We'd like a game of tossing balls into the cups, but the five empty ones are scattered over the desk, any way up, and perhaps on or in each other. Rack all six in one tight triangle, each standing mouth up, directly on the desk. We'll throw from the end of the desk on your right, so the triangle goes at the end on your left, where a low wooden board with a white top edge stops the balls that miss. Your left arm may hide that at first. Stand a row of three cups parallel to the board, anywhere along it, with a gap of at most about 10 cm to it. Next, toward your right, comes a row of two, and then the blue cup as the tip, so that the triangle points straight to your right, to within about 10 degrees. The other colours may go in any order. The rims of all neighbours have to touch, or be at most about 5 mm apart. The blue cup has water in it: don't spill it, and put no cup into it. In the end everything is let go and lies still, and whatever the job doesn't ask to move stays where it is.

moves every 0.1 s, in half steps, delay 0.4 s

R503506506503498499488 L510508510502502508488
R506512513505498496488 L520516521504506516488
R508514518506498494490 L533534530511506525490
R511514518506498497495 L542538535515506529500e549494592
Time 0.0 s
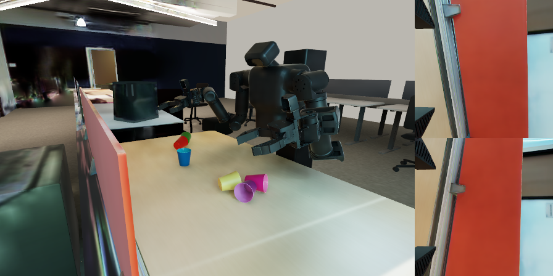C516 R435550561430527434430497572108e546578616 L523555411408528475474501596108e626581483

R512518523507496495500e507486545 L545544535521502528500e566484579
R515522527508494493500e504484553 L546548528523498525500
R510526535511498493500 L538544531526498524500
R513528530511496493500 L533540530528496523500e573466537
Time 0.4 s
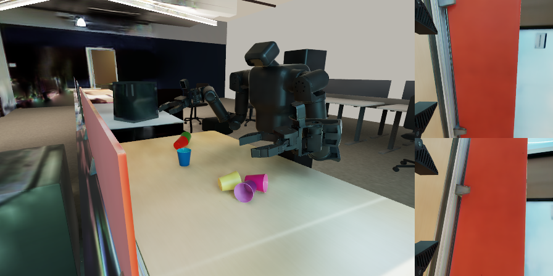C516 R436552564432531433429497570096e546577620 L527557419402511482481490598096e631582495

R514526529511496493500 L531538531531494518500e568464530
R513526530509496492500 L528540532533494514500
R514524529509496492500 L524532530533494514500
R514526531509496492500 L524530527534492513500e547464522
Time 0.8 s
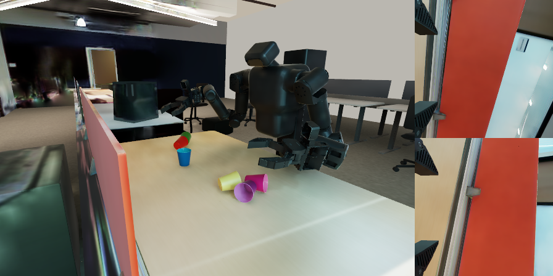C516 R439556569437538433426496567096e547574627 L535563424402493480483470594096e644577508

R515526529509496492500e511478541 L524528527535492511500e549462519
R513526530511496493500 L523530529536494509500
R512526532510496494500 L521526528535492506500
R513526530508496493500 L520520525536492505500e538460517
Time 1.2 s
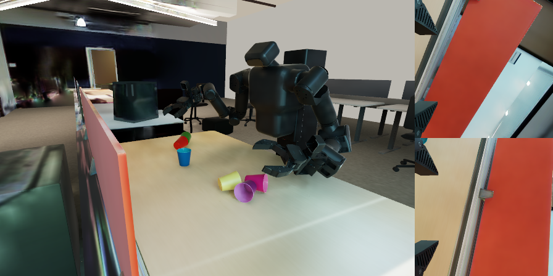C516 R442561574442546433423496564096e548571634 L541569429405488472483446582096e654570514

R515526529509496492500 L518518524536492505500e540458511
R515524529511496493500 L518520524536492502500
R513524530511496493500 L517518526537494500500
R513524530509496492500 L517516523537494500500e534458510
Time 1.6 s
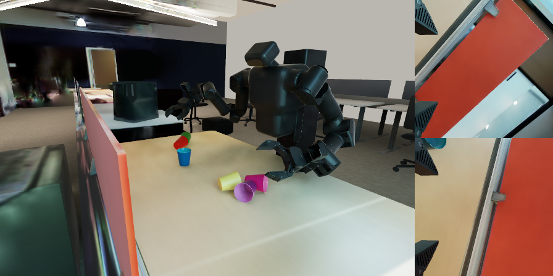C516 R445565579446552434421496562096e550568640 L545574433407490464482427566096e660564519

R513524530508496493500 L517516523535492499500e538456498
R514524531510496494500 L516518525536494497500
R514526531511496493500 L516516525538494498500
R514524529509496492500 L517514523536494497500
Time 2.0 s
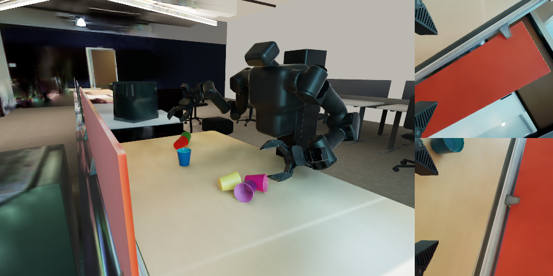C516 R449570585452560436419496558096e552563646 L550578438410501456480410539096e667555523

R514524529509496492500 L516514521535496495500e540454474
R514524531510496494500 L516512521536496493500e546450455
R514524531510496494500 L514514524536498493500
R515526529509496492500 L515512522535498495500
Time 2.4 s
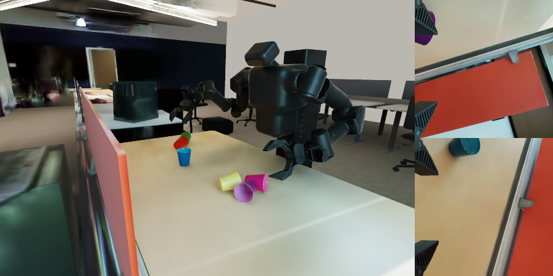C516 R451574590456566439417496555096e553560650 L553581441413513453477404516096e672548523

R514524529509496492500 L515510518533498494500e528460463
R514524531511496493500 L515510518534498492500e531458449
R514524529510496494500 L513514521537498491500
R513522526508496493500 L515512518534498492500
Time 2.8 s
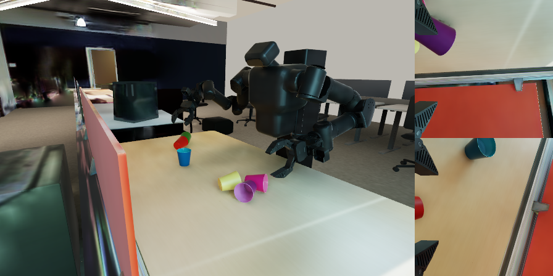C516 R455579596462572442415497552096e555555655 L557585446415532457473405484096e680538518

R513522526508496493500 L514508515533500491500e519466458
R511522525508496493500 L515508513533500491500e519468451
R510522522507496492500 L514508515533502491500
R510520519507496495500 L516510512534502489500
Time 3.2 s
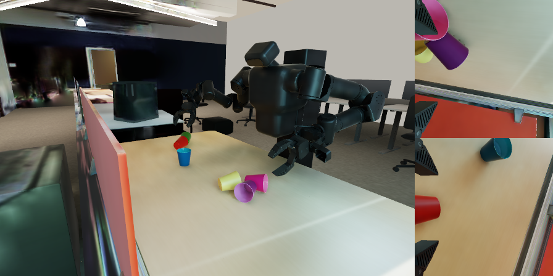C516 R457583600467577445413498549096e556551658 L560588449418545465468413461096e684532512

R507520516506498497500 L515508511534502489500
R508520514505498496500 L513506510533502491500
R506518510 L510506506527502493500
R505518507504498498500 L510506503526502492500
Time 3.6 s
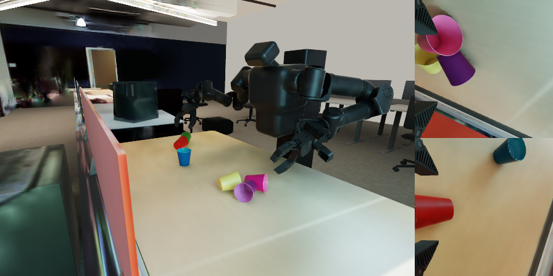C516 R459587604472581449412499547096e557548660 L563591453422559480463429440096e686527505

R504518505 L509510505525500493500
R502516504502498497500 L504512500519500495500e489538503
R502512504 L502514501514500496500e485544510
R501508503 L495510497507498499500
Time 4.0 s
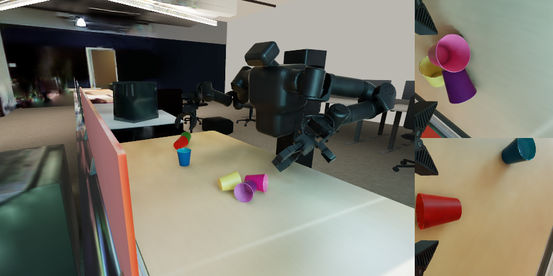C516 R460591607474583451411499545096e557547661 L566593457426567497457450425096e686528502

R501508503 L496514502508500498500
R501506503 L496510502505500499500e488528509
R502508504 L496510500504500500500e486532517
R502510504503500499500 L492510502
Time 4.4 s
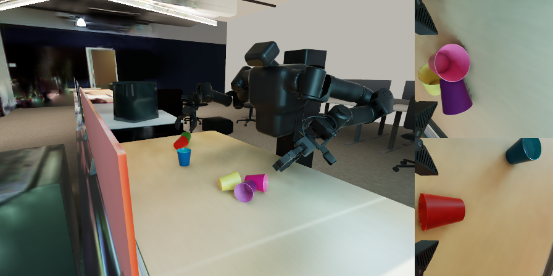C516 R461593607476584451410500545096e557546662 L567596458428570506455461419096e685534502

R502508501 L496506500
R502504501
hold
hold
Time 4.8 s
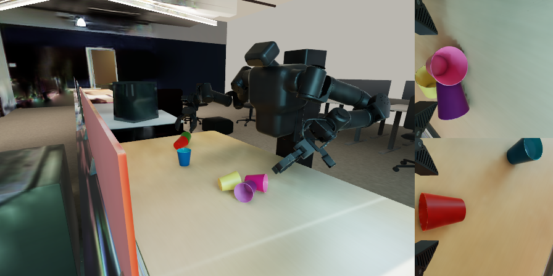C516 R461594607476584452410500544096e557546662 L566598459429570509455466418096e683538502

R496516507500498500500 L489510503
R490530513501494498500 L481520505501502498500
R488550500 L472530509
R487556483 L467532506502504501500e476546486
R493536480 L477522508e478538502
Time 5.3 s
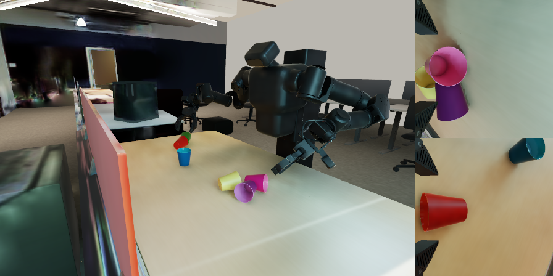C516 R460595608476584452410499543096e557546662 L565599459429570509455465418096e682541501

R494526483 L479518504
R489528482 L481520505
R492528482 L481520505
R495516488 L489512503
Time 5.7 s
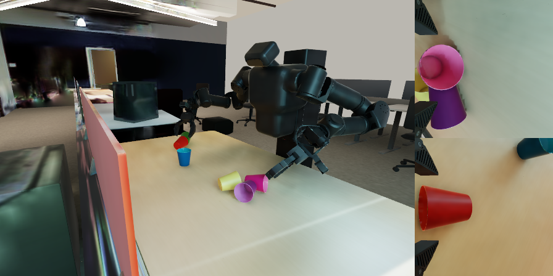C516 R459604607478585452409501542096e555547661 L561605460430570511453466418096e679546498

R496512491 L492508502
R493512492 L492510502500502500500
R494514490 L492510502
R493512492 L492510502e490514501
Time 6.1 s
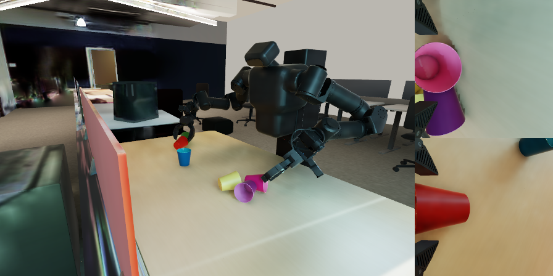C516 R457610604478585452409501542096e553549660 L557608461429570512453466418096e677550496

R497508494 L493506501e491514504
R496506495 L494506503
R495510493 L492506502
R497508494 L494506503
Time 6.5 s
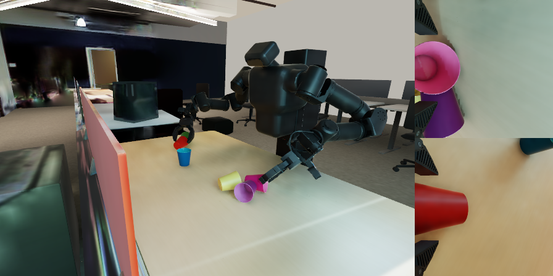C516 R457612602478585452409501542096e552550659 L555610461430570512452466419096e676551495

R498504496 L497504501
hold
hold
hold
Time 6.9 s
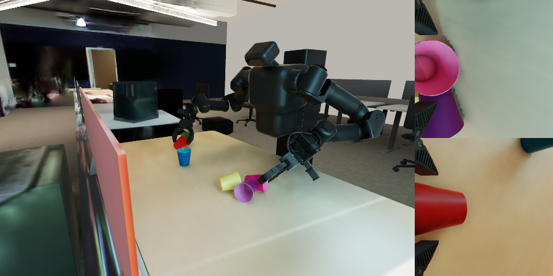C516 R456614601478585452409501542096e552550658 L554611461429570513452466419096e675553496

hold
R498498499499498502460 L500500500501502498460
R500500500500498500460 L500500500501502498460
R501502503498500499460 L501500498500500500460
R499500502500500500460 L501500498500500500460
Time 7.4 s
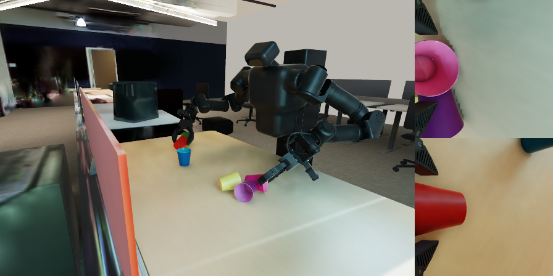C516 R456614601478585452409501542096e551551658 L554611461429570513452466419096e674553495

R502502501500500500460 L500500500500500500460
R502500501500500500460 L500500500500500500460
R500500500500500500460
hold
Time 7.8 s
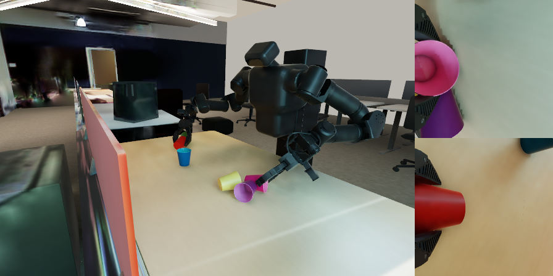C516 R456614601478584451409500541071e551551658 L554611461430570513452466419077e674553495

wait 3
R500486500 L503490502
R500472500 L509480505
R498448492501498503490 L512466507
R497434485501494505490 L514460508
R494434467502488513490 L515456502497500498490
R492442457504484518490 L518454496496502495490
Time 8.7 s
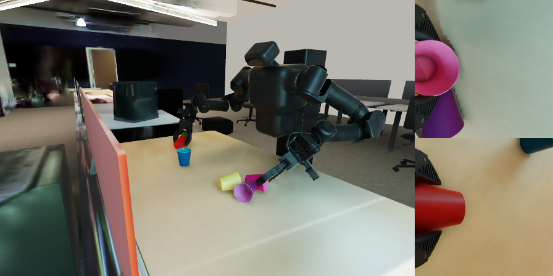C516 R456613601478585451409501542071e551550659 L554610461430570513452466419077e675553495

R493450448505480519490 L519458483492504493490
R493454443506478522490 L519464471491506492490
R495458440506478522490 L514478460487506490490
R496458438504478521490 L511488449485506489490e490512469
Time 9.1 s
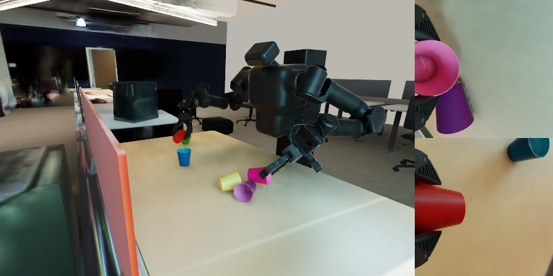C516 R455600595475584451407493535071e549548660 L558601462431571513451467420077e677549496

R494458437506476522490 L509492448485508489490e487516467
R495460435506476522490 L508494442483508490490
R502466432505474524490 L509494443484508488490
R506472430506472526490 L510496446485508489490
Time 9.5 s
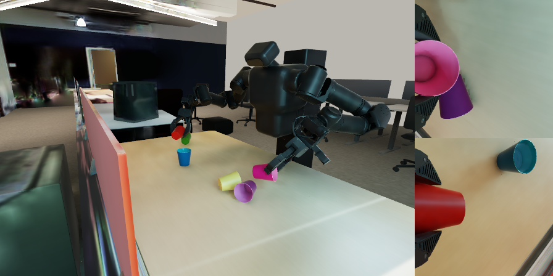C516 R454592586471582451405479523071e546546661 L561597456436577510445465424077e678548492

R513484429507472525490 L508496445485508489490
R517490429507470525490 L511498444486508488490
R520492429507470525490 L509496443484508488490
R520496429507470525490 L509496443484508488490
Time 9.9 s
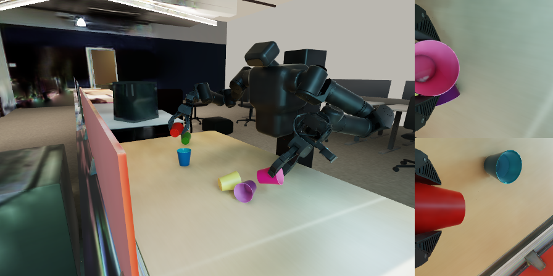C516 R453584571464578449408460503071e540542662 L564596444444583505437462432077e676549483

R524496429507470525490 L509496448486508488490
R525496431507470525490 L510496446485508489490
R530496434507470525490 L510496446485508489490
R533496438508470526490 L513498445485506487490
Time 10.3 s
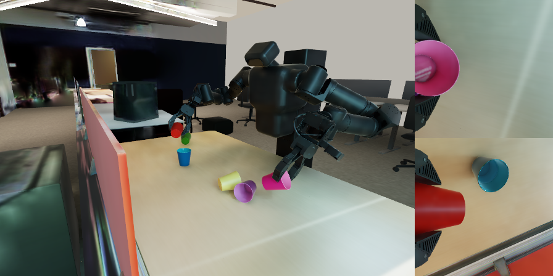C516 R455582559461574445417446485071e534539663 L566596434451587500431461439077e674547475

R537498438508470526490 L511498444485506487490
R539498439508468526490 L511498449486508488490e496464459
R541498440508468526490e446464481 L512498447486508488490e497462461
R540496442508470526490e456486477 L515500446486508488490
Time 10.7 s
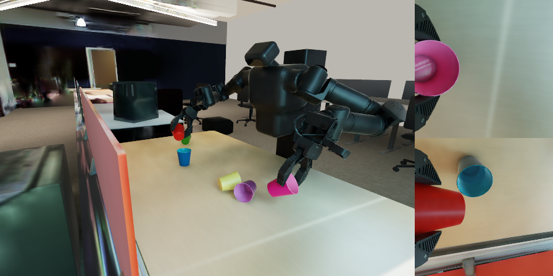C516 R460581544459569440437431464071e524532662 L568595421460591492424461448077e673543466

R542496443507470525490 L513500445486508488490
R541494445506470526490 L512498447486508488490
R539498451507472525490 L512498447485508487490
R542500455508474523490 L514498448485508487490
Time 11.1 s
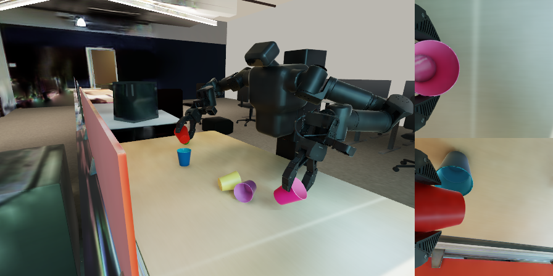C516 R467581532459565436460424448071e515527658 L571595411467593485417464457077e672537458

R543498457507474525490 L513498450486508488490e491470472
R546500459507472525490 L512498447486506488490e491470472
R544502463508472526490 L513498445486508488490
R544500463508472526490 L512500447486508488490
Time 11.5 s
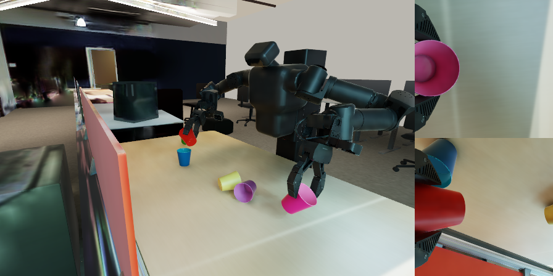C516 R475581523461562431484422439071e513532655 L573595401474594477413467465077e670534454

R543500465509474524490 L513498445486506488490
R541502468508474526490 L511498449486508488490
R541502473510472527490 L512498447486508488490
R540504479511474525490 L511498449486508488490
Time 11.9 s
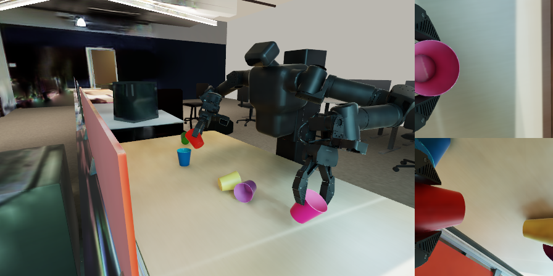C516 R486581515465559427516427434071e512539650 L576594388481593468408472474077e667529448

R539500481510474527490 L512498447486508488490
R540504482511474525490 L511500449486508488490
R539504483511474525490 L512498447486508488490
R539502483510474527490 L511498449486508488490
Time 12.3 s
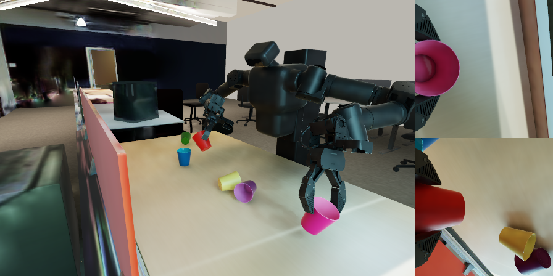C516 R493582510468558425539436434071e510542647 L578594379487591460405478481077e665526445

R537508487510474527490 L512498447486506488490
R535514490512474528490 L511500449486506488490
R530522496512476528490 L511502449486508488490
R527526497512476528490 L512506451487508486490
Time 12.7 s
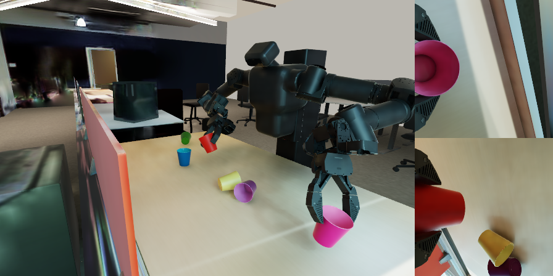C516 R502584506471559425565454439071e508545642 L580593366493587451402486489077e662523441

R527532501513476526490 L513512452489508487490
R524532502513476526490 L511518453488508489490
R524542502513476526490 L511528469492504491490
R522548501511478525490 L506534485496502495490
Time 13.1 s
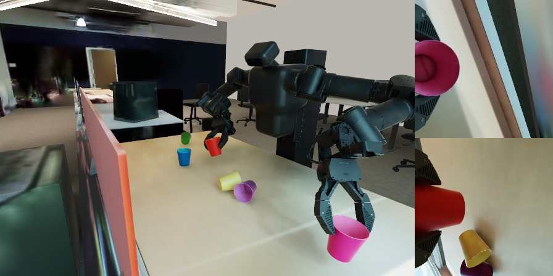C516 R509589506472560425582475449071e506547638 L582592355497581442400494495077e659521438

R515532502508488514490 L503524495
R509528500504494505490 L503520499
R503530499501496505490 L501520498
R503532502 L503520499
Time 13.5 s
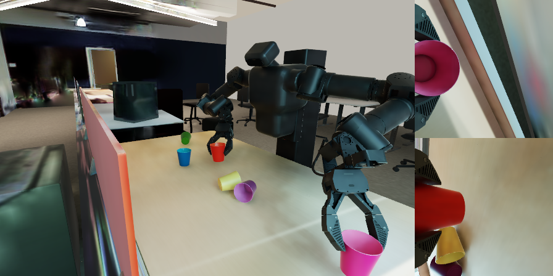C516 R513596506473562426592494461071e505549635 L584596348499578437400498499077e655520435

R506528501 L502516501
R502522501 L499514502
R503520502 L500512500
R503514502 L500510500
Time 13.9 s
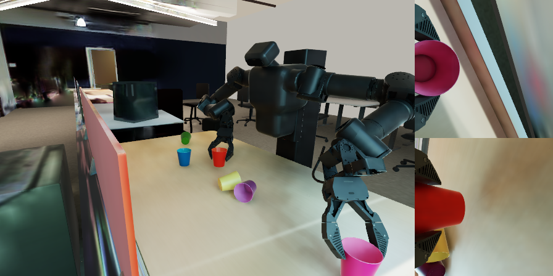C516 R514603506473562427594501466071e506551633 L584601348500577437400499500077e654519434

R502514501 L500510500
R500514500 L499510502
R502512501 L499508502
R502510501 L499508502
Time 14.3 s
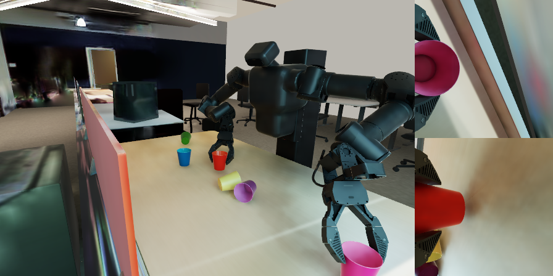C516 R514607506473562427594501466071e507552633 L584602347500577437400499500077e653519434

R502508501 L500508500
R502506501 L500506500
hold
hold
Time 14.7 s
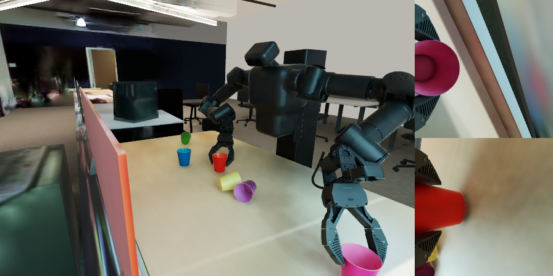C516 R514609506473562427594501466071e508553634 L584604348500577437400499500077e653519433

hold
R502502501502500501526 L499502502499500497521
R502502501502498501526 L499500502499500497521
R500500500500498500522 L499500502500500500518
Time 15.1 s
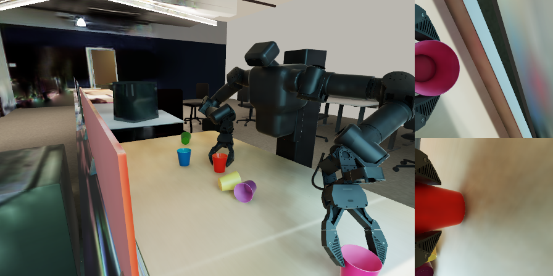C516 R514609506473562427594501466071e508553634 L584604347500577437400499500077e652519433

R496498500500500500510 L502500501500500500509
R496498500
hold
hold
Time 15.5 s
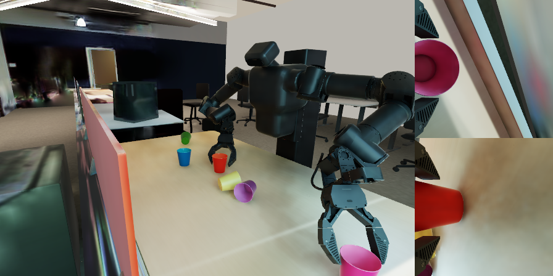C516 R515610506474563427594500467094e508553633 L584605347500577437400500500095e652519433

hold
R503488506 L500486509
R505478515 L501472519
R509464521 L494456531
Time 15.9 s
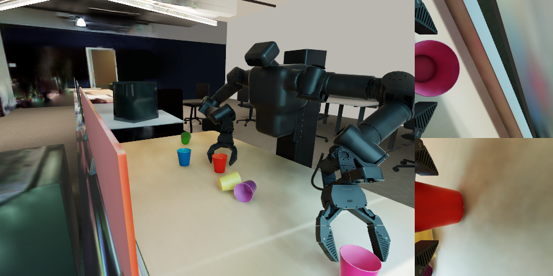C516 R515610506473563427594501466096e508552634 L584605348500577436400500500097e653519433

R510456527 L490444538498504503500
R513448530 L479446545495510509500
R512446532 L477454549494512510500
R509448533 L472464558493516512500
R504450534 L469470558492518514500
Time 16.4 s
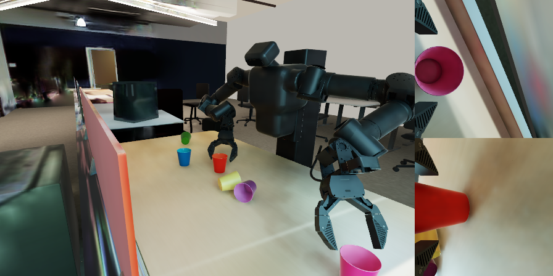C516 R516605510473563427594501466096e507549636 L585599353501577437400501500097e657520436

R489458535500498500500 L468478560493520517500
R479464537503498499500 L468478560491520516500
R462476538504498498500 L472480562492520514500
R452484535504496498500 L466482564492522514500e531520547
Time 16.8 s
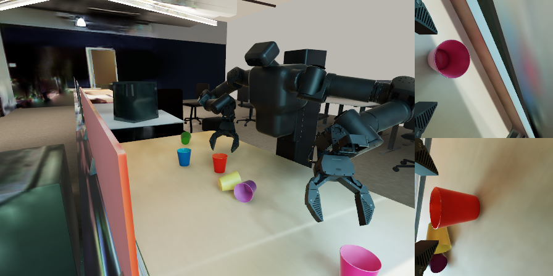C516 R518594517474563427594500466096e506541642 L580590363489573433401494510097e665523444

R441494535505498499500 L469486563494524515500e529520551
R440498533505498499500 L465488565496526516500
R441500535505498499500 L469492563495526513500
R441500535505498496500 L470498566495526513500
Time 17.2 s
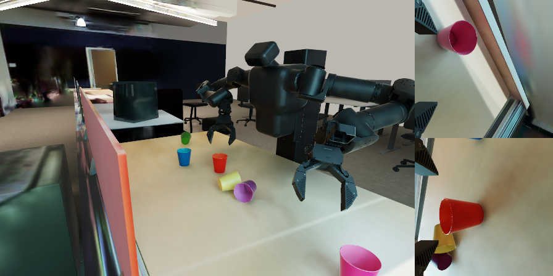C516 R514589524478565427595498469096e505528650 L573585375470566431405484526097e673525453

R443502539505496496500 L472498565495528513500
R442502541505496499500 L472498565497528514500
R447502546506498497500 L473498563498528512500
R451500546506498497500 L471500564498530512500e511508529
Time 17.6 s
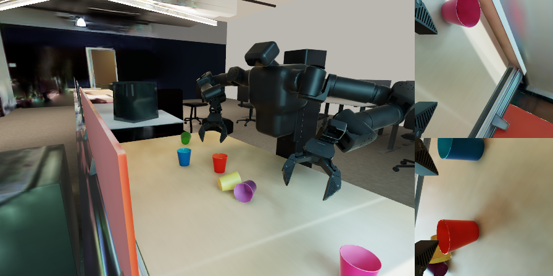C516 R503588531482568429596496472096e506514655 L566582388450558436414476545097e678527462

R450500547506498497500 L472500562498532512500e508510526
R453500547506496497500 L470500561498534512500
R453502549506496497500 L471500559495534513500
R456502549505496496500 L474502559498534512500
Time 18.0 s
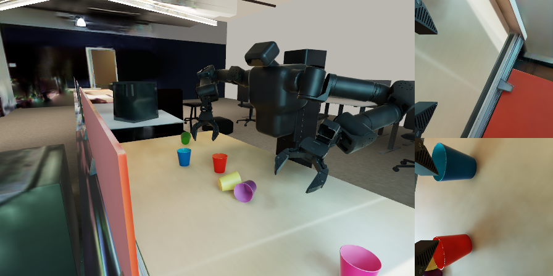C516 R493589541488572432597493476096e509502658 L558580403429549449431469566097e681527469

R457502551505496496500 L474504559499534511500
R460504553506498497500 L473502556496534511500e492516491
R462504554507498495500 L473504556496534511500e487520486
R465504554507496495500 L473502551496534511500
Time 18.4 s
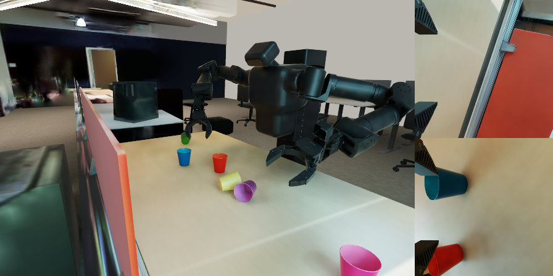C516 R484589550493575434597491480096e511495659 L551579417414540469455465582097e682528471

R462504554507496495500 L473502551496536511500
R467504555506496494500 L474502550495536509500
R466504556505496496500 L472502549495536509500
R467506557507496495500 L472502549494536510500
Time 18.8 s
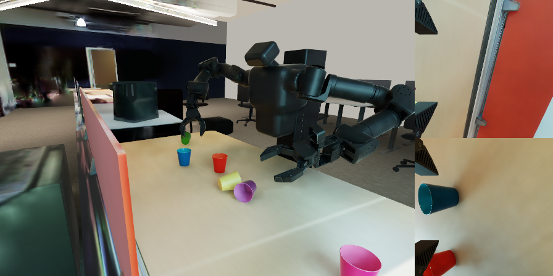C516 R477589561498578437598488482096e513491660 L546580430405532492481466592097e679530467

R471508559507498495500 L474504550494536510500e466524462
R472504558506496494500 L474504550495536509500e462524462
R475504560506496494500 L472502546493536508500
R474504559507496495500 L473502547492536507500
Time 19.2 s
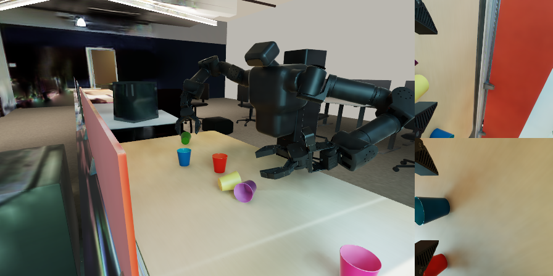C516 R470590572504580441598484486096e514488659 L540580441405525518510469595097e674533459

R475504560507496495500 L476504546492536507500
R475504557505496496500 L476506546492536507500
R478506559505496496500 L475506543490536506500
R480506560507496495500 L475506543490536506500
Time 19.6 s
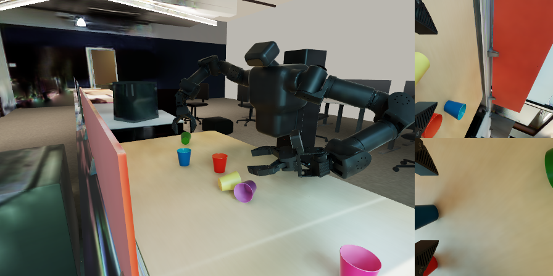C516 R465590584510583445597481489096e513487659 L535580452412521542537475590097e665536449

R483506562507496495500 L475504543490536506500
R483504559506496494500 L473504544490536506500
R486506561506496494500 L471504543490536506500
R485506558505496496500 L471504543488536505500
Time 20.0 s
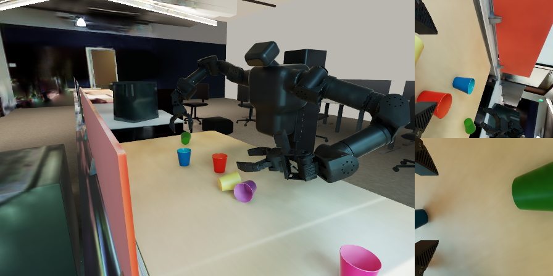C516 R461590596515585449597478491096e513487658 L531582463425521563561482577097e653538441

R490506561506496494500 L470508540486534504500
R492506562506496494500 L471510539486534504500
R495504562505496496500 L475514541485534503500
R498504561505496496500 L473516540483534502500
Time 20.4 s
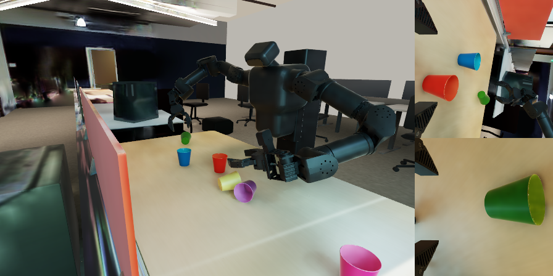C516 R457591608520586452597475494096e512488658 L527584473445526580580490559097e640548439

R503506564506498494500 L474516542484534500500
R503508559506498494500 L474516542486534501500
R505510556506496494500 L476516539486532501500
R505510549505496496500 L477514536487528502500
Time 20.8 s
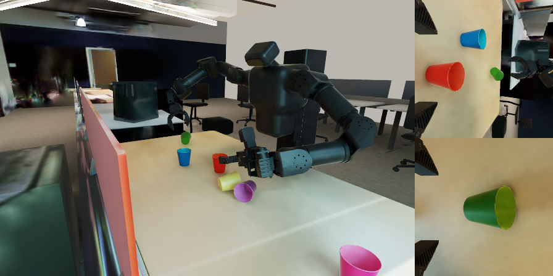C516 R456591619524586456596472496096e511490658 L523588481464534587592496540097e627555439

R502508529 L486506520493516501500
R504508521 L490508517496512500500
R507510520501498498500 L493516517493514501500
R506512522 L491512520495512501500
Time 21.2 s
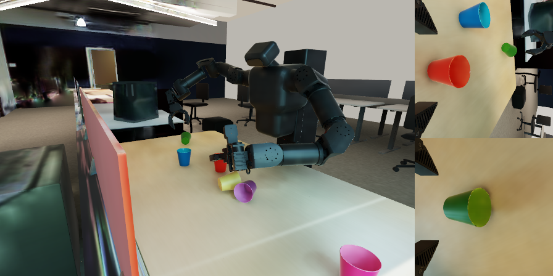C516 R456592632528587460595469498096e510492658 L518592491488544589599499514097e610559441

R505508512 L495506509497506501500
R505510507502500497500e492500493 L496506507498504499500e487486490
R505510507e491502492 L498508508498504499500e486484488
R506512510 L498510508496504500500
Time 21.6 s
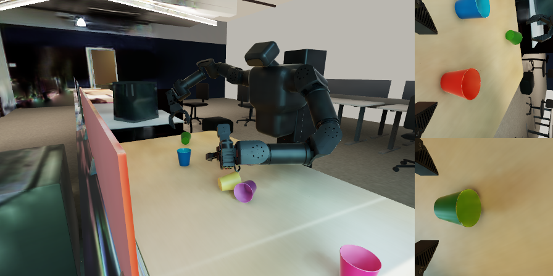C516 R456593636528587461595468498096e510493658 L517595494495548588600500505097e603560443

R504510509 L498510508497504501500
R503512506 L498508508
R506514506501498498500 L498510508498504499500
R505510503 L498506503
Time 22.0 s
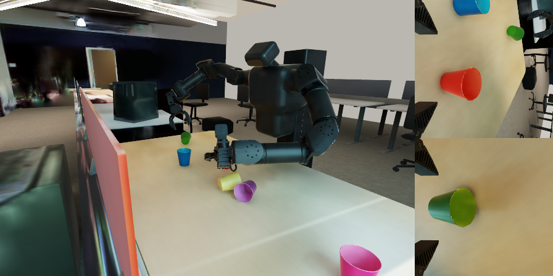C516 R457594637530587462594467498096e509494657 L516596496498549587600500503097e600559442

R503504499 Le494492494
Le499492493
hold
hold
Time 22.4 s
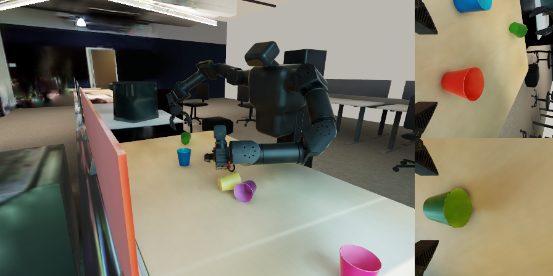C516 R457596638530588462594467498096e509494657 L516598498500550587600500501097e599559443

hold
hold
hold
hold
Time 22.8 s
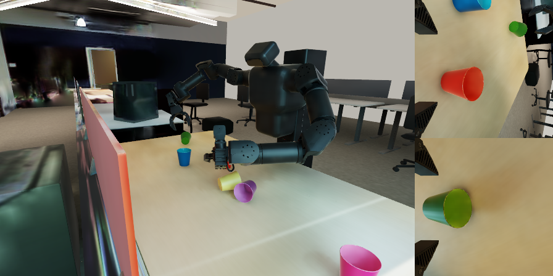C516 R458597638531587462594466498096e508495657 L516598498500550586600500500097e599558442

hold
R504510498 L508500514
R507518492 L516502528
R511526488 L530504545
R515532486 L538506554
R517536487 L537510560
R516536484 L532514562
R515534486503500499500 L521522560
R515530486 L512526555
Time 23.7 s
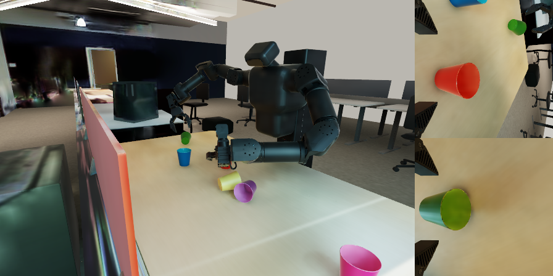C516 R459601636530588462594467499096e508496657 L520598505499550586600500501097e602559442

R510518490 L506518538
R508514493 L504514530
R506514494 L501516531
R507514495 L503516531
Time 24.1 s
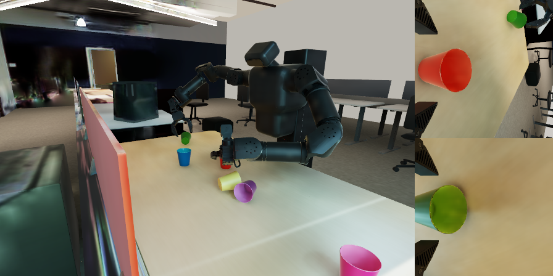C516 R461608633530588463594467498096e508499657 L524602516500551586600500501097e605561444

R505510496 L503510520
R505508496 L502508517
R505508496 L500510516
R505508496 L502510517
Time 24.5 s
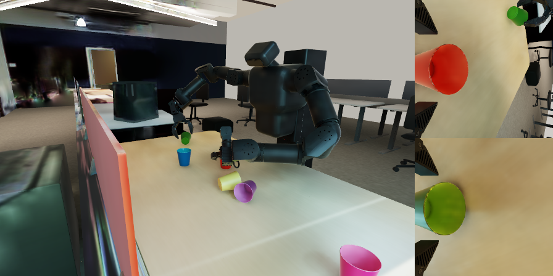C516 R462610632530588463594467498096e508500657 L524605522500550586600500500097e605563446

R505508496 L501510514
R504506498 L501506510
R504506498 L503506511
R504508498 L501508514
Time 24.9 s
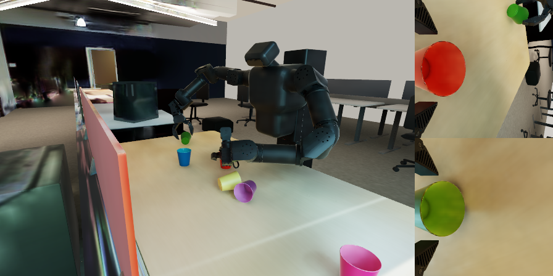C516 R463612632530588463594467498096e508501657 L524606525500550586600500500097e604564447

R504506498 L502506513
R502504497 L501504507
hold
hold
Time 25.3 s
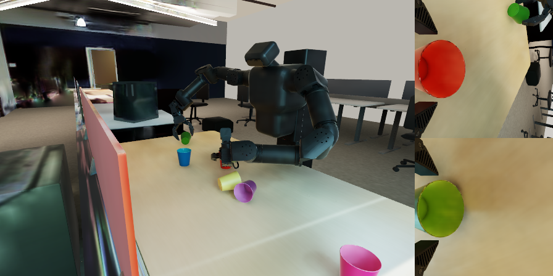C516 R463613631530588463594467498096e508502657 L524608527500550586600500500097e604565448

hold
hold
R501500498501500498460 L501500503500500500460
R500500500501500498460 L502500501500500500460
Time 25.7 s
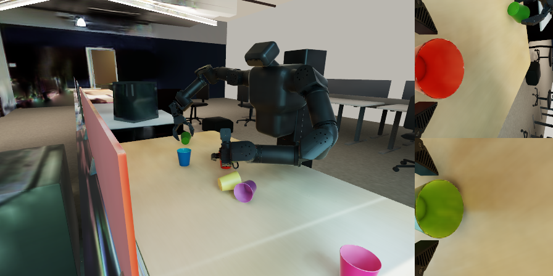C516 R464614631530588463594467498096e508502657 L524608527500550586600500500097e604565448

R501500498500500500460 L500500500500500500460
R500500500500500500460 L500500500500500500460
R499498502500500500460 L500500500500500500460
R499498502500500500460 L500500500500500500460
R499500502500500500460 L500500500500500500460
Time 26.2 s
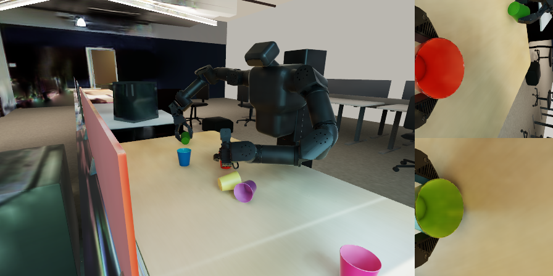C516 R464614631531588463594466498071e508502657 L524608527500550586600500500072e604566449

hold
hold
hold
hold
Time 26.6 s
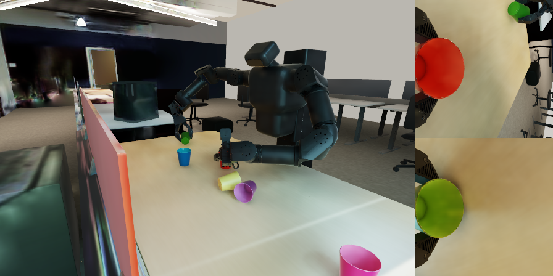C516 R464614631531588463594466498071e508502657 L524608527500550587600500500071e604566449

R501488498 L500486500
R501474498 L500472500
R504456493496504500490 L499450490502496501490
R506446485490506501490 L496436482502494501490
R511458476484510500490 L494438467502488501490
R515472465479516500490 L492446457503484502490
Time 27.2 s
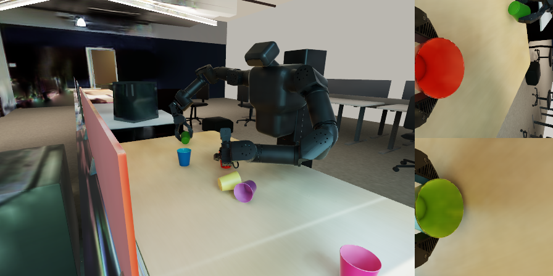C516 R464611631531588463594466498071e508500657 L525606528500550587600499500071e604565447

R520486461475518500490 L495458444503480502490
R523492460472518500490 L496462442504478500490
R524498458473520499490 L497466441504478500490
R524498458471520498490 L497466441504478500490
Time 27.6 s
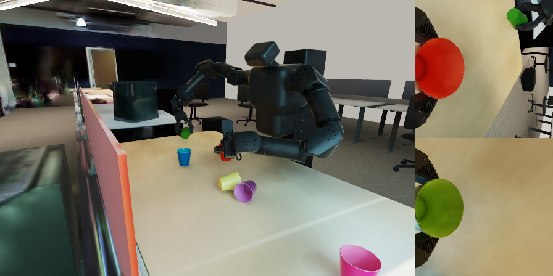C516 R466603625527582450594466494071e510493658 L524594522493548587600499508071e609561443

R523496456471522498490 L499470437504476500490e553478488
R526500455475522495490 L500474436504476500490e553478491
R527500453474522492490 L504482436505476499490
R525498452474522492490 L506486432504478500490
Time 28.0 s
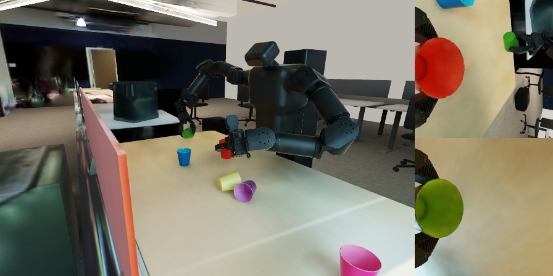C516 R469601615518569430593464488071e512492659 L523587510479545587597498524071e619555438

R527500453477524492490 L509490432503478499490
R525498452478526490490 L509494432504478498490
R526498450477524487490 L511494433504478498490
R526498450478524485490 L512496431501478498490
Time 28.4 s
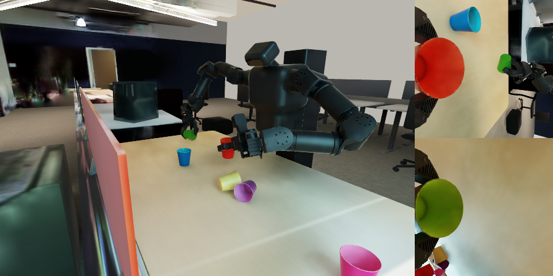C516 R473600606507554416589458480071e513494660 L523582497464541584591497541071e630549436

R525498452478526485490 L515496430501478498490
R528498451479526484490 L515498433501478498490
R529500452483524481490 L520500433502480497490e528438491
R528498451483524481490 L523500435502480497490e518422485
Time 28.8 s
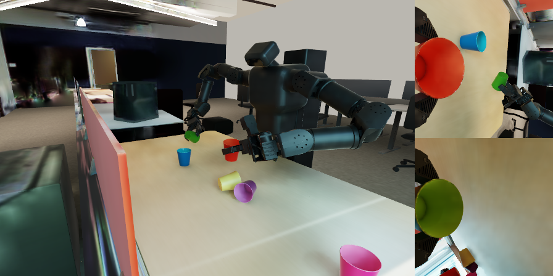C516 R477599596494540409580448471071e514497661 L525581483452540578583494555071e638539433

R526498450484524479490 L523502435501480498490
R528500451486524476490 L527506437500482496490
R525498452486524476490 L532516440499484493490
R528498451486522476490 L534512436499482493490
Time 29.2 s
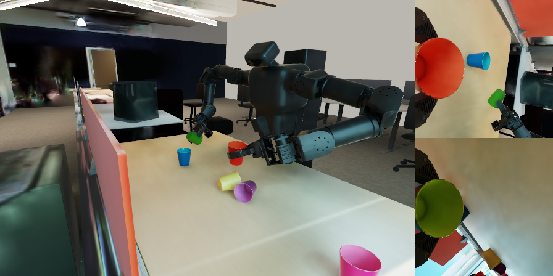C516 R480599586480529407568435465071e514501662 L528579469440539570573492568071e642524430

R528498451487522474490 L529502433500480496490
R525496452488522472490 L526500434499480497490
R525496452488520472490 L529504436499480497490
R525496452489520471490 L529500436498482499490
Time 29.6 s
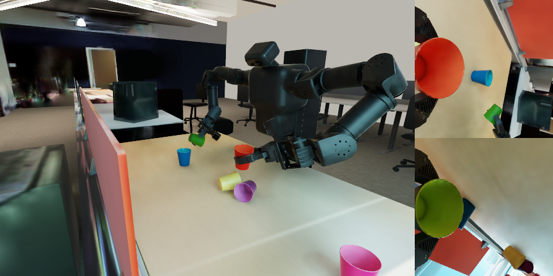C516 R484598578469525408552423462071e514504662 L533580457433539563565490576071e637504425

R525496452492518470490 L533500438499482497490
R526494450492516470490 L533502438499482497490
R523494451493516468490 L536502440498482499490
R521494450493514468490 L536500440498482499490
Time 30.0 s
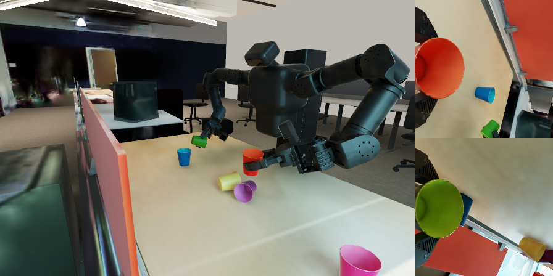C516 R488598568459525412529412462071e514508662 L538580444425541552553489584071e636496426

R521490450492512470490 L535502439499484497490
R521492450493514468490 L535500439499484497490
R522490448491512467490 L535500439497482498490
R521488447491512467490 L536500440497482498490
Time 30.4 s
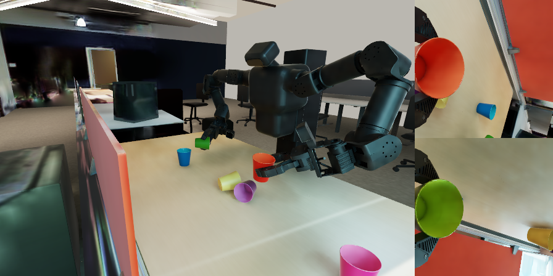C516 R493599558454532417500407464071e514511661 L546581430419542540539488591071e637493427

R519490451494510467490 L540502442499482497490
R520488449494506467490 L541502445498484499490
R519488451495504468490 L541502445497484498490
R517486450495504468490 L542502446497484498490
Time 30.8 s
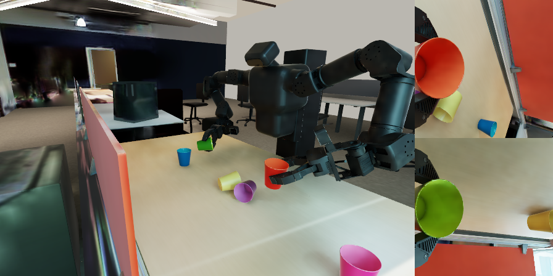C516 R498599549454540421474409468071e513515660 L553581418415544529527488596071e638491428

R517486450494502467490 L544502447497484498490
R517486450493502468490 L542502446497484498490
R516486452494502469490 L544502447497484498490
R519486451495500468490 L544502447497484498490e519504506
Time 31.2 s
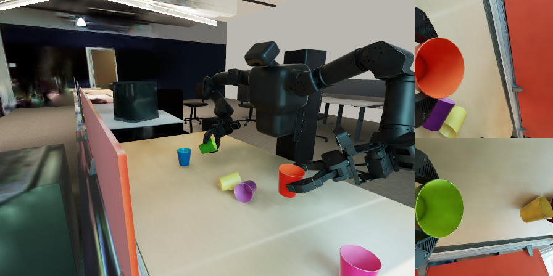C516 R501599542461549422452417471071e512517659 L561582408413545520516489598071e640490428

R516486452495500468490 L543506449497484498490e519508506
R514486451495498468490 L542504446497484498490
R513488452495496468490 L545510450497486498490
R510488455494496469490e497526489 L546514452497486498490
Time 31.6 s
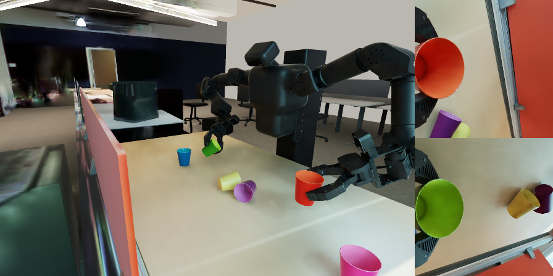C516 R506599533473556422432431474071e510520657 L570583397412547508504491599071e641491429

R511490456494496469490e498530487 L546518455497484498490
R516496461496494466490 L546518455497484498490
R515494458496492466490 L548522456497486498490
R507490456494494469490 L547522458496488500490
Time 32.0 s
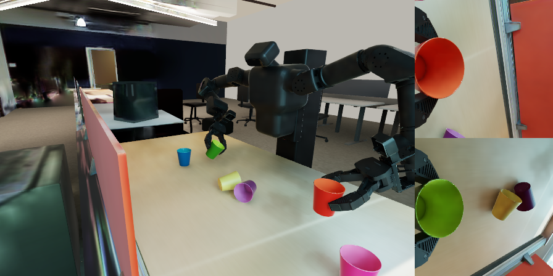C516 R510597523492559420416452474071e508524654 L581586385413549496491492599071e645494430

R511494456495494468490 L545520457494486499490
R510500458495494468490 L546520455495486497490
R508508461495496472490 L545522454497486498490
R507518467496496475490 L544526456497486498490
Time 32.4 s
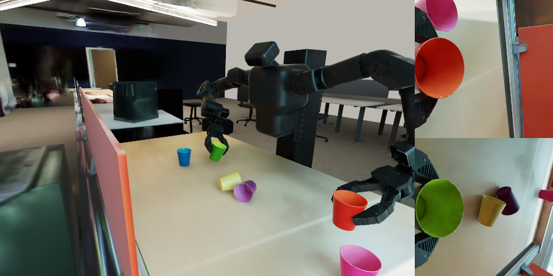C516 R515597515511558419408476470071e506531650 L591590376414550486481495598071e646499430

R506526478498496483490 L528530459497488498490
R501530487499498493490 L515530462497492498490
R502520492 L503518474
R504516498e511518497 L491512479
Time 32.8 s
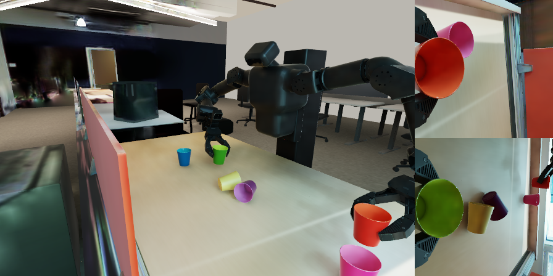C516 R518599507527552419406496466071e506539645 L600596367417551475470498595071e648505430

R503516499499500497490e512516500 L485514482497498501490
R503516499 L484512484
R501508498 L490504490
R503504499 L492502491
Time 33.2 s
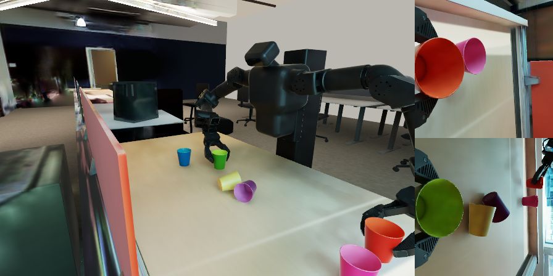C516 R518604506529551419406498465071e506543642 L602601362419552472467499594071e649512430

R503506499 L489504491
R504508500 L489506491
R504506500 L490502490
R504506500 L489504491
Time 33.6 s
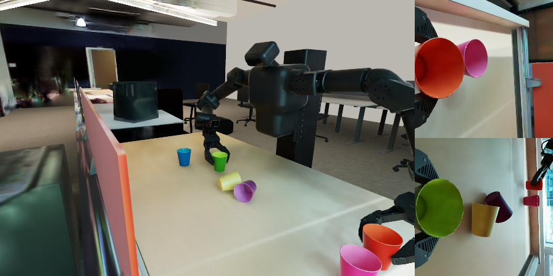C516 R517606505529551419406499466072e508545641 L600604360419552471466500594071e649515431

R503506499 L489504491
R504504500 L492500493
L497496494
L498496496
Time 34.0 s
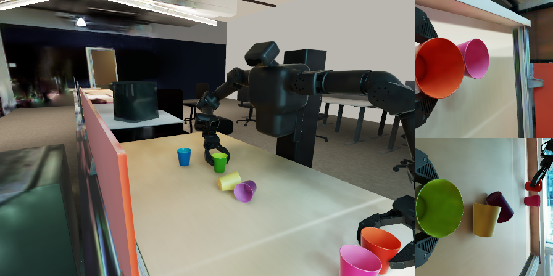C516 R517607505529551419406499466072e508546641 L599606360419552471466499594071e649517431

L498496496
L497496498
L497496498
L497498498
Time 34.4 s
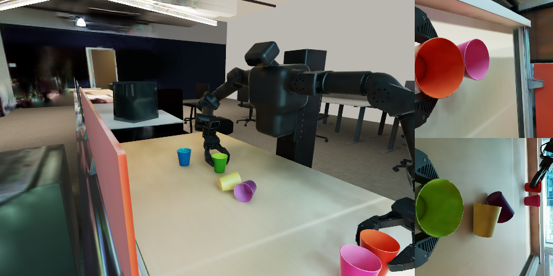C516 R518608505529550419406499466072e508546641 L598607359419551471466500594071e648519431

L498498499
hold
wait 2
L498504496
L496508495
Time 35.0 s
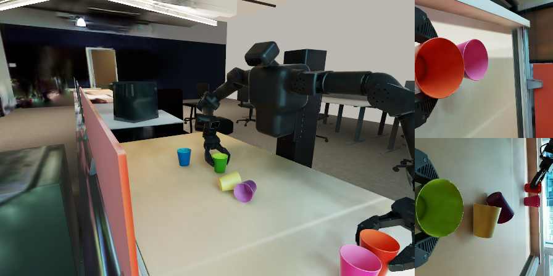C516 R518608505530550419406499465072e508546641 L597606359419551471466500594071e648519431

L496508495
L496508495
L498506496
L498504499
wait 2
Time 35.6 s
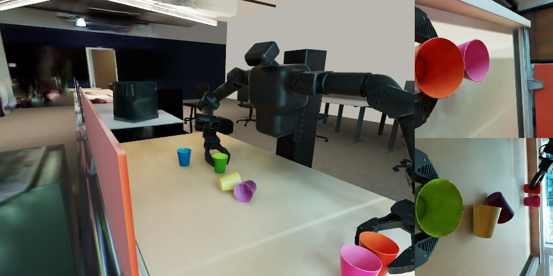C516 R518608505530550419406499465072e508546641 L597608358419551471466500594071e648521431

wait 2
R500500500500500500525 L500502500500500500526
R500500500500500500525 L500502500500500500526
R498500499500500500522 L500500500500500500523
R497496498500500500511 L500500500500500500511
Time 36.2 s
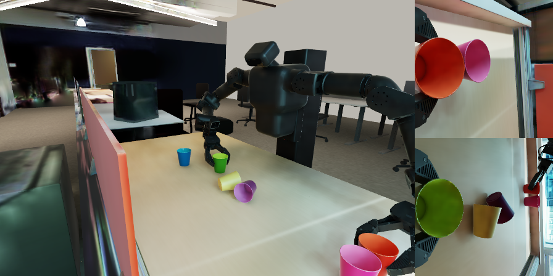C516 R518608505530550419406499465072e508546641 L596608358419551471466500594071e648522431

R497496498
R498496499
R498496499
R498496499
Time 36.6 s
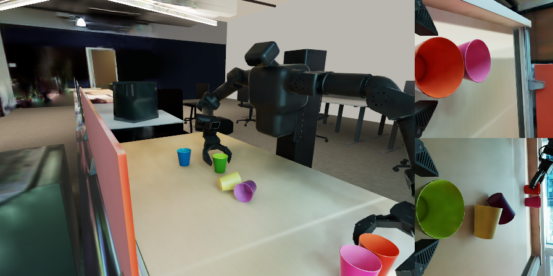C516 R518609506530551419406500465094e508546641 L596608358419551471466500594095e648522431

R498496499 L510486503
R499496502 L521474507
R497492510 L534462513
R494488515 L540458518
R491484520 L544454520
R493484524 L543454522
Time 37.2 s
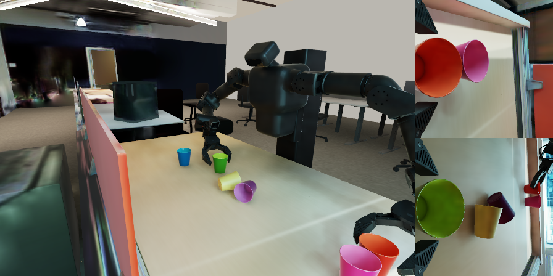C516 R518608506530550419406500465096e508545641 L598605358419550470466500594097e648518431

R491482527 L535456531504506500500
R490480529 L526458540509510500500
R487480527 L499472550514518503500
R485480526 L477482556517526507500
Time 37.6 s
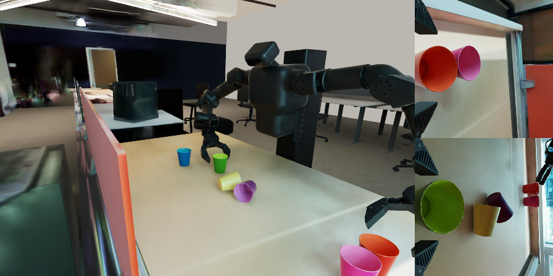C516 R516605509530550419406500465096e507542644 L605596360419550470466500594097e649510430

R482480527 L468494556517528507500
R482480527 L463496553516528509500
R481482526 L463496553516526509500
R479482525 L463496553516526509500
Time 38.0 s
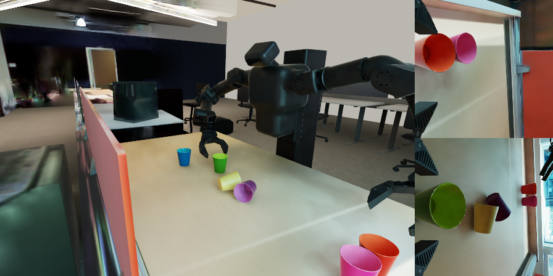C516 R513600514530550419406500465096e507535648 L606588372414550487480489597097e648503430

R477482524 L461494552514530508500
R474484525 L460496553514530508500
R473486524 L460494551510530510500
R470488524 L461494552509532512500
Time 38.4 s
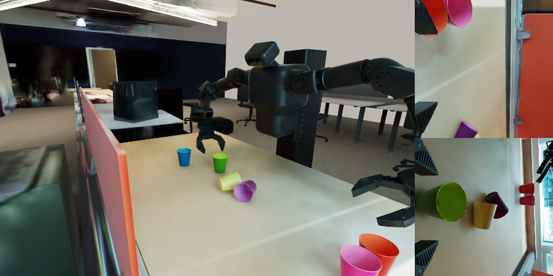C516 R509596519530550419406500465096e507529651 L599588384411545512501477597097e648506430

R470488524 L461494552507532511500
R467488525 L461494549506532510500
R467492525 L460494551505534512500
R467494525 L460494551504534514500
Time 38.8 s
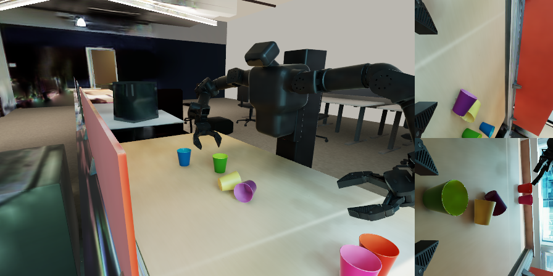C516 R505592524531550419406500465096e507523654 L591587397415537537526468591097e647511430

R467494525 L460492551504534514500
R466494527 L461492549502534513500
R466496527 L459492548499532513500
R467498525 L459492548497532514500
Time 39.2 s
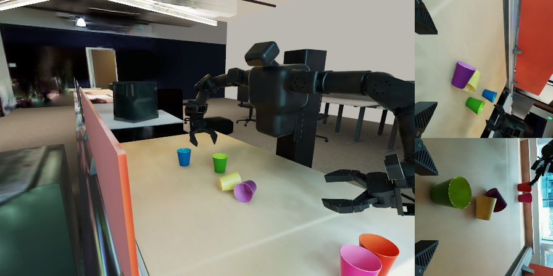C516 R499590529531550419406500465096e507518655 L584587409426529560551467579097e645519430

R467498525 L461492549497534514500
R467496525 L461492549497534514500
R466496527 L461494549494534515500
R466496527 L462494550494534515500
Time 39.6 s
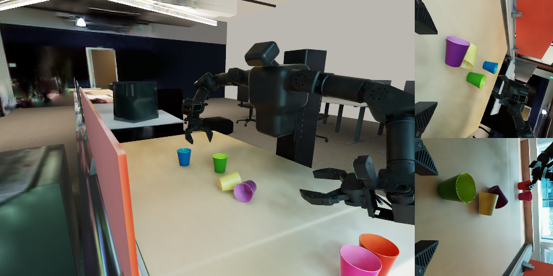C516 R493589534531550419406500465096e507515656 L577587421442524578572472563097e641528430

R465494526 L462492550494534515500
R466494524 L466494552495536513500
R466494524 L466496552492538514500
R467494525 L467498550491538516500
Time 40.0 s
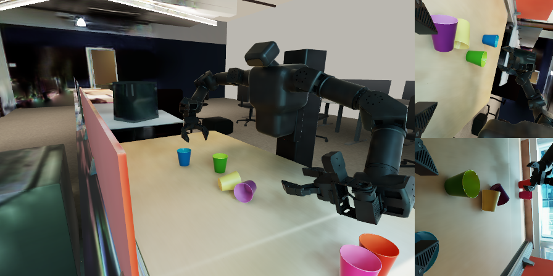C516 R487588539531550419406500465096e507513657 L569586432461523589588481544097e634533429

R467492525 L468498548489536515500
R467492525 L471500550488536514500
R467490525 L470498549485534514500
R467490525 L468496548485532514500
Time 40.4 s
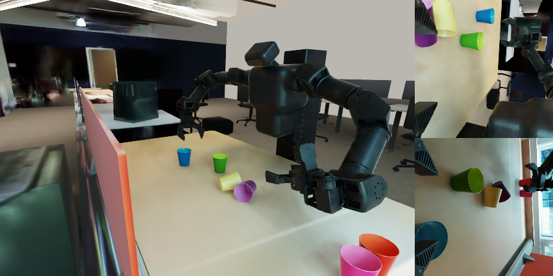C516 R481586544531550419406500465096e508511657 L562585443481526595597493521097e624532426

R466490524 L465494549487530515500
R466490524 L464494551486530517500
R467488525 L467494550486532517500
R467488525 L465494549486530517500
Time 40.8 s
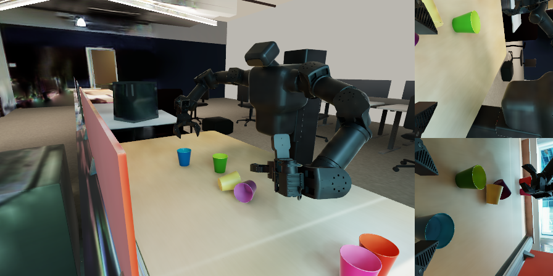C516 R476584548531550419406500465096e508510657 L556586453503536593600503496097e614531425

R467490525 L465496549483528518500e453476498
R467490522 L468494548480528519500e454470499
R468488523 L472496546478528518500
R468488523 L469494547480528519500
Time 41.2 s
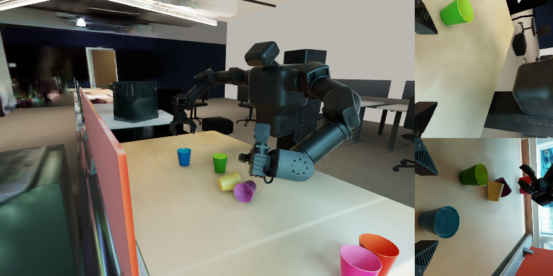C516 R470582553531550419406500465096e508510657 L550586463518547586596512473097e605529425

R468488523 L471496548480528519500
R467488522 L468494548480526519500
R468488521 L468494548480526519500
R469488522 L468494548480526519500
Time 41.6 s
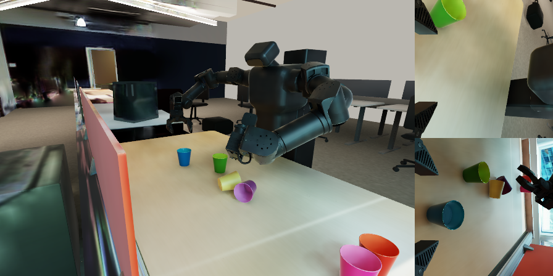C516 R464580559531551419406500465096e507510657 L543586472527563573586518452097e596524425

R469488522 L468494548480524519500
R467488522 L468494548479524520500
R469488522 L470494549479524520500
R470490520 L470494549479524520500
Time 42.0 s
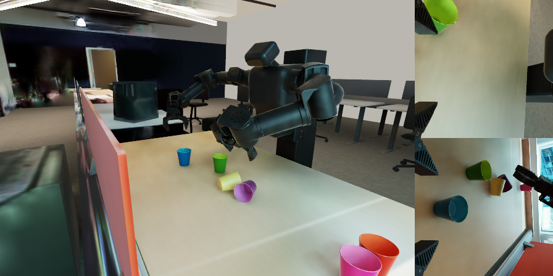C516 R458578563531551419406500465096e507511656 L537586482530577556572520434097e588520427

R474492517 L471496548478522522500
R475492516 L471496548478522522500
R477492517 L472494549478522522500
R479494516 L471494550478522522500
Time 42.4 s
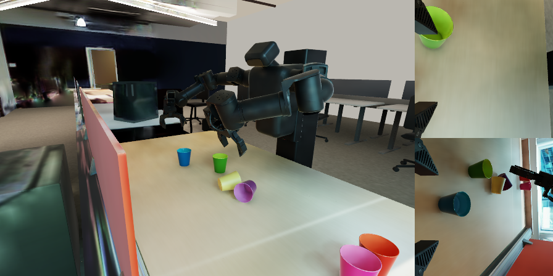C516 R453575567531550419406500465096e506512656 L531586490526588540559518422097e580516430

R481494512 L473496547480520519500
R484496512 L477498540482518515500
R489496507 L486500524490512510500
R490498506 L489504519491510508500
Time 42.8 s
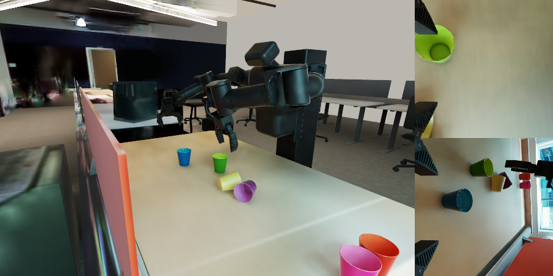C516 R449574571530550419406500465096e505514655 L524585499516597520544512411097e571512434

R490498506 L488508516491508508500
R490498506 L494506519492508507500
R493498505 L496510511494506506500
R495500504 L499512511495506504500
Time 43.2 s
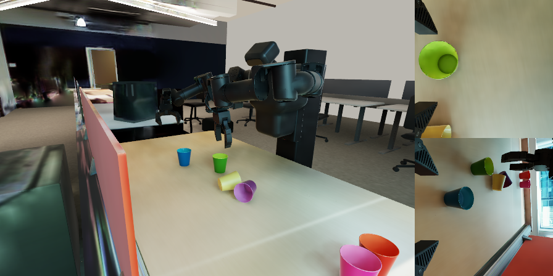C516 R446573573530550419406500465096e505515654 L518585506506600507533505406097e564509440

R495500504 L500514509
R495500504 L500512509497502501500
R494498503 L499514506497502501500
R493500505 L501514507497504501500
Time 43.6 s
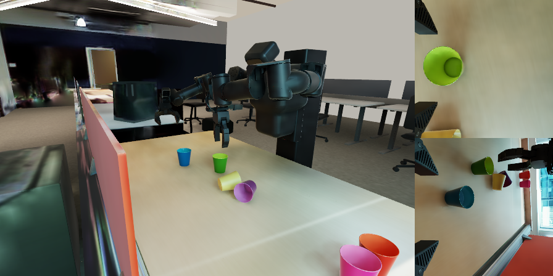C516 R445572574530550419406500465096e505516653 L517587509501600502528502404097e561508443

R495500504e503512499 L502510504
L503506502
R502504501 L502504501
R503506499 L502504501
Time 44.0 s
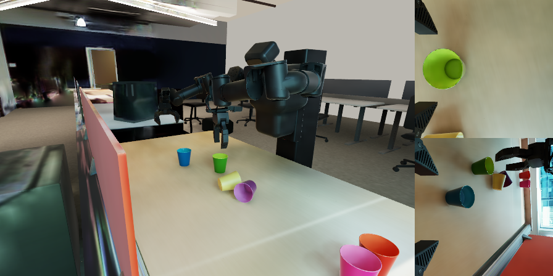C516 R444572574530550419406500465096e504517653 L516589510500600500526500403097e559509444

L502504501
hold
hold
hold
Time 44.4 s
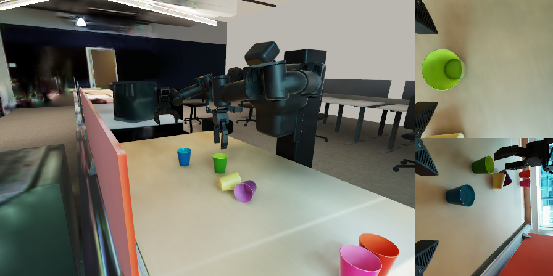C516 R444572574530550419406500465096e505518653 L516589510500600500526500403097e559509445

hold
hold
hold
L501516498
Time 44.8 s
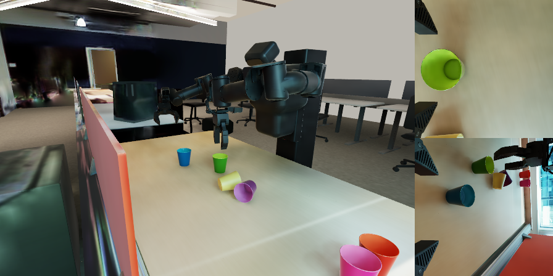C516 R444572574530550419406500465096e505518653 L516589510500600500526500403097e559509445

L501530498
L501548498
L501552498
L504536498
L503530499
L498530499
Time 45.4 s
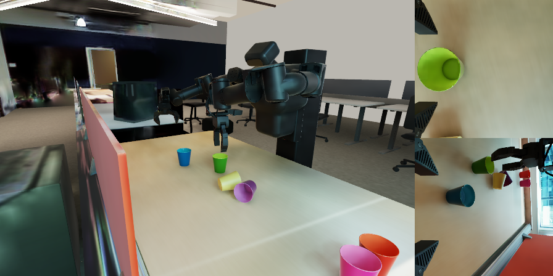C516 R444572574530550419406500465096e505518653 L516595510500600500526500403097e559512445

L501530498
L501518498e504520500
L502514501e505520499
L499512502
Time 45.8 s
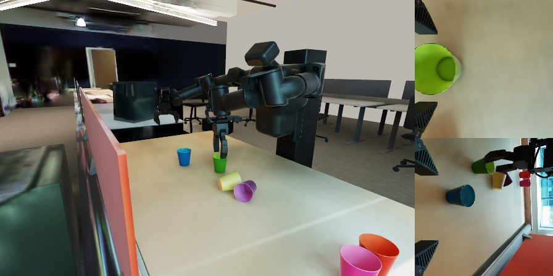C516 R444572574530550419406500465096e505518653 L516603510500600500526500403097e558515446

L498514499
L498514499
L501514498
L501514498
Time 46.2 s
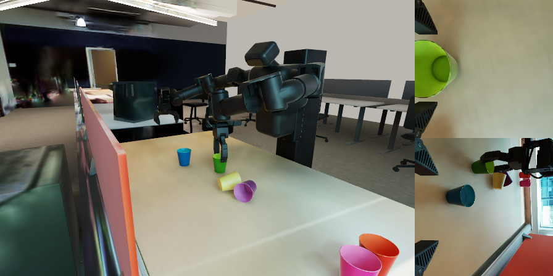C516 R444572574530550419406500465096e505518653 L516606510500600500526500403097e558519446

L500510500
hold
hold
hold
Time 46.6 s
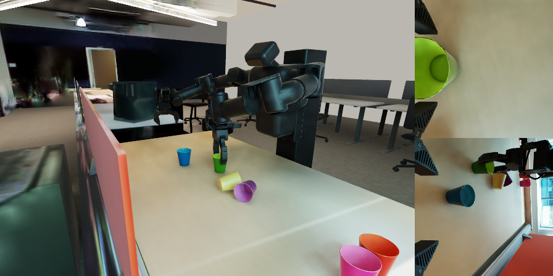C516 R444572574530550419406500465096e505518653 L516609510500600500526500403097e558520447

hold
L500498500500500500460
L500498500500500500460
L500500500500500500460
L500500500500500500460
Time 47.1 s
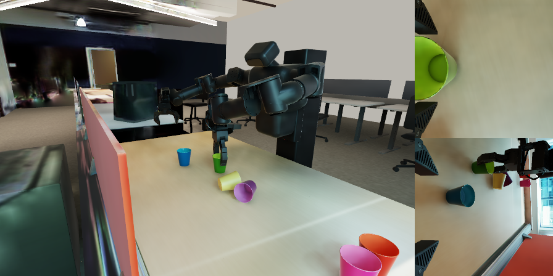C516 R444572574530550419406500465096e505518653 L516610510500600500526500403097e558521447

L500500500500500500460
L500500500500500500460
hold
hold
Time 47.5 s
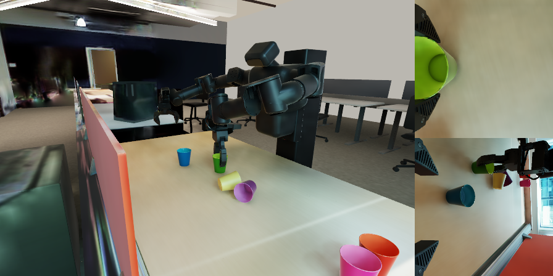C516 R444572574530550419406500465096e505518653 L516610510500600500526500403076e558520447

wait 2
L500486500
L501470498
L502450492501496503490
L502436485501494503490
L510438471499488502490
L514446460499484502490
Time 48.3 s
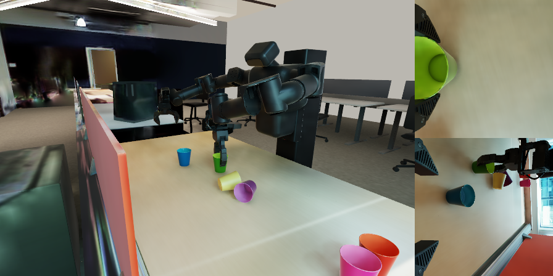C516 R444572574530550419406500465096e505518653 L516608510501600500526500403076e559520446

L520458452500482500490
L521462447502480501490e554492457
L523464444499478502490e559494457
L525464448500478500490
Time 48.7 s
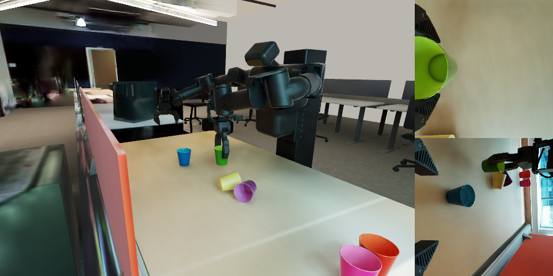C516 R444572574530550419406500465096e505518653 L519596504501600500533500406076e564515440

L527468449502478501490
L524472442499476502490
L526478441500476500490
L526482441500478500490
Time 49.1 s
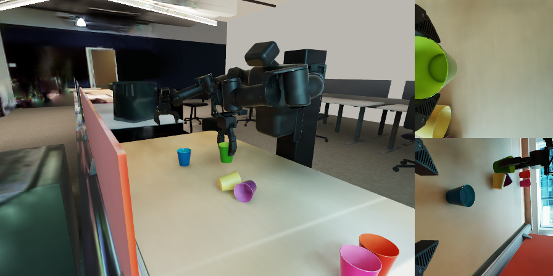C516 R444572574530550419406500465096e505518653 L524589493501600500547500412076e576512432

L528486438499476502490
L527488440499476502490
L528490438500476500490
L528492438500476500490
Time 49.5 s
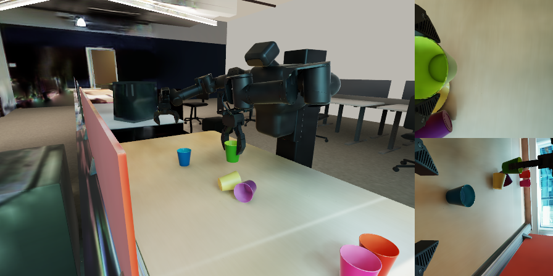C516 R444572574530550419406500465096e505518653 L529585483501600501560500420076e587511426

L528492438500474500490
L530494439500474500490
L528494438500476500490
L528496438500476500490
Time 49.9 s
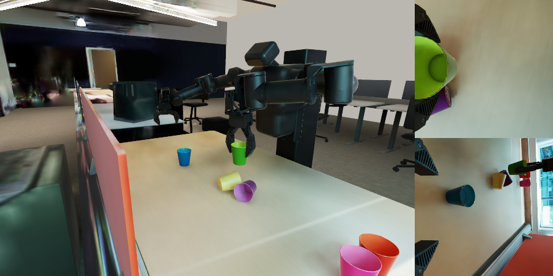C516 R444572574530550419406500465096e505518653 L536583468500600501574500433076e603510422

L528496438500474500490
L529496436500474500490
L529496436500476500490
L529498436500476500490
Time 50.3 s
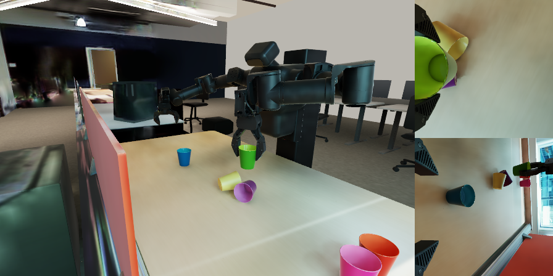C516 R444572574530550419406500465096e505518653 L542582455500600501585500448076e616510422

L528500438500474500490
L529500436500474500490
L529500436500474500490
L529500436500474500490
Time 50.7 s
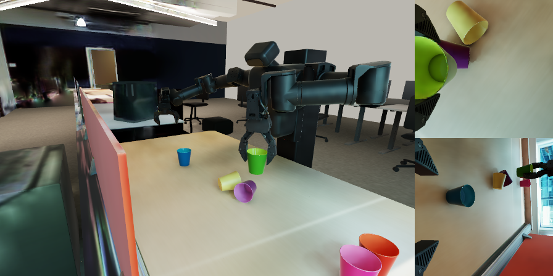C516 R444572574530550419406500465096e505518653 L548582443500600501593500463076e627511423

L531500437500476500490
L531500437500476500490
L529502436500474500490
L529502436500474500490
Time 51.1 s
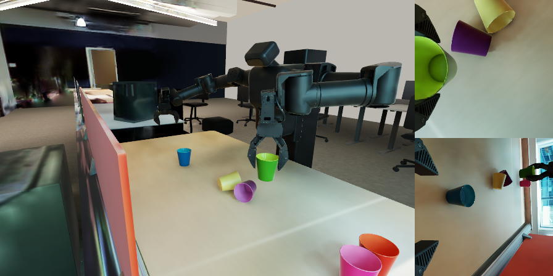C516 R444572574530550419406500465096e505518653 L554583430500600502598500481076e635511425

L529504436500476500490
L528504438500476500490
L528506438500474500490
L529510436500474500490
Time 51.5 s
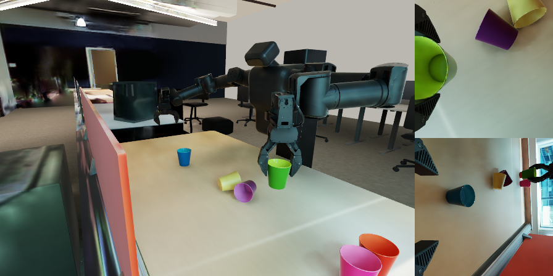C516 R444572574530550419406500465096e505518653 L561583417500600502600500499076e641511427

L530516439501474498490
L531522442501476498490
L531530442501476498490
L532534444501478498490
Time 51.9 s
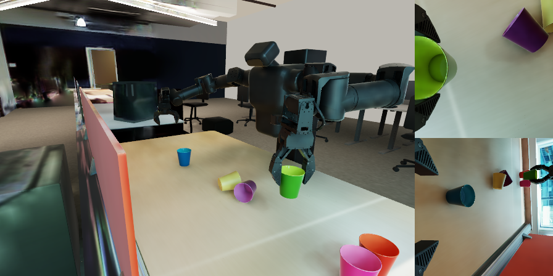C516 R444572574530550419406500465096e505518653 L566584404500600501599500516076e643512428

L530534448501478498490
L528534447500478500490
L528536447500480500490
L530538448501480498490
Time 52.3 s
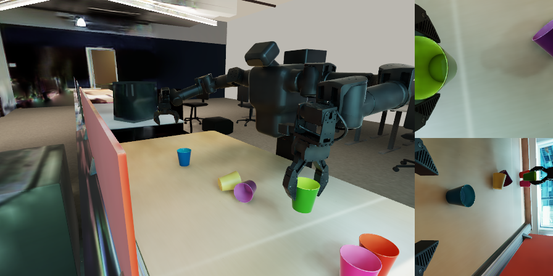C516 R444572574530550419406500465096e505518653 L572590392500600502595499532076e643512428

L528538454501486498490
L525534464501490498490
L518522476501494498490
L513518482
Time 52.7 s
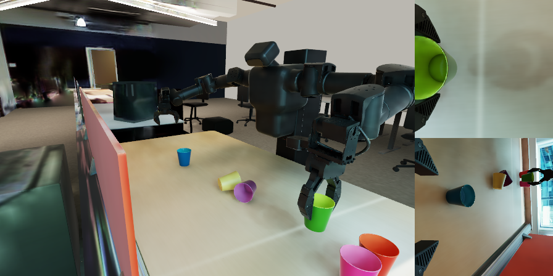C516 R444572574530550419406500465096e505518653 L577597381499600502589500546076e641513427

L510520483
L512520484
L508510491
L507508492
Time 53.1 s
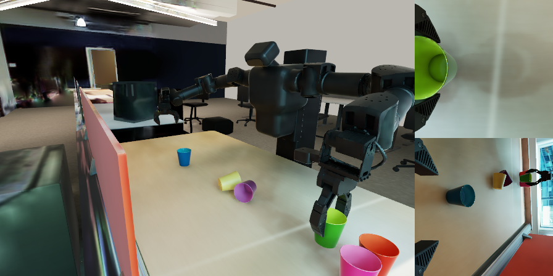C516 R444572574530550419406500465096e505518653 L580602376500600502587499549076e638514426

L507510492
L508512491
L507510492500498500490
L506510494
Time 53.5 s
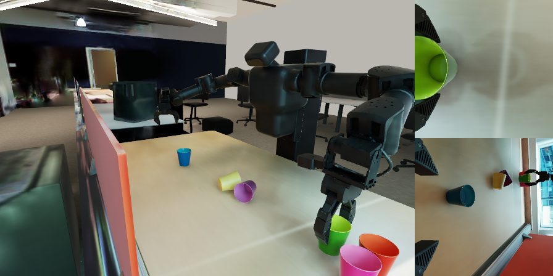C516 R444572574530550419406500465096e505518653 L582605373500600502587499549077e635514425

L507510492
L503506495
hold
hold
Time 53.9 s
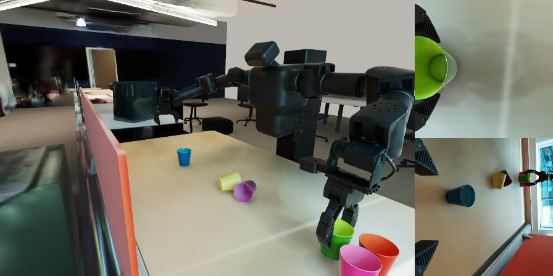C516 R444572574530550419406500465096e505518653 L583607371500600502587499550077e634515425

hold
L504506498
L506510494498500499490
L506510494
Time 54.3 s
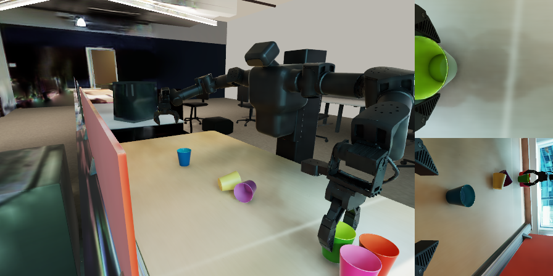C516 R444572574530550419406500465096e505518653 L583608370500600502587499550077e633515424

L505508496
L504508498
L502506497
L500504500
hold
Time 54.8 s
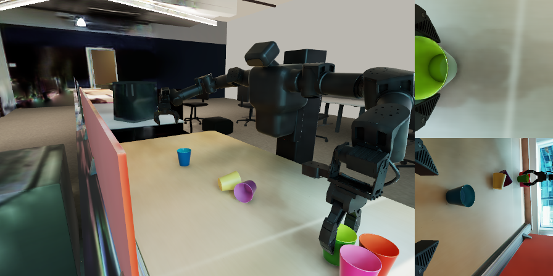C516 R444572574530550419406500465096e505518653 L584609369500600501587499550077e632515424

hold
hold
hold
L502502501498500499521
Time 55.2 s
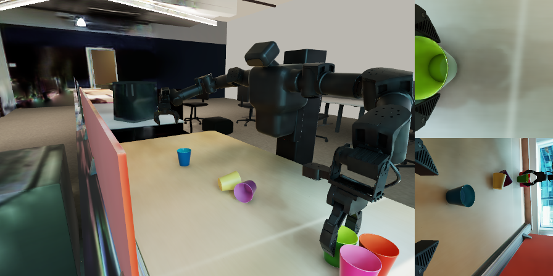C516 R444572574530550419406500465096e505518653 L584610369500600501587499550077e632515424

L502502501498500499521
L502500501500500500518
L501498498500498500508
hold
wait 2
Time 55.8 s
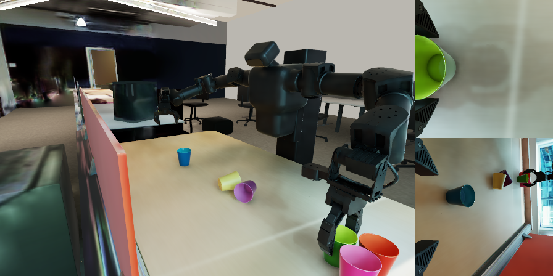C516 R444572574530550419406500465096e505518653 L584610369500600501587499550092e632515424

hold
L500482500
L500464500
L493444492496502502500
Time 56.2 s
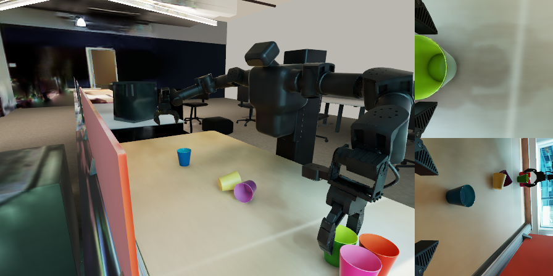C516 R444572574530550419406500465096e505518653 L584610369500600501586499550097e633515424

L490434490495502501500
L480440475481506501500
L471452458470512499500
L465468457468514500500
L465480452465514501500
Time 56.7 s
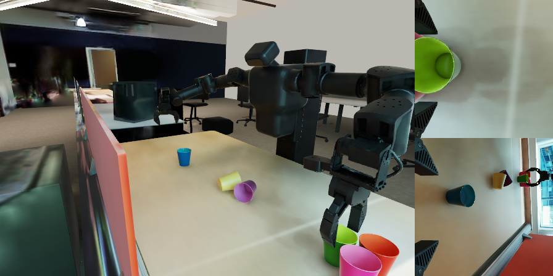C516 R444572574530550419406500465096e505518653 L585601368502600500587499550097e636514425

L468486454466514499500
L467486456464514498500
L464486459466516499500
L462488465469518498500
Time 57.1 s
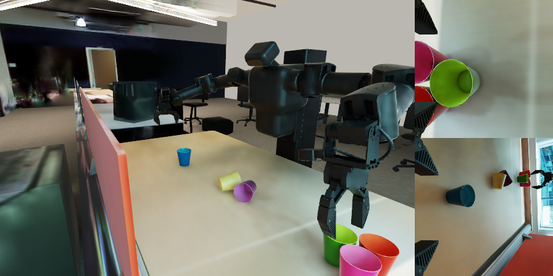C516 R444572574530550419406500465096e505518653 L580595360502598479590507542097e638512426

L460490470469520498500
L451490477469524501500
L447488479472526500500
L448488482474526501500
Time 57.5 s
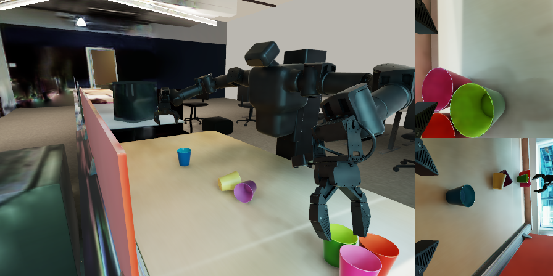C516 R444572574530550419406500465096e505518653 L573591348499587451595516527097e639513426

L446488481473526503500
L450488483472524500500
L448488486472526500500
L444488489474528501500
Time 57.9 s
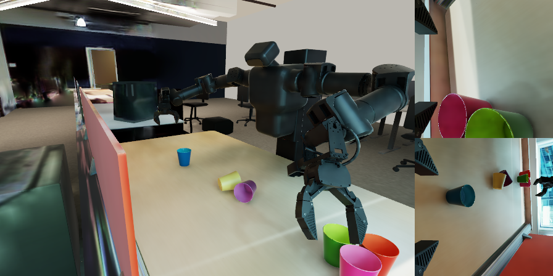C516 R444572574530550419406500465096e505518653 L564588343489575435598521508097e639513426

L445488499477528501500
L443484507477528501500
L440482516478530502500
L439480523481532501500
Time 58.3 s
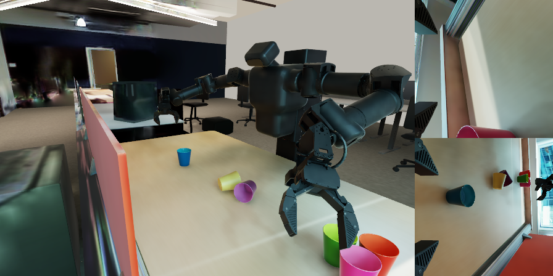C516 R444572574530550419406500465096e505518653 L552583338473558423596521482097e638514426

L438478524481532501500
L440478525481532501500
L439480527481532501500
L439478527479532500500
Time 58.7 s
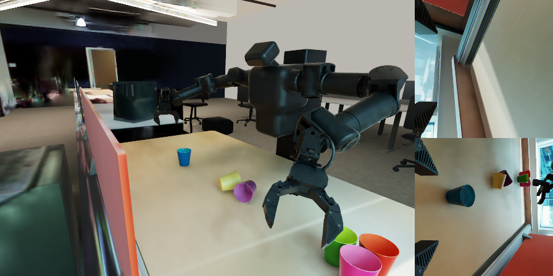C516 R444572574530550419406500465096e505518653 L539578340455544423589517458097e637515425

L440478528479532500500
L442478525481532501500
L446482529482532499500
L448486535482532499500
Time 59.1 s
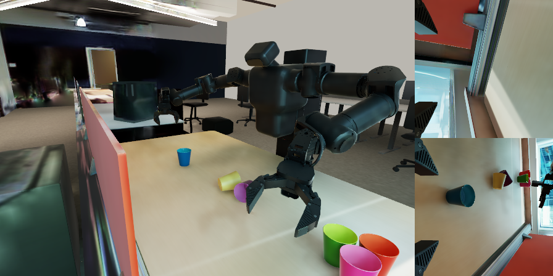C516 R444572574530550419406500465096e505518653 L528573345439534429578510438097e636515425

L454492545485534498500
L460496551486534497500e499512502
L465498554486534497500e502512501
L467500557487532495500
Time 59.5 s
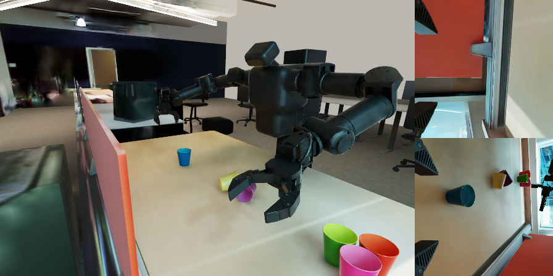C516 R444572574530550419406500465096e505518653 L514568353421523444557498418097e634516425

L467500557487532495500
L465496558486534497500
L465496558486534497500
L466500559487534495500
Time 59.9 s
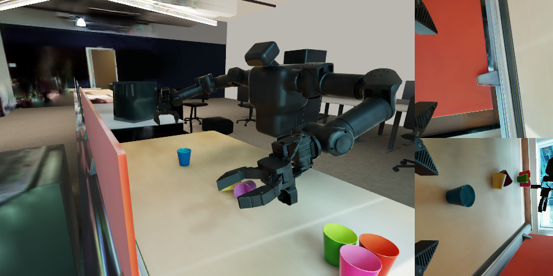C516 R444572574530550419406500465096e505518653 L507567363410520461537489408097e634517425

L466498559487534495500
L465496558486534497500
L470498557486536497500
L477502556487536495500
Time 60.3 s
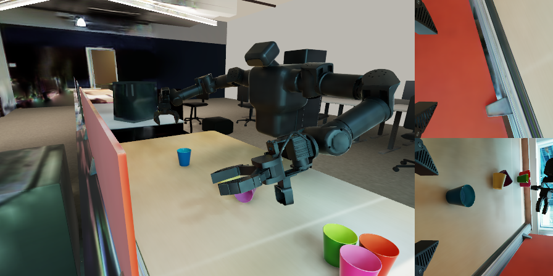C516 R444572574530550419406500465096e505518653 L499567378403521486509477403097e631517424

L490508554488534493500
L496512555489534491500
L504516553489534491500
L509516553489534491500e488512500
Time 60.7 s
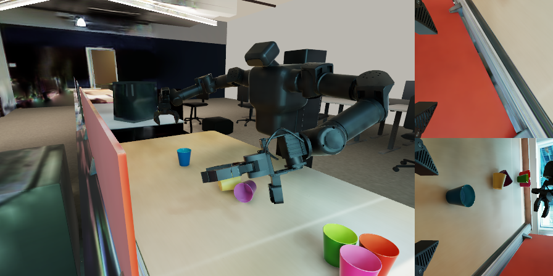C516 R444572574530550419406500465096e505518653 L493567391404525510482467407097e627518423

L512520553488534489500e487512499
L511518554490532490500
L510518556489534491500
L511518554489534491500
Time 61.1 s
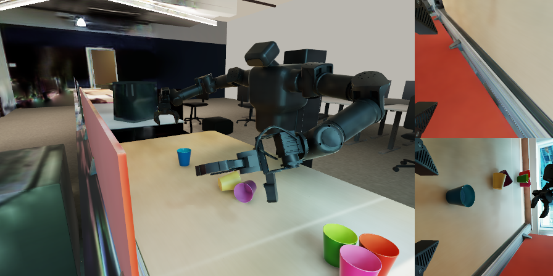C516 R444572574530550419406500465096e505518653 L494571403412533533456462419097e623519423

L510516552489534491500
L512518553488534489500
L513518549488534489500
L515516546490534490500
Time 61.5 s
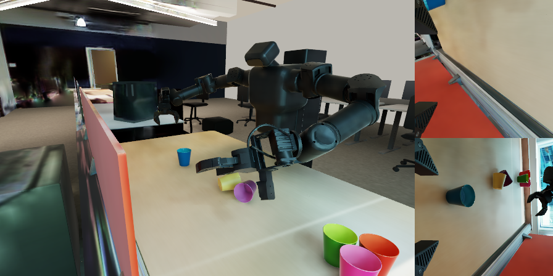C516 R444572574530550419406500465096e505518653 L497575415425543551434460436097e619521423

L525518533488534489500
L532520525486534488500
L535518515487532486500
L539518513488532484500
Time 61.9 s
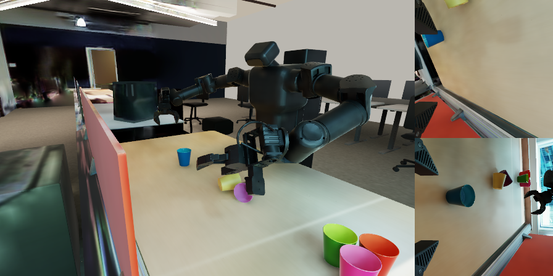C516 R444572574530550419406500465096e505518653 L501579426444553564417462459097e613521423

L541518509487532486500
L541518509487532486500
L542518510488532484500
L541516512487532486500
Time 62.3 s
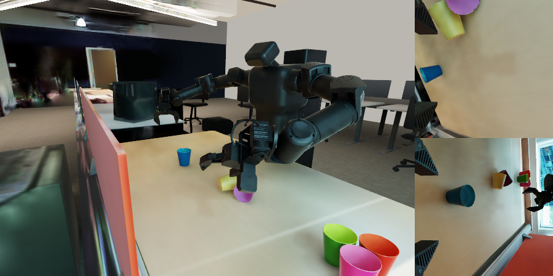C516 R444572574530550419406500465096e505518653 L509583431468564570406470485097e606521423

L541518512487532486500
L541518512488532484500
L538518510489530487500
L539518504487528486500
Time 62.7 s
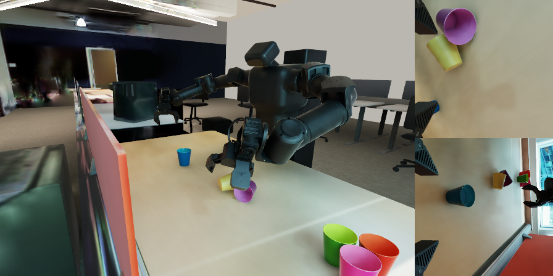C516 R444572574530550419406500465096e505518653 L518587433490572569403479508097e600521424

L526512499492516491500
L521512500493512492500
L520516505495512493500
L517514507494512494500
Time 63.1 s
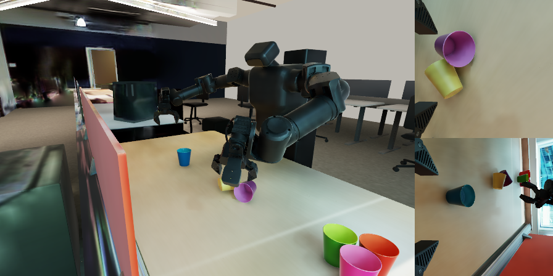C516 R444572574530550419406500465096e505518653 L527591436515577562406491533097e593518425

L513512505496508495500e484484504
L508510507499506497500e481482505
L512512500497506498500
L510510499497504498500
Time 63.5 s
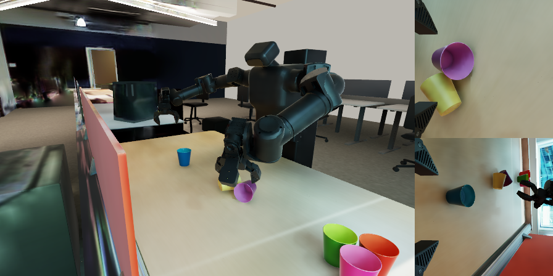C516 R444572574530550419406500465096e505518653 L531594437524579557409497541097e590515426

L505508503
L504510505498504499500e480486507
L504508505e480486507
L506502494
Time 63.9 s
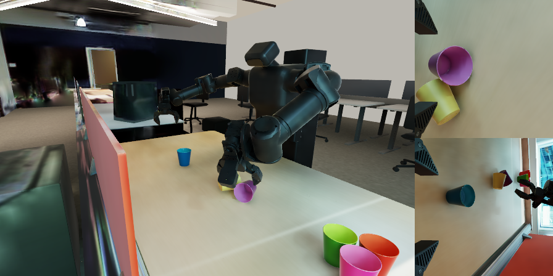C516 R444572574530550419406500465096e505518653 L533596438526579556410499544097e587513426

L501500494
hold
hold
hold
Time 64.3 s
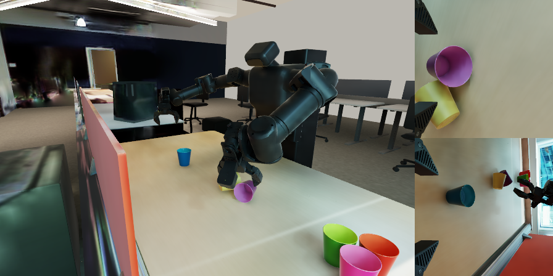C516 R444572574530550419406500465096e505518653 L534598439528579554411500546097e585511427

hold
L504512509
L511524518501502498500
L517536526
L520544530
L515530522501502498500e488496505
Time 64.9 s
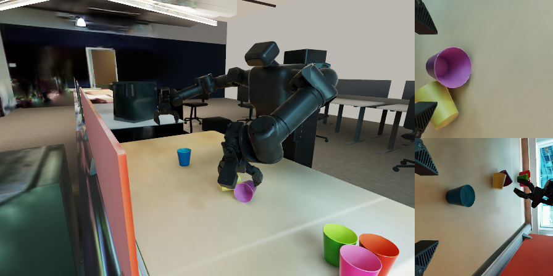C516 R444572574530550419406500465096e505518653 L534598439528579554411499546097e585511427

L513524517e485496505
L511522513
L513522514501502498500
L506514510
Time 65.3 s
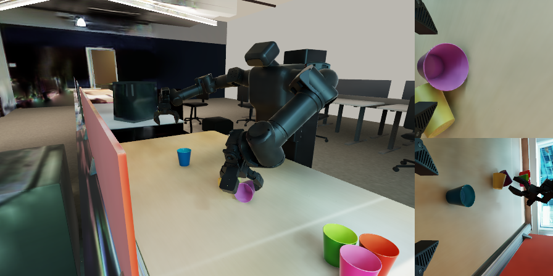C516 R444572574530550419406500465096e505518653 L536605444529579555412500547097e585512427

L507514508
L504512509
L506512510
L507512508
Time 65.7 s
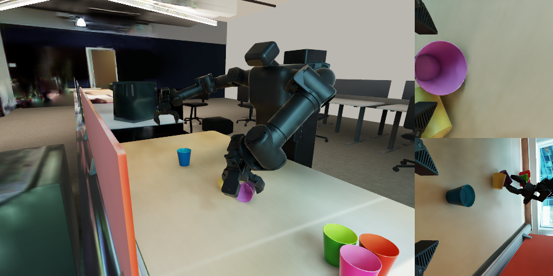C516 R444572574530550419406500465096e505518653 L539609447530578554412500548097e584512428

L507512508501502498500
L507514508
L503510506
L499504502
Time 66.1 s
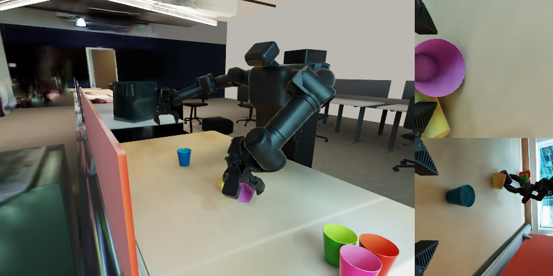C516 R444572574530550419406500465096e505518653 L539611448530578554413500549097e584513428

hold
hold
hold
hold
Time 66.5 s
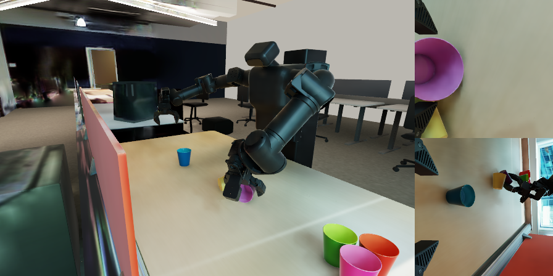C516 R444572574530550419406500465096e505518653 L541613449531578554413501549097e583514428

L499500502500500500460
L499500502500500500460
L499500502500500500460
L500500500500500500460
L500500500500500500460
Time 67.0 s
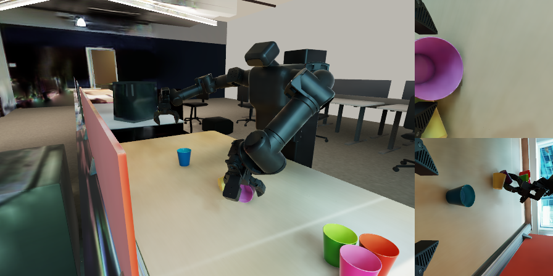C516 R444572574530550419406500465096e505518653 L540613449531578554413501549094e583514428

L500500500500500500460
hold
hold
hold
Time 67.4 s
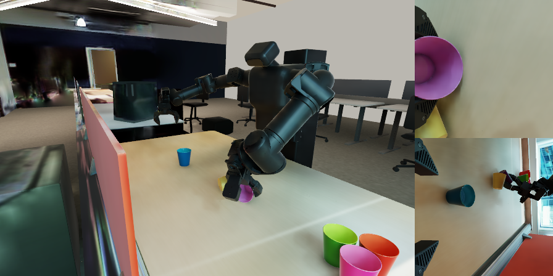C516 R444572574530550419406500465096e505518653 L540613449531578554413500549073e584512428

hold
L500458500
L500416500
L494394499
L496396502502498504490
L487404515513494505490
L479412525521490507490
L475430532529488510490
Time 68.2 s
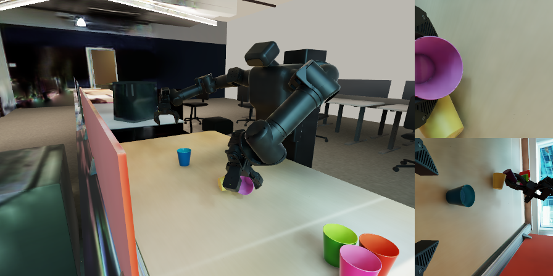C516 R444572574530550419406500465096e505518653 L540600450532578554413501549073e588506426

L470440536534486513490
L471452539535486511490e500510500
L471456539534486510490e496510500
L472460537532488509490
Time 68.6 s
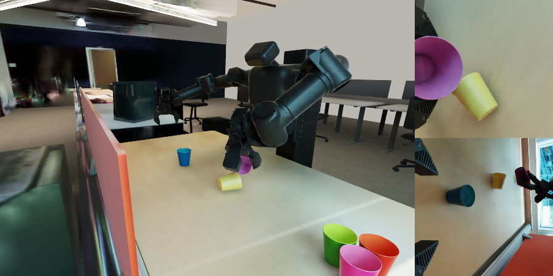C516 R444572574530550419406500465096e505518653 L537583454525572565411491544073e593499425

L472456537534486510490
L473456540535486511490
L470454540535486511490
L472456541535486511490
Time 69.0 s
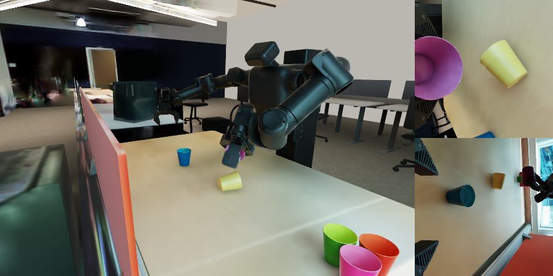C516 R444572574530550419406500465096e505518653 L529571463510551585408472528073e594502424

L472454541535486511490
L473454540535488511490
L472452537535488511490
L474454525536486509490
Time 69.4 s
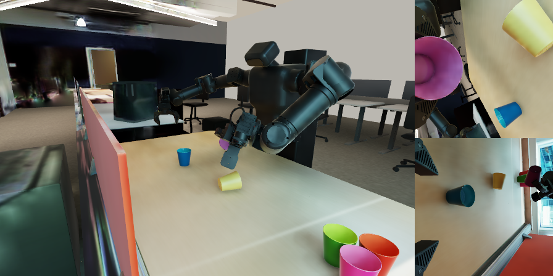C516 R444572574530550419406500465096e505518653 L522561472497528596409460509073e595507424

L478456515537486507490
L485458498538486506490
L489458482536488505490
L493458471535488504490e527544501
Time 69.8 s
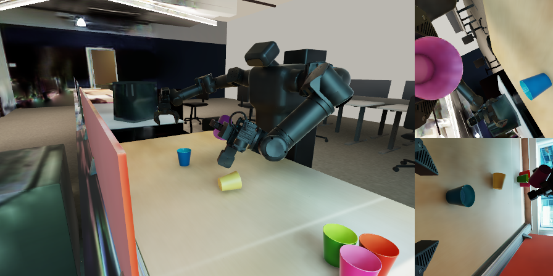C516 R444572574530550419406500465096e505518653 L516552478487505599412454491073e595512424

L493456468537486503490e531544502
L491456463540486502490
L494458467537488503490
L495458465536486505490
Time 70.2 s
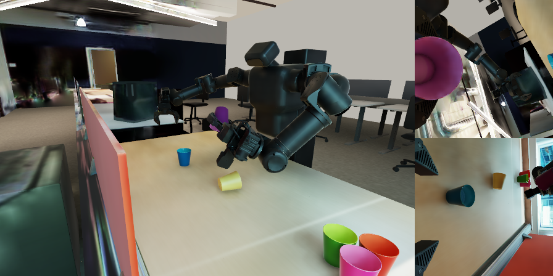C516 R444572574530550419406500465096e505518653 L512541476476475594416457467073e597520424

L495458465536486505490
L494458467536488502490e527534506
L495456465536488502490e528536507
L494458458539486504490
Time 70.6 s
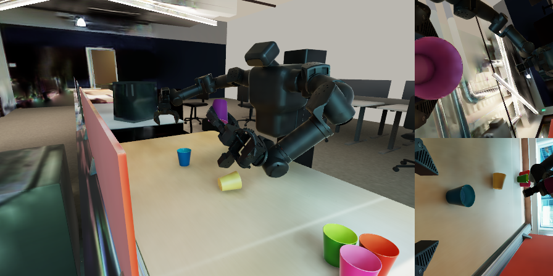C516 R444572574530550419406500465096e505518653 L510533469469452582421466449073e601526425

L494460462539486504490
L497466461537488503490
L500472456537488503490
L508488449536488502490e525536512
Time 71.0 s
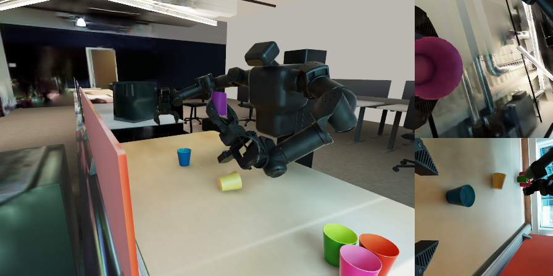C516 R444572574530550419406500465096e505518653 L508523460462429559428483433073e605532426

L513500445537490500490e531542515
L518512432539488499490
L521514431538490501490
L520518433537490500490
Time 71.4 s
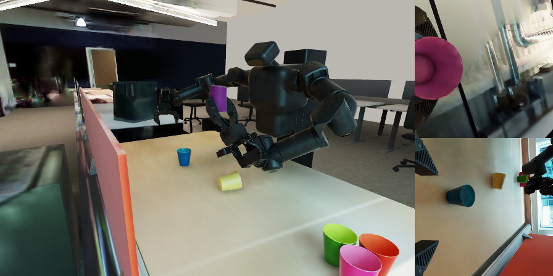C516 R444572574530550419406500465096e505518653 L508517451459416534435501424073e607537427

L520518433537490500490e533534519
L515510462522494501490e527530518
L515512458523492499490
L516516440532492500490
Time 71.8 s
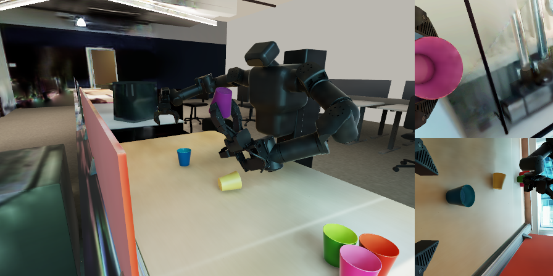C516 R444572574530550419406500465096e505518653 L511520437457410509440521423073e612543430

L513510461521496500490
L515508462521494500490e522522515
L517516441532490500490e526526519
L514514460522494501490
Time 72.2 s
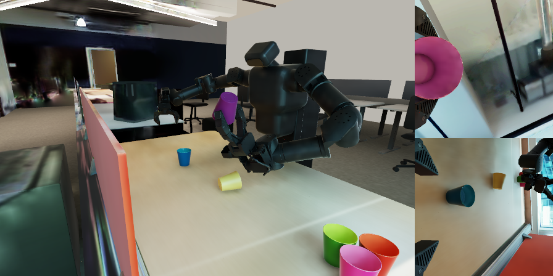C516 R444572574530550419406500465096e505518653 L514523425457411484445540426073e617548433

L513510461522494501490
L517516441534492501490
L514508464521494500490
L517510466521494500490e517516514
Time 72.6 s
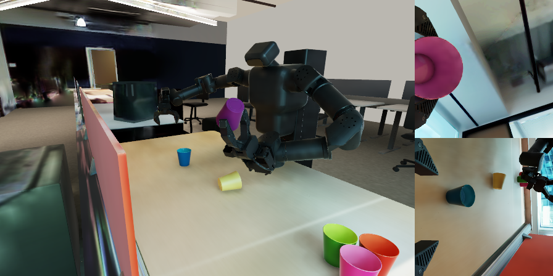C516 R444572574530550419406500465096e505518653 L517526416458415468449551431073e621551435

L522522446534490501490e522518517
L533530443537490503490
L539528448536492505490
L542534455539492504490
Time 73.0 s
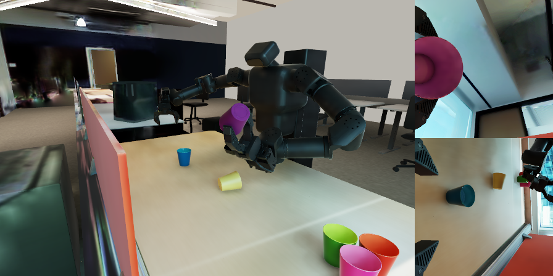C516 R444572574530550419406500465096e505518653 L519528406460423450452564440073e624553437

L544536458538492506490
L547538462536492505490
L550540461536492505490
L531522478521494503490e519516523
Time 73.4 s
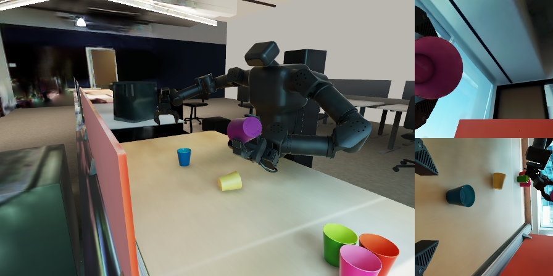C516 R444572574530550419406500465096e505518653 L525535396464438430454577456073e629555440

L531522478521494503490e518518524
L541540468534494505490
L531522478520494505490
L532520477521494503490
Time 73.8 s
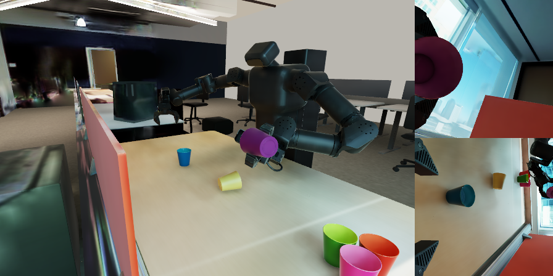C516 R444572574530550419406500465096e505518653 L534543388470458414453585475073e635558444

L541536468533494503490
L532518477519494504490
L532518479520494505490
L541536473534492505490
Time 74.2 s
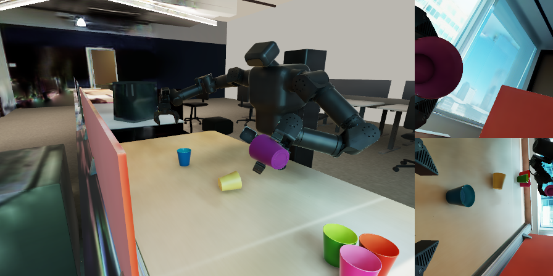C516 R444572574530550419406500465096e505518653 L540550383474476406452587491073e639561449

L555530472534490508490
L557524477535492511490
L561516486535492511490
L562508492533490514490
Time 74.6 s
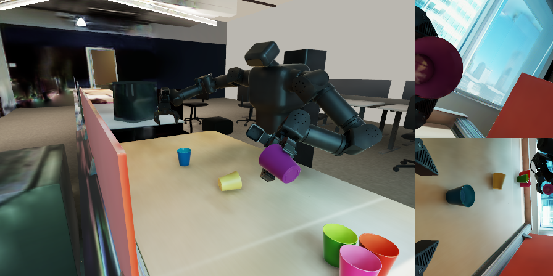C516 R444572574530550419406500465096e505518653 L548557378479496402449586507073e642563452

L563504499532490516490
L564502502534490517490
L564498502534490517490
L576492492533486514490e547444462
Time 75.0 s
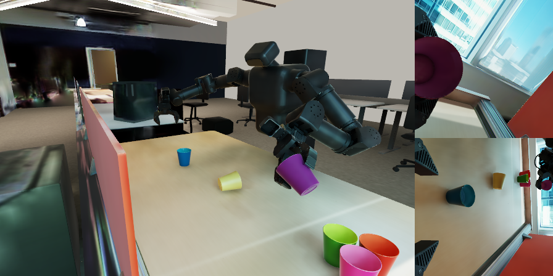C516 R444572574530550419406500465096e505518653 L559562375483521404442577527073e644565457

L583502496540488518490e552448474
L595504499544486523490e554454489
L594518501542486524490e558472519
L585534500533486523490e558486544
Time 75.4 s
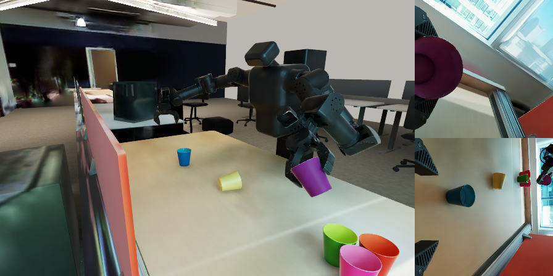C516 R444572574530550419406500465096e505518653 L568566377484540410434564540073e648564459

L559534501520490514490
L545542510515494511490
L541552512516496516490e552486562
L540556514516496516490e561472562
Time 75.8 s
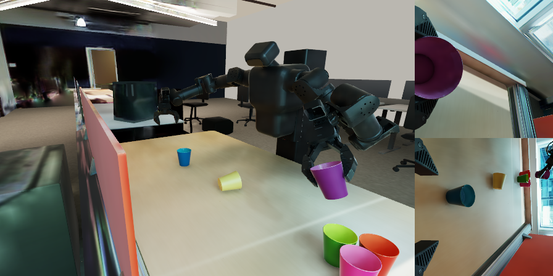C516 R444572574530550419406500465096e505518653 L583570378481560422423540549073e657558461

L546558512515496511490
L545562514515496513490
L543558513515496513490
L537562507515496513490
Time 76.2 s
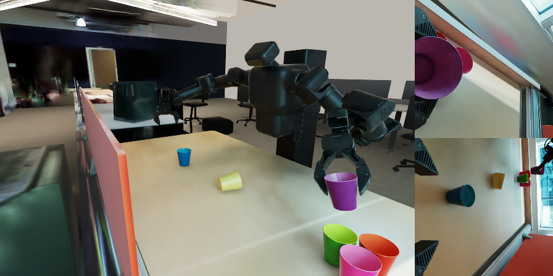C516 R444572574530550419406500465096e505518653 L591580380476566429418525551073e665557472

L530562501514496512490
L524560502515496511490
L515538502510498506490
L505528491
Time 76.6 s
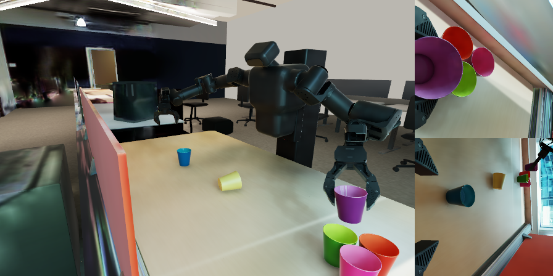C516 R444572574530550419406500465096e505518653 L599591381470570435415511551073e671555482

L495526485
L489526487501500503490
L490520490
L493518492
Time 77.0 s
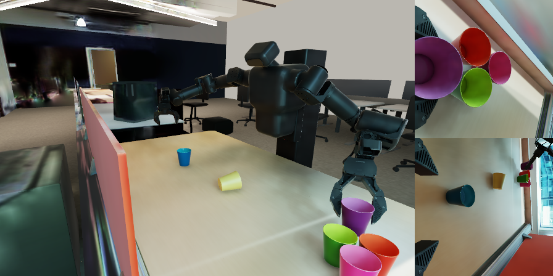C516 R444572574530550419406500465096e505518653 L602600381468573440413503550073e672555485

L493514492
L492512493502500501490
L492512493
L493512492
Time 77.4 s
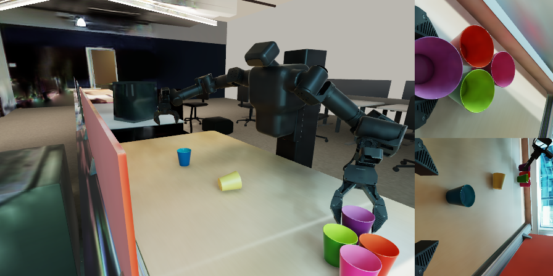C516 R444572574530550419406500465096e505518653 L601604378468573440413503550073e671555484

L494508494
L495502497
L497500498
hold
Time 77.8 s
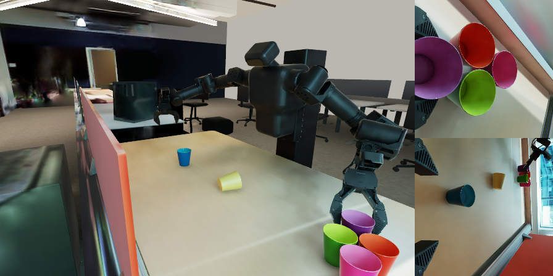C516 R444572574530550419406500465096e505518653 L601607377468573440413502550073e670556482

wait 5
L498504499
L496508495497500501490
L498508496
L498510499498500499490
L500508500
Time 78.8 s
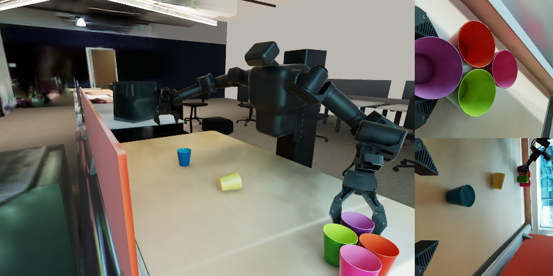C516 R444572574530550419406500465096e505518653 L600607376467573440413502550073e670556482

L499508502
L502504501
hold
hold
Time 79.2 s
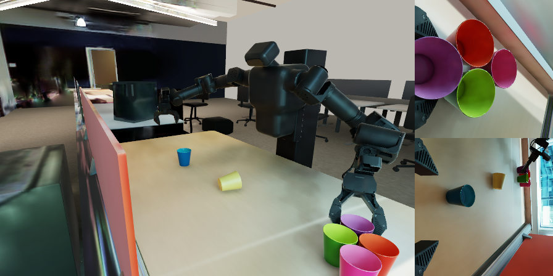C516 R444572574530550419406500465096e505518653 L599609376467572439414503550073e670557482

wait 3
L502502501500500500524
L502502501500500500524
L502502501500500500521
L500500500500500500510
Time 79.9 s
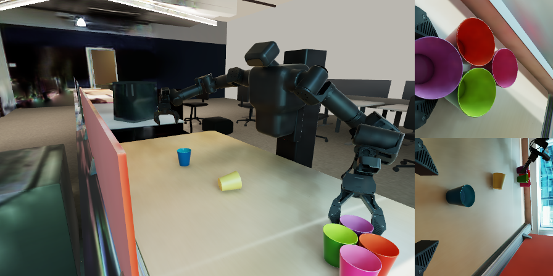C516 R444572574530550419406500465096e505518653 L599609375467572439413503550073e670557482

hold
hold
hold
hold
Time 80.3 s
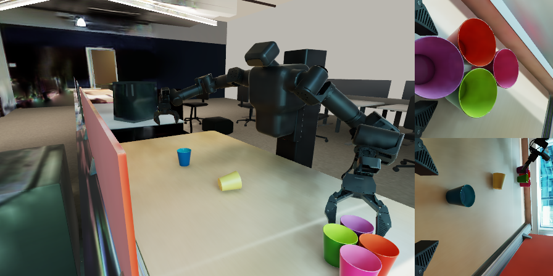C516 R444572574530550419406500465096e505518653 L599609376467572439413503550097e670557482

L504486509
L511474518
L515458527498502499500
L516450537496502500500
L503456543485510498500
L489468547477518496500
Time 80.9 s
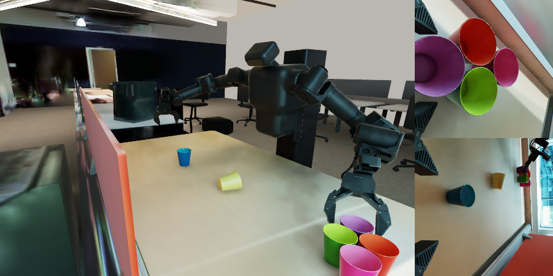C516 R444572574530550419406500465096e505518653 L600607378467572439413503550097e671556485

L476486551474524497500
L470498549474524497500
L469506551474524497500
L466504547474526497500
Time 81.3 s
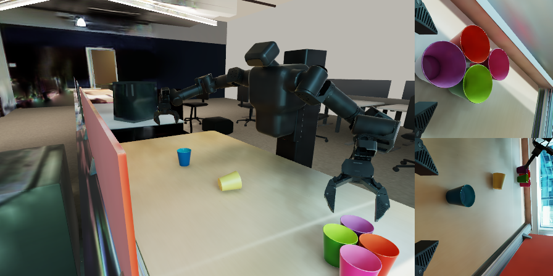C516 R444572574530550419406500465096e505518653 L601599384464567435416508554097e675552492

L470508545476526498500e520460514
L474508542476524498500e521460500
L476512542478524494500
L476508539478526494500
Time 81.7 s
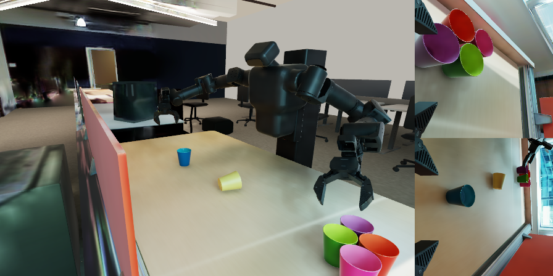C516 R444572574530550419406500465096e505518653 L595596392454553429427523565097e679546503

L475504536477526496500
L477506536477526496500e509484475
L475506536477526496500e509484468
L477506536476526493500
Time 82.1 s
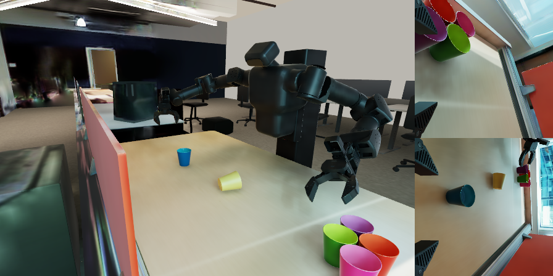C516 R444572574530550419406500465096e505518653 L588596402440539430443540572097e682540504

L478504534476526493500
L478502531475526495500
L477502528475526495500
L475500527476526493500
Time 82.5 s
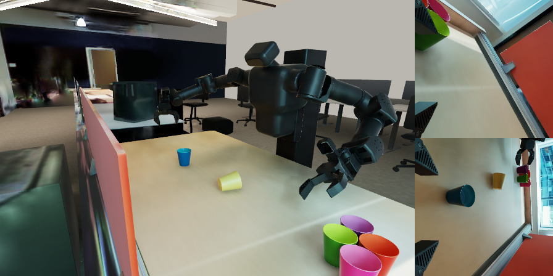C516 R444572574530550419406500465096e505518653 L583596408429530436457553573097e683538500

L475498527476526493500
L475498527476526493500
L475498527476526493500
L475496527474526492500
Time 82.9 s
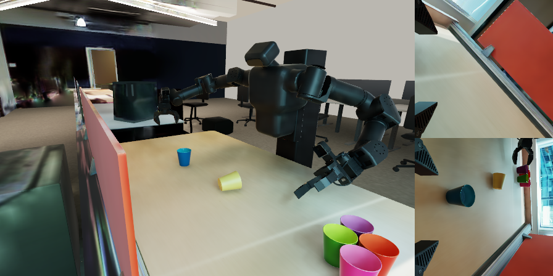C516 R444572574530550419406500465096e505518653 L578596416418522447474568568097e683539496

L476496526474526492500
L476494526474526492500
L476494526474526492500
L476494526474524492500
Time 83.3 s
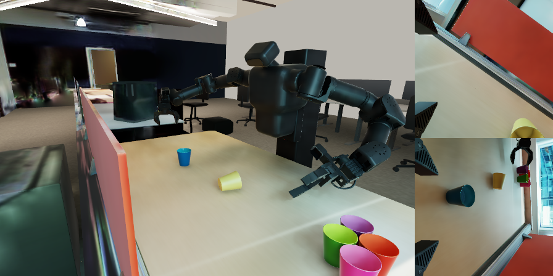C516 R444572574530550419406500465096e505518653 L572597424409519462494582557097e682539489

L476494526474524490500
L474492526475526491500
L474492529475526491500
L475494527474524490500
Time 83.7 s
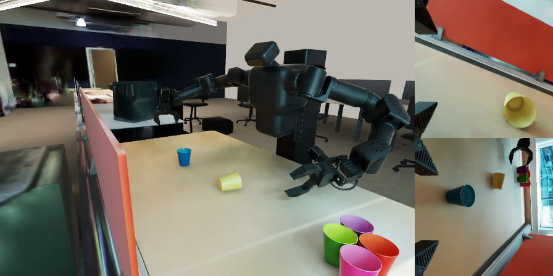C516 R444572574530550419406500465096e505518653 L568597429405519475507590543097e682538484

L474492529473524491500
L475494527474524490500
L475494527474524490500
L475494527472522489500
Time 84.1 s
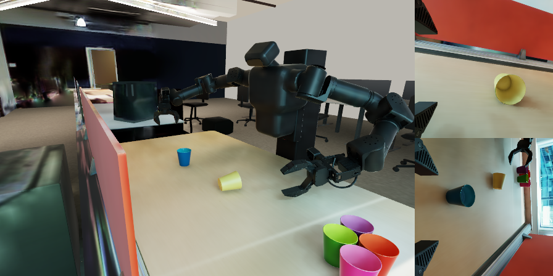C516 R444572574530550419406500465096e505518653 L563596436404525491522595520097e681537479

L477494528472522489500
L476492530472522489500
L475494527472522489500
L474494529472522489500
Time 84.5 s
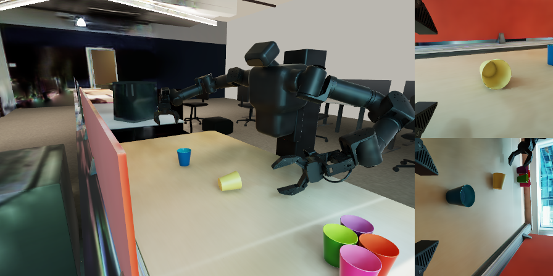C516 R444572574530550419406500465096e505518653 L559596442405531501531595499097e680536475

L475494527470520488500
L474492529471520490500
L473490531471520490500
L474492529469520489500
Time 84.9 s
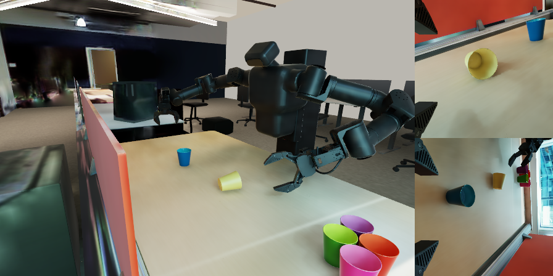C516 R444572574530550419406500465096e505518653 L554597449410543509539588471097e679534470

L473492531469520489500
L472492530469518489500
L472492533469518489500
L474492534471518490500
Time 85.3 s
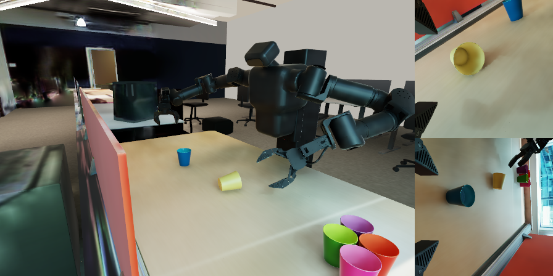C516 R444572574530550419406500465096e505518653 L550597454415552511541577451097e677533465

L475492532473516491500
L476494530473516491500
L477500528477514492500
L480502523482512495500
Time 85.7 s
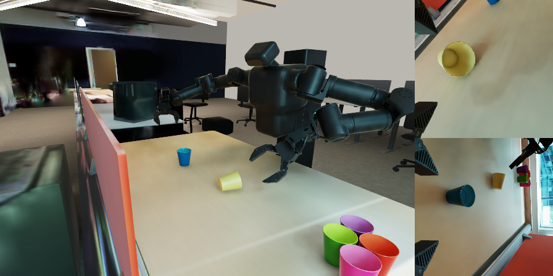C516 R444572574530550419406500465096e505518653 L545597460423563507539556427097e671532455

L487500515490508497500e476500477
L491504508494504499500e481502485
L489506507496504500500
L489508507494504499500
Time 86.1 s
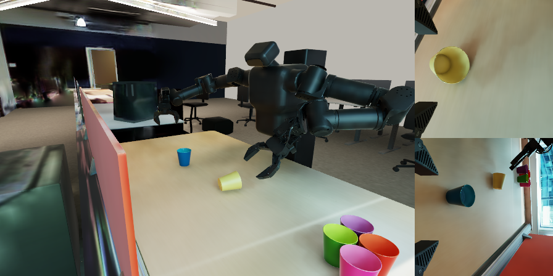C516 R444572574530550419406500465096e505518653 L541597464427569503536542416097e665530446

L491506504
L491508504497502498500
L490508501
L494504499
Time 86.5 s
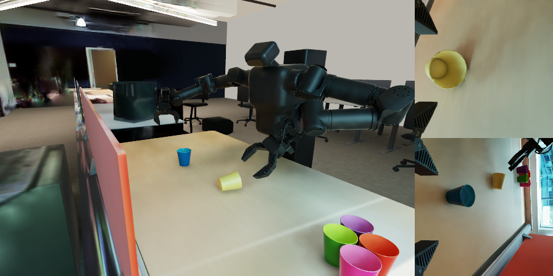C516 R444572574530550419406500465096e505518653 L539599466429570502533536413097e659529441

hold
hold
hold
L489508499
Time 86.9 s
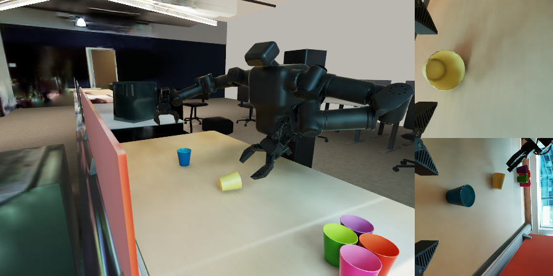C516 R444572574530550419406500465096e505518653 L538600467429571501533534412097e655527437

L480516498
L473526499
L470530499
L489530496e390426458
L495532504e443488486
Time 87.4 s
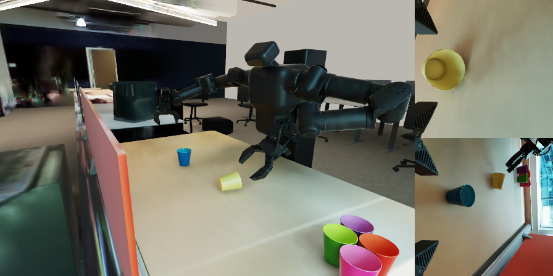C516 R444572574530550419406500465096e505518653 L536601466429571501533534412097e651524434

L486522501500500500500
L484516500
L492512502
L492510502
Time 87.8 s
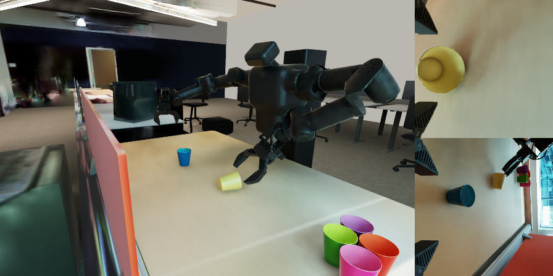C516 R444572574530550419406500465096e505518653 L531607466429571501533534412097e629508423

L490510501
L488510500
L491508500
L493508501
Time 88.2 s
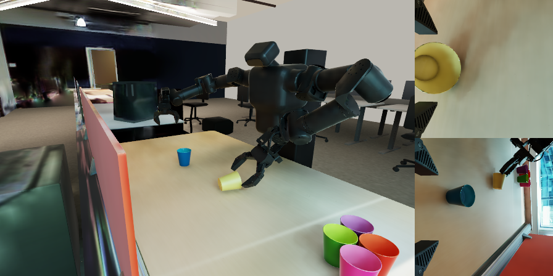C516 R444572574530550419406500465096e505518653 L528609466429570501533534412097e623508422

L493508501
L495504501
L497502501
hold
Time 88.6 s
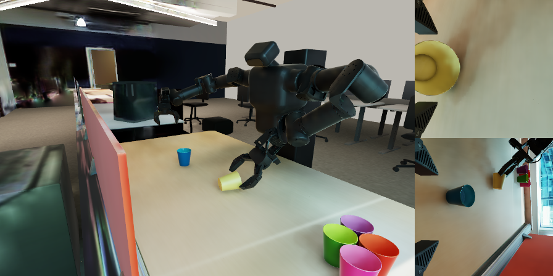C516 R444572574530550419406500465096e505518653 L526611466429570501533534412097e619509422

hold
hold
hold
hold
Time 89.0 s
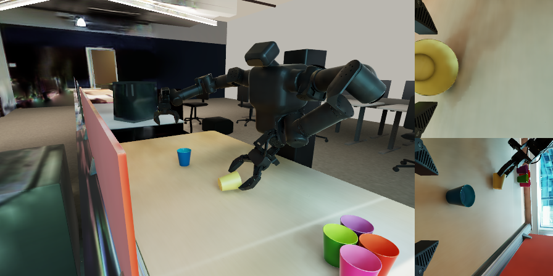C516 R444572574530550419406500465096e505518653 L526612466429570501533534412097e617509422

L499500502499500502460
L499500502499500502460
L500500500500500500460
L501500498500500500460
L500500500500500500460
L500500500500500500460
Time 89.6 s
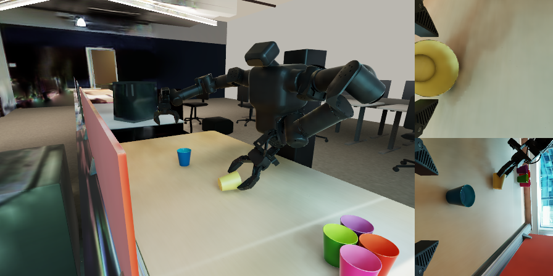C516 R444572574530550419406500465096e505518653 L525611466428569501532534412076e617509422

hold
hold
hold
hold
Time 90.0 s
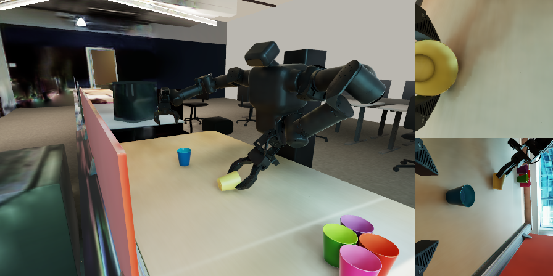C516 R444572574530550419406500465096e505518653 L526611466428570501532534412077e618509422

L500486500
L500472500
L501448498502498501490
L505434496503496499490
L507428488506492501490
L510430483510490503490
L515432478511486504490
L510426478515486506490e599630581
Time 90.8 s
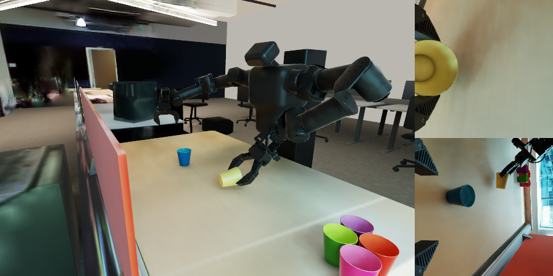C516 R444572574530550419406500465096e505518653 L527603465430571500534534413077e629512425

L512424467512484507490
L521434463510484503490
L526440471513484501490
L525440468512484502490
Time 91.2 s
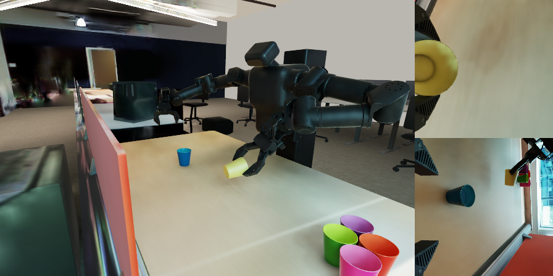C516 R444572574530550419406500465096e505518653 L531591462430571501541542419077e651528435

L525442468512484502490
L526442466512484500490
L531448462513482501490
L534452460515480502490
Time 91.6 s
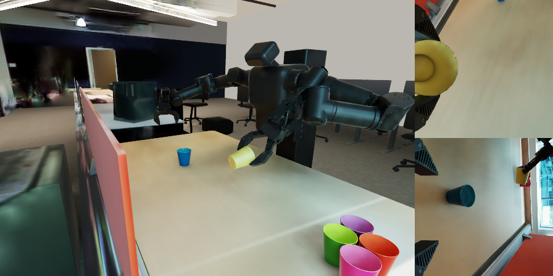C516 R444572574530550419406500465096e505518653 L536580457429571500549549428077e659535443

L539464456519476499490
L544474451521474500490
L548484449523472499490
L548488449523472499490
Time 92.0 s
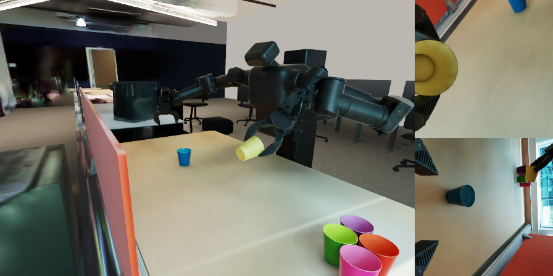C516 R444572574530550419406500465096e505518653 L542569451429571499557557440077e663538449

L548490449523472499490
L550490448523472499490
L550492448523470499490
L550494448525470500490
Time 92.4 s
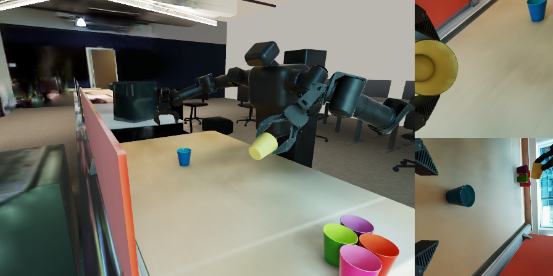C516 R444572574530550419406500465096e505518653 L552563440430571498567565465077e668541457

L549496450525472500490
L550498448523472499490
L551498451524472498490
L551498451526472499490
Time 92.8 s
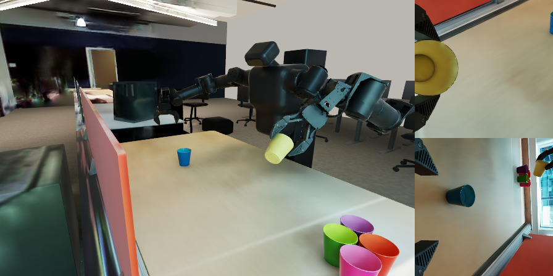C516 R444572574530550419406500465096e505518653 L561562431431572497572569488077e672542463

L549498450525472500490
L552500449523472499490
L551502451523472499490
L551504451526472499490
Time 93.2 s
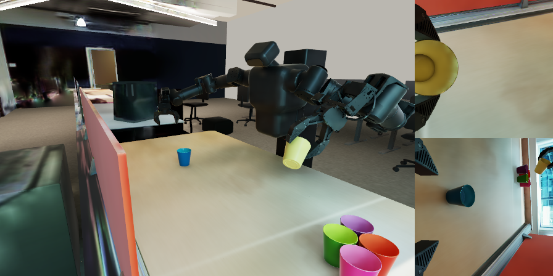C516 R444572574530550419406500465096e505518653 L572561421432573497572568515077e674542467

L551504451526472499490
L551504451523472499490
L550504453523472499490
L550506453523472499490
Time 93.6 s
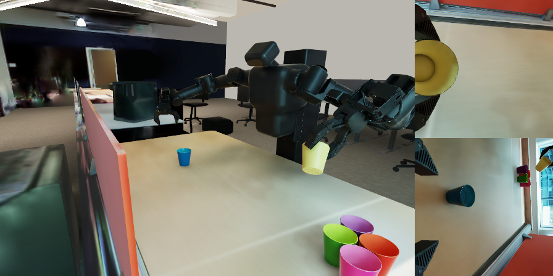C516 R444572574530550419406500465096e505518653 L583561410433574497565561545077e675541468

L548508452523472499490
L547508453526474499490
L549510454526474499490
L550512453523472499490
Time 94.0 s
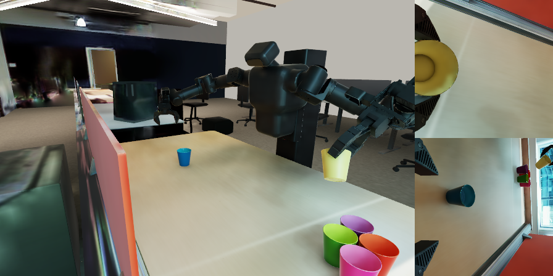C516 R444572574530550419406500465096e505518653 L594563400434575496554551567077e676540468

L548520456523474499490e505474487
L543526457523476499490e504472484
L543540460520478497490
L539548464519480499490
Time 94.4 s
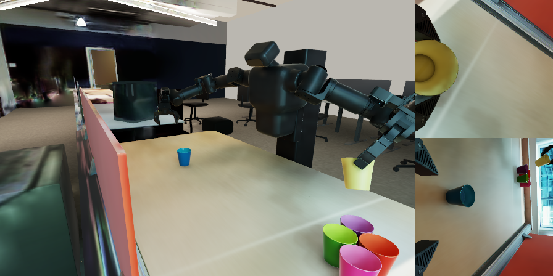C516 R444572574530550419406500465096e505518653 L602565392435576497541538583077e676538466

L534552469518480501490
L531550469516480500490
L531552469516482500490
L529550468518482501490
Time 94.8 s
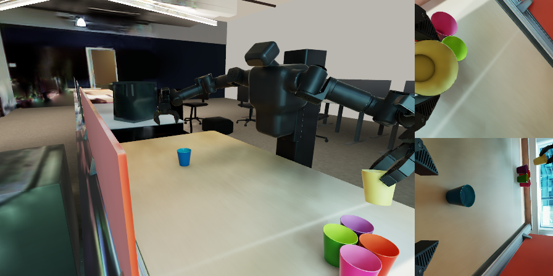C516 R444572574530550419406500465096e505518653 L612573382436577498525523594077e675535462

L527552469518482501490e484494472
L527554469516482500490e481494469
L516556477513486498490
L500550484509490500490
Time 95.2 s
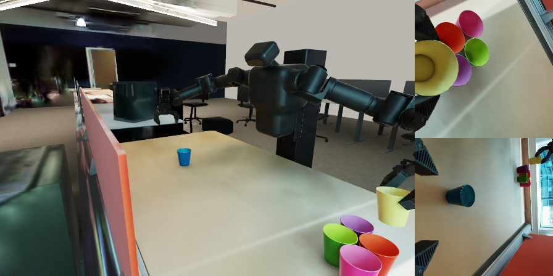C516 R444572574530550419406500465096e505518653 L619583376436577499512511599077e673535458

L493530492506496501490
L490522494
L482520495
L481518496500498500490
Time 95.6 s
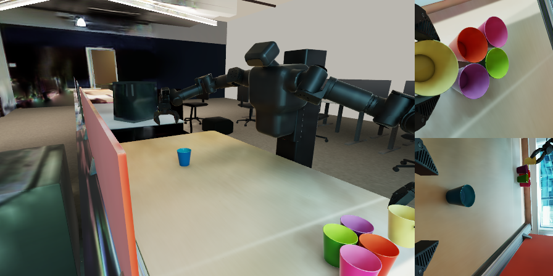C516 R444572574530550419406500465096e505518653 L622594371436577499501502600077e669535454

L488510498
L488506500
L488508500
L486510501
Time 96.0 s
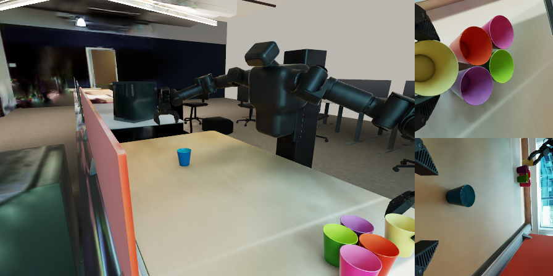C516 R444572574530550419406500465096e505518653 L621598370436577500500500600077e667536452

L488508500
L488508500
L488508500
L491504500
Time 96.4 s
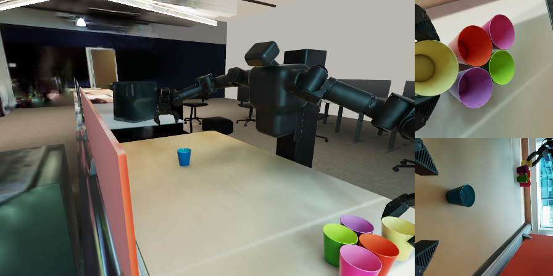C516 R444572574530550419406500465096e505518653 L618600370436577499499500600077e667537451

L496500500
hold
hold
hold
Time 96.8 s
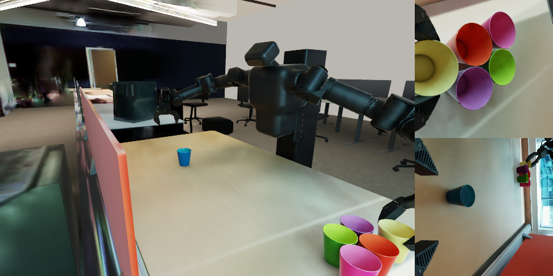C516 R444572574530550419406500465096e505518653 L617602370436577499499500600077e666537451

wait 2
L495504497
L490508497
L492506498
L495506497
L497508498
L498508499
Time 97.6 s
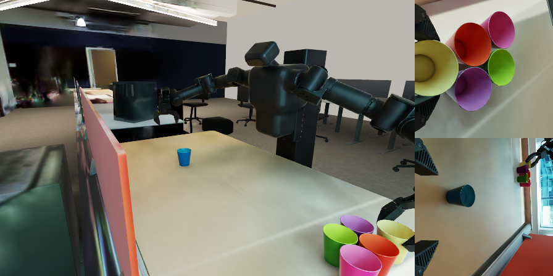C516 R444572574530550419406500465096e505518653 L616603370436577499499500600077e666538451

L498508499
L498504499
hold
hold
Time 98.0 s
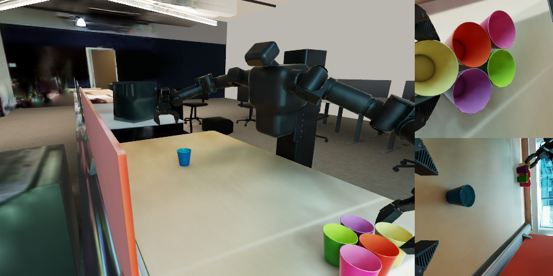C516 R444572574530550419406500465096e505518653 L615604369436577499500500600077e665538450

hold
L500500500501500498521
L500500500501500498521
L502500501501500498518
L502502501500500500508
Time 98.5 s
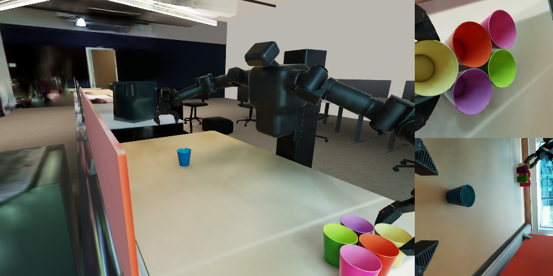C516 R444572574530550419406500465096e505518653 L615605369436577499500500600077e664538450

hold
hold
hold
hold
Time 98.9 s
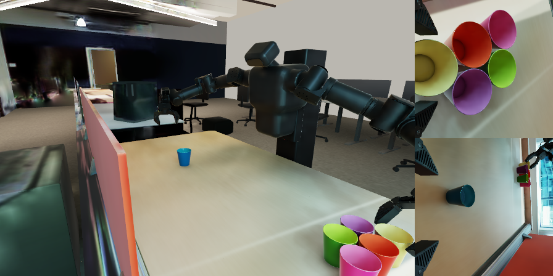C516 R444572574530550419406500465096e505518653 L615605369437577500500500600097e664538450

L509486500
L521472500
L528454504
L530444508503500499500
L505448524508498502500
L481458537510498506500
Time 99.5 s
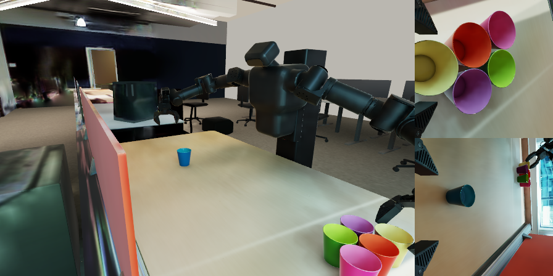C516 R444572574530550419406500465096e505518653 L616602369436577500500500600097e666537451

L465470549511500504500
L456476549511498504500
L452480548510498506500
L454482548513498505500
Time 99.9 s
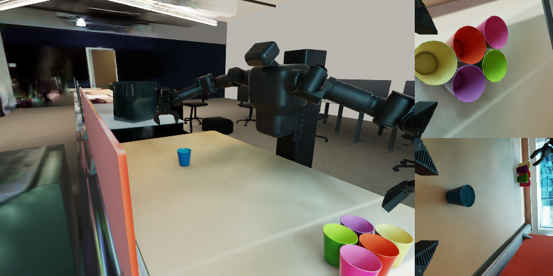C516 R444572574530550419406500465096e505518653 L618592374435576503498495600097e670535454

L453482549513498505500
L453482549511500504500
L455484550511500504500
L454484548511500504500
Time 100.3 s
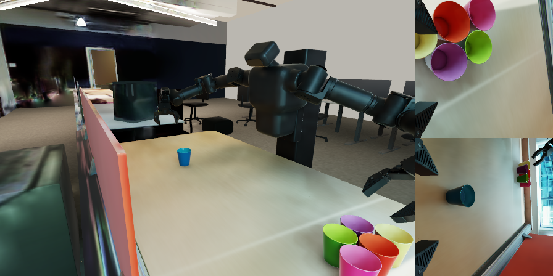C516 R444572574530550419406500465096e505518653 L608588384432573508496485599097e673536459

L455486550513500505500e499516513
L453488549511502504500e497518510
L451490550510504506500
L450492552510506506500
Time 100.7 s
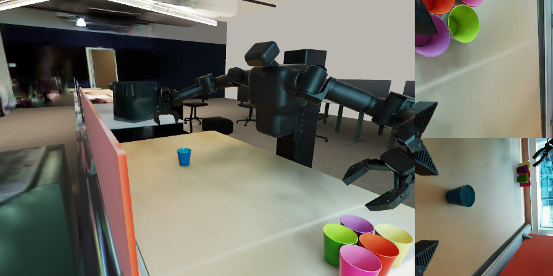C516 R444572574530550419406500465096e505518653 L599585394429569514496476597097e674537462

L452494551511506504500
L451494550511506504500
L451494550511506504500
L452494551511506504500
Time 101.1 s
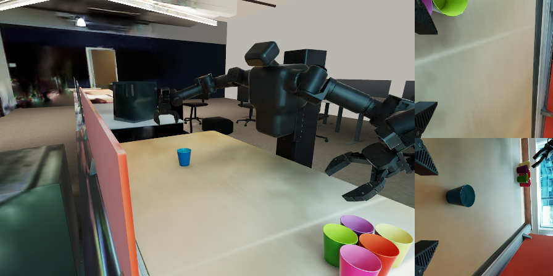C516 R444572574530550419406500465096e505518653 L589583404427565521498468595097e674539464

L452494551511506504500
L452494551510508503500
L452496551508510502500
L450496552508510502500
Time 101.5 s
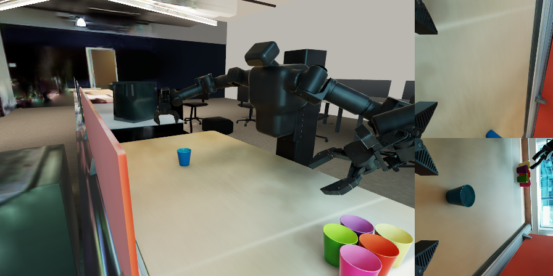C516 R444572574530550419406500465096e505518653 L581582413426562528502460592097e673541463

L450496552507512504500
L452496551505512503500
L452496551506512501500
L451496553505514503500
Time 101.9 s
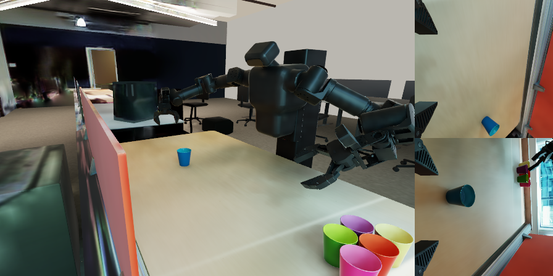C516 R444572574530550419406500465096e505518653 L570582424427557537508453588097e670544461

L452496551505514503500e472522484
L454498552508514502500e470522483
L450494552505514503500
L452498551503512502500
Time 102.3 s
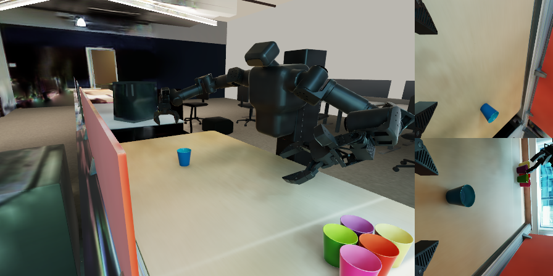C516 R444572574530550419406500465096e505518653 L561581433429555545515450585097e667546459

L453498554503514502500
L454498552502516501500
L452498551499516502500
L452500551496516502500
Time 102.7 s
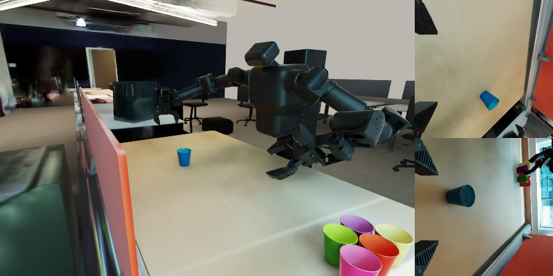C516 R444572574530550419406500465096e505518653 L550581445433551554525447581097e660549454

L453500554496518502500
L453498554497518501500
L452498551497518501500
L453500549497518501500
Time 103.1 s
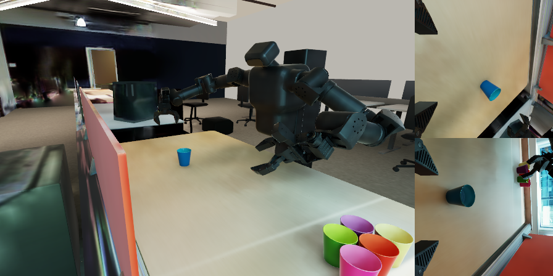C516 R444572574530550419406500465096e505518653 L541581455439551560533447578097e653550448

L453500549496516502500
L455500550496516502500e438516483
L455502550495518501500
L452500551493518501500
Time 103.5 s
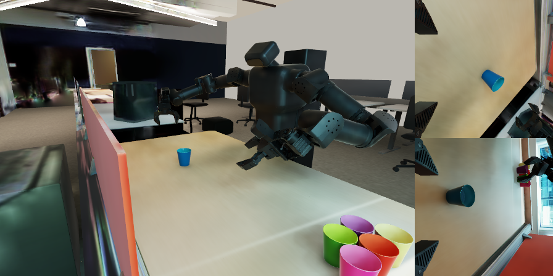C516 R444572574530550419406500465096e505518653 L531581466446552567544449575097e643551442

L452500551490516501500
L452502551487516502500
L452502551487518502500
L453502549487518502500
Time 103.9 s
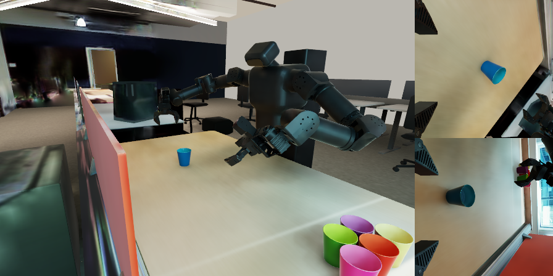C516 R444572574530550419406500465096e505518653 L523582474453554570551453571097e632553439

L455502550488516500500
L455502550488516500500
L452502551486518501500
L455504550486518501500
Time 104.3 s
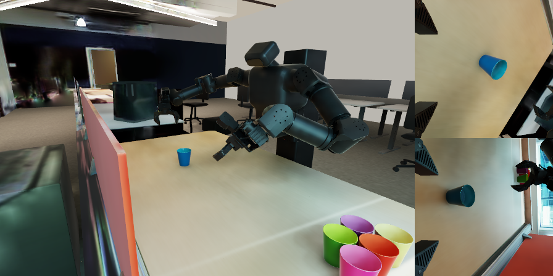C516 R444572574530550419406500465096e505518653 L511583486461561569561461569097e615555438

L455502550483516502500
L456504549481514501500
L455502550480514503500
L454504548479514504500
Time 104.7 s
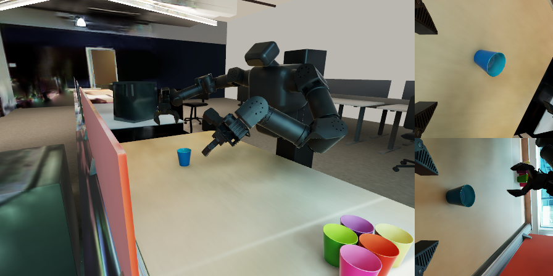C516 R444572574530550419406500465096e505518653 L502584496469567567569468564097e598553439

L454502548477514503500
L454504548477514503500
L454502548477514503500
L455504546476512502500
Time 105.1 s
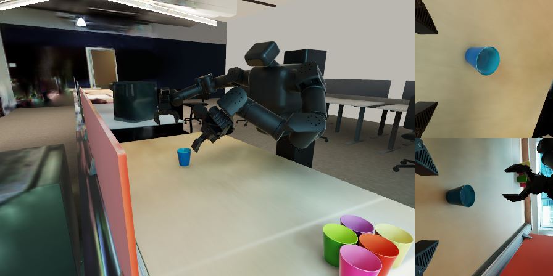C516 R444572574530550419406500465096e505518653 L492585506474576560576478561097e582549443

L457504543478510502500
L466506536483510502500e445456531
L477506519488506500500e466464515
L480508511490504501500
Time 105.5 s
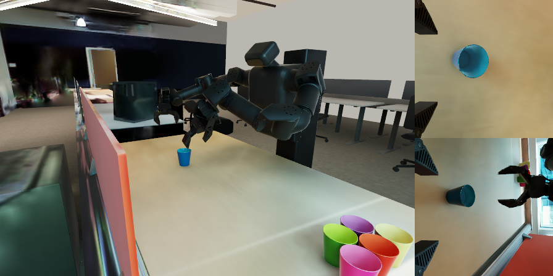C516 R444572574530550419406500465096e505518653 L483585516477584548582490556097e567542449

L482510515492504502500
L486510517493504501500
L491506508
L493506508497502501500
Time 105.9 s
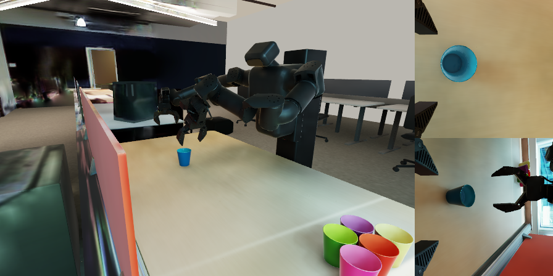C516 R444572574530550419406500465096e505518653 L477586521478588542585495553097e558536454

L493508508
L494510510497502501500e491484504
L494508506e492482502
L492506502
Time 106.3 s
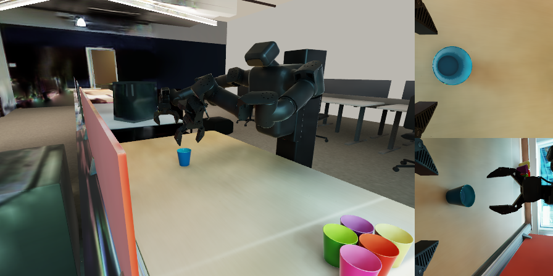C516 R444572574530550419406500465096e505518653 L475588524479590538586498552097e554534457

L494510506497502501500
L497508505
hold
hold
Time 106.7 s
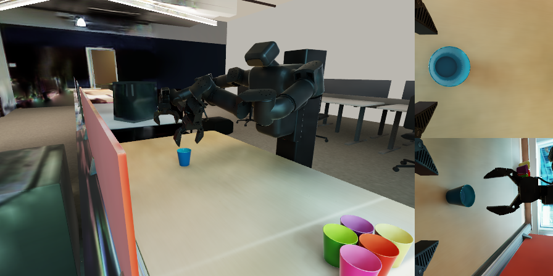C516 R444572574530550419406500465096e505518653 L473590525479590537586499551097e553532458

hold
hold
L496512507
L493526512
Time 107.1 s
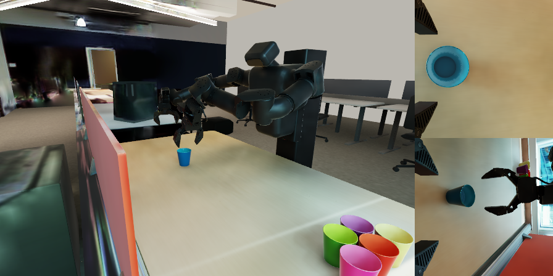C516 R444572574530550419406500465096e505518653 L473591526479591537586500550097e553533459

L493544517
L490550517
L496536511
L497530510
L494528510
L498530512
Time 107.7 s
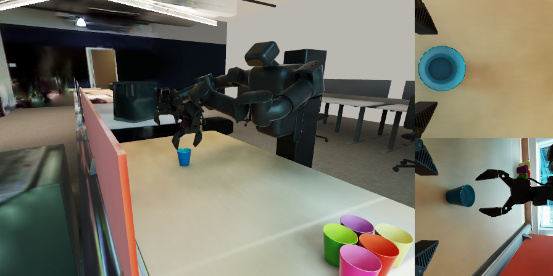C516 R444572574530550419406500465096e505518653 L470598529478591536586501550097e552535462

L499518506
L500516504e495496504
L499514506e495494504
L496514502
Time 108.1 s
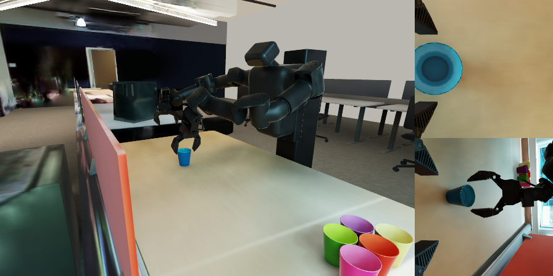C516 R444572574530550419406500465096e505518653 L469602531478591536586501550097e551537465

L497512505
L499514506
L499516506
L500512504
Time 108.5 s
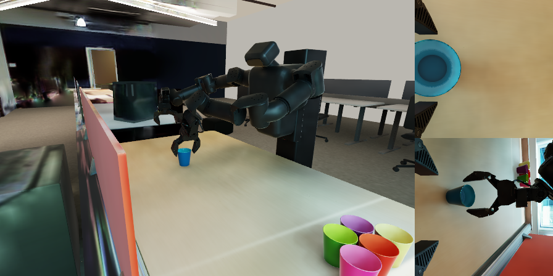C516 R444572574530550419406500465096e505518653 L469606532478591537586500550097e551537466

L501506503
hold
hold
hold
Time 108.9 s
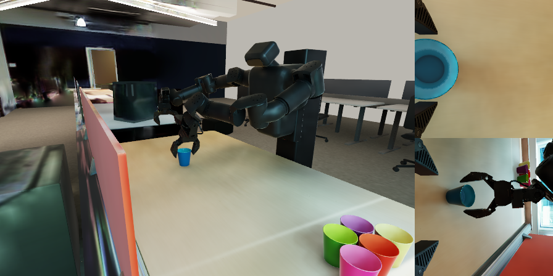C516 R444572574530550419406500465096e505518653 L468608533478591536586500550097e550538467

hold
L502500501500500500460
L500500500500500500460
L500500500501500498460
L500500500500500500460
L501500498500500500460
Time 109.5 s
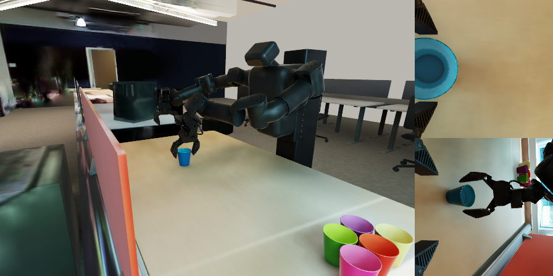C516 R444572574530550419406500465096e505518653 L468608533479591537586500550093e550538468

L503500499500500500460
hold
hold
hold
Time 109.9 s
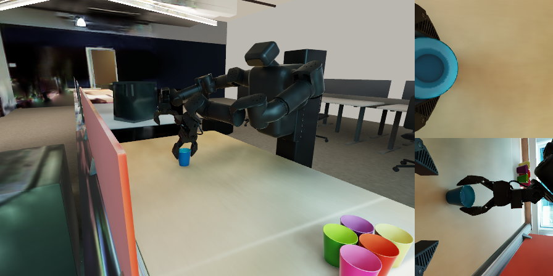C516 R444572574530550419406500465096e505518653 L468608533479591537586500550077e550538468

hold
L500492500
L500484500
L498470499
L497458498
L504452489500492500490
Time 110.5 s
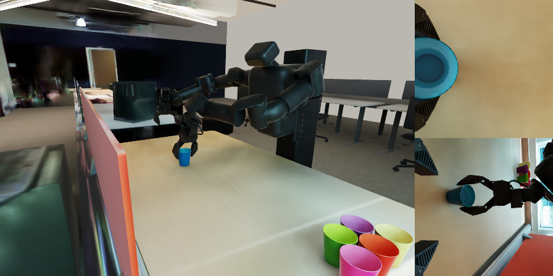C516 R444572574530550419406500465096e505518653 L468608533479591537586500550077e550538467

L512452479500486500490
L523464467501478503490
L535480458501472503490
L544492456503470502490e542546471
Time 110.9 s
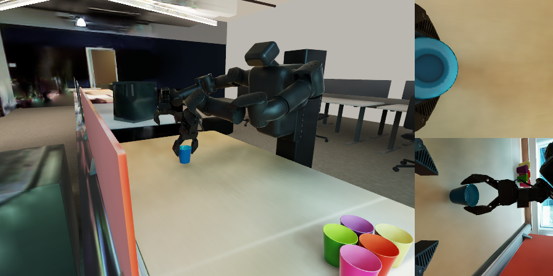C516 R444572574530550419406500465096e505518653 L469603532479591536586499552077e551537466

L540492458503470502490e541532468
L538492450502470501490
L536492449502470501490
L534496441502468501490
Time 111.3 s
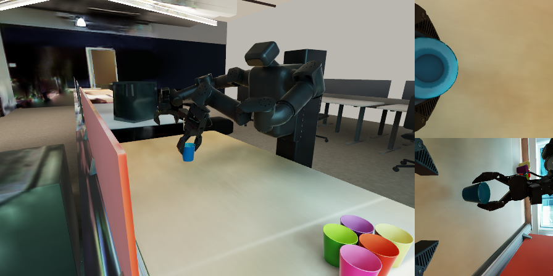C516 R444572574530550419406500465096e505518653 L477598523472591530573500568077e557541460

L534498444502466501490
L538500446500466500490
L540500449500468500490e559502453
L538502446502468501490e565484438
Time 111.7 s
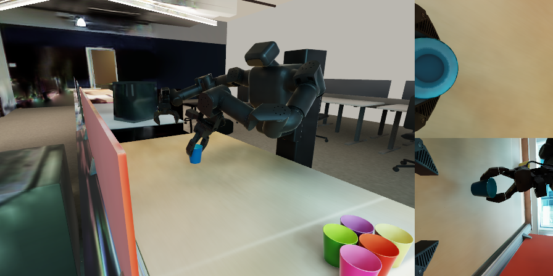C516 R444572574530550419406500465096e505518653 L485597512465591524556500583077e566546452

L542500443497468501490
L542500450500470500490
L543502453500470500490
L543500449500468500490
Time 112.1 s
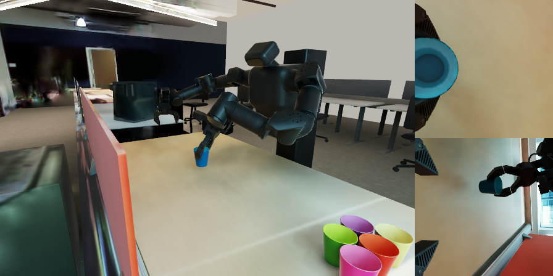C516 R444572574530550419406500465096e505518653 L492597502461591516537499593077e576549446

L543498453502468501490
L542498450500468500490e567486471
L541498452500470500490e566480473
L542500450499470502490
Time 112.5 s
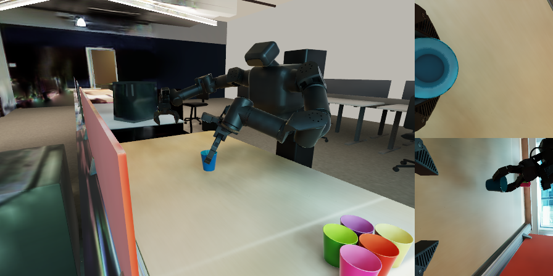C516 R444572574530550419406500465096e505518653 L502597489459591504511500599077e592548437

L544500451502468501490
L543498449500468500490
L542498450500468500490
L544500451500468500490e557466484
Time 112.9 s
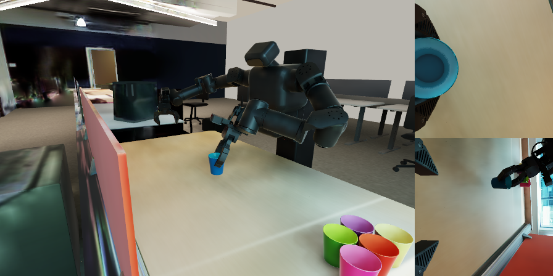C516 R444572574530550419406500465096e505518653 L510597479458591496490500600077e604547433

L543500449500470500490e555460485
L542498450500470500490
L542498450500468500490
L542498450499468502490
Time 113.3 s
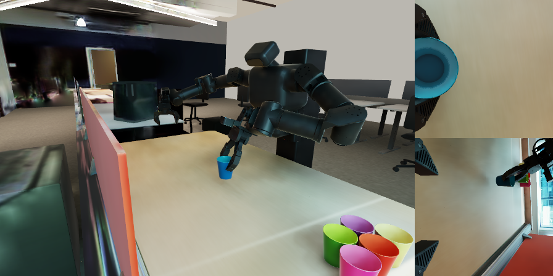C516 R444572574530550419406500465096e505518653 L520597467461591485463500593077e618542430

L543500449499468502490
L545500450500470500490
L542500450500470500490
L540498449500468500490
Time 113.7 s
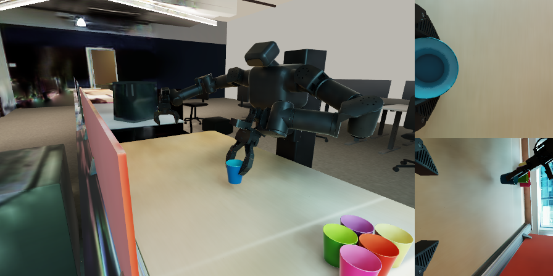C516 R444572574530550419406500465096e505518653 L529597456465591476443500582077e629535428

L542500450500468500490
L543498449500468500490
L545500450500468500490
L542500450500468500490
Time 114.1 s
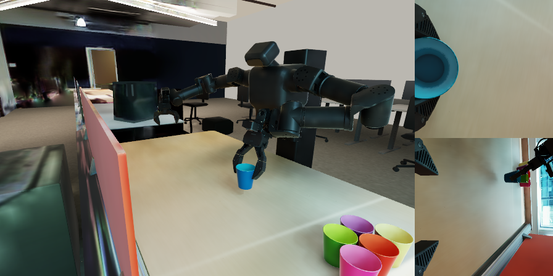C516 R444572574530550419406500465096e505518653 L538597445472591469425500567077e636527427

L544502451500470500490
L543500449500470500490
L543500449500468500490
L541500448500468500490
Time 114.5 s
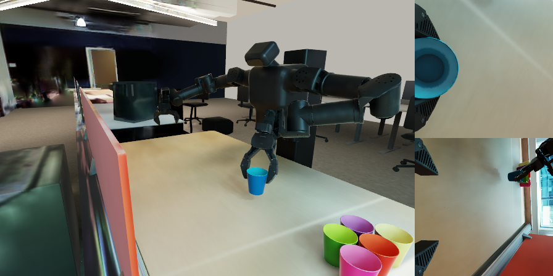C516 R444572574530550419406500465096e505518653 L547597434481591463412500547077e641519427

L543502449500468500490
L542500446498468499490
L544500447500468500490
L545498445499466502490
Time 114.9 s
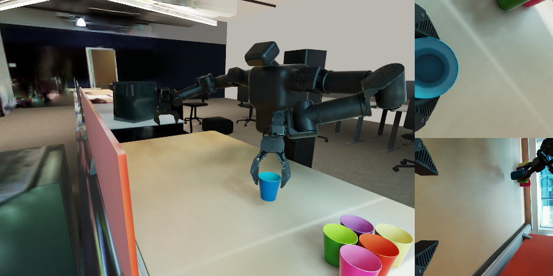C516 R444572574530550419406500465096e505518653 L556597423489591460403500526077e643512428

L542496443497466501490
L541498445498468499490
L542498443497468501490
L540500442499470502490
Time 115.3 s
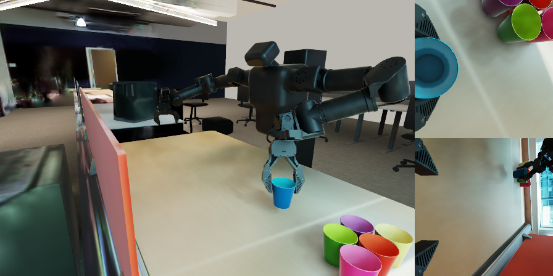C516 R444572574530550419406500465096e505518653 L565598414498591459400500505077e645508428

L541502445500470500490
L535506446497476501490
L527514456497484501490
L520512470498492499490
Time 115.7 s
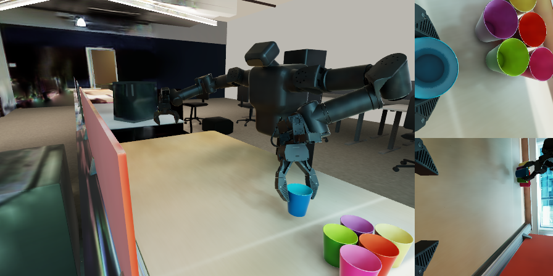C516 R444572574530550419406500465096e505518653 L575599402509591460402501479077e645506429

L511512476499496502490e495492497
L509514480e495492497
L512512479498496499490
L507508488
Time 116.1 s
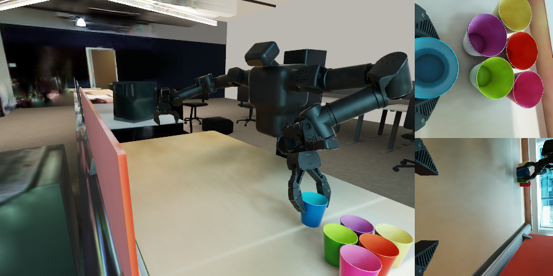C516 R444572574530550419406500465096e505518653 L581601394515591460406501467077e646505429

L504508493
L503508490
L506512490
L505510491
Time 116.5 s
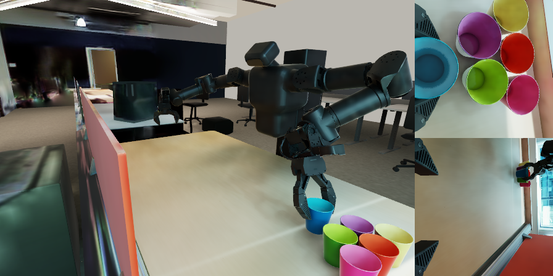C516 R444572574530550419406500465096e505518653 L582603391515591460406500466077e645504429

L507510492
L505510491
L503506495
hold
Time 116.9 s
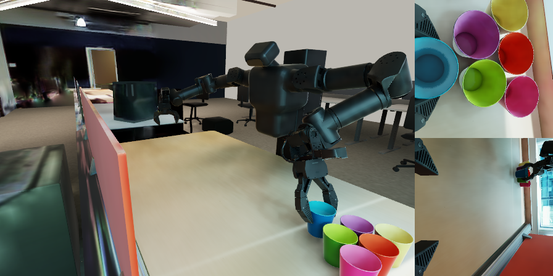C516 R444572574530550419406500465096e505518653 L584605389515590460406500465077e645505429

hold
hold
hold
L502506497
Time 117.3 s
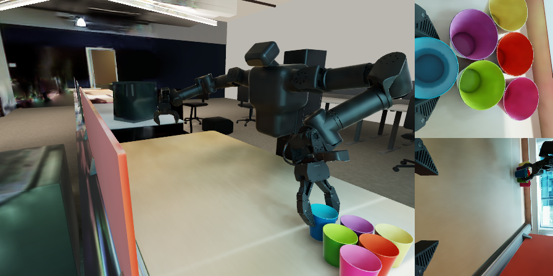C516 R444572574530550419406500465096e505518653 L584606388515591460406500465077e645505429

L504510493
L505510496
L504510498499500497490
L503508499
L503508499
L500504500
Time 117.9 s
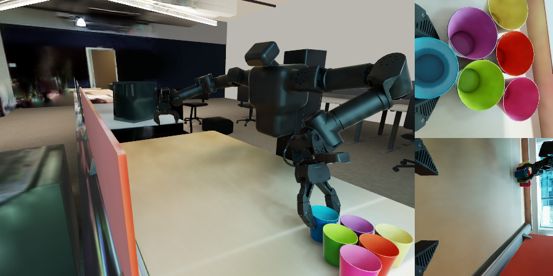C516 R444572574530550419406500465096e505518653 L585607387515590460406500465077e645506428

hold
L501504503
L501504503
L501504503
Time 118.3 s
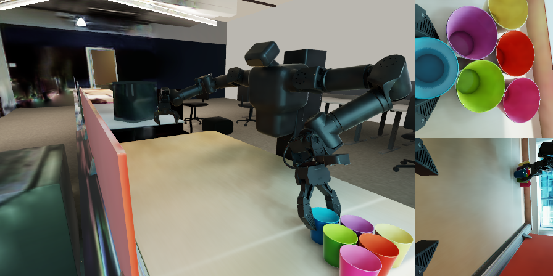C516 R444572574530550419406500465096e505518653 L585608386516590459406501465077e645507428

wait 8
L501502503502500501520
L501502503502500501520
L501502503500500500518
L501498498500500500509
L500500500
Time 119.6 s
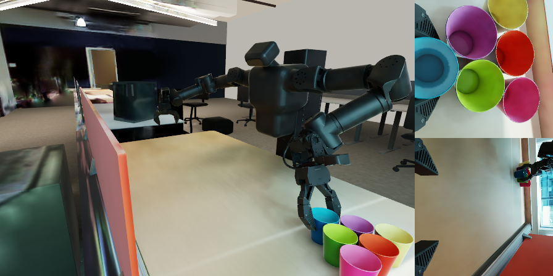C516 R444572574530550419406500465096e505518653 L585608386515590460406500465078e645507428

hold
hold
hold
L498486503
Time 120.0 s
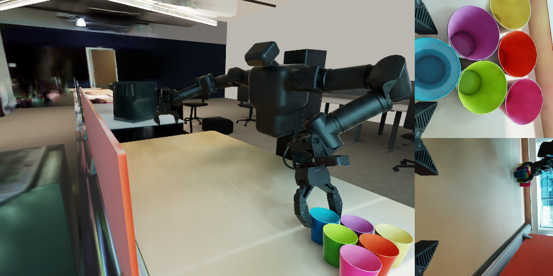C516 R444572574530550419406500465096e505518653 L585609387516591460406501465097e645507428

L496474507
L493462512
L491454516
L491452516
L491456516
L491462511
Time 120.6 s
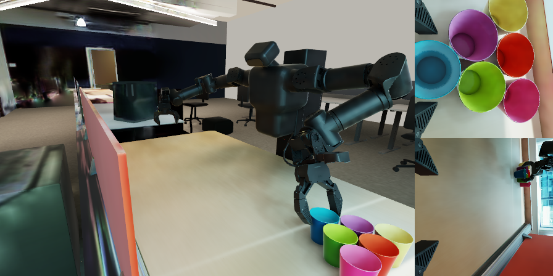C516 R444572574530550419406500465096e505518653 L585606388516590460406501465097e645505429

L492466509
L496472507
L496476507
L497482505
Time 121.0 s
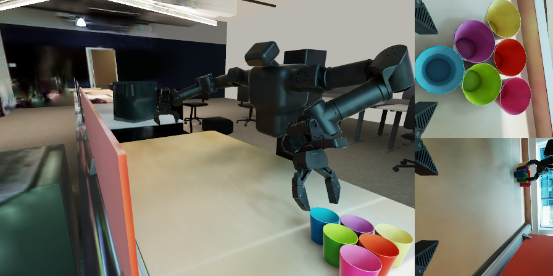C516 R444572574530550419406500465096e505518653 L583596391516590460406501465097e647499430

L496486502
L499494502
hold
hold
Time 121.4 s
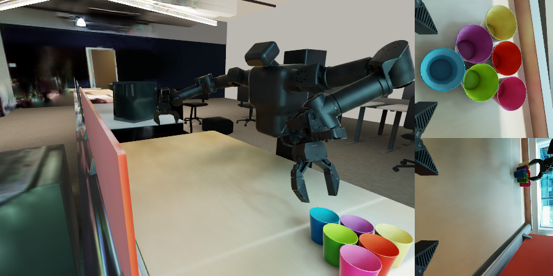C516 R444572574530550419406500465096e505518653 L583592392516590460406501465097e647496430

hold
hold
hold
hold
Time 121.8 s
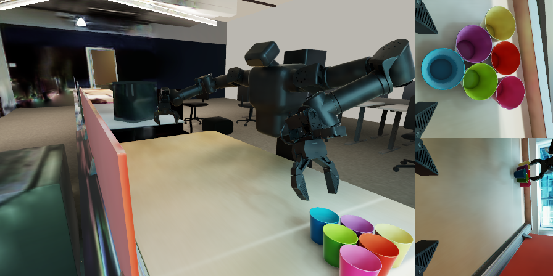C516 R444572574530550419406500465096e505518653 L583591392515590460406501465097e647496431

hold
hold
hold
hold
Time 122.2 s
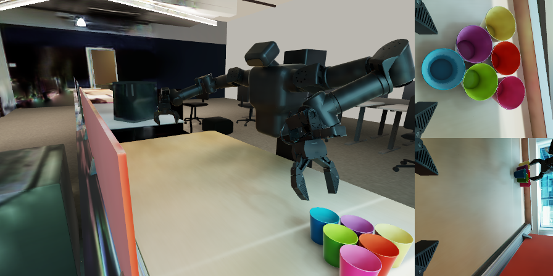C516 R444572574530550419406500465096e505518653 L583591393515590460406501465097e647496431

hold
hold
hold
hold
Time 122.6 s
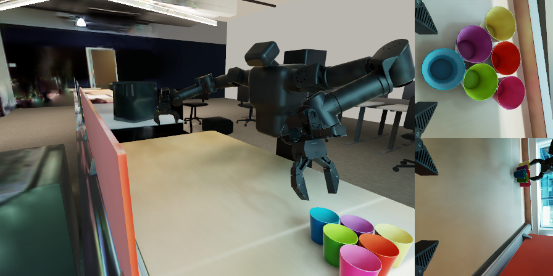C516 R444572574530550419406500465096e505518653 L583591393515590460406501465097e647496431

done
